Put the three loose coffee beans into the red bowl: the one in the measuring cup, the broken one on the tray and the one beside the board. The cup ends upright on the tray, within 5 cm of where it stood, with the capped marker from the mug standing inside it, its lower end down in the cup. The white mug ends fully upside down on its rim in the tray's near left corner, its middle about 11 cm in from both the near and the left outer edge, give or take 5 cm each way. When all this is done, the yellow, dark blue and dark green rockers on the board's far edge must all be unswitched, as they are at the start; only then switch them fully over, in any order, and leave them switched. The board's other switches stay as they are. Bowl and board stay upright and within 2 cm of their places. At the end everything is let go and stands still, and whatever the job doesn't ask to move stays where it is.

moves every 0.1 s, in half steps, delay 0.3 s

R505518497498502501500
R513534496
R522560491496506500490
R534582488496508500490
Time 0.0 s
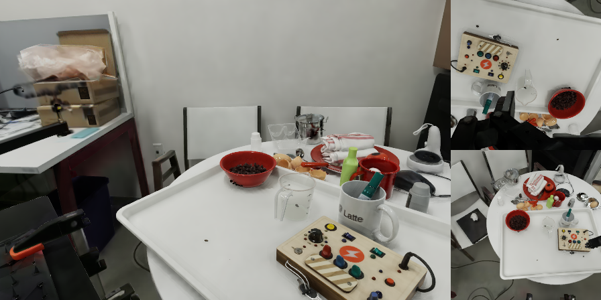C522 R501486329499598522417487554083e394399269

R540594485493510499493
R531572487495508498500
R531572487495508498493
R533574486495508498493
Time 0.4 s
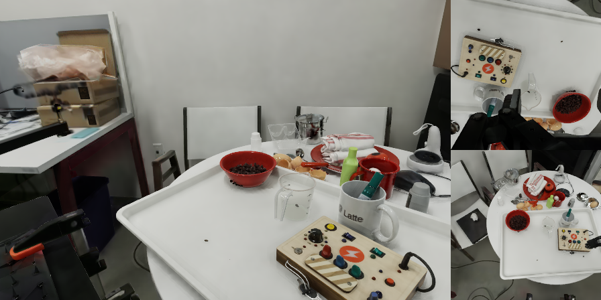C522 R504494329498598520419487557072e397398271

R537584484495510498493
R531570485496508500500
R532574489496508500493
R536578491496508500493
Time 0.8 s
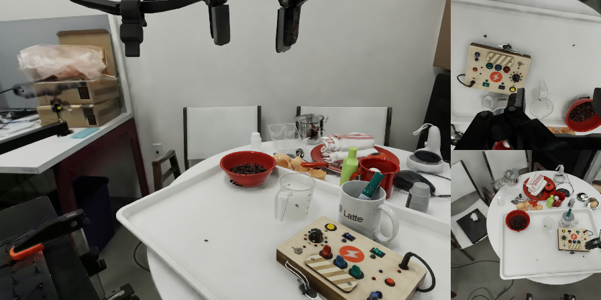C522 R508505327499598518421489560065e404395276

R539586492497508499495
R531570496497506499500
R532574493497506499493
R535578494497506499493
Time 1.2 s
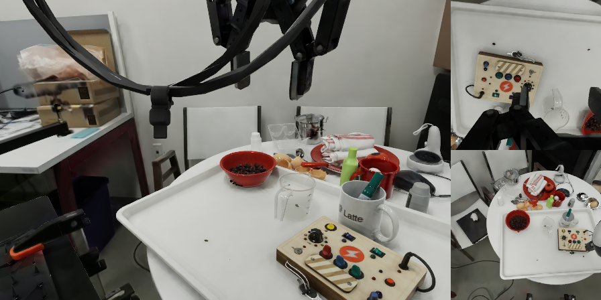C522 R512516324500599514424491564058e413394282

R540584492497506499495
R537568493
R542572491496504500493
R547576491495506498493
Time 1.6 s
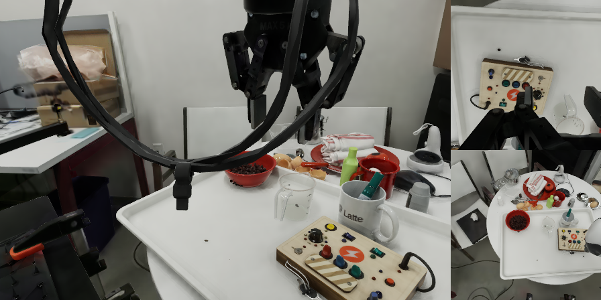C522 R515527323500599512427491568051e422394290

R552584488493506499495
R544570490493504499500
R547574491493504499494
R548578494495504498494
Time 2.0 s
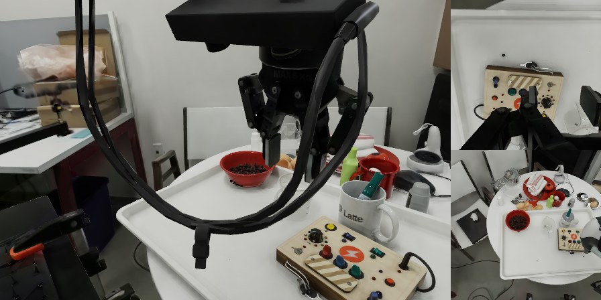C522 R518538322500599511430492571044e432396298

R550588493495506498495
R545572492495504498500
R545578487493504499493
R548580488495506498493
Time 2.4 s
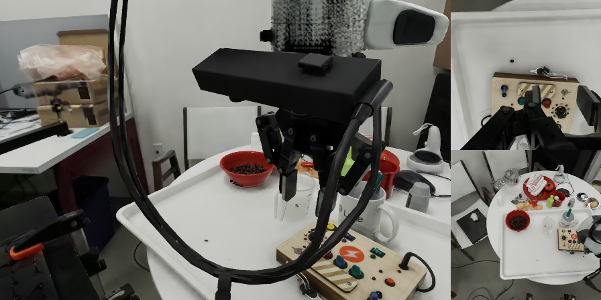C522 R522550321499600508433494574037e443401309

R552588488495506498493
R544572490496504497500
R546578489495504498493
R547578491496506497493
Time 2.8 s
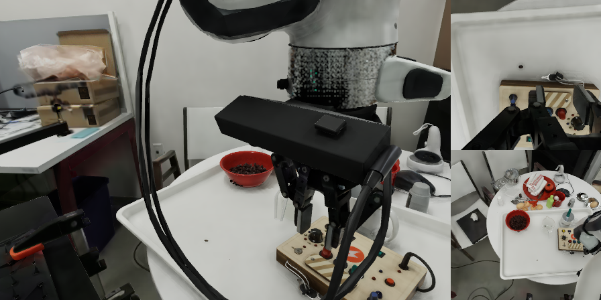C522 R526559319499600505435496576030e451407315

R547578492496506497495
R543574492496506497500
R538566495
R530556499
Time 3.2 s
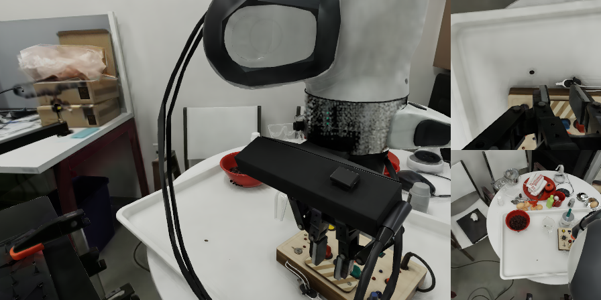C522 R530570317499600502438498578023e460415320

R527546500
R522536500
R521530501
R521524501
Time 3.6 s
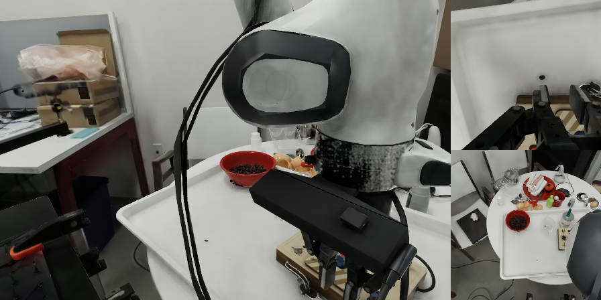C522 R533579316498600500440499580023e467422322

R519522502503500496500
R518522500
R516522501
R516516501
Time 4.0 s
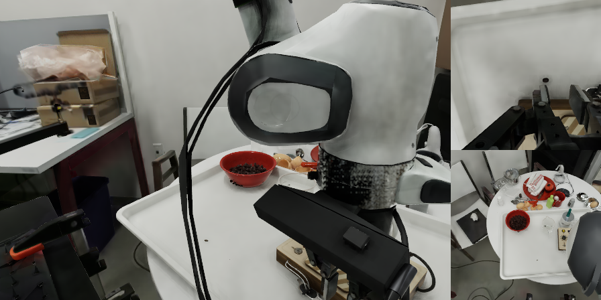C522 R534583316498600499440499580023e470426323

R516512501
R514506502
R514504502
R512502501
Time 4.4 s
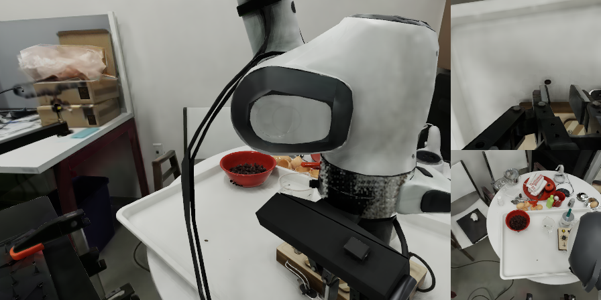C522 R534586316498600499440499580023e471428323

R512502501
R509502500
R506502499
hold
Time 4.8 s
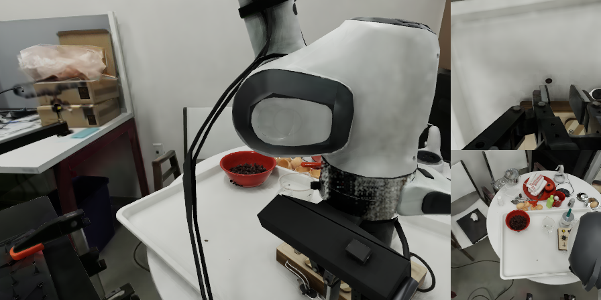C522 R535586316499600500440499580023e472428323

hold
hold
hold
hold
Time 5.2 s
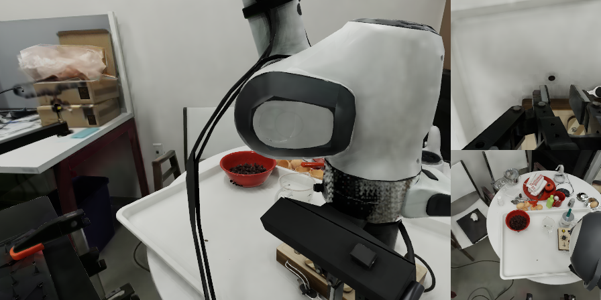C522 R536587316500600501440499580023e472429322

R500510500
R500522500
R500538500
R500546500
R502546499
R504540498
R506534499
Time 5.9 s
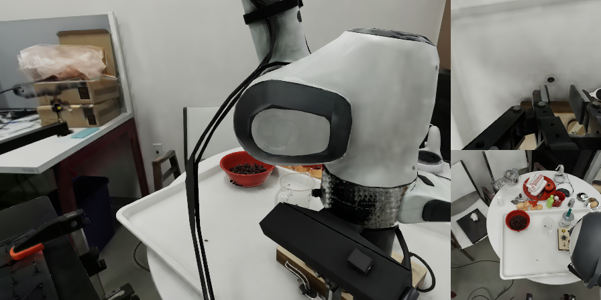C522 R535590316500600501440499580023e474431322

R506526499
R504522500
R504518500
R503518501
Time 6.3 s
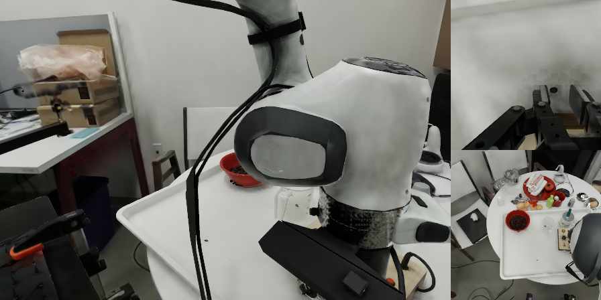C522 R535596316500600500440499580023e477435322

R503518501
R503514501
R502510499
R502510499
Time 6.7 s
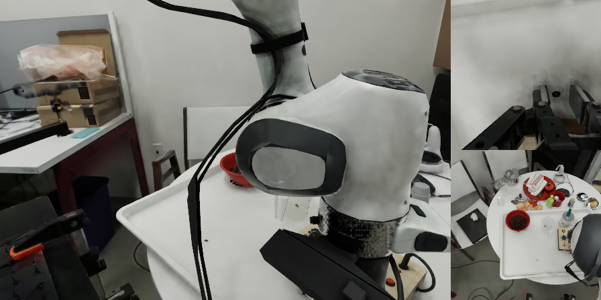C522 R536598316500600500440499580023e478437322

R502510499
R502510499
R502510499
R502510499
R502510499
R502510499
R502510499
R502510499
R502510499
R502510499
R502504499
R502500499
R502500499498500501477
R502500499498500501477
R502502499498500501480
R499502498498500501489
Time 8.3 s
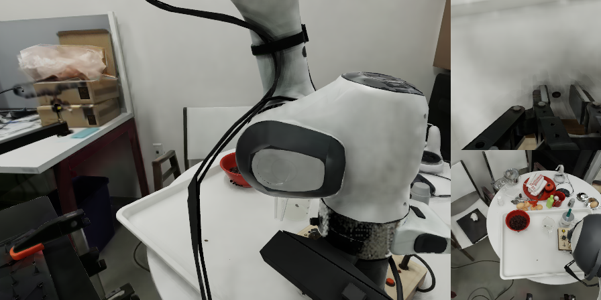C522 R536598316500600501440500580022e478438322

R497494499498500501493
R497486499498500501493
R490460498498500501493
R485434496
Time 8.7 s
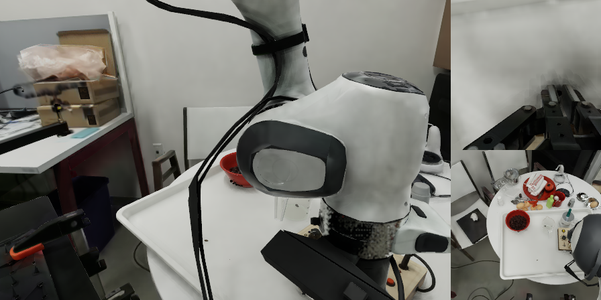C522 R536598316500600501440500580007e478437322

R484402499
R479380502
R472396502503502505493
R468424502503504505493
R464454500502504508493
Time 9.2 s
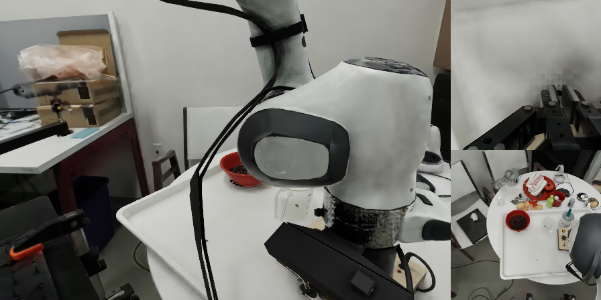C522 R538591315503600499439502579007e475434323

R464474495499504507493
R467484496499502507493
R470484499499502507493
R478482500
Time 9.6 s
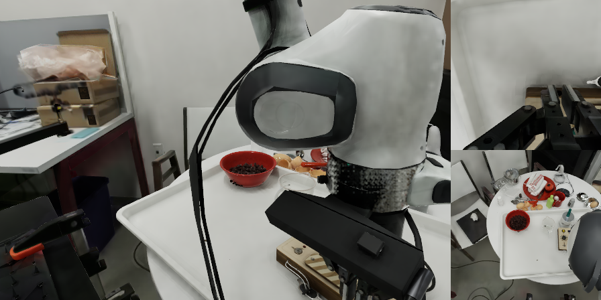C522 R538584316503600500439501580007e471427323

R487482502
R494486501
R498494501
hold
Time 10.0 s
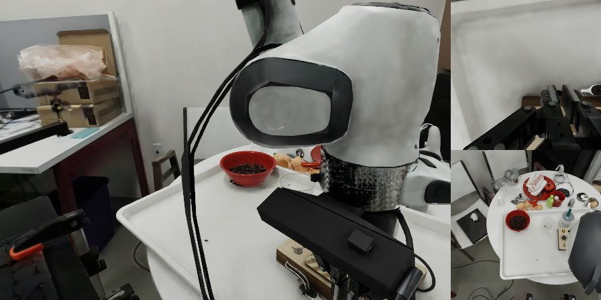C522 R535583316500600500440500580007e470426323

R502504499
R504506498
R504506500
R504506500
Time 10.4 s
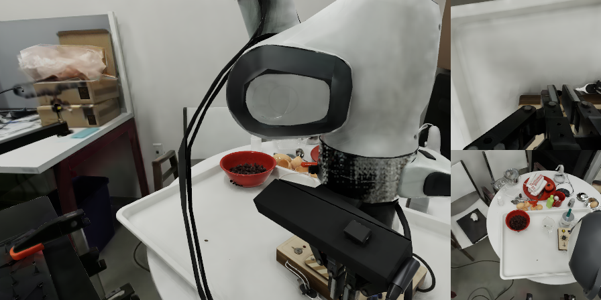C522 R534581316499600500440500580007e468424322

R504506500
R504506500
R504506500
R504506500
R502502517499502498493
R499498534
R492490562499506498493
R489484583499508498493
R487476593499510498493
R485472596500510500493
R484468595500510500493
R485464592502510499493
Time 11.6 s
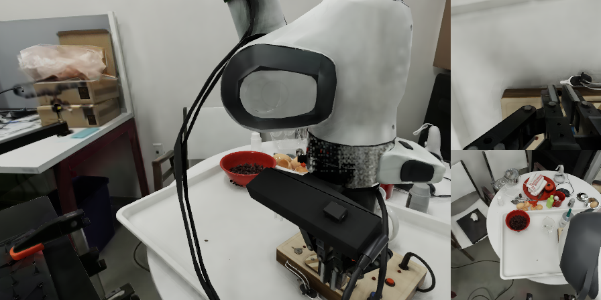C522 R533581324500600500442500582007e466424326

R489468565502508499493
R489468565503510501493
R488468568501510502493
R486466580501510502493
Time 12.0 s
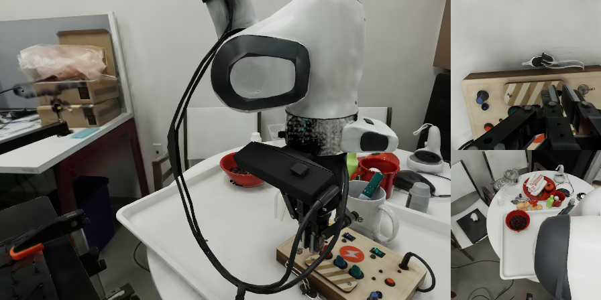C522 R530578340501600499446501584007e460423334

R489472565503508501493
R486474571503508501493
R485478574503510501493
R486476585501510502493
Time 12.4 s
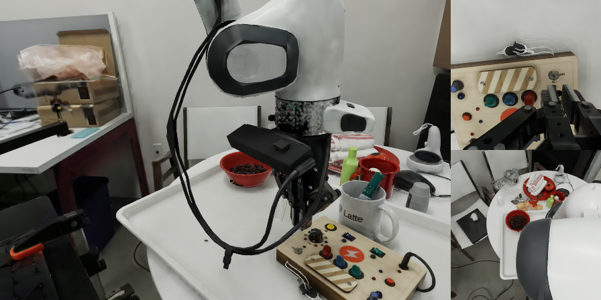C522 R528575349500600499450501586007e457422337

R490478567500508500493
R490482571500508500493
R489488574500508500493
R487490584500510500493
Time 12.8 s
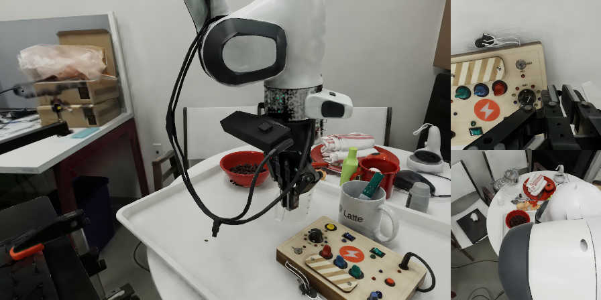C522 R525573362500600500454500589007e452422341

R494494565500506500493
R494500570498506501493
R496506573498508501493
R495508585498510501493
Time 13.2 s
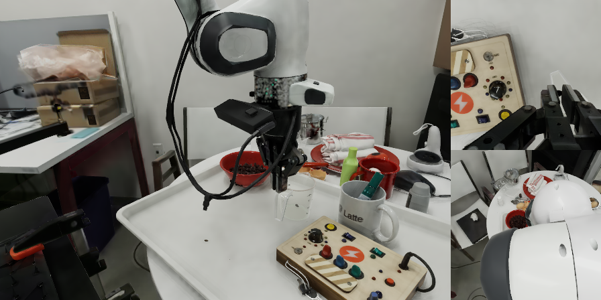C522 R523571372500600500457500590007e449422344

R497508568498508501493
R497510571497506499493
R496512575497508499493
R494514588497508499493
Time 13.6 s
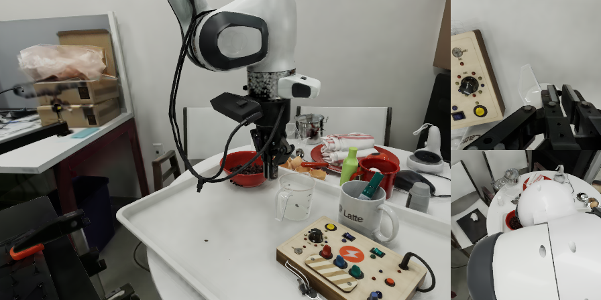C522 R521570383500600501460499592007e446423347

R497512571497506499493
R496514575497506499493
R496516578498508501493
R494516589498508501493
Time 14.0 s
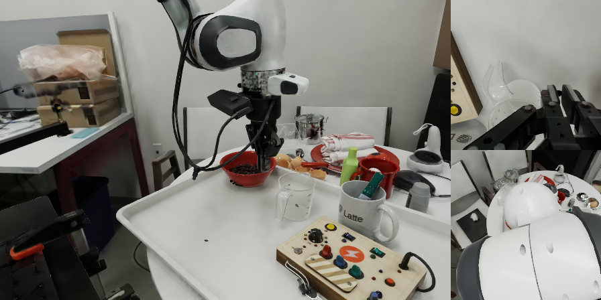C522 R518571394500600501463499593007e444427351

R498514570500506500493
R496518575499506498493
R495520580497508499493
R492522588498508501493
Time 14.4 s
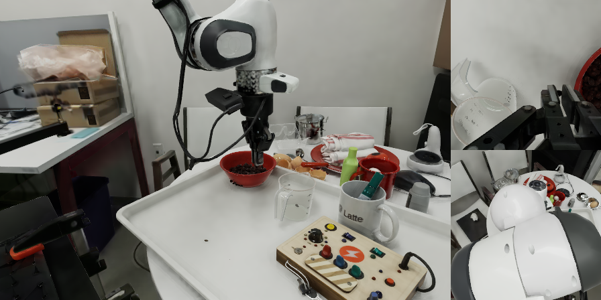C522 R516572406500600500467499594007e442431356

R492530593498508501493
R493538586500506500493
R497540571
R498546556
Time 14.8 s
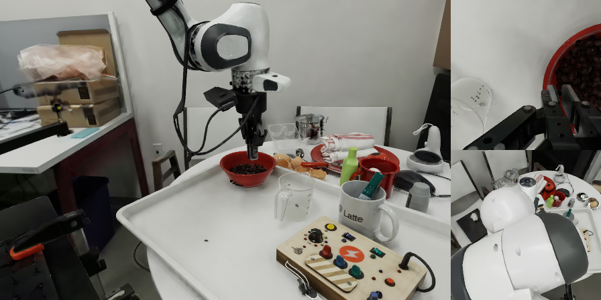C522 R514574415500600500470500595007e441436359

R499546545
R500542536498502501493
R500538531
R498532528
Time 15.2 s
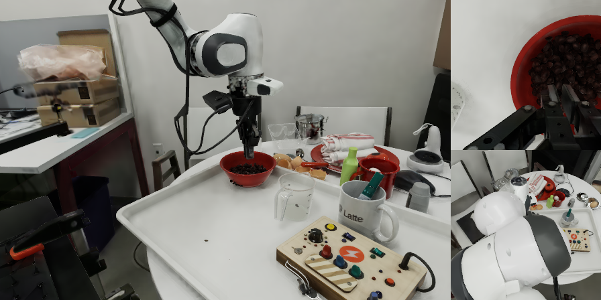C522 R513578424501600500472500596007e441442363

R499522521
R498520519
R497520517
R495522518
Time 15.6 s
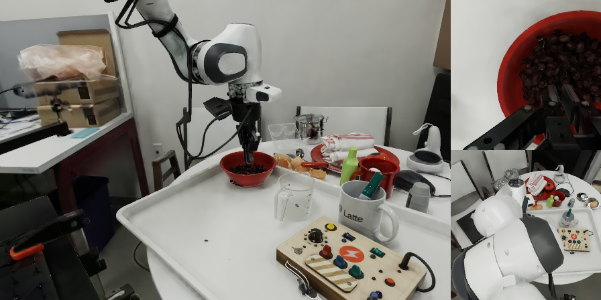C522 R513583427501600499473501596007e441447365

R495526518
R495522518
R498516514
R497512512
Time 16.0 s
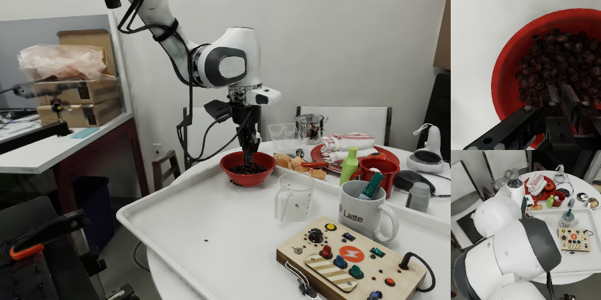C522 R513584428501600499473501596007e441449366

R498508510
R498506510
R498506510
R497506508
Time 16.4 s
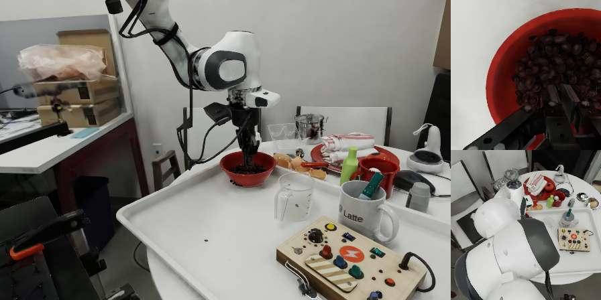C522 R513586429502600499473502596007e441451367

R498506505
R499504503
hold
hold
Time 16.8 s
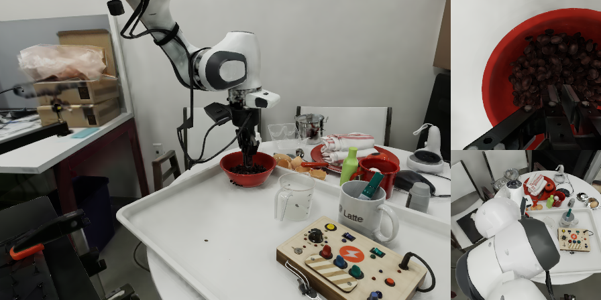C522 R513587430501600499473501596007e442452367

hold
hold
R500498500501500502514
R500498500500500500514
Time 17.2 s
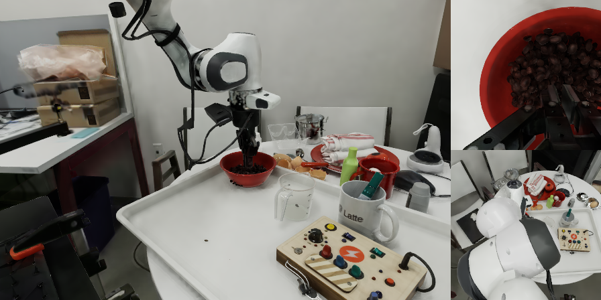C522 R513587430500600499473501596007e442452366

R500476496500500500513
R497456490500502500505
R488436466500506500500
R477422438500510500500
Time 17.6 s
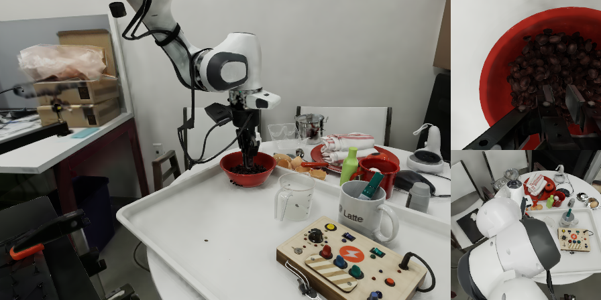C522 R513587431500600499473501596019e442452366

R461436410498514501500
R446456393498516501500
R439476387500518500500
R438490386501520497500
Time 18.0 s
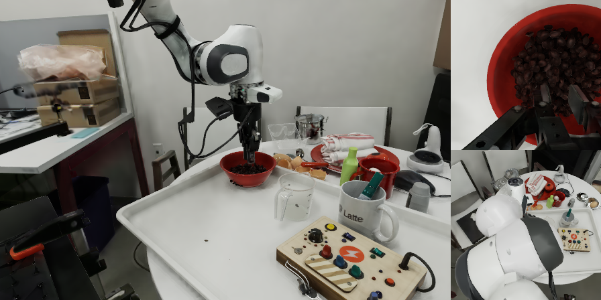C522 R513581427500600500476500597021e441447365

R440494385503520496500
R440492387503522496500
R453486416505516496500
R454484418505516496500
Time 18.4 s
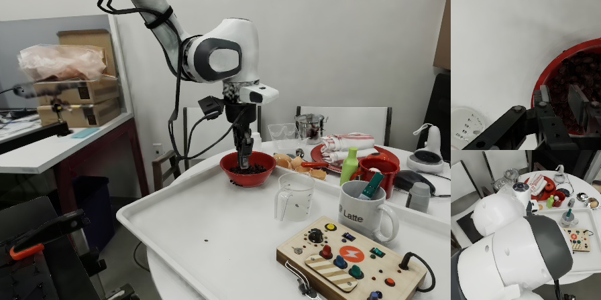C522 R508580415498600498483502599021e439438362

R451484417505516497500
R447486405505518497500
R456484423504514498500
R456484419503514496500
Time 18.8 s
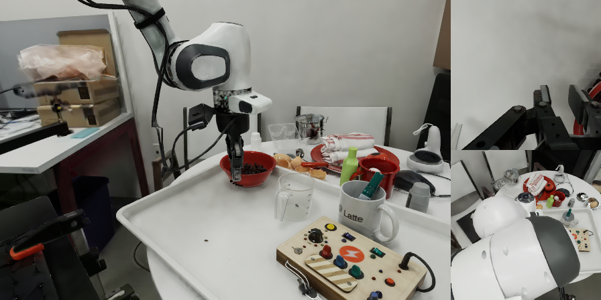C522 R502582403499600498492502600021e437433360

R457484416505516496500
R452488406505518496500
R460486422505512496500
R461486419505512497500
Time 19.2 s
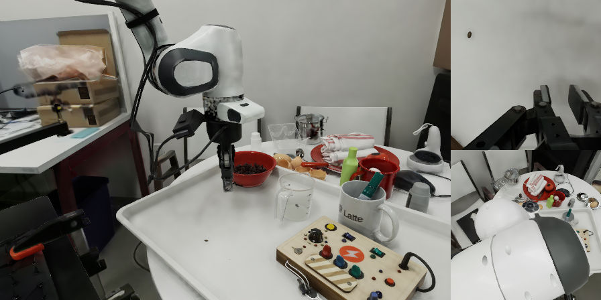C522 R497583392498600498501502600021e436429357

R463484420505512497500
R464486417505510496500
R469484422505508496500
R477482440503504496500
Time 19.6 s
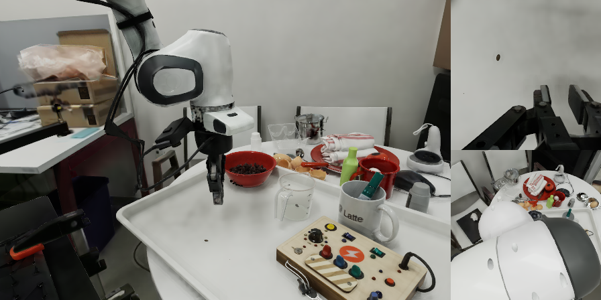C522 R492585383498600498508502600021e437427355

R483486451
R487490460
R488496461504500494500
R491496462504498494500
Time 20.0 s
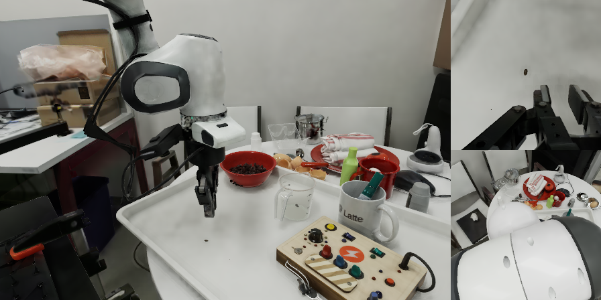C522 R488587375498600498514502599021e439425353

R493498463502498495500
R495498462501498493500
R496500464499498494500
R495502462499498494500
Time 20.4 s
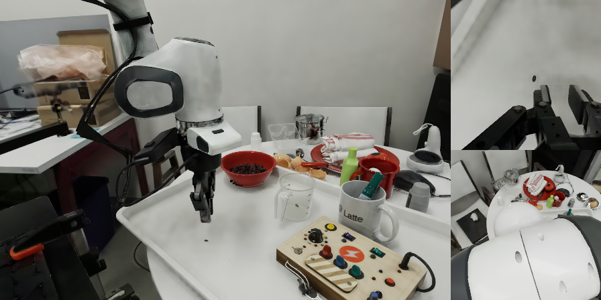C522 R486588372497600500515501599021e442425351

R497500466499496494500
R500498469499496494500
R504496471498496492500
R505494473498496492500
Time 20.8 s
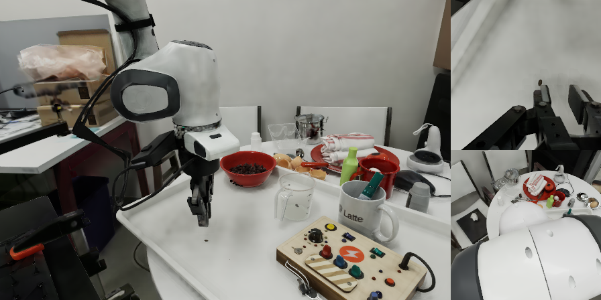C522 R484589371497600501516500599021e444425350

R503494474497496493500
R502494472497496493500
R500494478497496495500
R499494485
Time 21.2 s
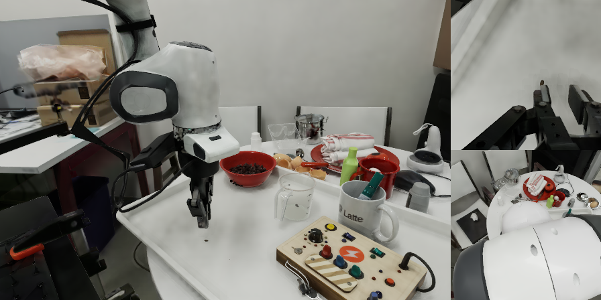C522 R485589370498600501516499599021e445425350

R499494494
R498494501
R497494504
R500494504
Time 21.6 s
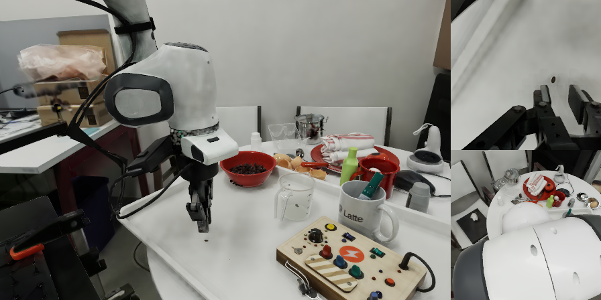C522 R485589367500600499514501599021e444425350

R499494503
R501494502
R500496500
hold
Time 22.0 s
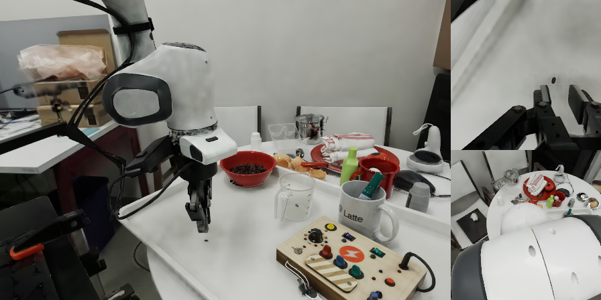C522 R485589367500600499514500599021e444425350

hold
hold
hold
hold
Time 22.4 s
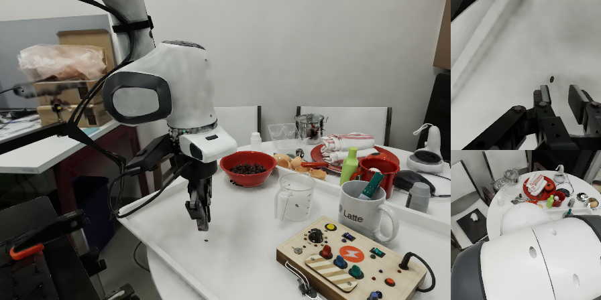C522 R485589368500600500514500599021e444424350

R500510500
R500520500
R498534501
R498544501
R503550501
R508550503
R511548508
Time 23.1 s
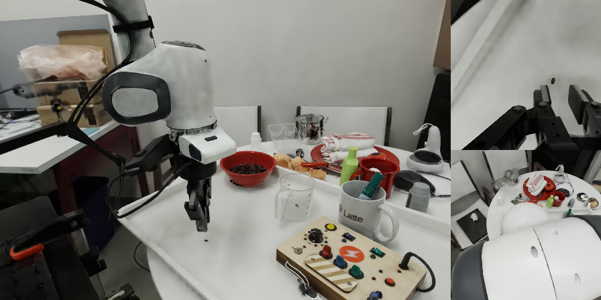C522 R484589367500600500515500599021e445425350

R512546510
R510544511
R512544510
R512542510
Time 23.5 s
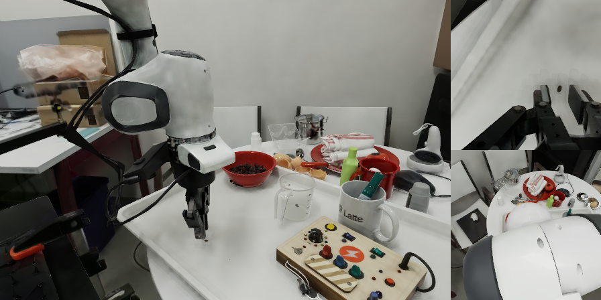C522 R483593366499600499515501599021e448428350

R512538510
R512532510
R510528511
R509524509
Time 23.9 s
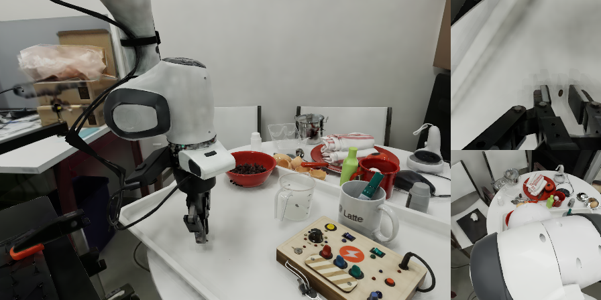C522 R483595366499600499514501599021e449430351

R509522509
R509522509
R508522507
R506518504
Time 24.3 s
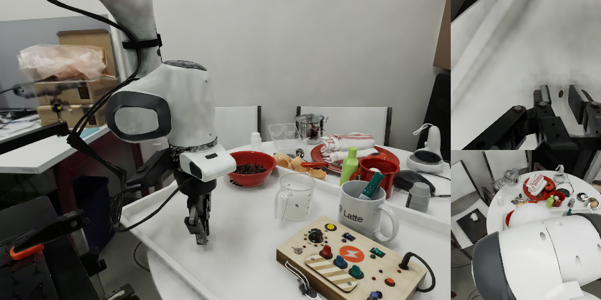C522 R484596367499600500514501599021e450431351

R504510503
R501506502
R503506501
R503506501
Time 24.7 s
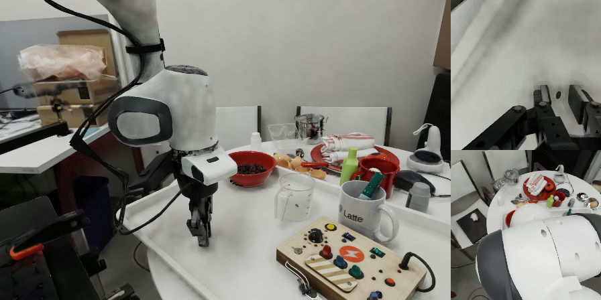C522 R484598367500600500514500599021e452433352

R503506501
R503506501
R501506502
R501506502
R503506501
R503506501
R503506501
R501504502
R501500502
R501500502500500500478
R501500502500500500478
R501500502500500500482
R499500503500500500490
R498486501
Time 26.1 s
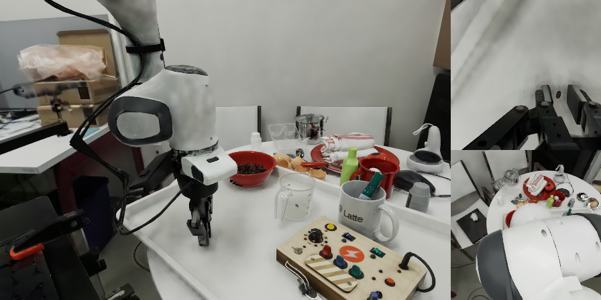C522 R485598367500600500514500599014e452433351

R498476501
R501440506
R502404513
R495386518
R483380519
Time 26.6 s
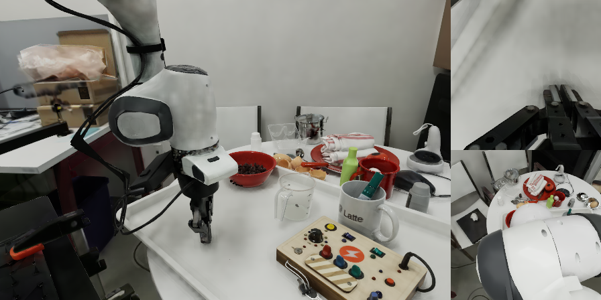C522 R485598367501600500514500599003e451432352

R470406508501504506497
R465434492500504509497
R464460482498504510497
R469472477498504510497
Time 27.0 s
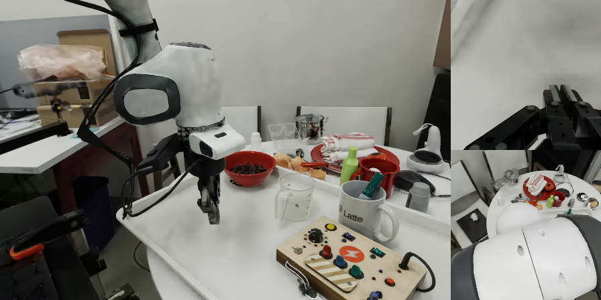C522 R490588372504600500513499599003e442426352

R473476480497504508497
R472476484497504508497
R476474492498504505497
R481476498
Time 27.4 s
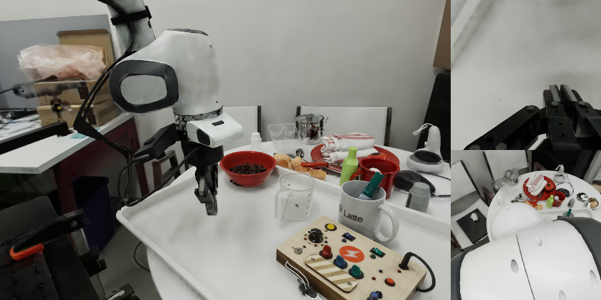C522 R489584372503600500513499599003e439422351

R487482502
R496492502
hold
R506504499
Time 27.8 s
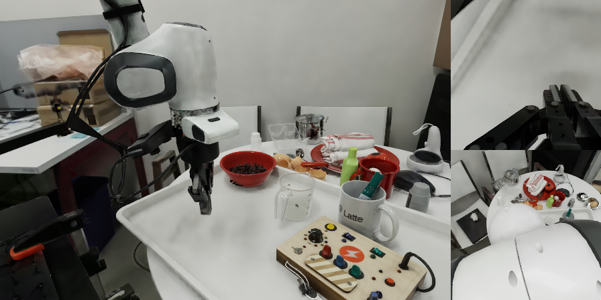C522 R486582370500600499514501599003e437420349

R507506501
R505508502
R505508502
R504508503
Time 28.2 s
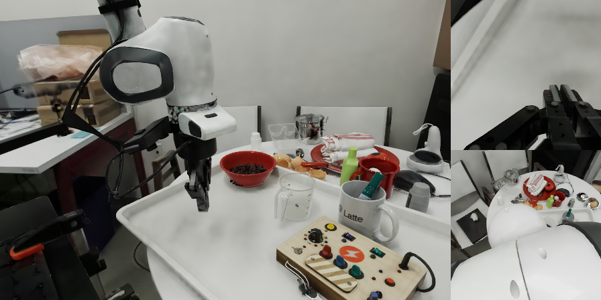C522 R485580370500600500515500599003e436418348

R504508503
R505508502
R505508502
R504506503
R504504505
R504504505
R504502503
hold
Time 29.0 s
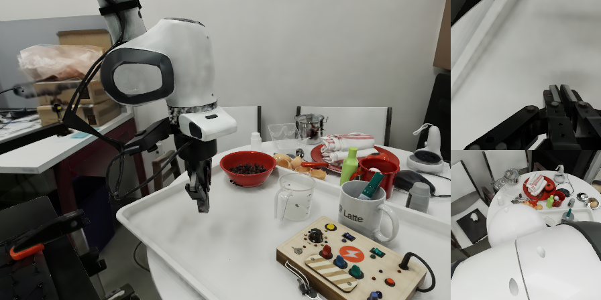C522 R485581370500600499515501599003e437419348

hold
hold
hold
hold
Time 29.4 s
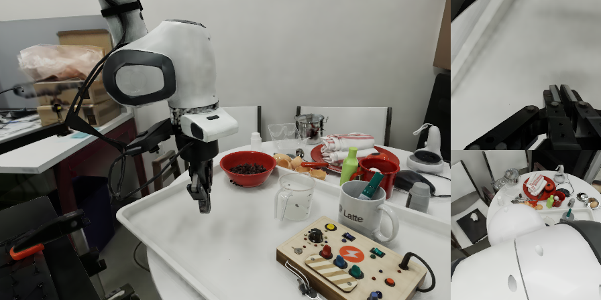C522 R486581370500600499515501599003e437419349

R505494515502506499497
R512488530502512499497
R524480553500522500497
R530474570500530500497
R532474576498532501497
R533478582498534501497
R535484581496536500497
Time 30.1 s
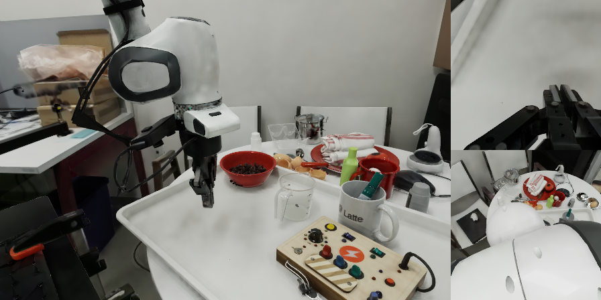C522 R488580374500600501521499598003e436419349

R538488577496536500497
R541490580496536500497
R543494584496536500497
R542494582496536500497
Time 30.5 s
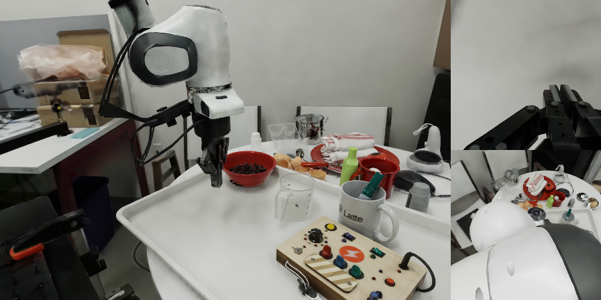C522 R493575387500600502538499593003e432421352

R544498585496536500497
R543502588495536498497
R542504586495536498497
R543508588495534498497
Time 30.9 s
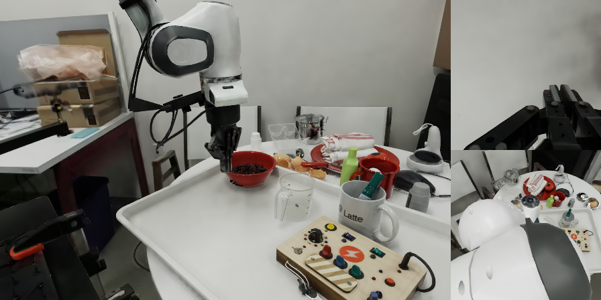C522 R498573399499600502554499584003e430425357

R542514591495534498497
R541514585495532498497
R539526581495528498497
R536532574496524500497
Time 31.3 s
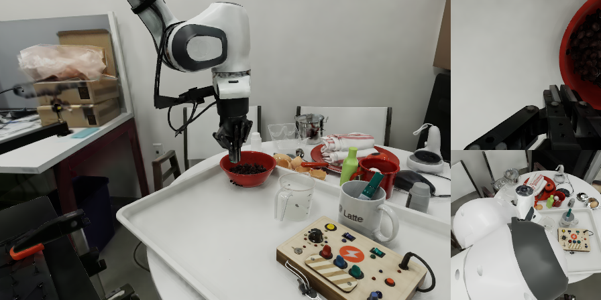C522 R504573411499600502568499573003e430432361

R530534561496520500497
R525538548496514500497
R518538538497508499497
R513534531
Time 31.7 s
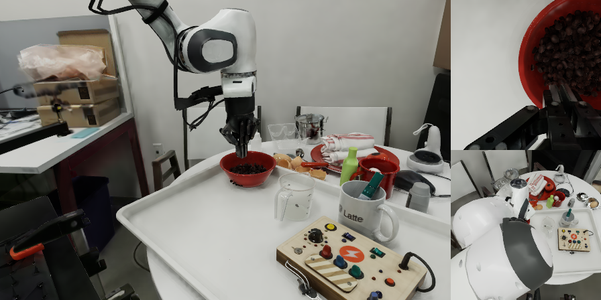C522 R509576422500600501578500562003e432441366

R507530528
R501524526
R500514522
R499512521
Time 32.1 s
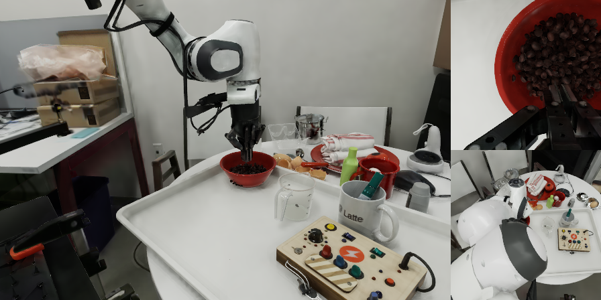C522 R512581426501600500581499559003e434448368

R496512520
R496516520
R495518518
R494514516
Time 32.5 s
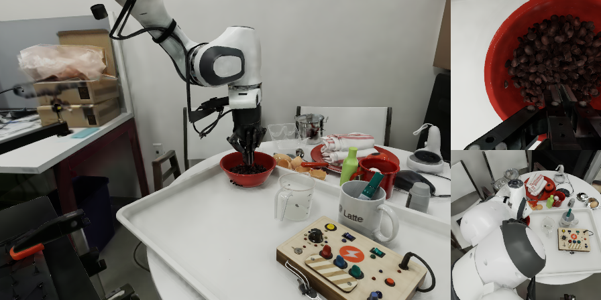C522 R513584428502600500581499559003e435452369

R494508514
R494504514
R492500515
R493498512
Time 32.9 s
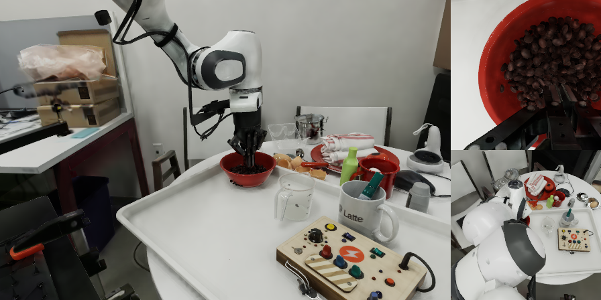C522 R513586429501600500581499559003e435454370

R495500507
hold
hold
hold
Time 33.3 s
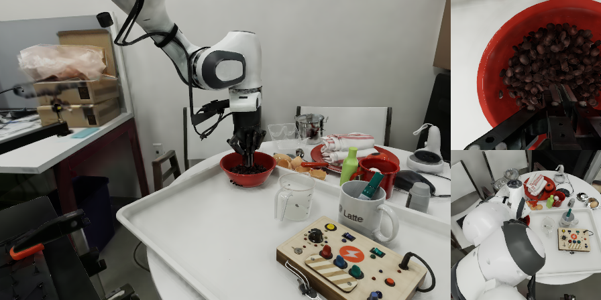C522 R513586430501600500581500559003e436455370

hold
hold
hold
R500498500500502500518
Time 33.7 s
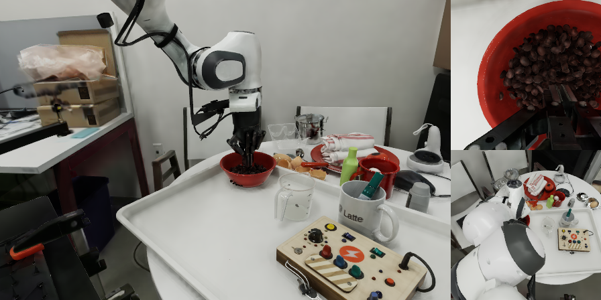C522 R513586430500600499581500559003e436455370

R500498500500502500518
R500476496500502500516
R499454494501500502508
R501428479505506502500
R500406464510512502500
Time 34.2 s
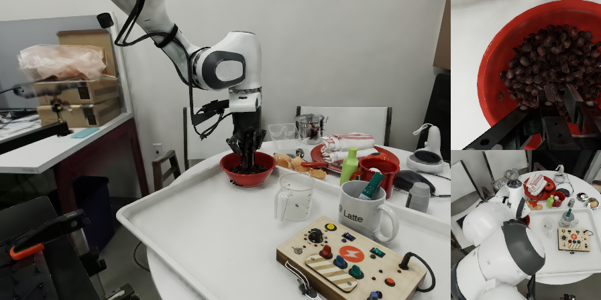C522 R513586430500600500581500558017e436455370

R499410443519524502506
R495424427525532501506
R495440416530536501509
R494452410531536500500
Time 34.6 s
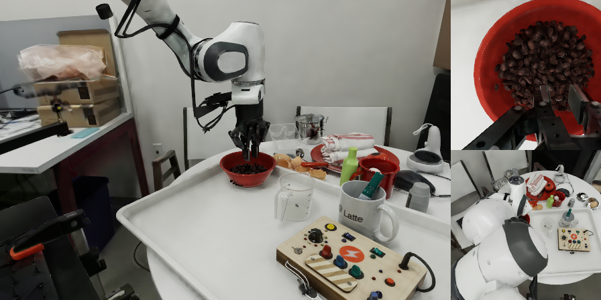C522 R515580430500600503584498555022e436451368

R492456410533536499507
R493454412532536498500
R491450413532536498507
R491448413532536498500
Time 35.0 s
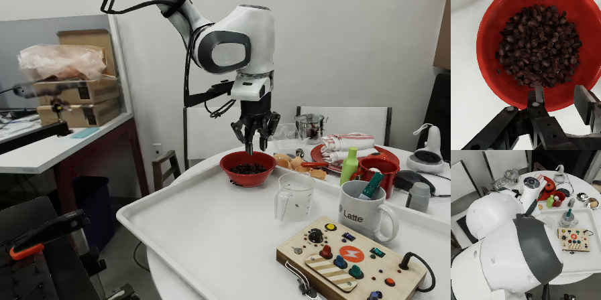C522 R518573422502599517593492535032e437440363

R490450411531534496506
R491452409531534496500
R489458405529534495500
R489464403527536496500
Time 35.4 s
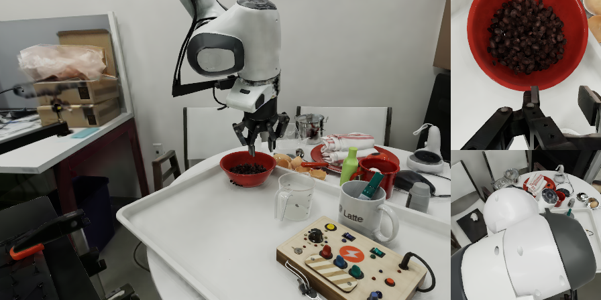C522 R521569413507594533599488512040e441431356

R488472401527536496500
R484478399525536497500
R480486399525534497500
R476490400528534498500
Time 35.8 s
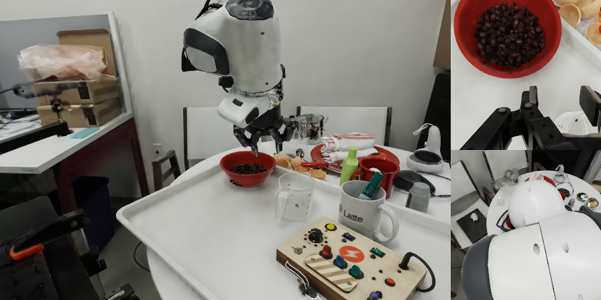C522 R523565402518585549598488486043e447424347

R477494398528534498500
R476496396528536498500
R475496399526534499500
R473494408521530498500
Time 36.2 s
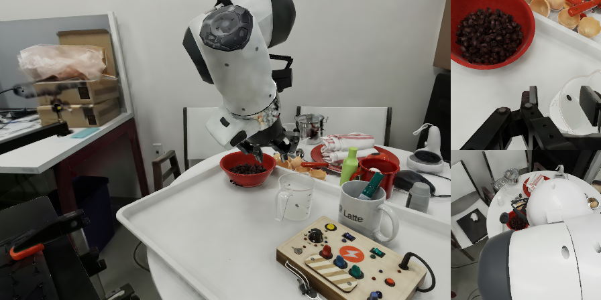C522 R524566392528578556594491466043e449421343

R472492420517524498500
R471490441509516500500
R470496452504508500500
R472502460502504499500
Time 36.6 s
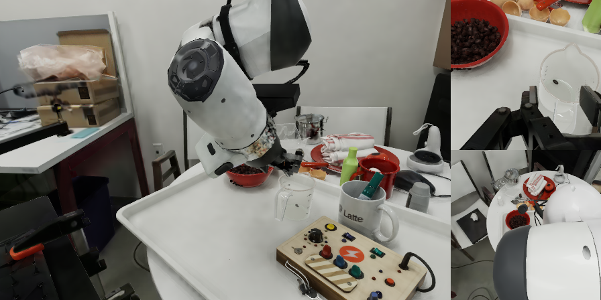C522 R525567381539568561586497448043e451420339

R474506464499504498500
R475512461
R475516461497502499500
R477520462496502500500
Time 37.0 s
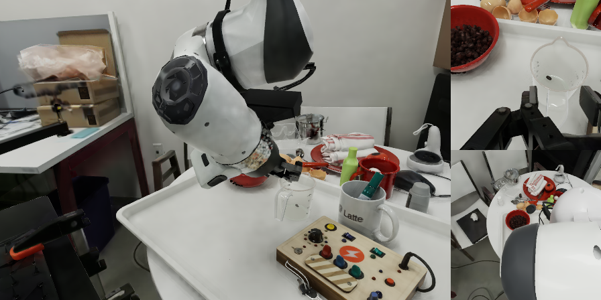C522 R525567377543565563582500443043e453419338

R478524459496502500500
R478524464
R475520468
R475516472494500501500
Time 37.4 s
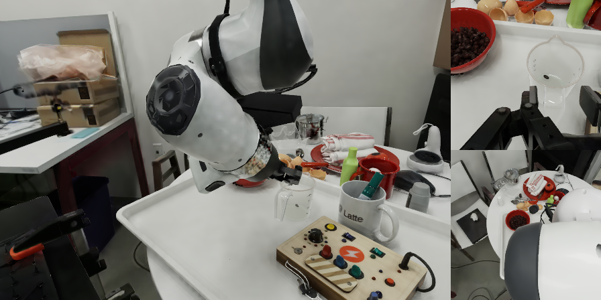C522 R526568375545563563581501441043e454420337

R474512475494500501500
R474510475494498501500
R474510475494498501500
R476508478494498501500
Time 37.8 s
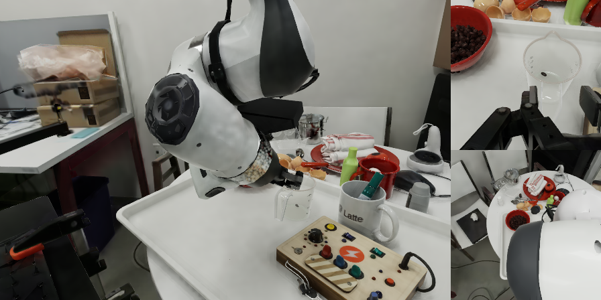C522 R526569374546563563580502440043e454421338

R483504484
R491498491
R498494496
R501492502
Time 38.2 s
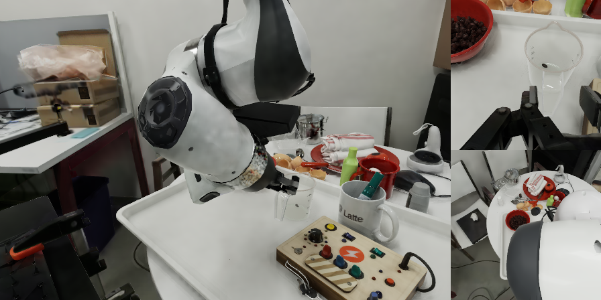C522 R523571372545564562581501441043e454421338

R502492504
R500492504
R499494503
R498496501
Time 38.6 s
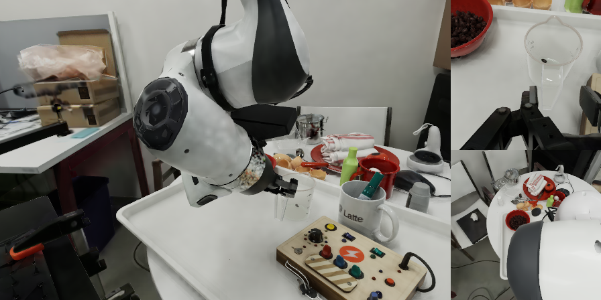C522 R523571371545565562581500441043e454421337

hold
hold
hold
hold
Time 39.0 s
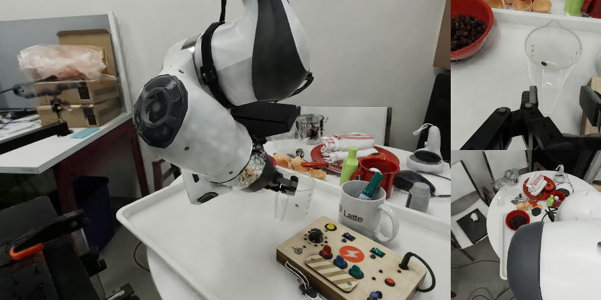C522 R523570371545564562581500441043e454420337

hold
R504510503
R505518506
R512536516
R519554524
R524566531
R527574533
R527570533
R526564532
R523552524
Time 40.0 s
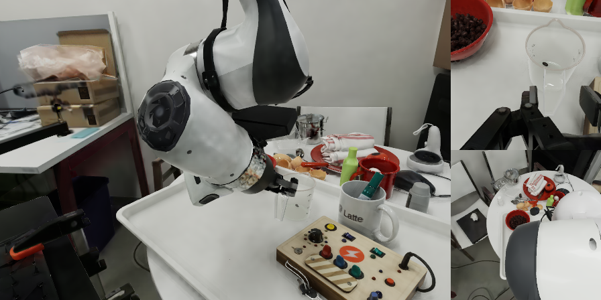C522 R524573373545564562580500441043e455422339

R518540518
R513532514
R510526511
R510526511503502501460
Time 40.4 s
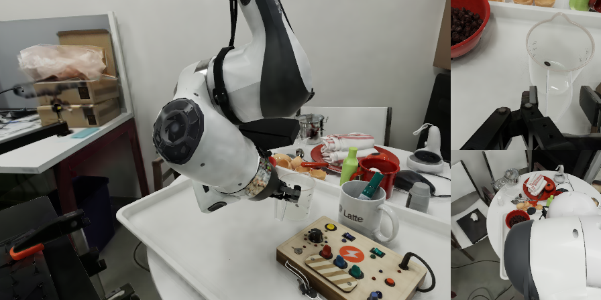C522 R526578376545565561581499441043e457427342

R509526509503502501460
R506524508501502502460
R505518506501500502469
R503516501501500502473
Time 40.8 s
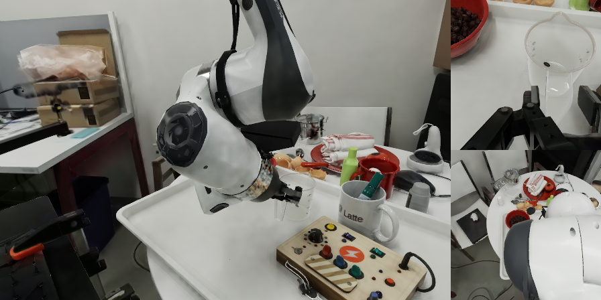C522 R527579377545565561581499441035e458429343

R499514498501500502473
R498510496499500503473
R496504495
R494484492
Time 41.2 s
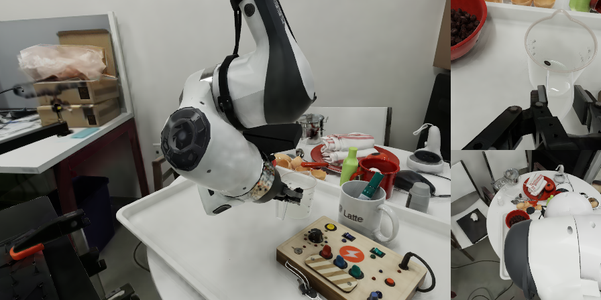C522 R528580378546564562581499441027e458430344

R493466490
R489432487
R487400486
R486384489
R483378488
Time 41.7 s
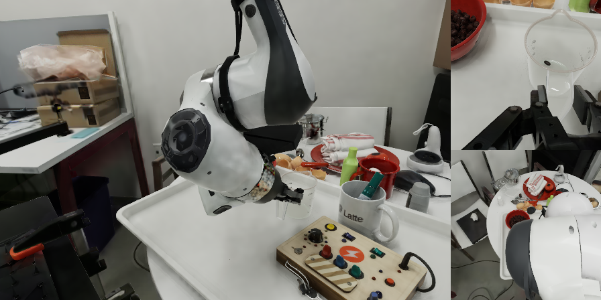C522 R528580378546564562580500441027e458429343

R479404488
R476432487
R475456485
R476468487
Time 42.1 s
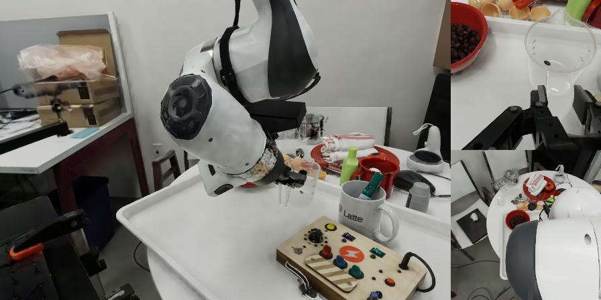C522 R529569378546564561580498440027e455423339

R480472487
R485472492
R492474497
R494480501
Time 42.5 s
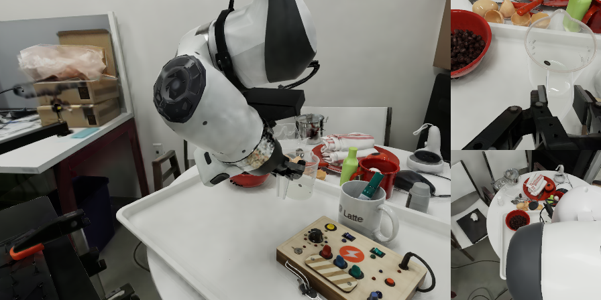C522 R527566377545565561581499441027e453419336

R497490504
hold
R503506501
R504508500
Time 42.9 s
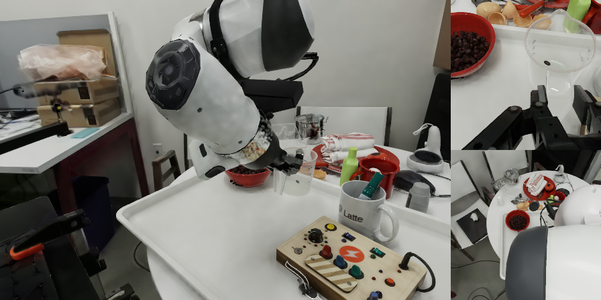C522 R526563376545565561581500441027e451416334

R504508500
R504508500
R504508500
R504508500
R504508500
R503508501
R505506502
R506504504
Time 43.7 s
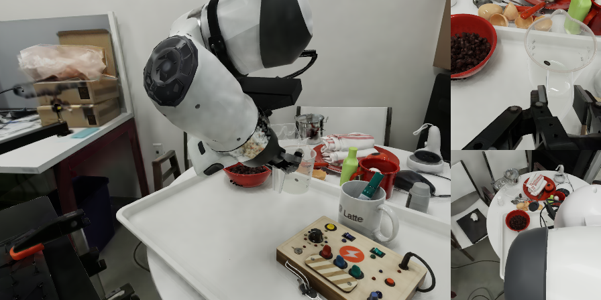C522 R526562376545565562581500441027e451416334

R506500504
R504500503
hold
hold
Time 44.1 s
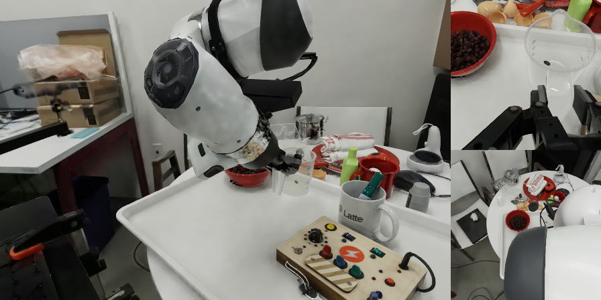C522 R526563376545565561581500441027e451416335

hold
R498496514503496496490
R495492527501490493490
R489486554501476484490
R482480578499464476490
R481484567500468478490
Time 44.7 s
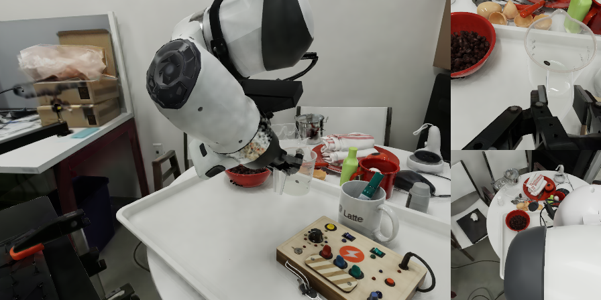C522 R526563377545564562581500441027e451416335

R479486572499464476490
R479484577500460473490
R485488561500468478490
R485488565499466474490
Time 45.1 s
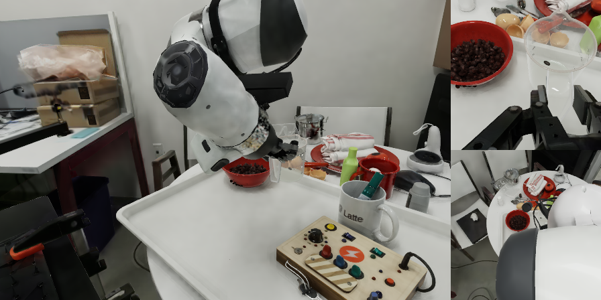C522 R524560386542561568587494452027e450416336

R483490570499460471490
R480490578499454467490
R481494580499450465490
R481498576499450465490
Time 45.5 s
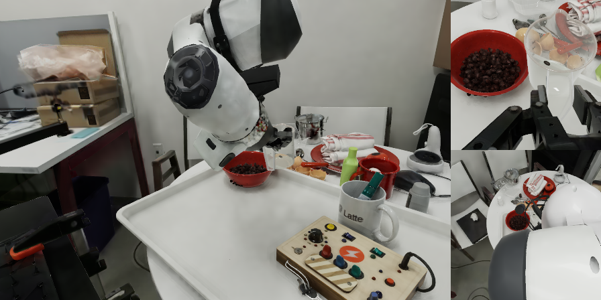C522 R522558395536556574593484467027e449417338

R482502573500450464490
R483502570500450464490
R483504570500450462490
R485504570500450462490
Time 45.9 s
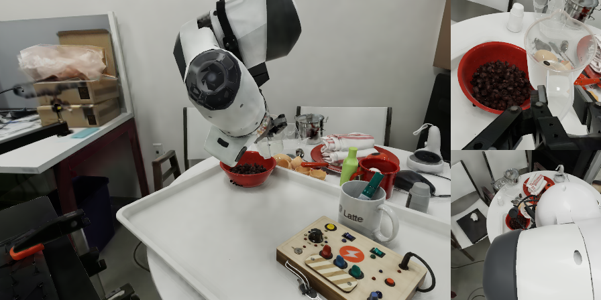C522 R519556407526552582595470489027e449420341

R486504567500452464490
R490504552502464472490
R492504544502468477490
R493504537503472479490
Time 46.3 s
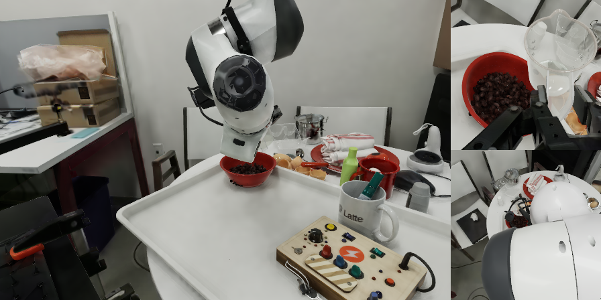C522 R517556417513549586589456512027e450423344

R493502532501474479490
R494500529502476481490
R494500525503480483490
R493500523504482485490
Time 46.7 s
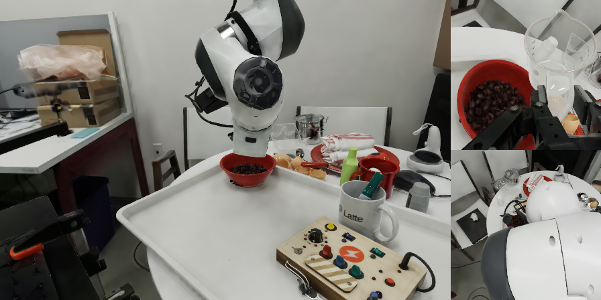C522 R516556423505548588581447525027e451426347

R494500521502482486490
R494500521502482486490
R495500518502484486490
R495500513504470458490
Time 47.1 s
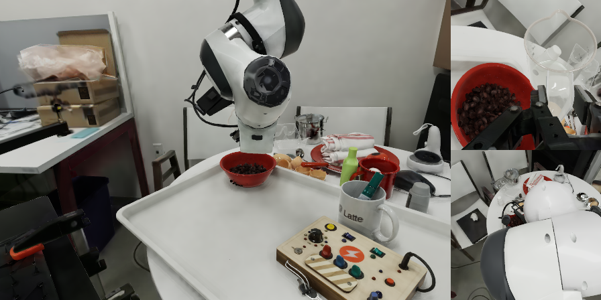C522 R515556427500548588576443531027e451428348

R496500506505456429490
R497500504506442397490
R496500502508432378490
R497500504509428367490
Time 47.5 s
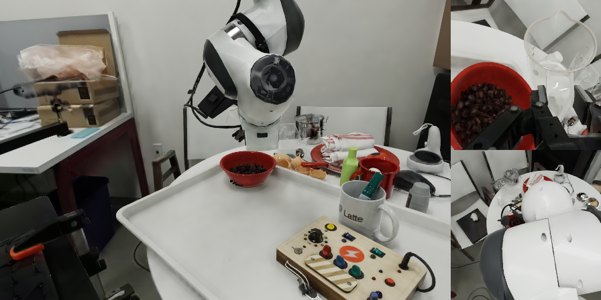C522 R515556429497548588565435538027e451429349

R497498504509426362490
R499498503510426360490
R500498504511426359490
R501496502512428361490
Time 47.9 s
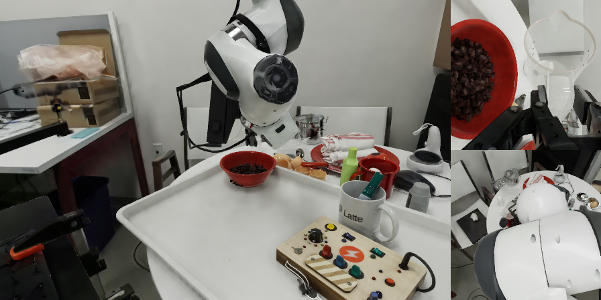C522 R514557429495549587495413548027e449430351

R501498502512428365490
R500498500511436377490
R500496500510444388490
R501496502510462424490
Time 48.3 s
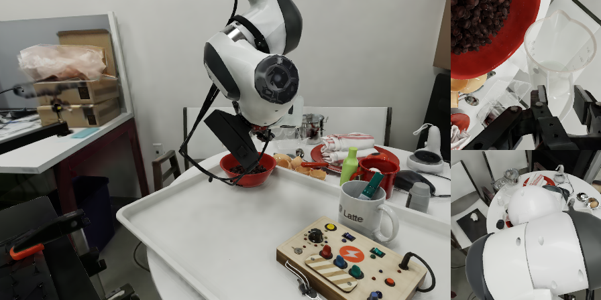C522 R514557429494549587433434533027e447431354

R500494500509478454490
R502494499506490475490
R504492498506496484490
R503492501505498488490
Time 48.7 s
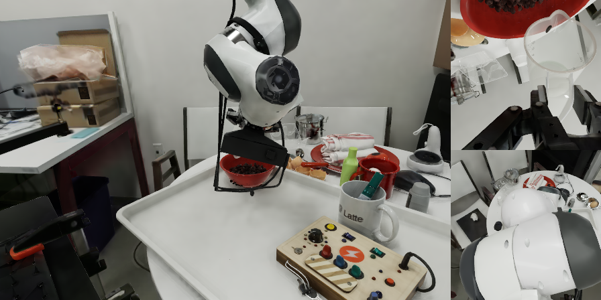C522 R514557429494549587404473509027e445433356

R501492502506500490490
R500494500505500493490
R498498496
R497500495
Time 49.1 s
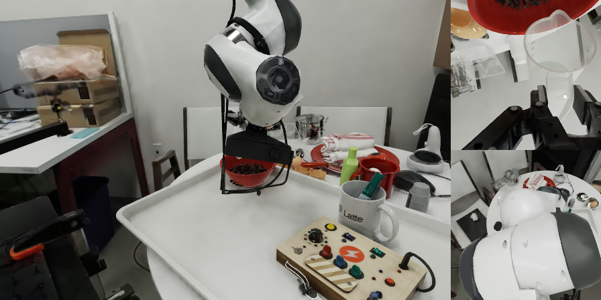C522 R514557429495549587402479506027e444433356

R498498496
hold
hold
hold
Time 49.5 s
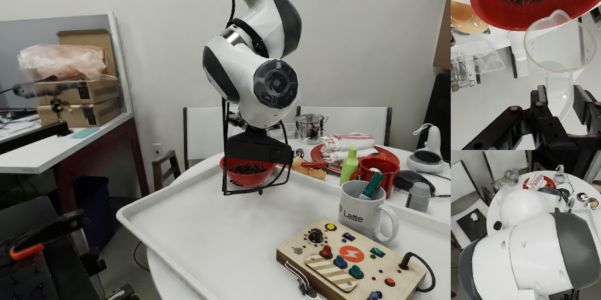C522 R514557429496547588402482505027e444433357

R498498501500514527490
R498498501498528555490
R500498500495546587490
R501496502495558609490
R503494501493566623490
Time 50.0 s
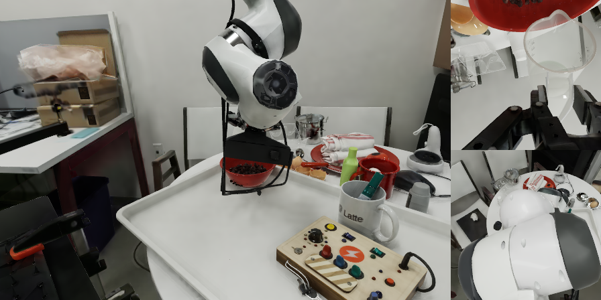C522 R514557429496547588403477508027e444433356

R507490501491572633490
R507488501491572638490
R505486502490572640490
R505486502491572642490
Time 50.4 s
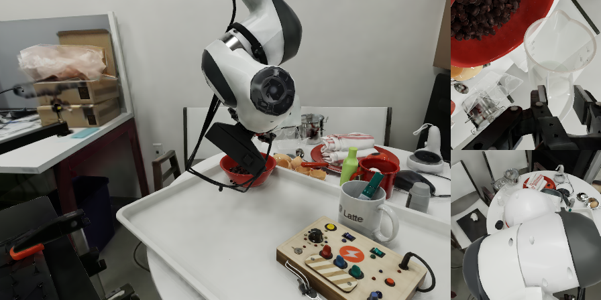C522 R513558429496546589433433532027e446433355

R508486503489572643490
R508488503490568634490
R509488505490564625490
R510490497493550590490
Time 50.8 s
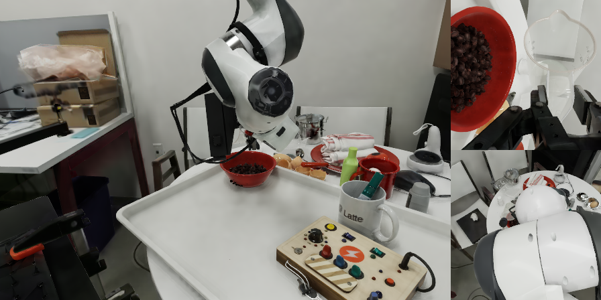C522 R513558429496545589505411545027e450431351

R511490490493536559490
R512492474495534540490
R512490461495540536490
R511488450498546537490
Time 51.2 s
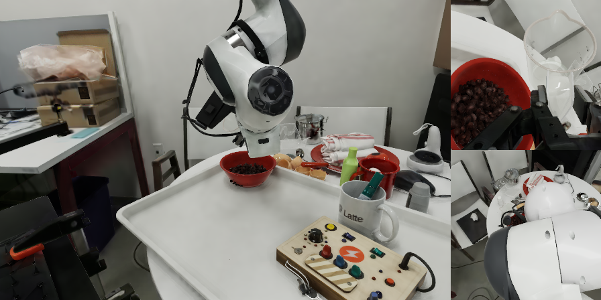C522 R513558429497545589563432537027e453430348

R510486444498548537490
R509484440499550538490
R509482440499550538490
R507480441499550538490
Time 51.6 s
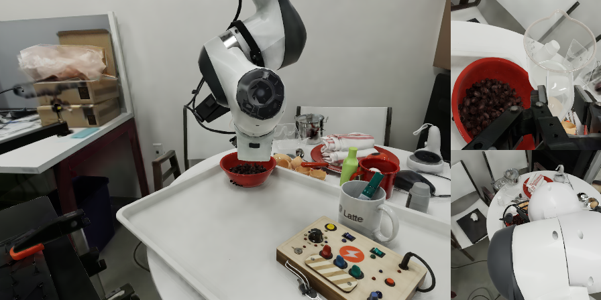C522 R516559424506546588578443525027e453428346

R505480442499550538490
R505480442499550538490
R505482442500550538490
R508484434500550538490
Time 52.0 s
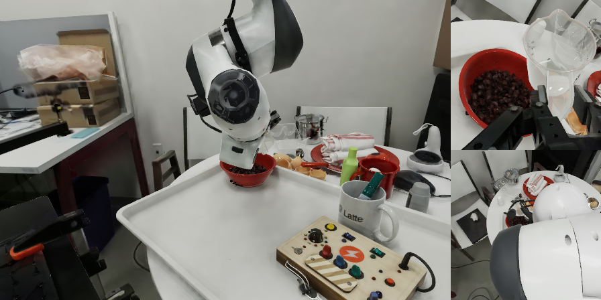C522 R518559415519548585590456505027e453424343

R512488428500550538490
R515492417500550538490
R519496411502550537490
R513492431502538528490
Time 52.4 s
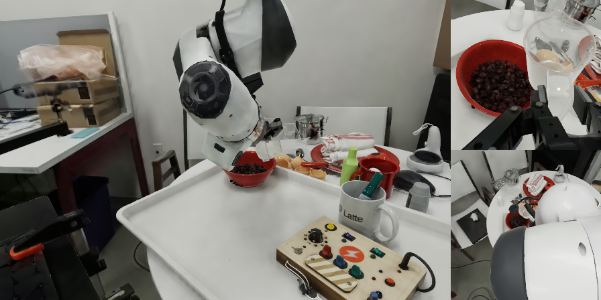C522 R519560407531553579594471483027e451421340

R513496431502534528490
R516500428502534528490
R514500433503532525490
R518510431502532523490
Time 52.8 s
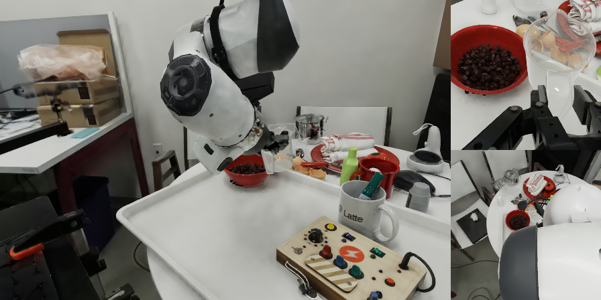C522 R522561394539558572592483463027e452419337

R517520430502532523490
R514538442502528521490
R512550456502524519490
R508548476501516515490
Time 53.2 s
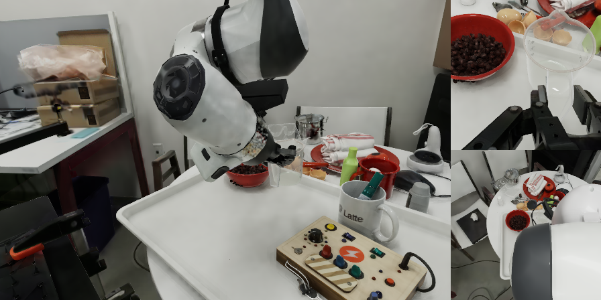C522 R525564384543561566587492451027e454418335

R504550494502510513490
R506546508503506507490
R511544514505506506490
R512540516504506505490
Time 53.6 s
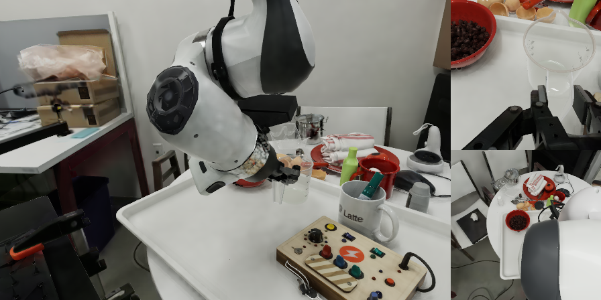C522 R525570376545564562582497443027e457420334

R514536515504504505490
R514530515504504505490
R514526515
R513524514
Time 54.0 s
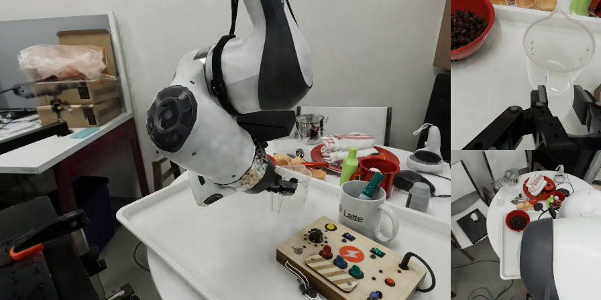C522 R524576376545565561581498442027e459424337

R511522514
R511522514
R511518514
R512512512
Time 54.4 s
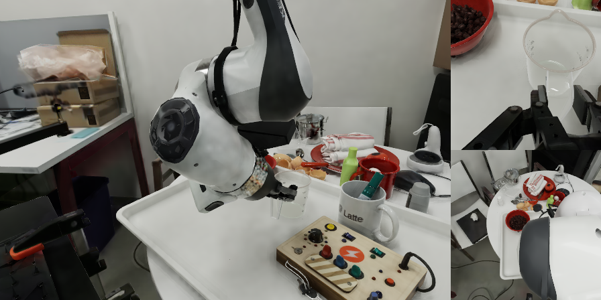C522 R524578376545565561581498442027e460426338

R512508512
R512508510
R512508510
R512508510
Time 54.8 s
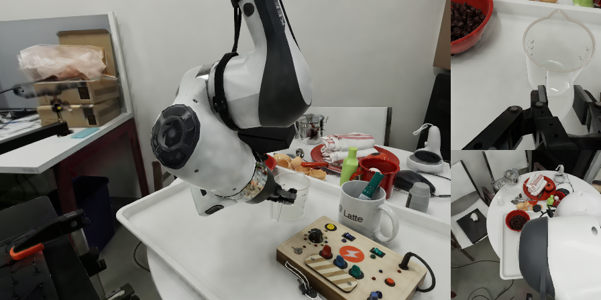C522 R524580377545565561581499442026e461428339

R511508508
R507508505
R502506504
R498506501
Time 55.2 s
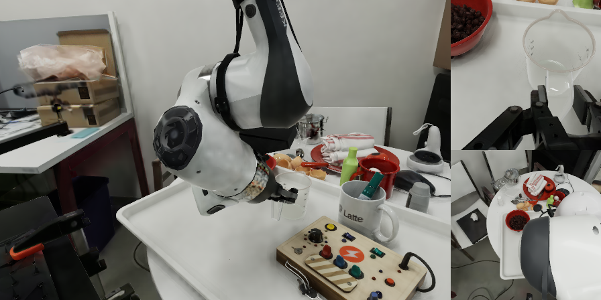C522 R525580377545564562581499441026e461428339

R496506500
R495506498
R495506498
R495506498
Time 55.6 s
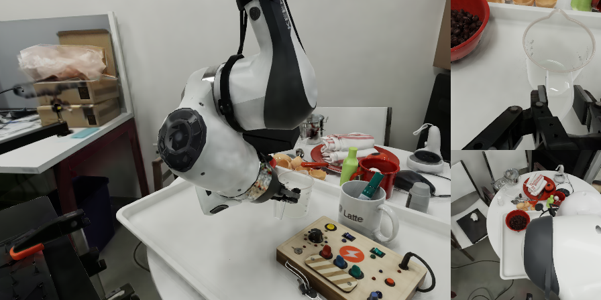C522 R527580378546564562580500440026e462429338

R495506498
R495506498
R495506498
R495506498
R495506498496498502520
R495506498496498502520
R495506498496498502520
R498500501500498500512
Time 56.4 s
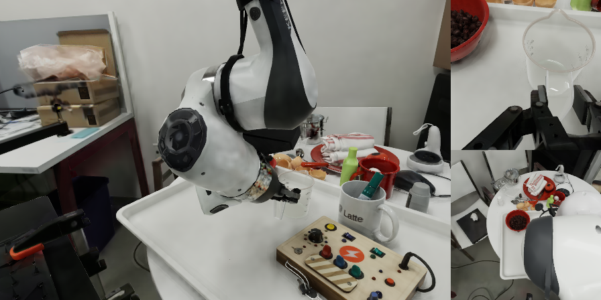C522 R527580378546564562580501440026e462429338

R500484500
R500474496
R491460486
R485446478
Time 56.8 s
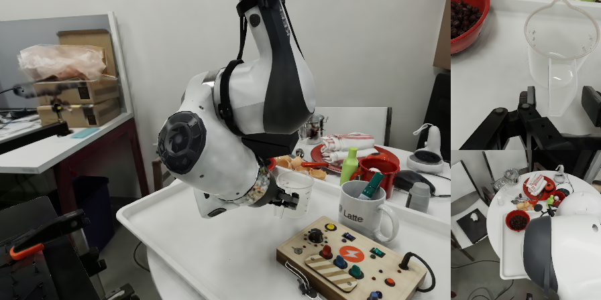C522 R525583378545566561580501440046e463430339

R484434472496496497500
R482426468495492498500
R492424475486482498500
R498426481480474496500
R507430488474468497500
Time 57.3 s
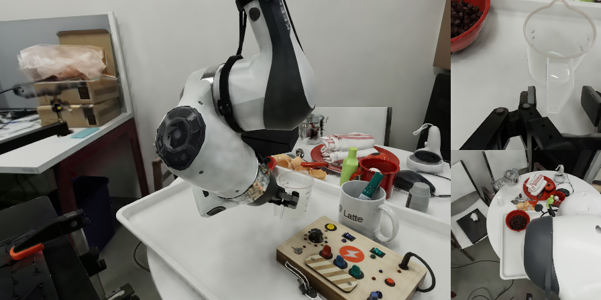C522 R525581376544567560581500441046e462428338

R514436493470464497500
R520440499467462496500
R523446502467460496500
R522450505467460496500
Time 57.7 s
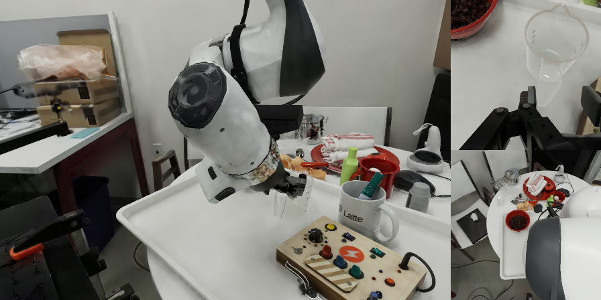C522 R526573373535575557589492455046e459422335

R520454504467460496500
R520454504465460497500
R517456503466460499500
R515456504468460498500
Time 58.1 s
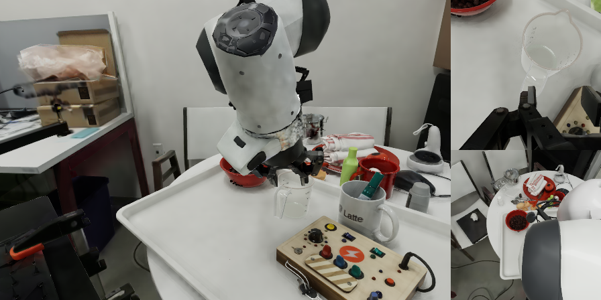C522 R531568373525584547596484477046e456420334

R512458503468460498500
R512462497470460499500
R513466494471460501500
R510472493476456501500
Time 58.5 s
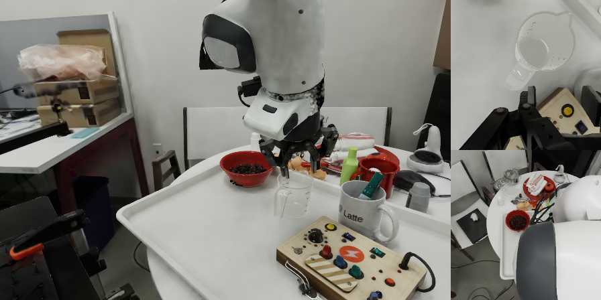C522 R535564373518591537598481498046e455419335

R510478493479454503500
R511486490483450506500
R514494489486448507500
R519500489487446506500
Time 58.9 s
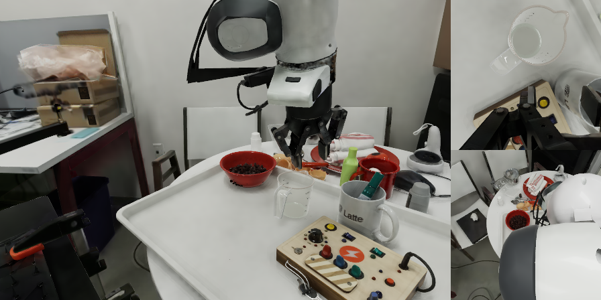C522 R541558374516596524594478525046e452419337

R522504490489442505500
R522508490489440505500
R523508489489438505500
R523506489490438507500
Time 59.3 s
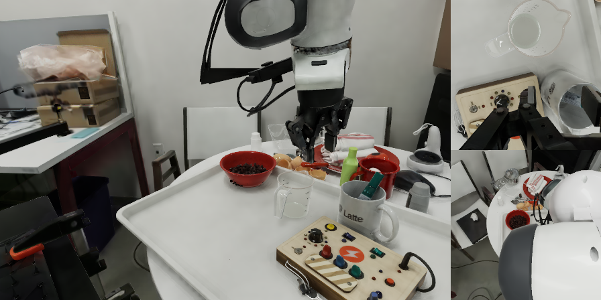C522 R545556375513597521587479545046e452419338

R523506489490438507500
R524504490490438507500
R524506490490438507500
R522506491490438507500
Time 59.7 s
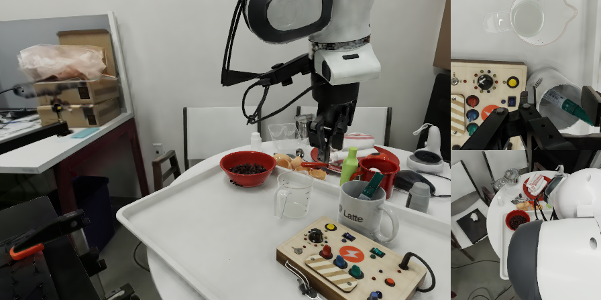C522 R550556375509598518571481568046e456422338

R522506491490438507500
R522506491490438507500
R522504491490438507500
R524504490490438507500
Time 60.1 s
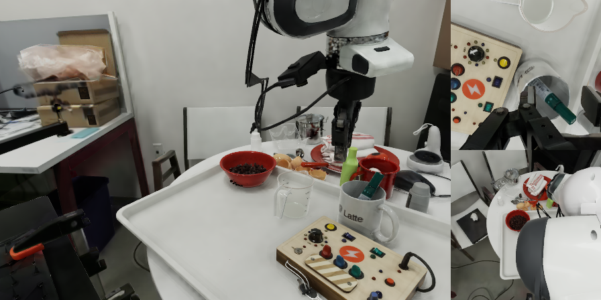C522 R556556375506599514546485588046e460426338

R524504490490438507500
R525504488488438508500
R525504488488438508500
R525504488488438508500
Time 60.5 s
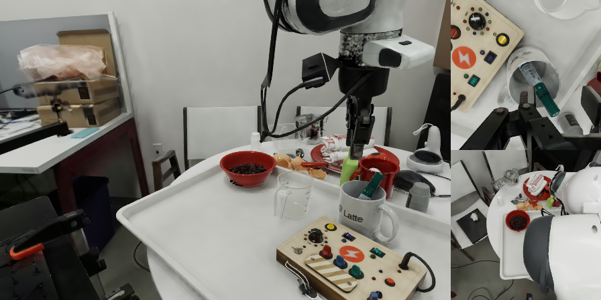C522 R561556375504599510523489597046e463429338

R525504488488438508500
R525504488487438506500
R527504487487438506500
R520512486490452507500
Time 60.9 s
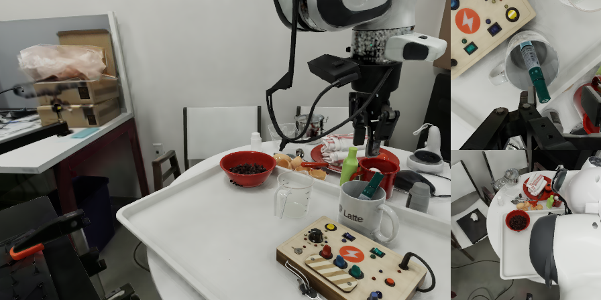C522 R567556376503600506495494600046e466433338

R513518485494468510500
R505522482494478510500
R502522481496484511500
R498522483496486511500
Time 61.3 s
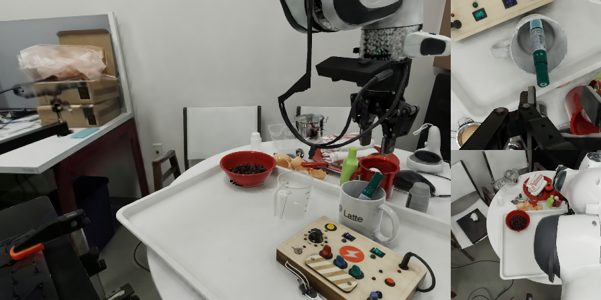C522 R572556376504600502471499596046e469437338

R498520483496488511500
R498518481496488511500
R494512483495488509500
R489506483496490511500
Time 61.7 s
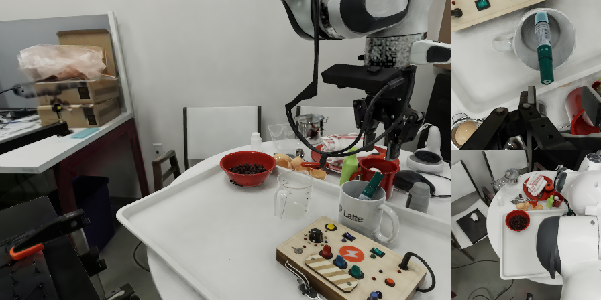C522 R574559376504600502466500594046e471441338

R488502484496490511500
R485500483496492511500
R484500481496492511500
R484500481496492511500
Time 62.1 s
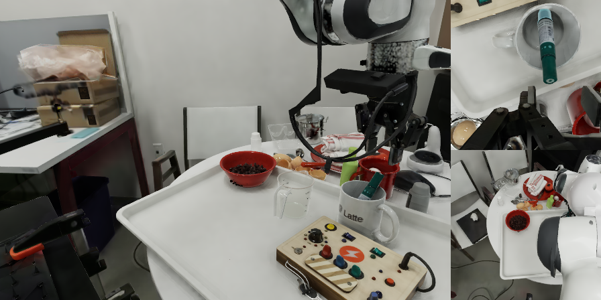C522 R576561376504600501465500594046e472443338

R488500484497494508500
R492498488498496505500
R493498495
R496498500
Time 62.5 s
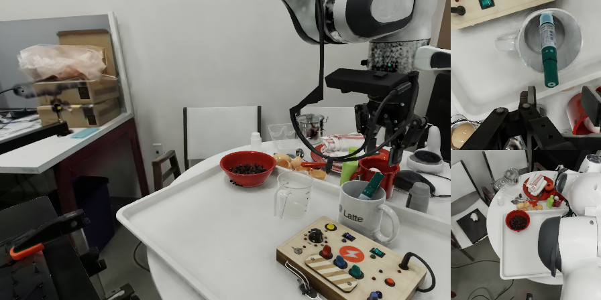C522 R575561375502600500463501593046e473444338

R496498502
hold
hold
hold
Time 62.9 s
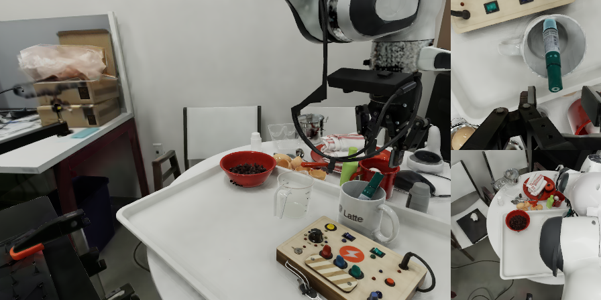C522 R574561374500600500461500592046e473444337

hold
R500506500
R500516500
R501534502500498500500
R502554504
R504562503
R509564505
R516554506
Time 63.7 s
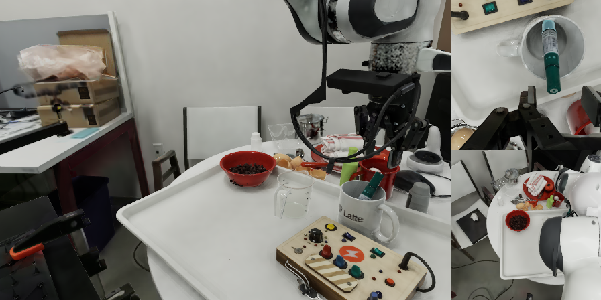C522 R573563374499600499461500592046e473444337

R519546506504498494500
R519530506504498494500
R519520506504500494500
R517512507504500494500
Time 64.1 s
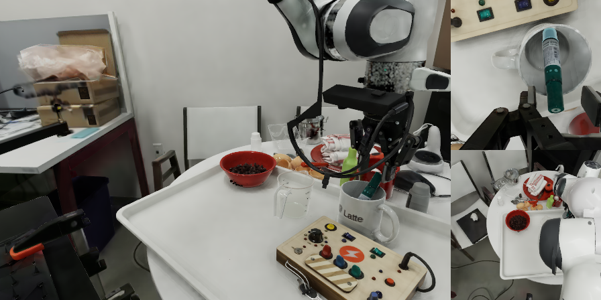C522 R572570374497600498460500592046e475448338

R517510507504500494500
R514512506504500494460
R514512506503500496460
R512512505503500496460
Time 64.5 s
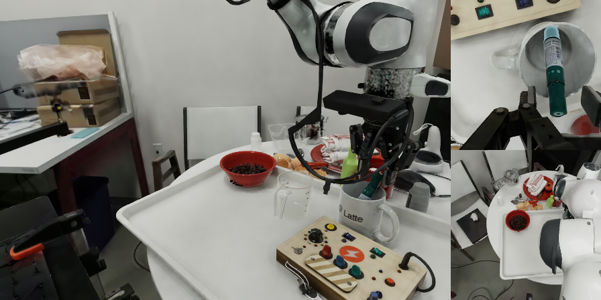C522 R572572374498600498460500592046e475450338

R509510505504500498466
R506506504502500499475
R504504503502500499480
R501500502502500499480
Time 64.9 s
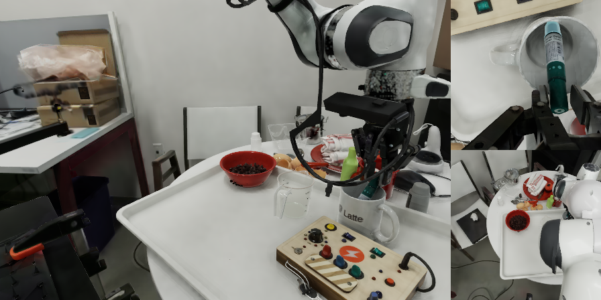C522 R574572374499600499460501591022e475450338

R501496502502500499480
R498482501
R497468499
R500436500
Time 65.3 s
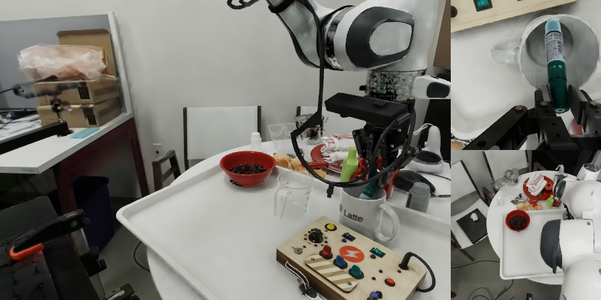C522 R574573374500600500459500591020e476451338

R500404500
R500368500
R496346497
R488354493496500506490
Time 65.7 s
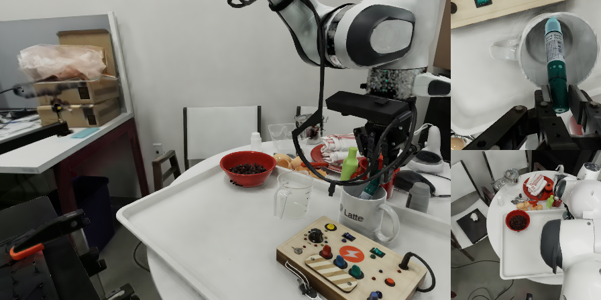C522 R576569375502600501459500591020e475449337

R481374489495500507490
R475418485492500506490
R473454482490500507490
R473478482489500505490
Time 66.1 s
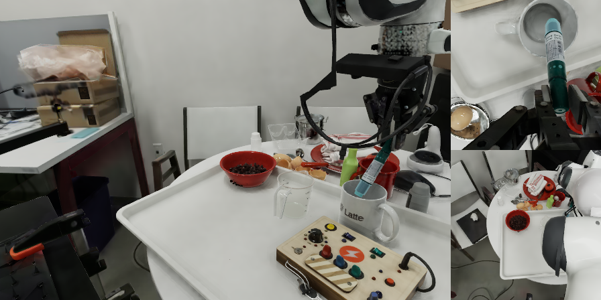C522 R579553377503600504460498592020e474443336

R474486479489500505490
R475486481489500505490
R475486481489502505490
R479486484493502503490
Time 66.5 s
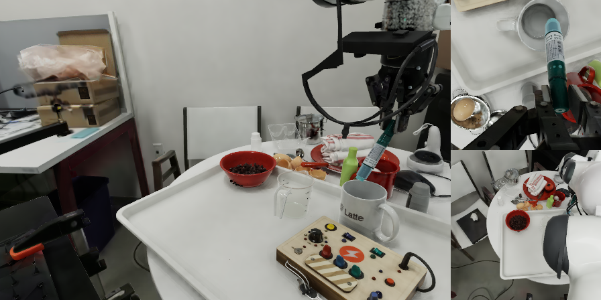C522 R579546378502600504459497591020e472439335

R484486490495504503490
R488488493
R488492495
R494496496
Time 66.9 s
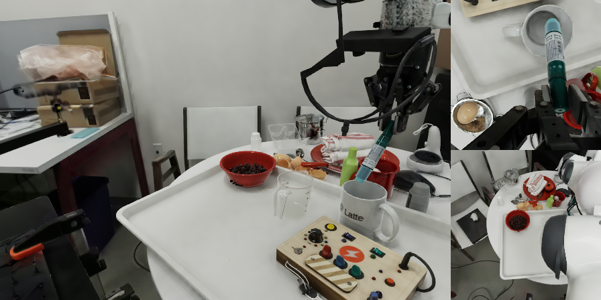C522 R577546376501600500458500591020e472439335

hold
hold
R501504502
R504502503
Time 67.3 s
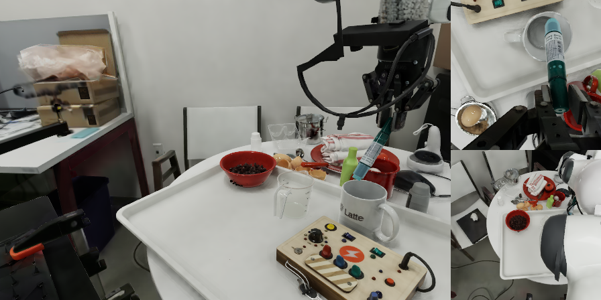C522 R576544375500600499460501592020e471437335

R504502505
R504502505
R504502505
R504502505
R505502502
R505502502
R492500511503500496490
R477500518504500494490
R450502531505500491490
R423500538505500488490
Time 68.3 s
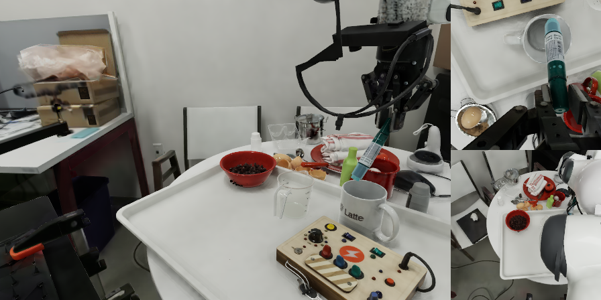C522 R575544375499600499460501592020e470437335

R417496536506500490490
R407492532506500490490
R404488527507500488490
R410488521507500488490
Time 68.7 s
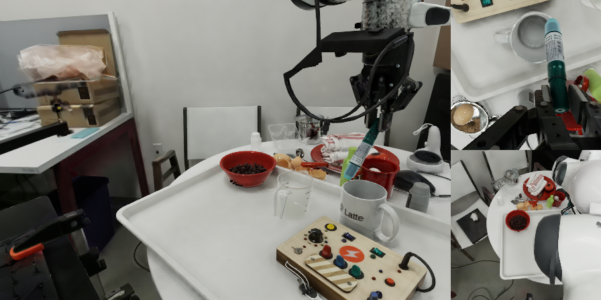C522 R571546380504600501460501592020e467433337

R411488519505500488490
R420490514504502489490
R431490509505502491490
R443490506503502492490
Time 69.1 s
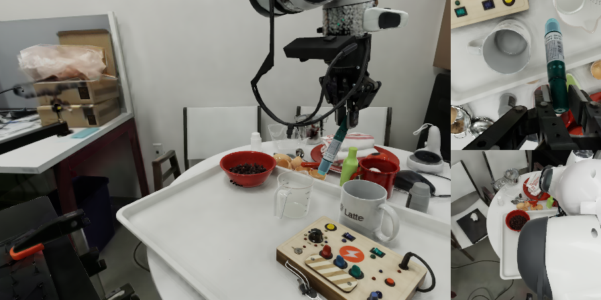C522 R558546388511599505459500591020e458425339

R456490501503502492490
R466490499502500495490
R474490497502500495490
R480490496
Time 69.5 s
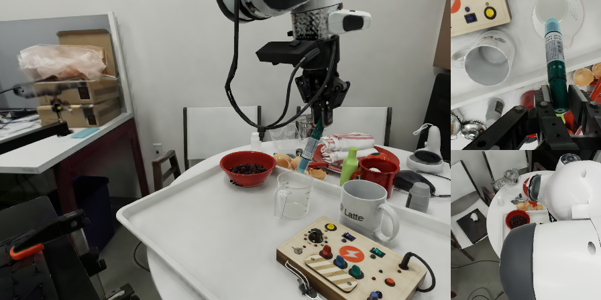C522 R549546392515599507460500591020e452420339

R482490495
R483490497502502495490
R484490499502502495490
R488492497
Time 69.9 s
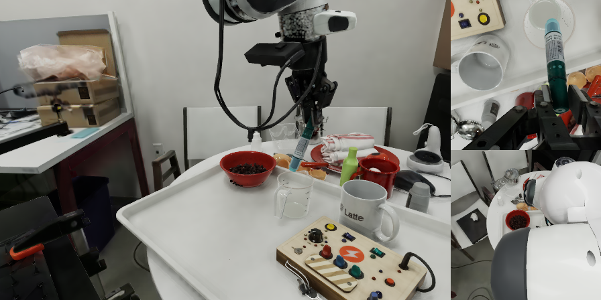C522 R545545393516598508459500591020e450418339

R491492495
R498492492
R502490490
R502490490
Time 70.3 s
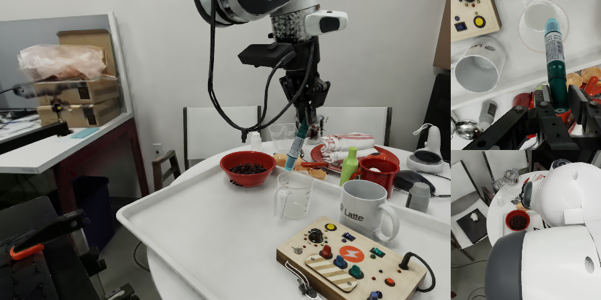C522 R543545394518598508460500591020e449417339

R502490490
R501492493
R500494496
hold
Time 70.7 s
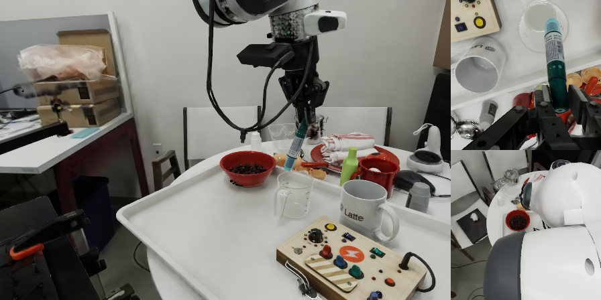C522 R543545394518598508460500592020e448417339

hold
hold
hold
hold
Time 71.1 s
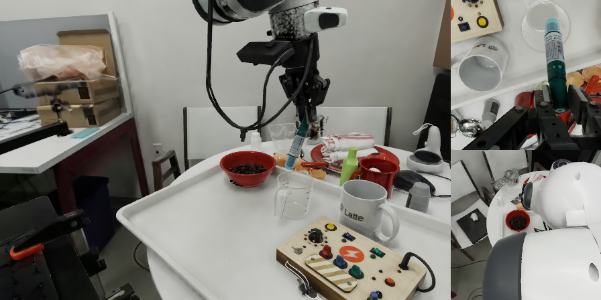C522 R543544393519598508460500592020e448416338

R503514501
R503528501
R505556502
R508584503
R512602505
R514606506
R518592509
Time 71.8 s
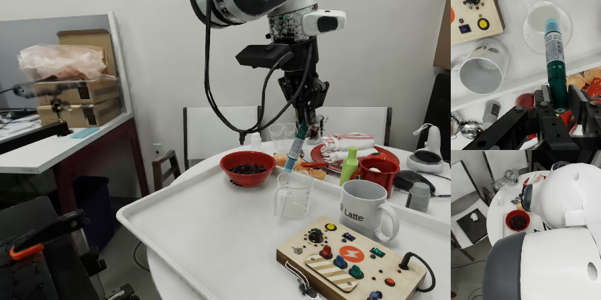C522 R542546392519598508460501592020e448417339

R520576513
R521560516
R520552519
R518540518
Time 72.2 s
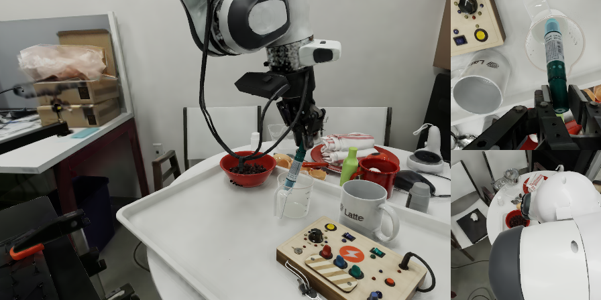C522 R541559391520598506460502592020e452423342

R517538516
R515536517
R514536515
R514536515
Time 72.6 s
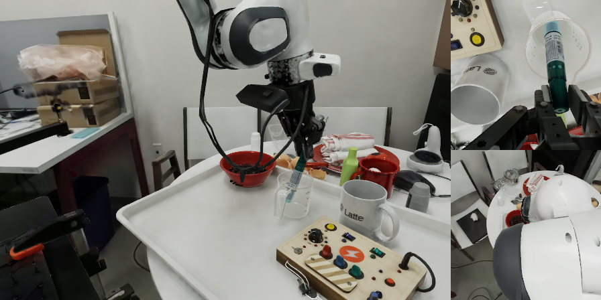C522 R542564391520598506461502592020e454426344

R513536514
R513536514
R515532513
R515526513
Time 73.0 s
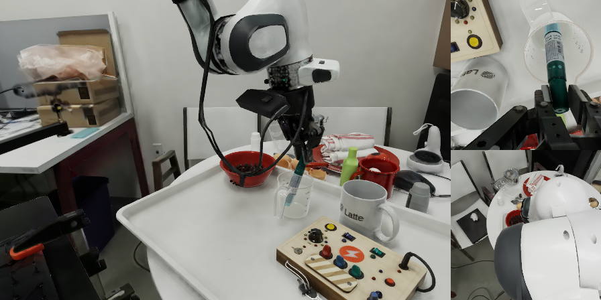C522 R542566391520598506461502592020e455428345

R515522513
R516520514
R514520515
R513520514
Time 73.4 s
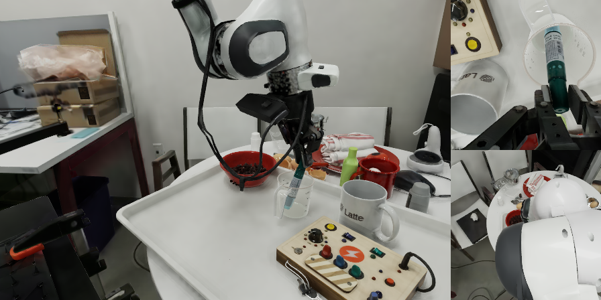C522 R541568391520598506461502592020e455429345

R512518512
R510514506
R506508504
hold
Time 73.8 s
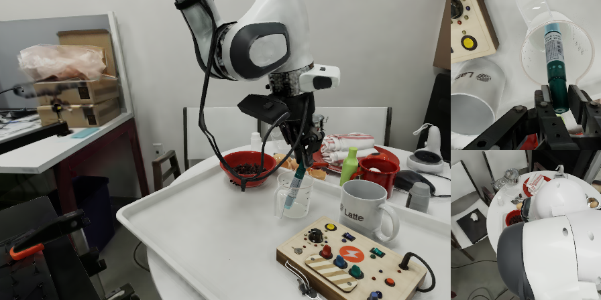C522 R543570392519598508461500592020e457430345

R498496501
R496496500
R495496498
R495496498
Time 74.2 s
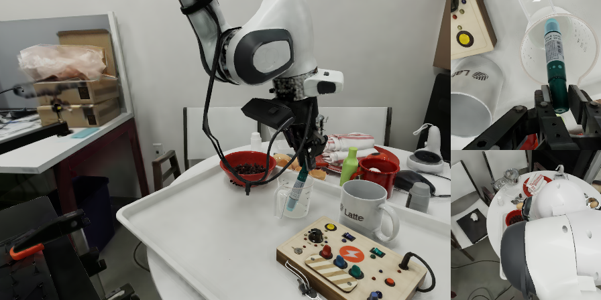C522 R544571393519598508460500592020e458432346

R495496498
R495496498
R495496498
R495496498
R495496498
R495496498500500500516
R496496497500500500516
R496496497500500500516
R496496495500500500509
R496488495
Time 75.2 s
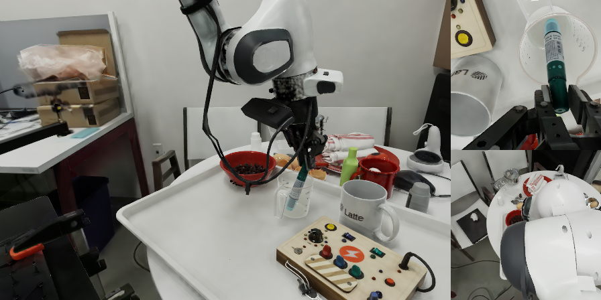C522 R544571393519598509460500592023e458432346

R496478495
R497450495498498501500
R498422492498496501500
R506428481498482501500
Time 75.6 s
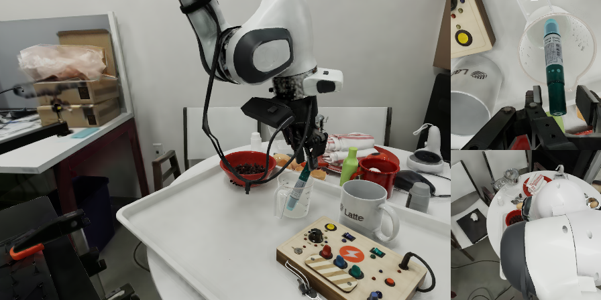C522 R544570393519598509460500592036e457431345

R514442469498468501500
R522470454498456501500
R527492447498448501500
R532502447500444500500
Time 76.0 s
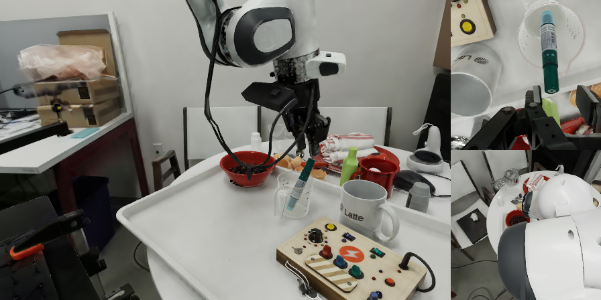C522 R545560394519598511455499589036e456426342

R534506450500442500500
R534504455499442498500
R534502459499442498500
R535502463502442499500
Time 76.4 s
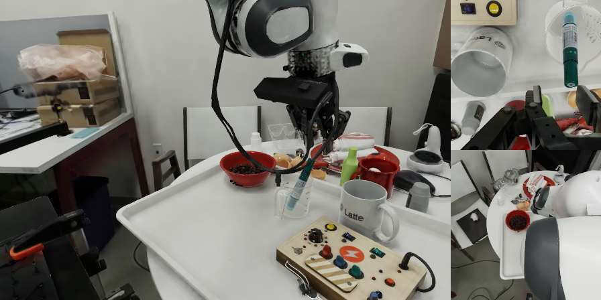C522 R549559387516598515436499577036e460424335

R539502466502442499500
R544502463502442499500
R549504463502442499500
R550508465502442499500
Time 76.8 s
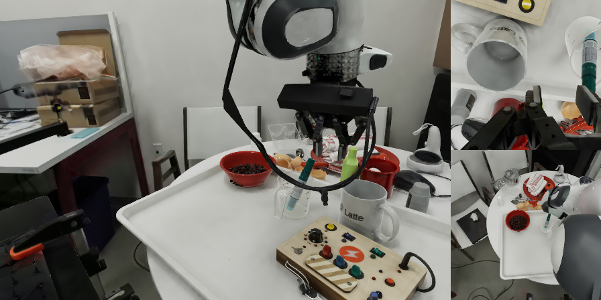C522 R552560380511597520417498556036e466424326

R552514466501442497500
R554520465501442497500
R557524466501444497500
R559530462502444499500
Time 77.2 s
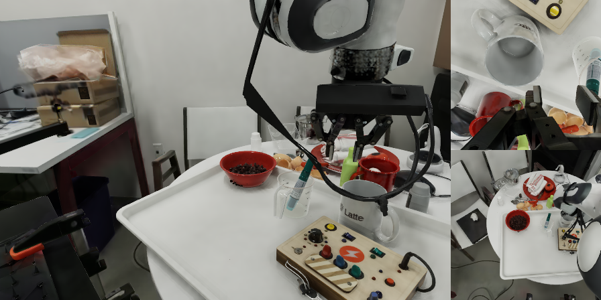C522 R556558373504597523403498526036e471425317

R563534460502444499500
R567542454504444498500
R572550452504446498500
R560544464502462499500
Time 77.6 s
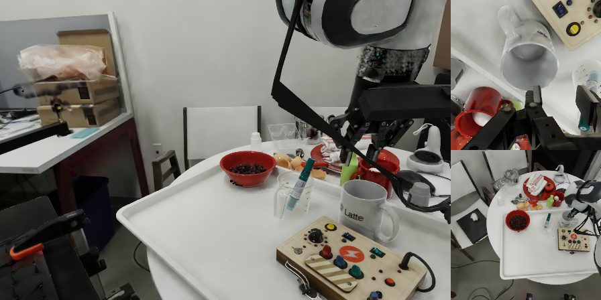C522 R560559368498597524400498500036e475427312

R558546468502468499500
R554546474501472497500
R550544476501472497500
R548542475501476497500
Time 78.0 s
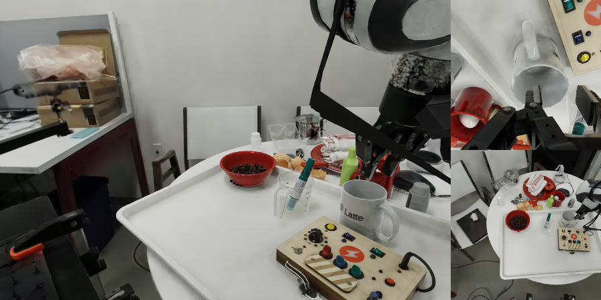C522 R566562361492597524403498476036e480433308

R544538476502482499500
R541534478500486500500
R537532480500488500500
R535530481499488498500
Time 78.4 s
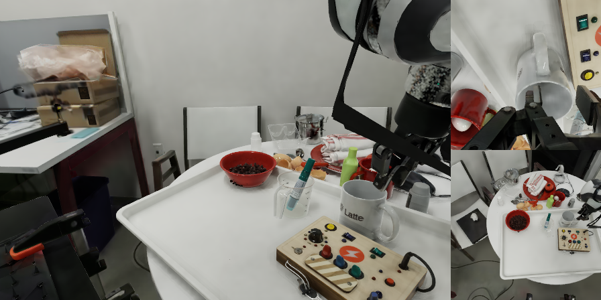C522 R570566358489597524408499462036e483439306

R535530481499490498500
R532530480499490498500
R531528481500492500500
R528526484
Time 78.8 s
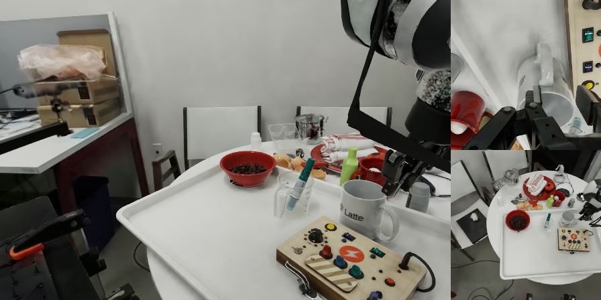C522 R572568356488596523410499456036e485442305

R524524486
R522522490
R520522490
R520520490
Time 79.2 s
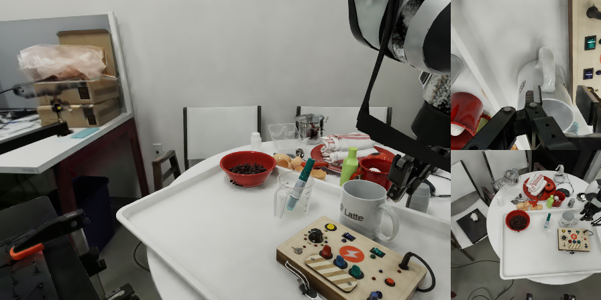C522 R574569355487596523412499453036e486444305

R519520489
R517518489
R514514493
R508506498
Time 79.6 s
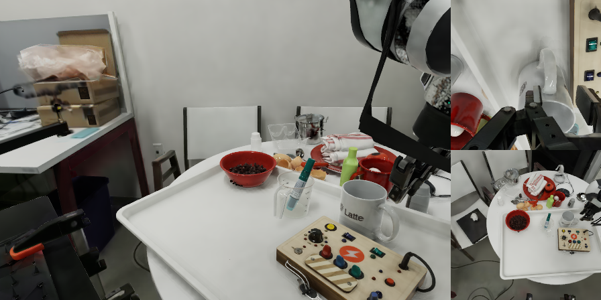C522 R574569355487596523412499452036e486445305

R504500503
R500496504
R497494504
R497496499
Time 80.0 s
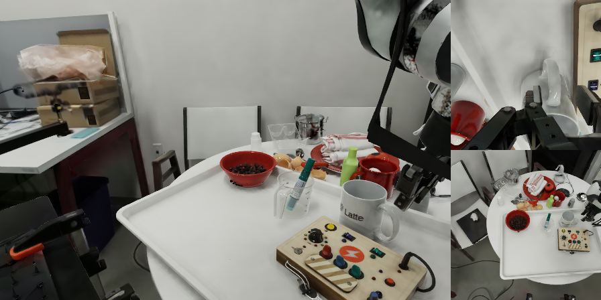C522 R576572353487596523412500453036e487448304

R496498497
R496498497
R496498497
R496498497
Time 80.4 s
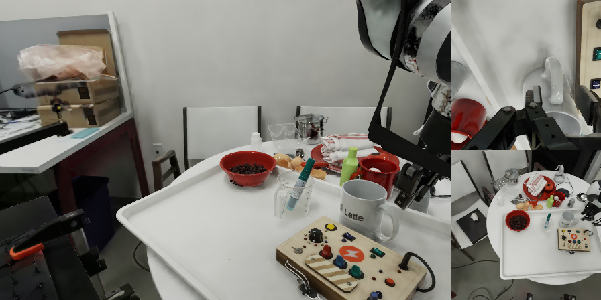C522 R577571354487596524412500452036e487449304

R496498497
R496498497
R495506498
R492514502499504498500
R487534506499506498500
R484552508499508498500
R489560510498508496500
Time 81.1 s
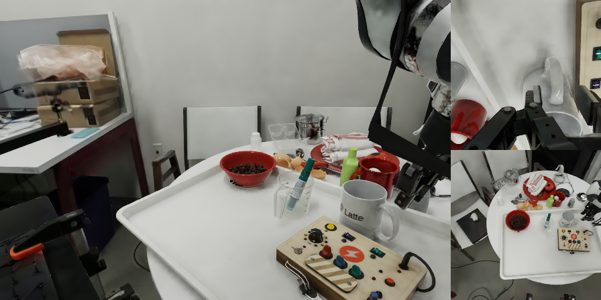C522 R576572354487596523412499453036e488449304

R495562512500508496500
R499554512500506496500
R503548512502504495500
R508534507502504495500
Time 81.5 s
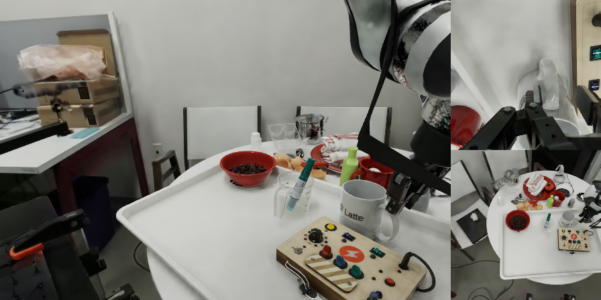C522 R573577355486596523411497455036e488450305

R512522505502502495500
R513514505502502495500
R516510506502502495500
R516510506502502495464
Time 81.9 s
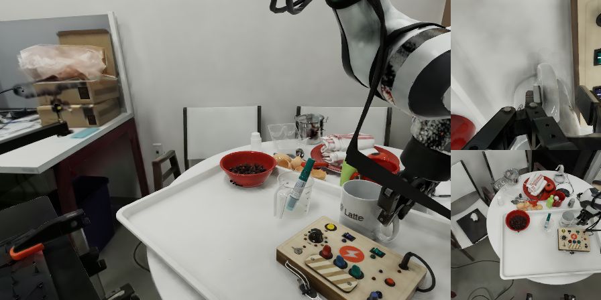C522 R572582356486596523410497456036e489453306

R516510506502502495464
R513510505502502495467
R509510505503502496476
R504508505502502499484
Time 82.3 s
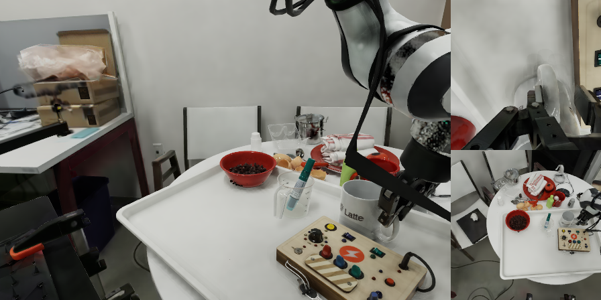C522 R572582356487596523410498457028e489453306

R504508505502502499484
R502502508502500499484
R500494513
R493474521
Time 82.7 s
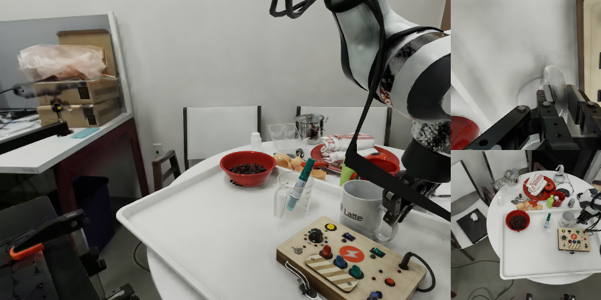C522 R573583356488597523410499457016e489453306

R487452528
R482416527
R477378518
R475358503
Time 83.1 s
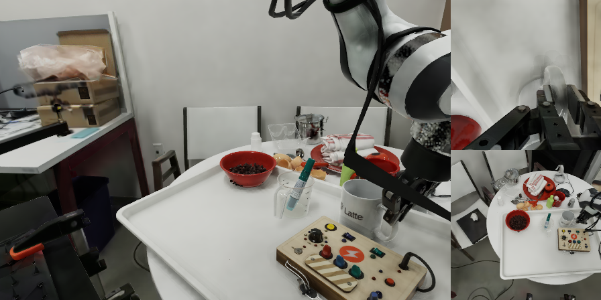C522 R573582358489597523410500457016e488452307

R465350492
R455382486499500507490
R452416483500500509490
R452448483500500509490
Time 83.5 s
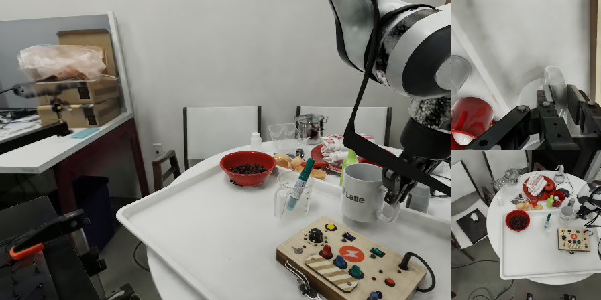C522 R576573361492597524410503457016e487449308

R455464484500500509490
R460468486500500509490
R464464491499498507490
R470462492501498506490
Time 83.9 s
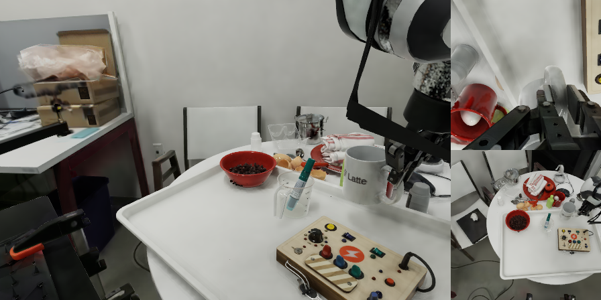C522 R575565361492597524409503458016e484442307

R476466496
R485474496
R492488497
hold
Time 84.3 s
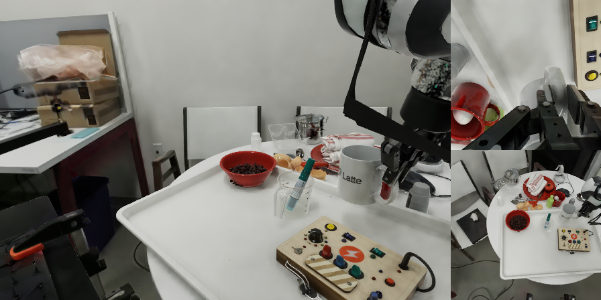C522 R572563360489597524409500458016e483439306

R504506503
R506508504
R508506503
R509506505
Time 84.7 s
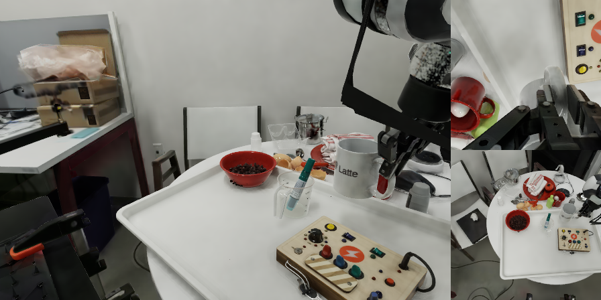C522 R569560359488596523410499457016e482436305

R509506505
R509506505
R509506505
R509506505
R511504504
R511504504
R508502503
R505502502
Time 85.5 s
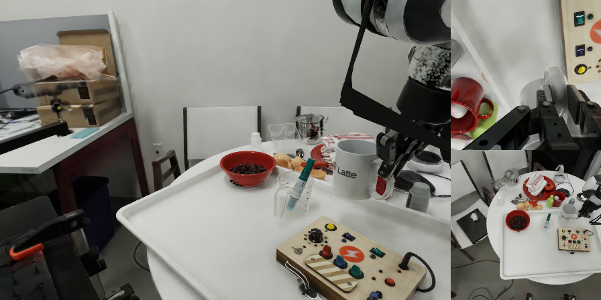C522 R569560359488596523410499457016e482436305

hold
hold
hold
hold
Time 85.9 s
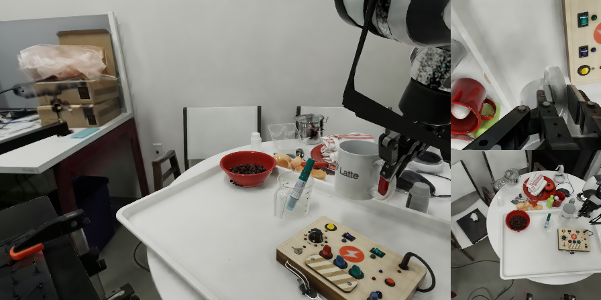C522 R570561359488596524409499458016e482437305

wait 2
R487496495493502499490
R475492490488502497490
R447482479475506494490
R422472467463510492490
R419468462463510492490
R406458457460510491490
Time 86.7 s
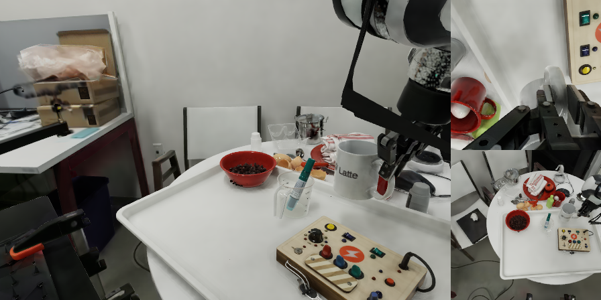C522 R569561360489597522409499457016e481435307

R400452449457510490490
R409456444462510490490
R402456445459512489490
R399456442459512489490
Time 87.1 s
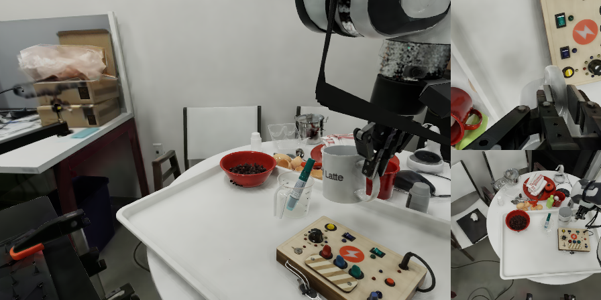C522 R561559359492599508408496460016e476429312

R410460448462512490490
R401460452459512489490
R396460455456512488490
R410464457463510492490
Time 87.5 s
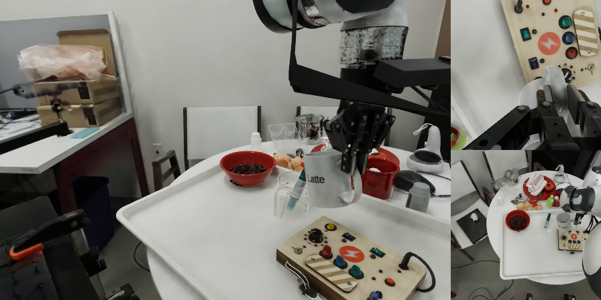C522 R550556355496599490407493465016e468421317

R406466466460512491490
R403466469456512488490
R422470471462510490490
R416474483461510488490
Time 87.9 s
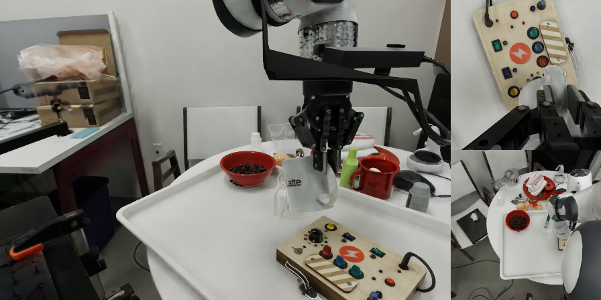C522 R539553353499596473405491470016e460416322

R417478489456512488490
R430478485461510488490
R432486497460508486490
R435494507457508485490
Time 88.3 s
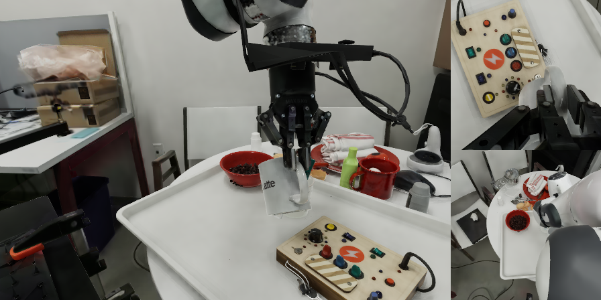C522 R526552355500590457404489476016e455414327

R445498507459508484490
R447504519457508485490
R452508530456508483490
R456508533457508485490
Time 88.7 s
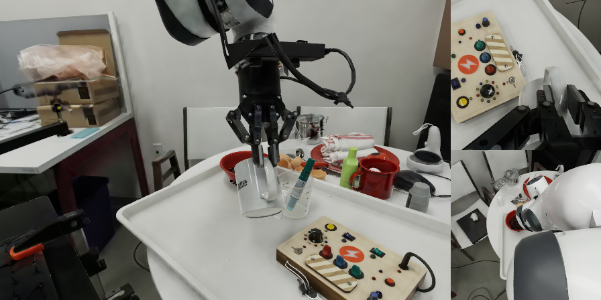C522 R514552358501582443403488481016e451416334

R455510540456510483490
R450510544456510483490
R452510543457512485490
R447512546457512485490
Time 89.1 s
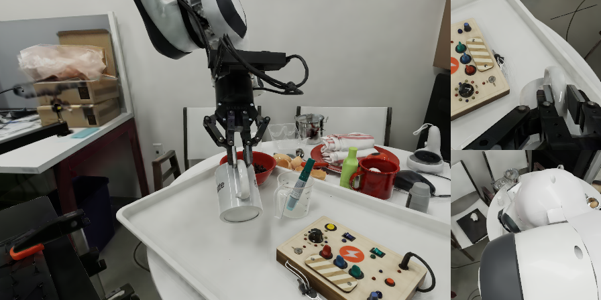C522 R502554365503569428402489486016e449424345

R446512549457512485490
R448512548457512485490
R446514549457512485490
R445516551456512483490
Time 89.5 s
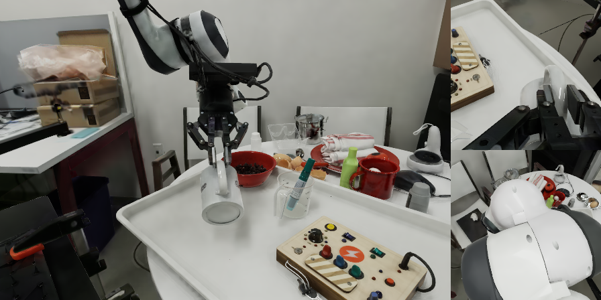C522 R494557372503557418401491490016e447434355

R455514544461512483490
R462522541465510484490
R466530536468510484490
R479538526473510486490
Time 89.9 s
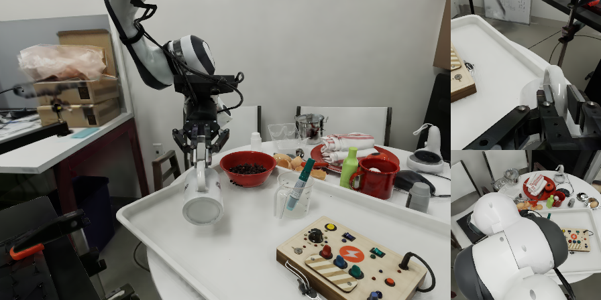C522 R482560380501540408400493496016e443452366

R489544519480508487490
R500540509485506487490
R507530501488506488490
R509514496489506487490
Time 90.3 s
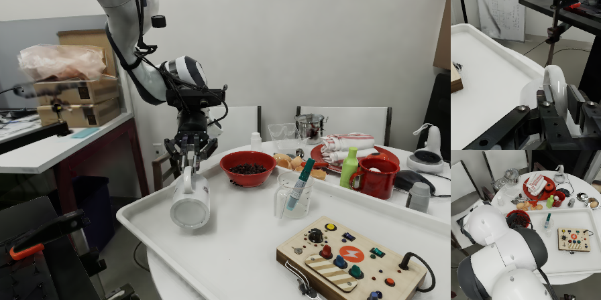C522 R477566385500531405400494498016e440467370

R509512496492504488490
R509510496495504489490
R510510493495502489490
R510510493496502491514
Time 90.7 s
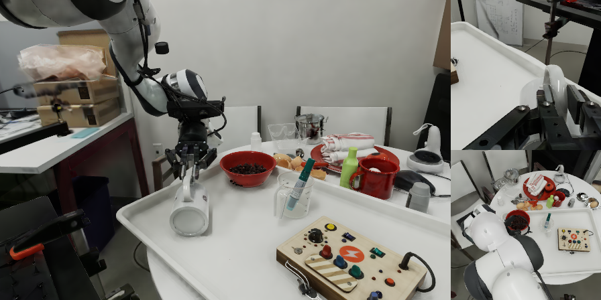C522 R476572387499528404400495499016e440478371

R509508491496502491511
R509508491496502491511
R509506491496502491500
R508504489502502490500
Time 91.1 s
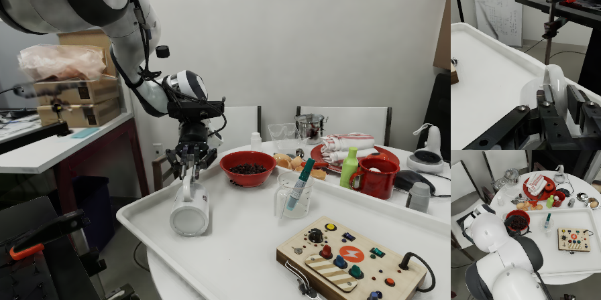C522 R476572387499528404400496500019e440480371

R505500491510502493500
R502498490525500497500
R497494486539502499500
R493482477549502501500
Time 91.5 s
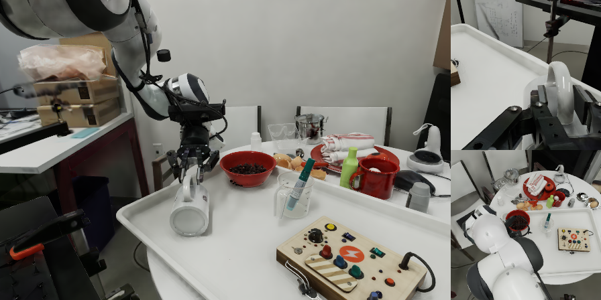C522 R477574386499527404400499500027e440480371

R488480470556504502500
R478482464559504502500
R467482456559502502500
R464482453559502502500
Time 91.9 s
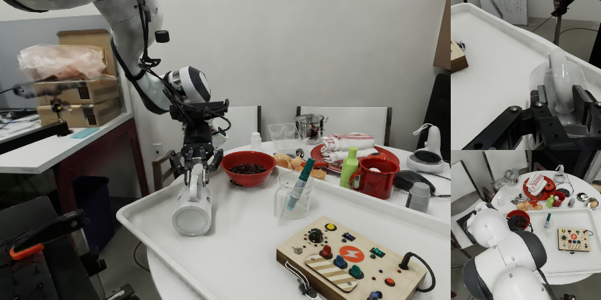C522 R481576388501543410400501499027e441469370

R460482450559500502500
R462482449559500502500
R461482448559500502500
R459482449556500502500
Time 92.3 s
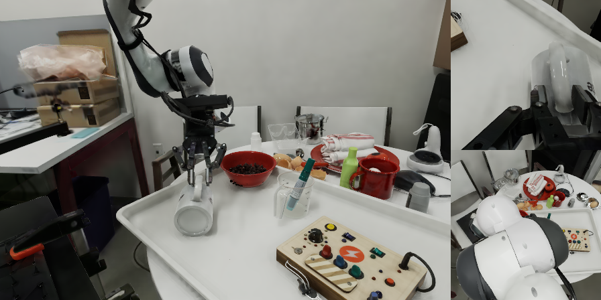C522 R482577388500567426400501501027e445446363

R459482449556498502500
R459480453556496502500
R460480455557494503500
R460480455557492503500
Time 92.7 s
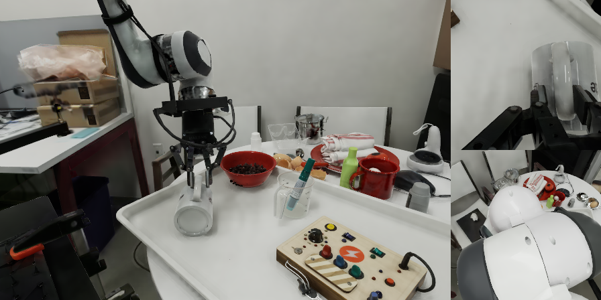C522 R482577386500585448400501502027e446429352

R463478456557492503500
R461478457556490502500
R460476459555490502500
R460476464547490501500
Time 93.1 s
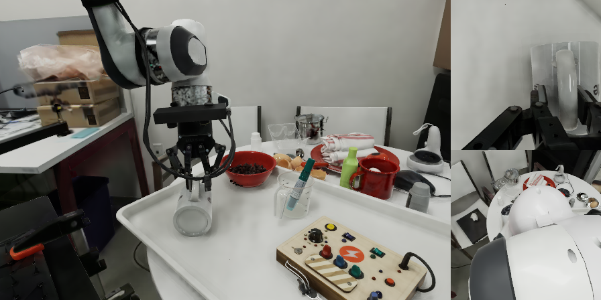C522 R482578384500597474400501505027e448420342

R461474470538490501500
R462474476525490501500
R463474483514488502500
R463474489507488501500
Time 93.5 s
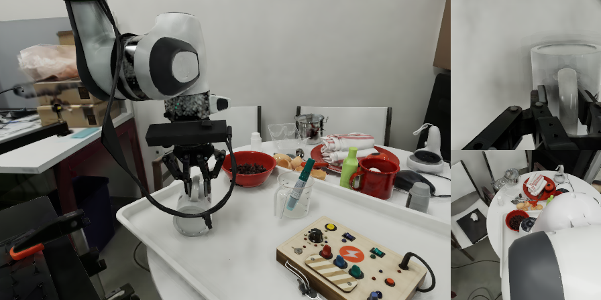C522 R482578381501600500400501505027e452417334

R464474491504488500500
R467474492504490500500
R467474492504490500500
R470476488503492501500
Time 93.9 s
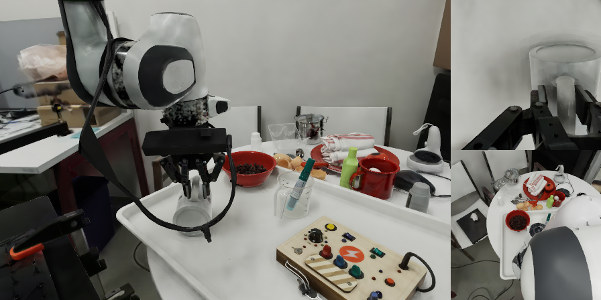C522 R481578379500600507400500505027e455416331

R477482485500494500500
R487490486
R494498492
R499504498
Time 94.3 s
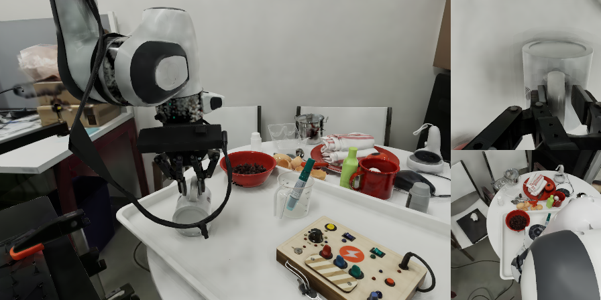C522 R478576379500600509400500502027e453415330

R501506502
R504506503
R504506503
R504506503
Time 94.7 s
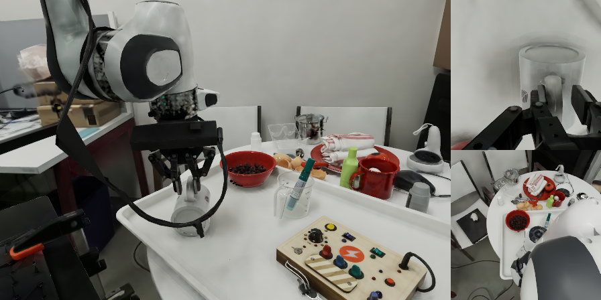C522 R477574378500600509400500500027e452413328

R504506503
R504506503
R504506503
R504506503
R502506504
R503506505
R503504505
R502504504
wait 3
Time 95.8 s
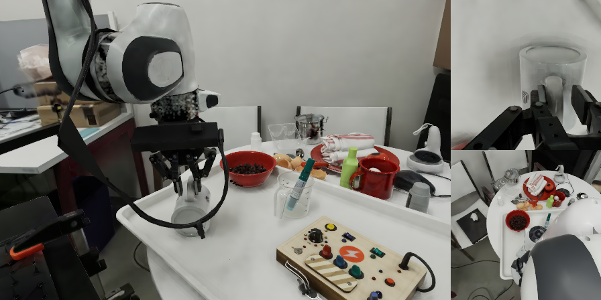C522 R477575378500600508400500501027e452413329

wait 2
R500498496
R500498491
R500498491
R498498492
R497498493502500499473
R497498493500500500473
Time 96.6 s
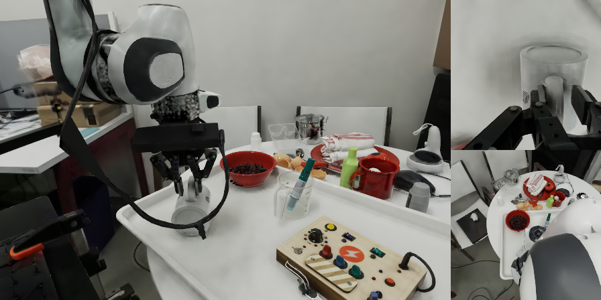C522 R478575378500600508400500501027e453414329

R494498492500500500476
R492500493500500500484
R492490493500500500484
R494480492500500500484
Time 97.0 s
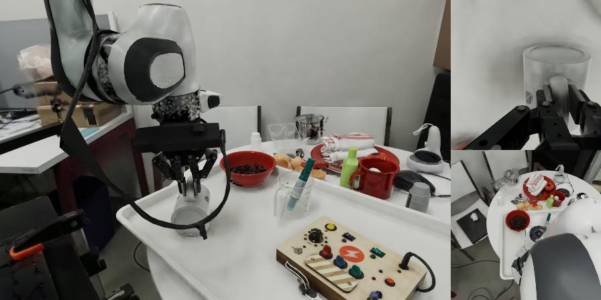C522 R478575378500600509400500501016e453414329

R492464493494500501490
R492448493489500501490
R489444496476500501490
R490442498464500500490
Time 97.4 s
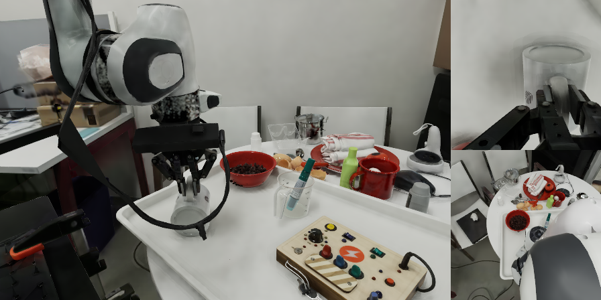C522 R478575378500600509400500501016e452413329

R491448504454502498490
R493456512450502498490
R495464513447504497490
R500470513445504496490
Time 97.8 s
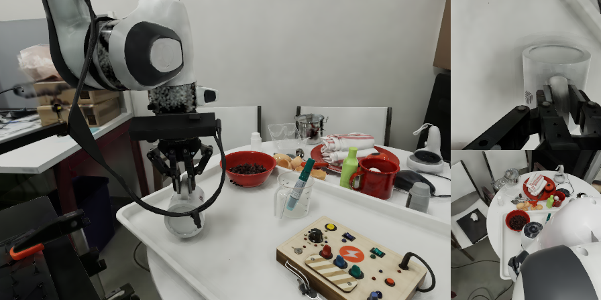C522 R475572376498600497400498499016e448411329

R503476512445504496490
R505484511443502497490
R504490513443502497490
R504492513440502496490
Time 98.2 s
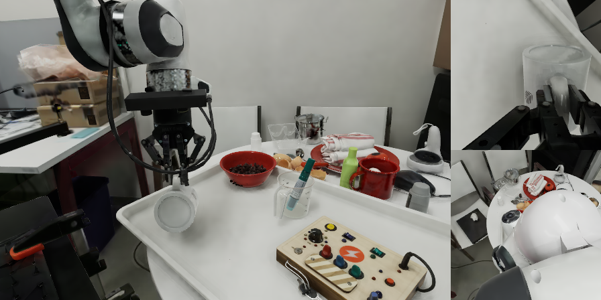C522 R472568377498596472400498499016e442410334

R503492516440504496490
R502492517440504496490
R501492520443502497490
R502492521445502496490
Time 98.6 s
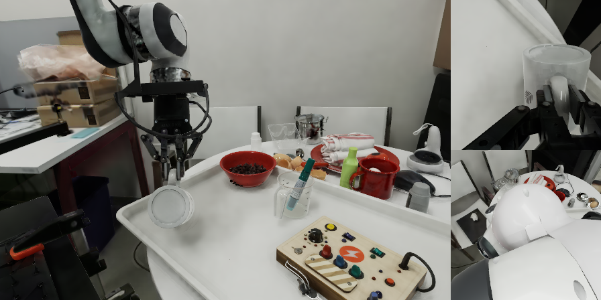C522 R470566377499583444400498499016e441418344

R502498528454504496490
R502504532461504497490
R504512540472504498490
R505516547481504498490
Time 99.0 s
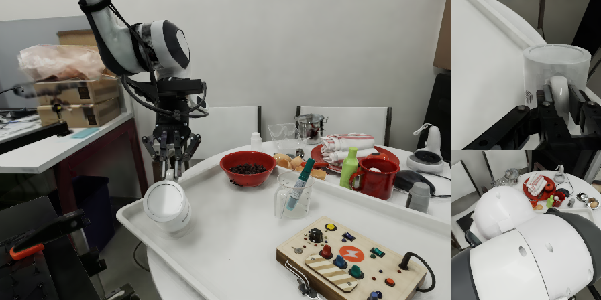C522 R468566378500569427400498499016e442428354

R505516556488504497490
R502510559490506498490
R499508563490506498490
R497512568493506499490
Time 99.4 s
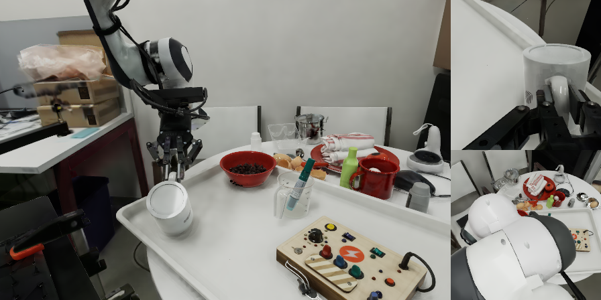C522 R469571384501560420400499498016e441441362

R497518566496506500490
R493526563496506502490
R493530559496506502490
R491532555497508504490
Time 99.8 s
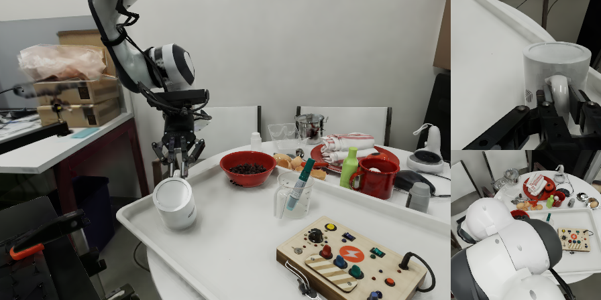C522 R470572391502558419400501498016e441448365

R491526542497508504490
R492526537500508504490
R491524531500506504490
R489518528498506505490
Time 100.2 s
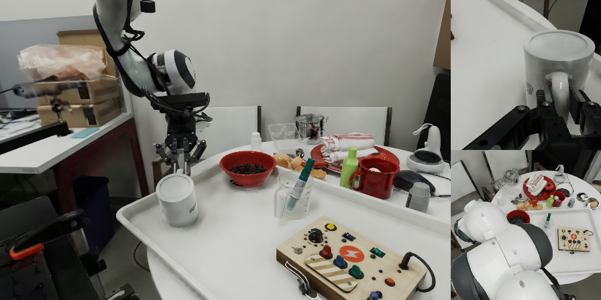C522 R470576397503557418400502498016e440456368

R489516523498506505490
R488516521498506505490
R489516519499506507490
R488512517497506508490
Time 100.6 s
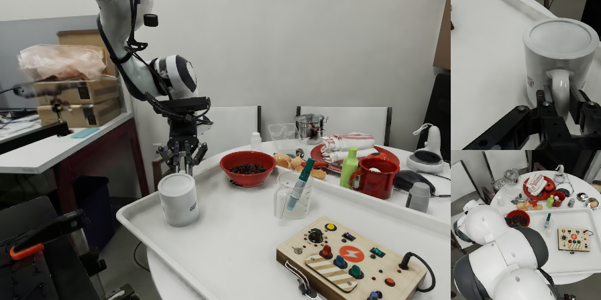C522 R470579401503558419400503498016e440462370

R489510514497506508490
R489510514497506508490
R487506511497506508490
R488502508497506508490
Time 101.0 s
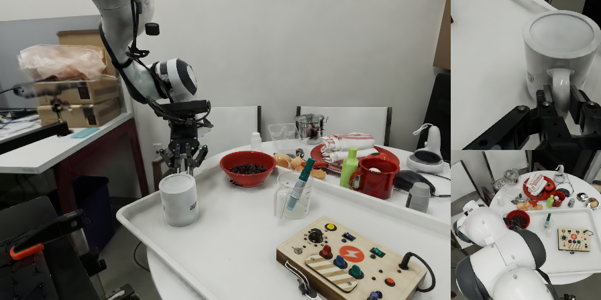C522 R470582403503558419400503498016e440466370

R487498506497506508490
R487496504497504508490
R488496503497504508490
R488496503499504507490
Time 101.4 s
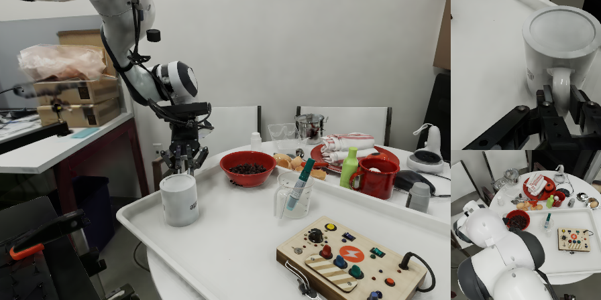C522 R471583404503558419400503498016e439469371

R488494503498504505490
R492494502
R496494500
R499494498
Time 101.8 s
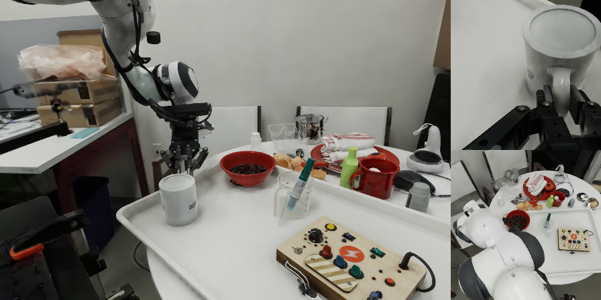C522 R470584404501558419400501499016e439470371

R501494497
R501494497
R503494496
R503494496
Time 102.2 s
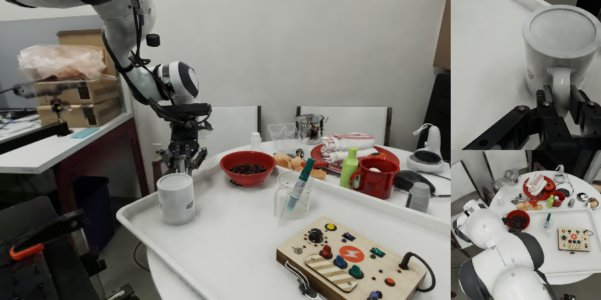C522 R469583405499558418400500501016e439471371

R503496496
R501496497
R502496499
R502496499
R502496499
R502496499500500500520
R502496499500500500520
R500496500500500500520
R501500502502500499512
R500498509
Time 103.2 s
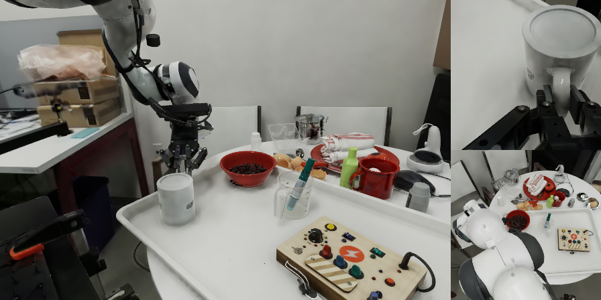C522 R469583404499557418400500501020e439471371

R499494512
R501478524
R501462535
R508446543511500499500
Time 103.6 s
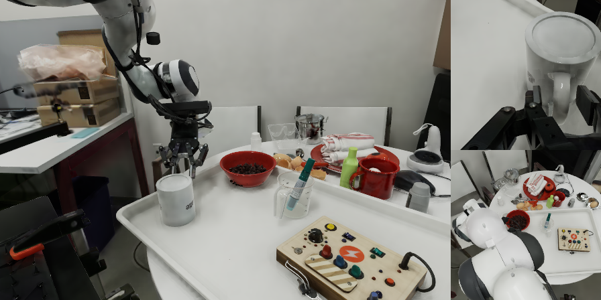C522 R469582404499557418400500501036e439471371

R514436547518502500500
R526426536531504500500
R537420526540508500500
R552428501547510501500
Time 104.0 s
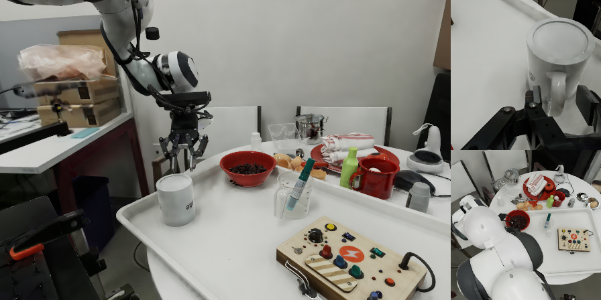C522 R470576409500558419400501501036e439469371

R558436478548510503500
R562456454544508503494
R562472439541508502494
R541488442532506502500
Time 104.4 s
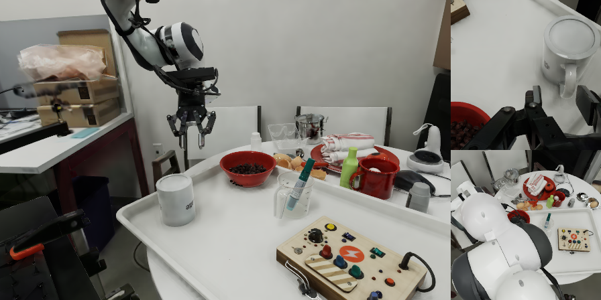C522 R478564416501572430400503503036e441454367

R540502441528504502495
R541510442526502503495
R549516441525502501500
R534514457521502501500
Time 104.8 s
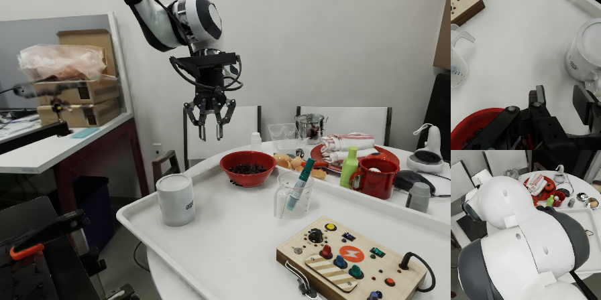C522 R490558410498583444400503507029e447437357

R538514455521502501495
R543514457522500500495
R554516451525500501500
R544514458521500501500
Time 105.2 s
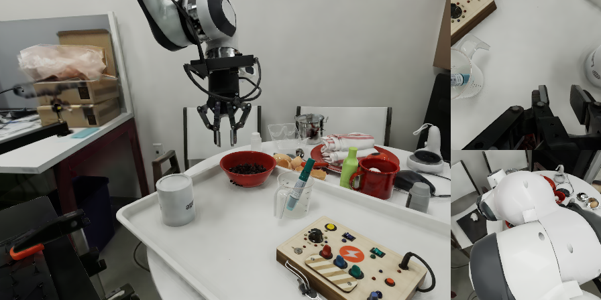C522 R499559402498587451400503509024e450430351

R548512457521502501494
R549514459522502500494
R556516455524500499500
R542512464521500501500
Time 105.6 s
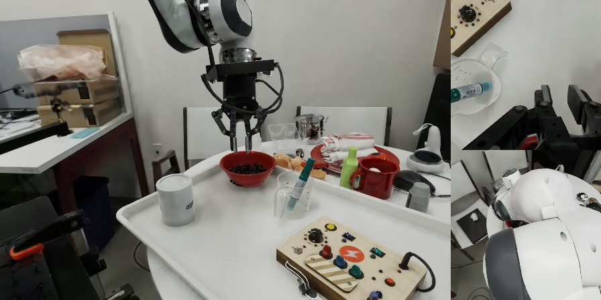C522 R509561393498591458401502511018e453427345

R545512460521500501495
R549512463522502500495
R558514459524502499500
R546512467522502500500
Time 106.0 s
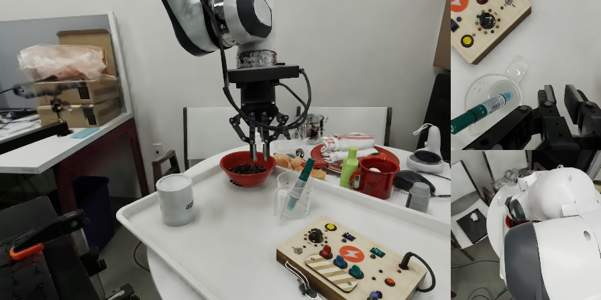C522 R517563387498593464401502512013e456426341

R549512463522500500495
R551514464522500500495
R559514460524500499500
R545512469520500499500
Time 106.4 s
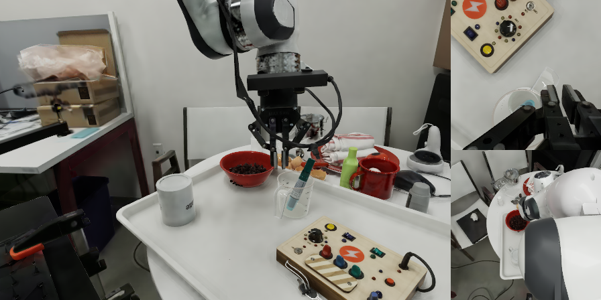C522 R527565380497596472401501513008e460425337

R548524470519500498500
R549536474517500498500
R557548475519500498490
R558566478515500499497
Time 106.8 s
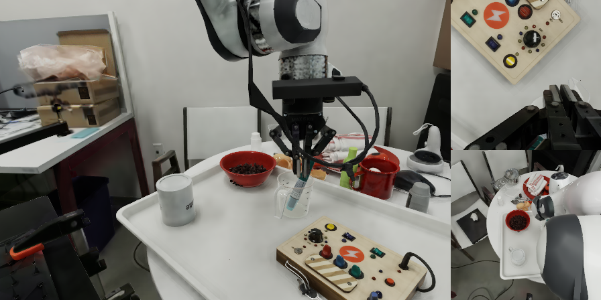C522 R537566371497598479401500514003e465426331

R557574485513500500497
R552574497511500499500
R545568509511500499500
R533552517510498497500
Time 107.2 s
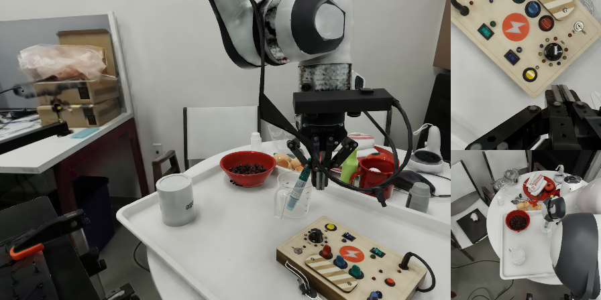C522 R543570365498599483401500515000e468428328

R526546521510498497500
R522542523508498498500
R520540519508500498500
R520540519508500498500
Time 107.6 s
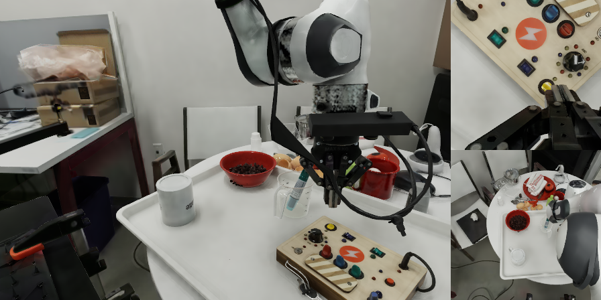C522 R547577362497599484401500515000e473434328

R519540517508500498500
R517534516508500498500
R515534517508500498500
R513536518508500498500
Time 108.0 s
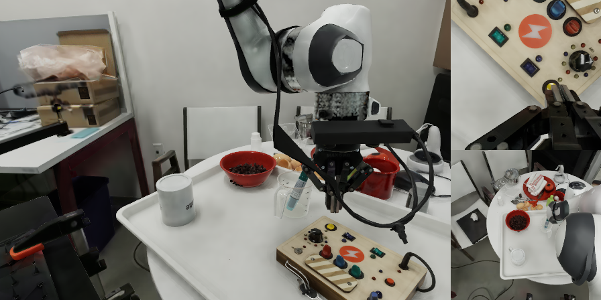C522 R548580362497599484401500515000e474436329

R513534518508500498500
R511530519508500498500
R511524519508500498500
R513520518508500498500
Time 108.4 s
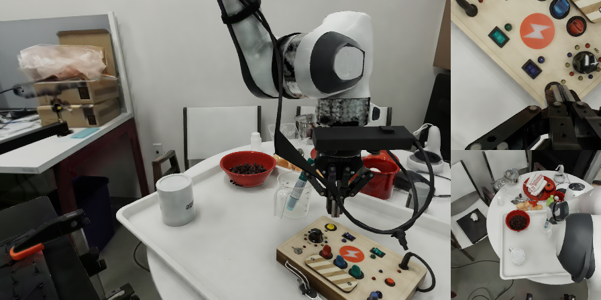C522 R549582362497599484401499515000e475438329

R513518518508500498500
R511518519508500498500
R510518515508500498500
R505514511
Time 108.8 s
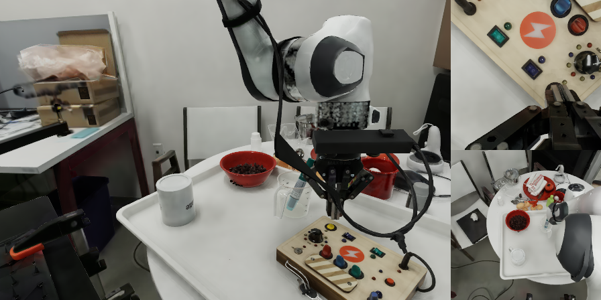C522 R549584362497599485401500515000e476439329

R503508505
hold
R499496503
R498496501
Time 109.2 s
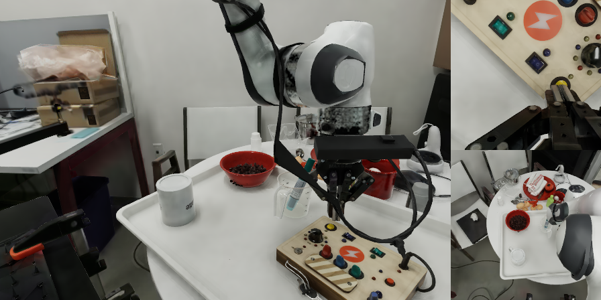C522 R550586364498599488401500515000e477441329

R496496500
R496496497
R496496497
R496496497
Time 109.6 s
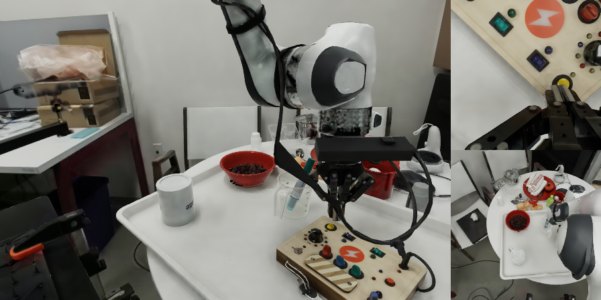C522 R551586364498599489401500515000e477442329

R496496497
R496496497
R496496497
R496500497
R496502497
R496510497
R496516497
R496516497
R497522499
R499526498
R500524500
R503524501
R505524502
R505520502
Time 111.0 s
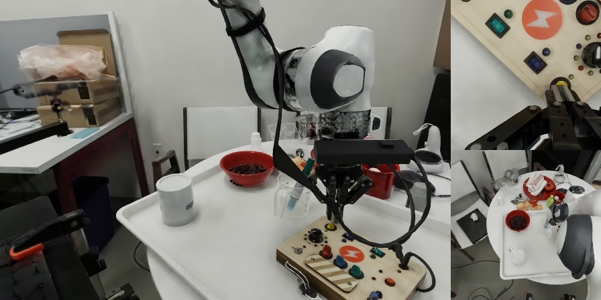C522 R550588364497599488401499515000e477442329

R508518503
R508514503
R508514503
R508514503
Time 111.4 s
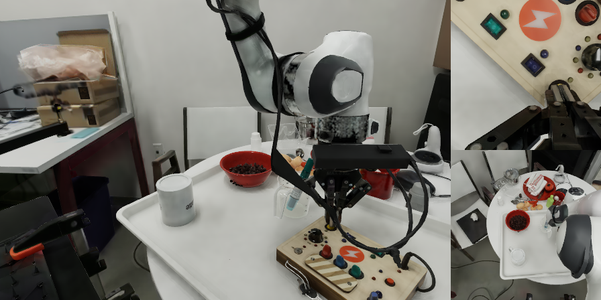C522 R549589364497599488401499515000e478443329

R508514503
R508512503
R507512501
R504510500
R502508499
R499508498
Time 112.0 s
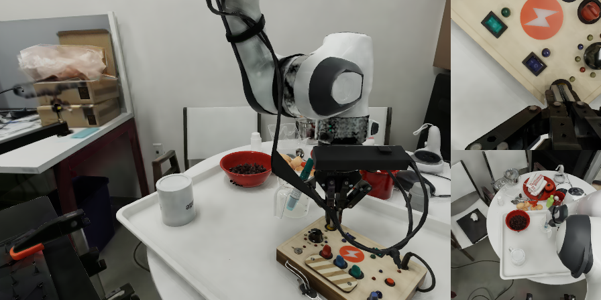C522 R550590364498599489401499515000e478444329

R499508498
R499508498
R498508496
R498508496
R498508496
R498508496
R499508498
R499508498
R499504498
R498500496
R498490496
R499480498
R498470496
R498460496498498501500
R500456491498486501500
R502454486498474501500
R503456479498460501500
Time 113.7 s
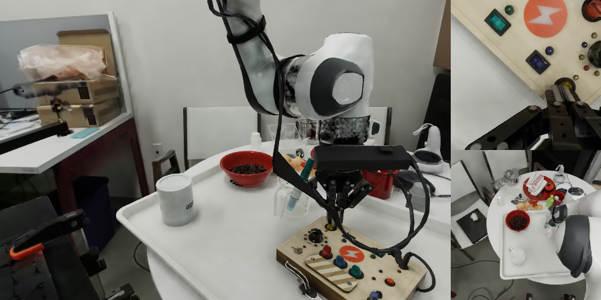C522 R551590364498599489401500515000e478444329

R504460471496452500500
R503464465496446500500
R501466466497446499500
R494466474500460500500
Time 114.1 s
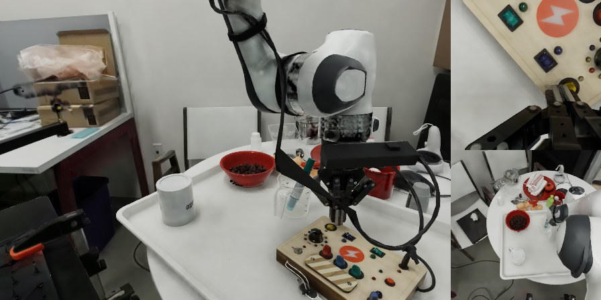C522 R552589364500599488400500503000e478444329

R491466478500462500500
R490464478500460500500
R489462481500462500500
R487466482500458500500
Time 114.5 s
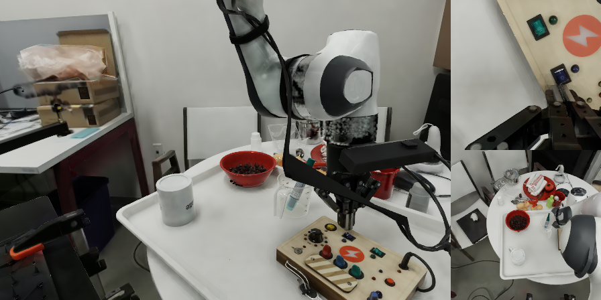C522 R555589360503599487402500478000e479444327

R488468484498452501500
R487472486498454501500
R486474489501460502500
R484474490501474502500
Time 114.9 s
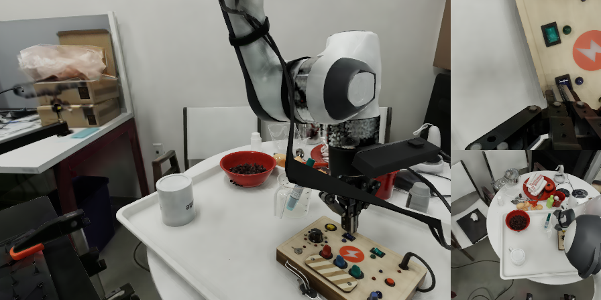C522 R556589358505599487407500462000e480443325

R484474490500484500500
R483474488500490500500
R483474488500492500500
R483472488
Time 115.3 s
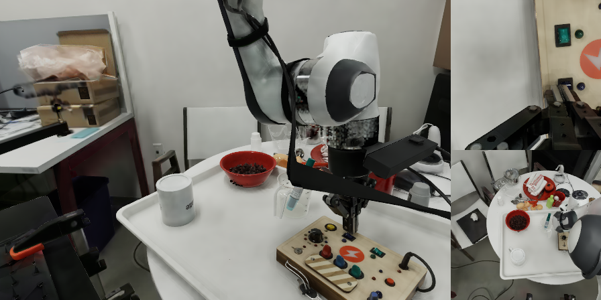C522 R556589358507599488415500448000e480443324

R486472489
R488472493
R488476495
R490484498
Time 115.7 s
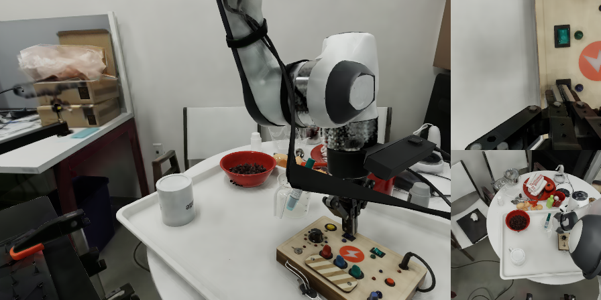C522 R555589357507599488416500446000e480442323

R493492499
hold
R501506502
R503506501
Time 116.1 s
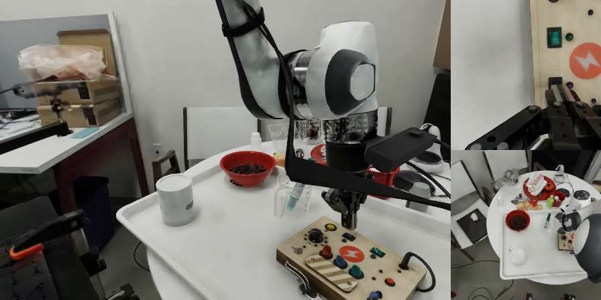C522 R554585356508599489417500444000e479439321

R505506502
R505506502
R505506502
R505506502
R505506502
R505506502
R505508502
R505510502
R507514501
R507518501
R507522501
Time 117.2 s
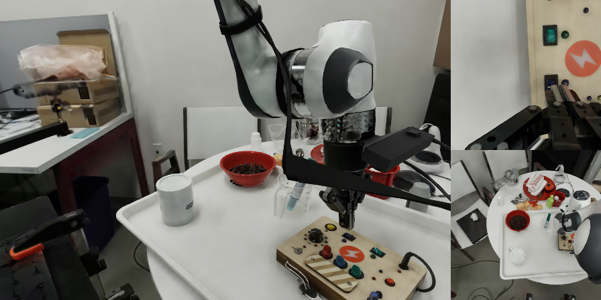C522 R553585356507599489417500444000e479438321

R507522501
R507518501
R509518500
R510518502
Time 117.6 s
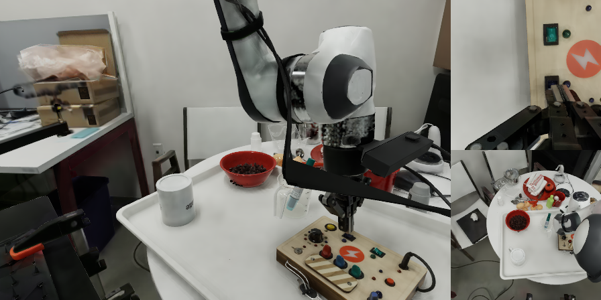C522 R553588356507599489417499444000e480440321

R510512502
R509516500
R507518501
R506518499
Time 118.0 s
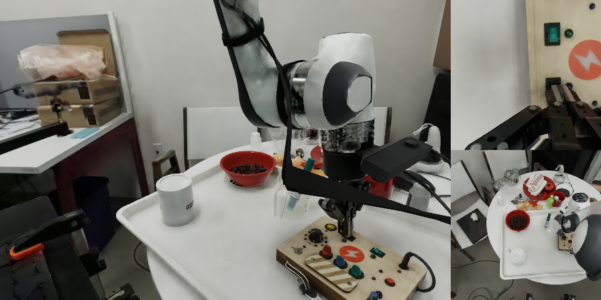C522 R553590356507599489417499444000e480441322

R506518499
R506518499
R506518499
R506518499
R506518499
R506518499
R506518499
R506518499
R506518499
R506518499
R506518499
R506518499
R506518499
R506518499
R506514499
R506508499
R506498499
R506486499
R509478496
R510468493
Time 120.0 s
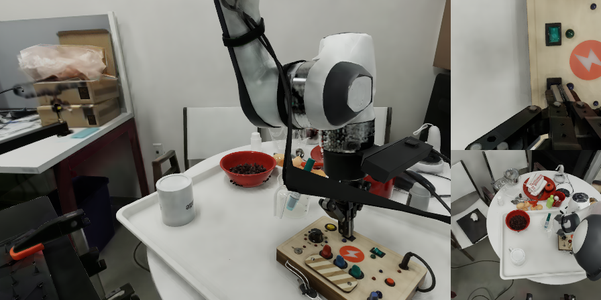C522 R553590357507599489417500444000e480442322

R520468477
R526470463
R527472456
R525476455
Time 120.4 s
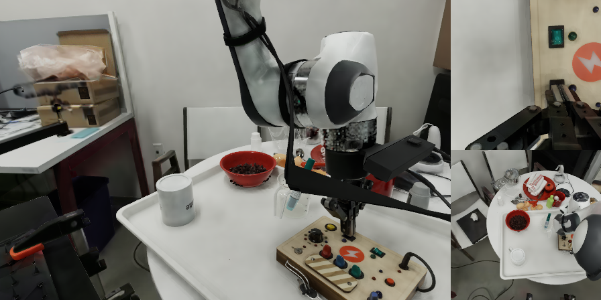C522 R554589356508599489417500444000e480442321

R517480463
R513482472
R508484480
R507484483
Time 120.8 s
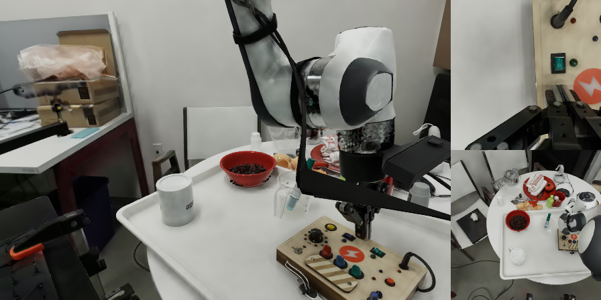C522 R559588351508599489417501445000e481442319

R506486484
R505492487
R503496488
R503496492
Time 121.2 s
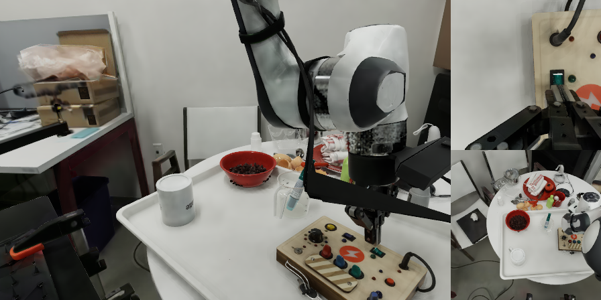C522 R561587348509599489417501445000e482442317

R500496496
R501496497
R499494498
R499492498
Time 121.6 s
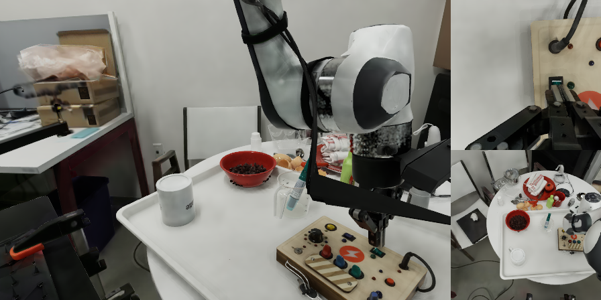C522 R562587346509599489417501444000e482442316

R499492498
R499492498
R496494497
R495494498
R496496500
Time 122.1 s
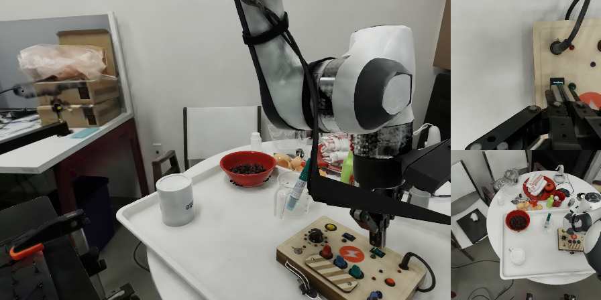C522 R562588346509599489417501444000e482442316

R496496500
R496496502
R496496502
R496498502
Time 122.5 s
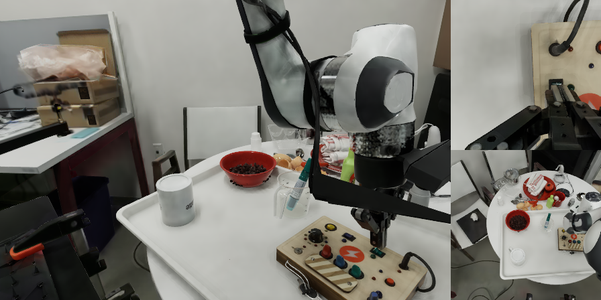C522 R562587346508599489417500444000e482442316

R498500501
R498506501
R498510501
R498516501
R498522501
R498524501
R500524500
R501522502
R504518503
R505516502
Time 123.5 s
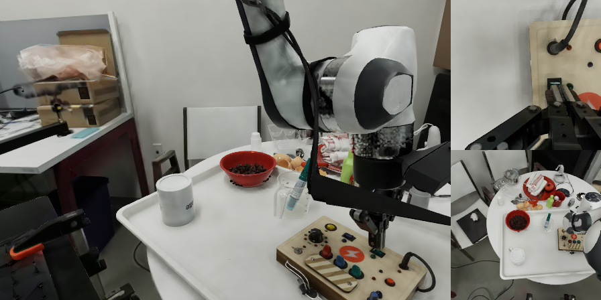C522 R561588345507599489417499444000e482442316

R505514502
R505514502
R508514503
R508512503
R506512504
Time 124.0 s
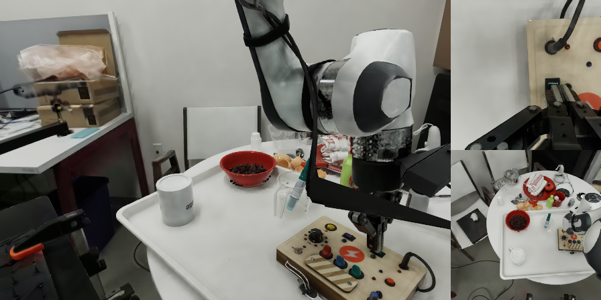C522 R561589345506599488417499444000e483443316

R505512502
R503510501
R502508499
R502508499
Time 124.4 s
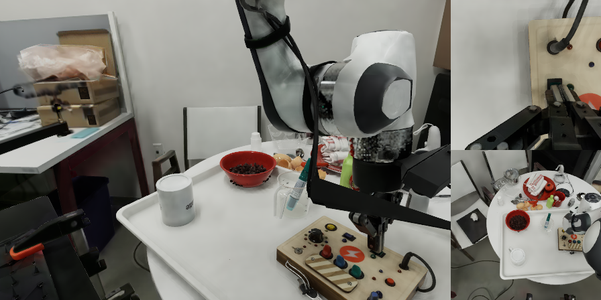C522 R562589346507599489417499444000e483443316

R502508499
R502508499
R502508499
R502508499
R502508499
R502508499
R502508499
R502504499
R502500499
R502488499
R502478499
R501464502
R499452503
R489432514500500500514
R476414525500500500506
R466406534498502501530
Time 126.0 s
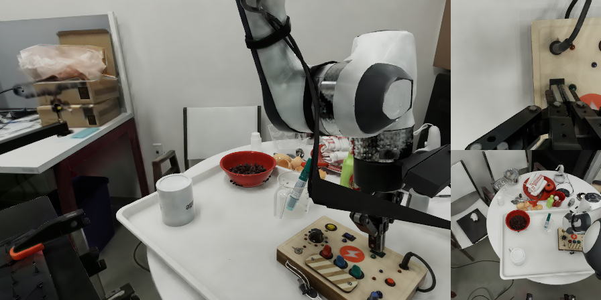C522 R562589346507599489417500444000e483443317

R452404534497502504522
R444410532495502504540
R440416527496504506540
R443426516495506504540
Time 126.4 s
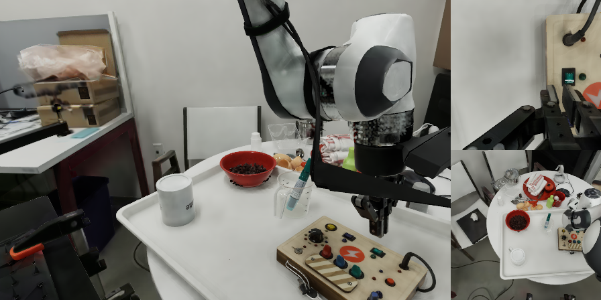C522 R564582352510599491418503443017e481440317

R446434508495506504540
R454448498495506504540
R460458491495506504532
R464464486495506504524
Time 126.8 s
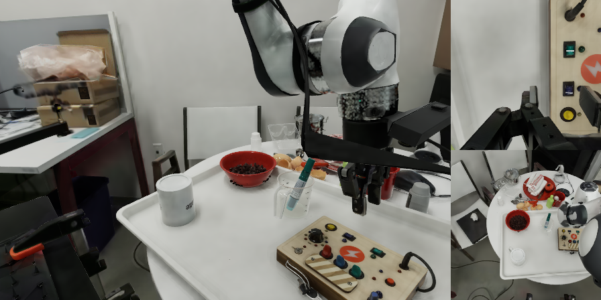C522 R561575357510599491418503443047e478435319

R466468485495506504515
R466468485495506504507
R467466487495504504500
R472466489
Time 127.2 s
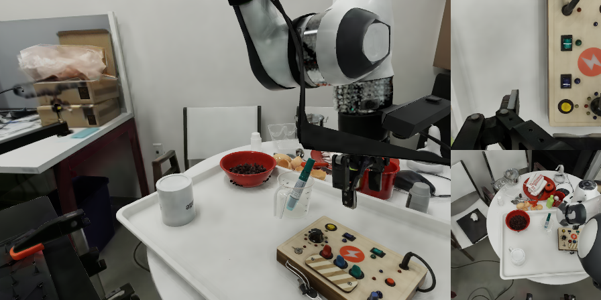C522 R560574358510599490418502443079e476433319

R479470494
R488480497
R495490498
hold
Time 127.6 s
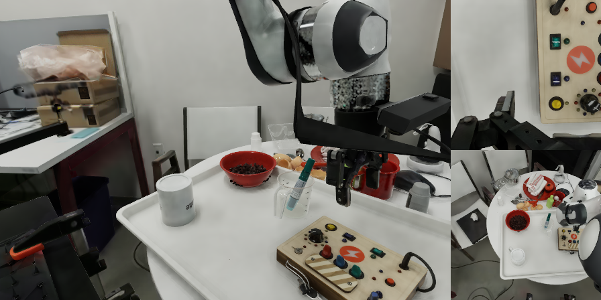C522 R556571357508599489417500444083e475431319

R504506500
R505508502
R508508503
R508506503
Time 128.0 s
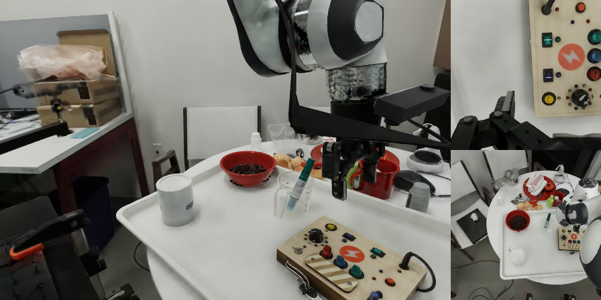C522 R555569356507599488417499444083e473428318

R508506503
R508506503
R508506503
R508506503
R508506503
R508504503
R508502503
R505502502
R504500500
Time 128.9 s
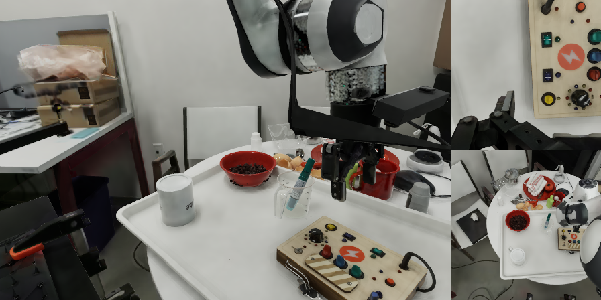C522 R555569356507599488417499444083e474428318

hold
hold
hold
hold
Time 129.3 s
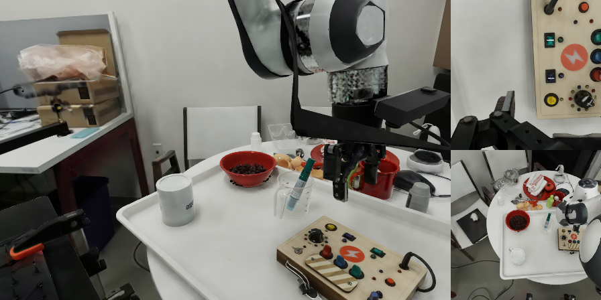C522 R555569356507599488417499444083e474429319

hold
hold
hold
hold
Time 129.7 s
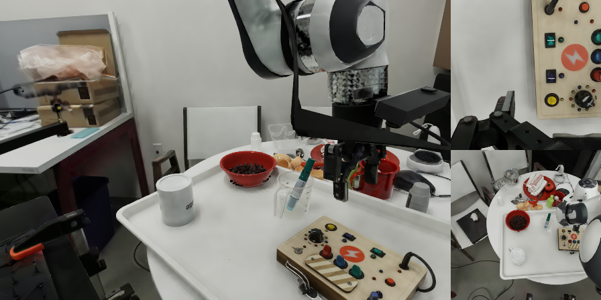C522 R556569356507599488417499445083e474429319

hold
hold
hold
hold
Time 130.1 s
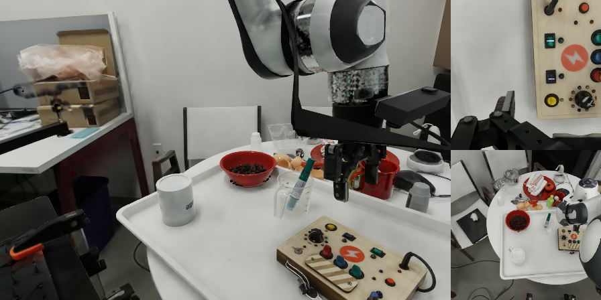C522 R556569356507599488417499445083e474429319

hold
hold
hold
hold
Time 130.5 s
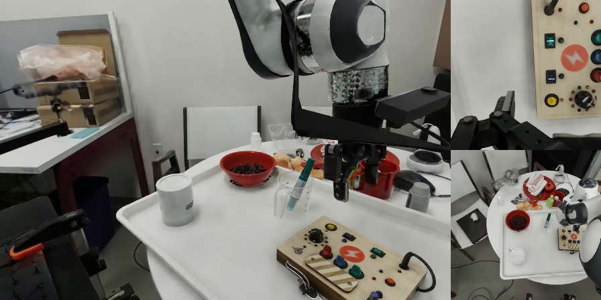C522 R556569356507599488417499445083e474429319

done
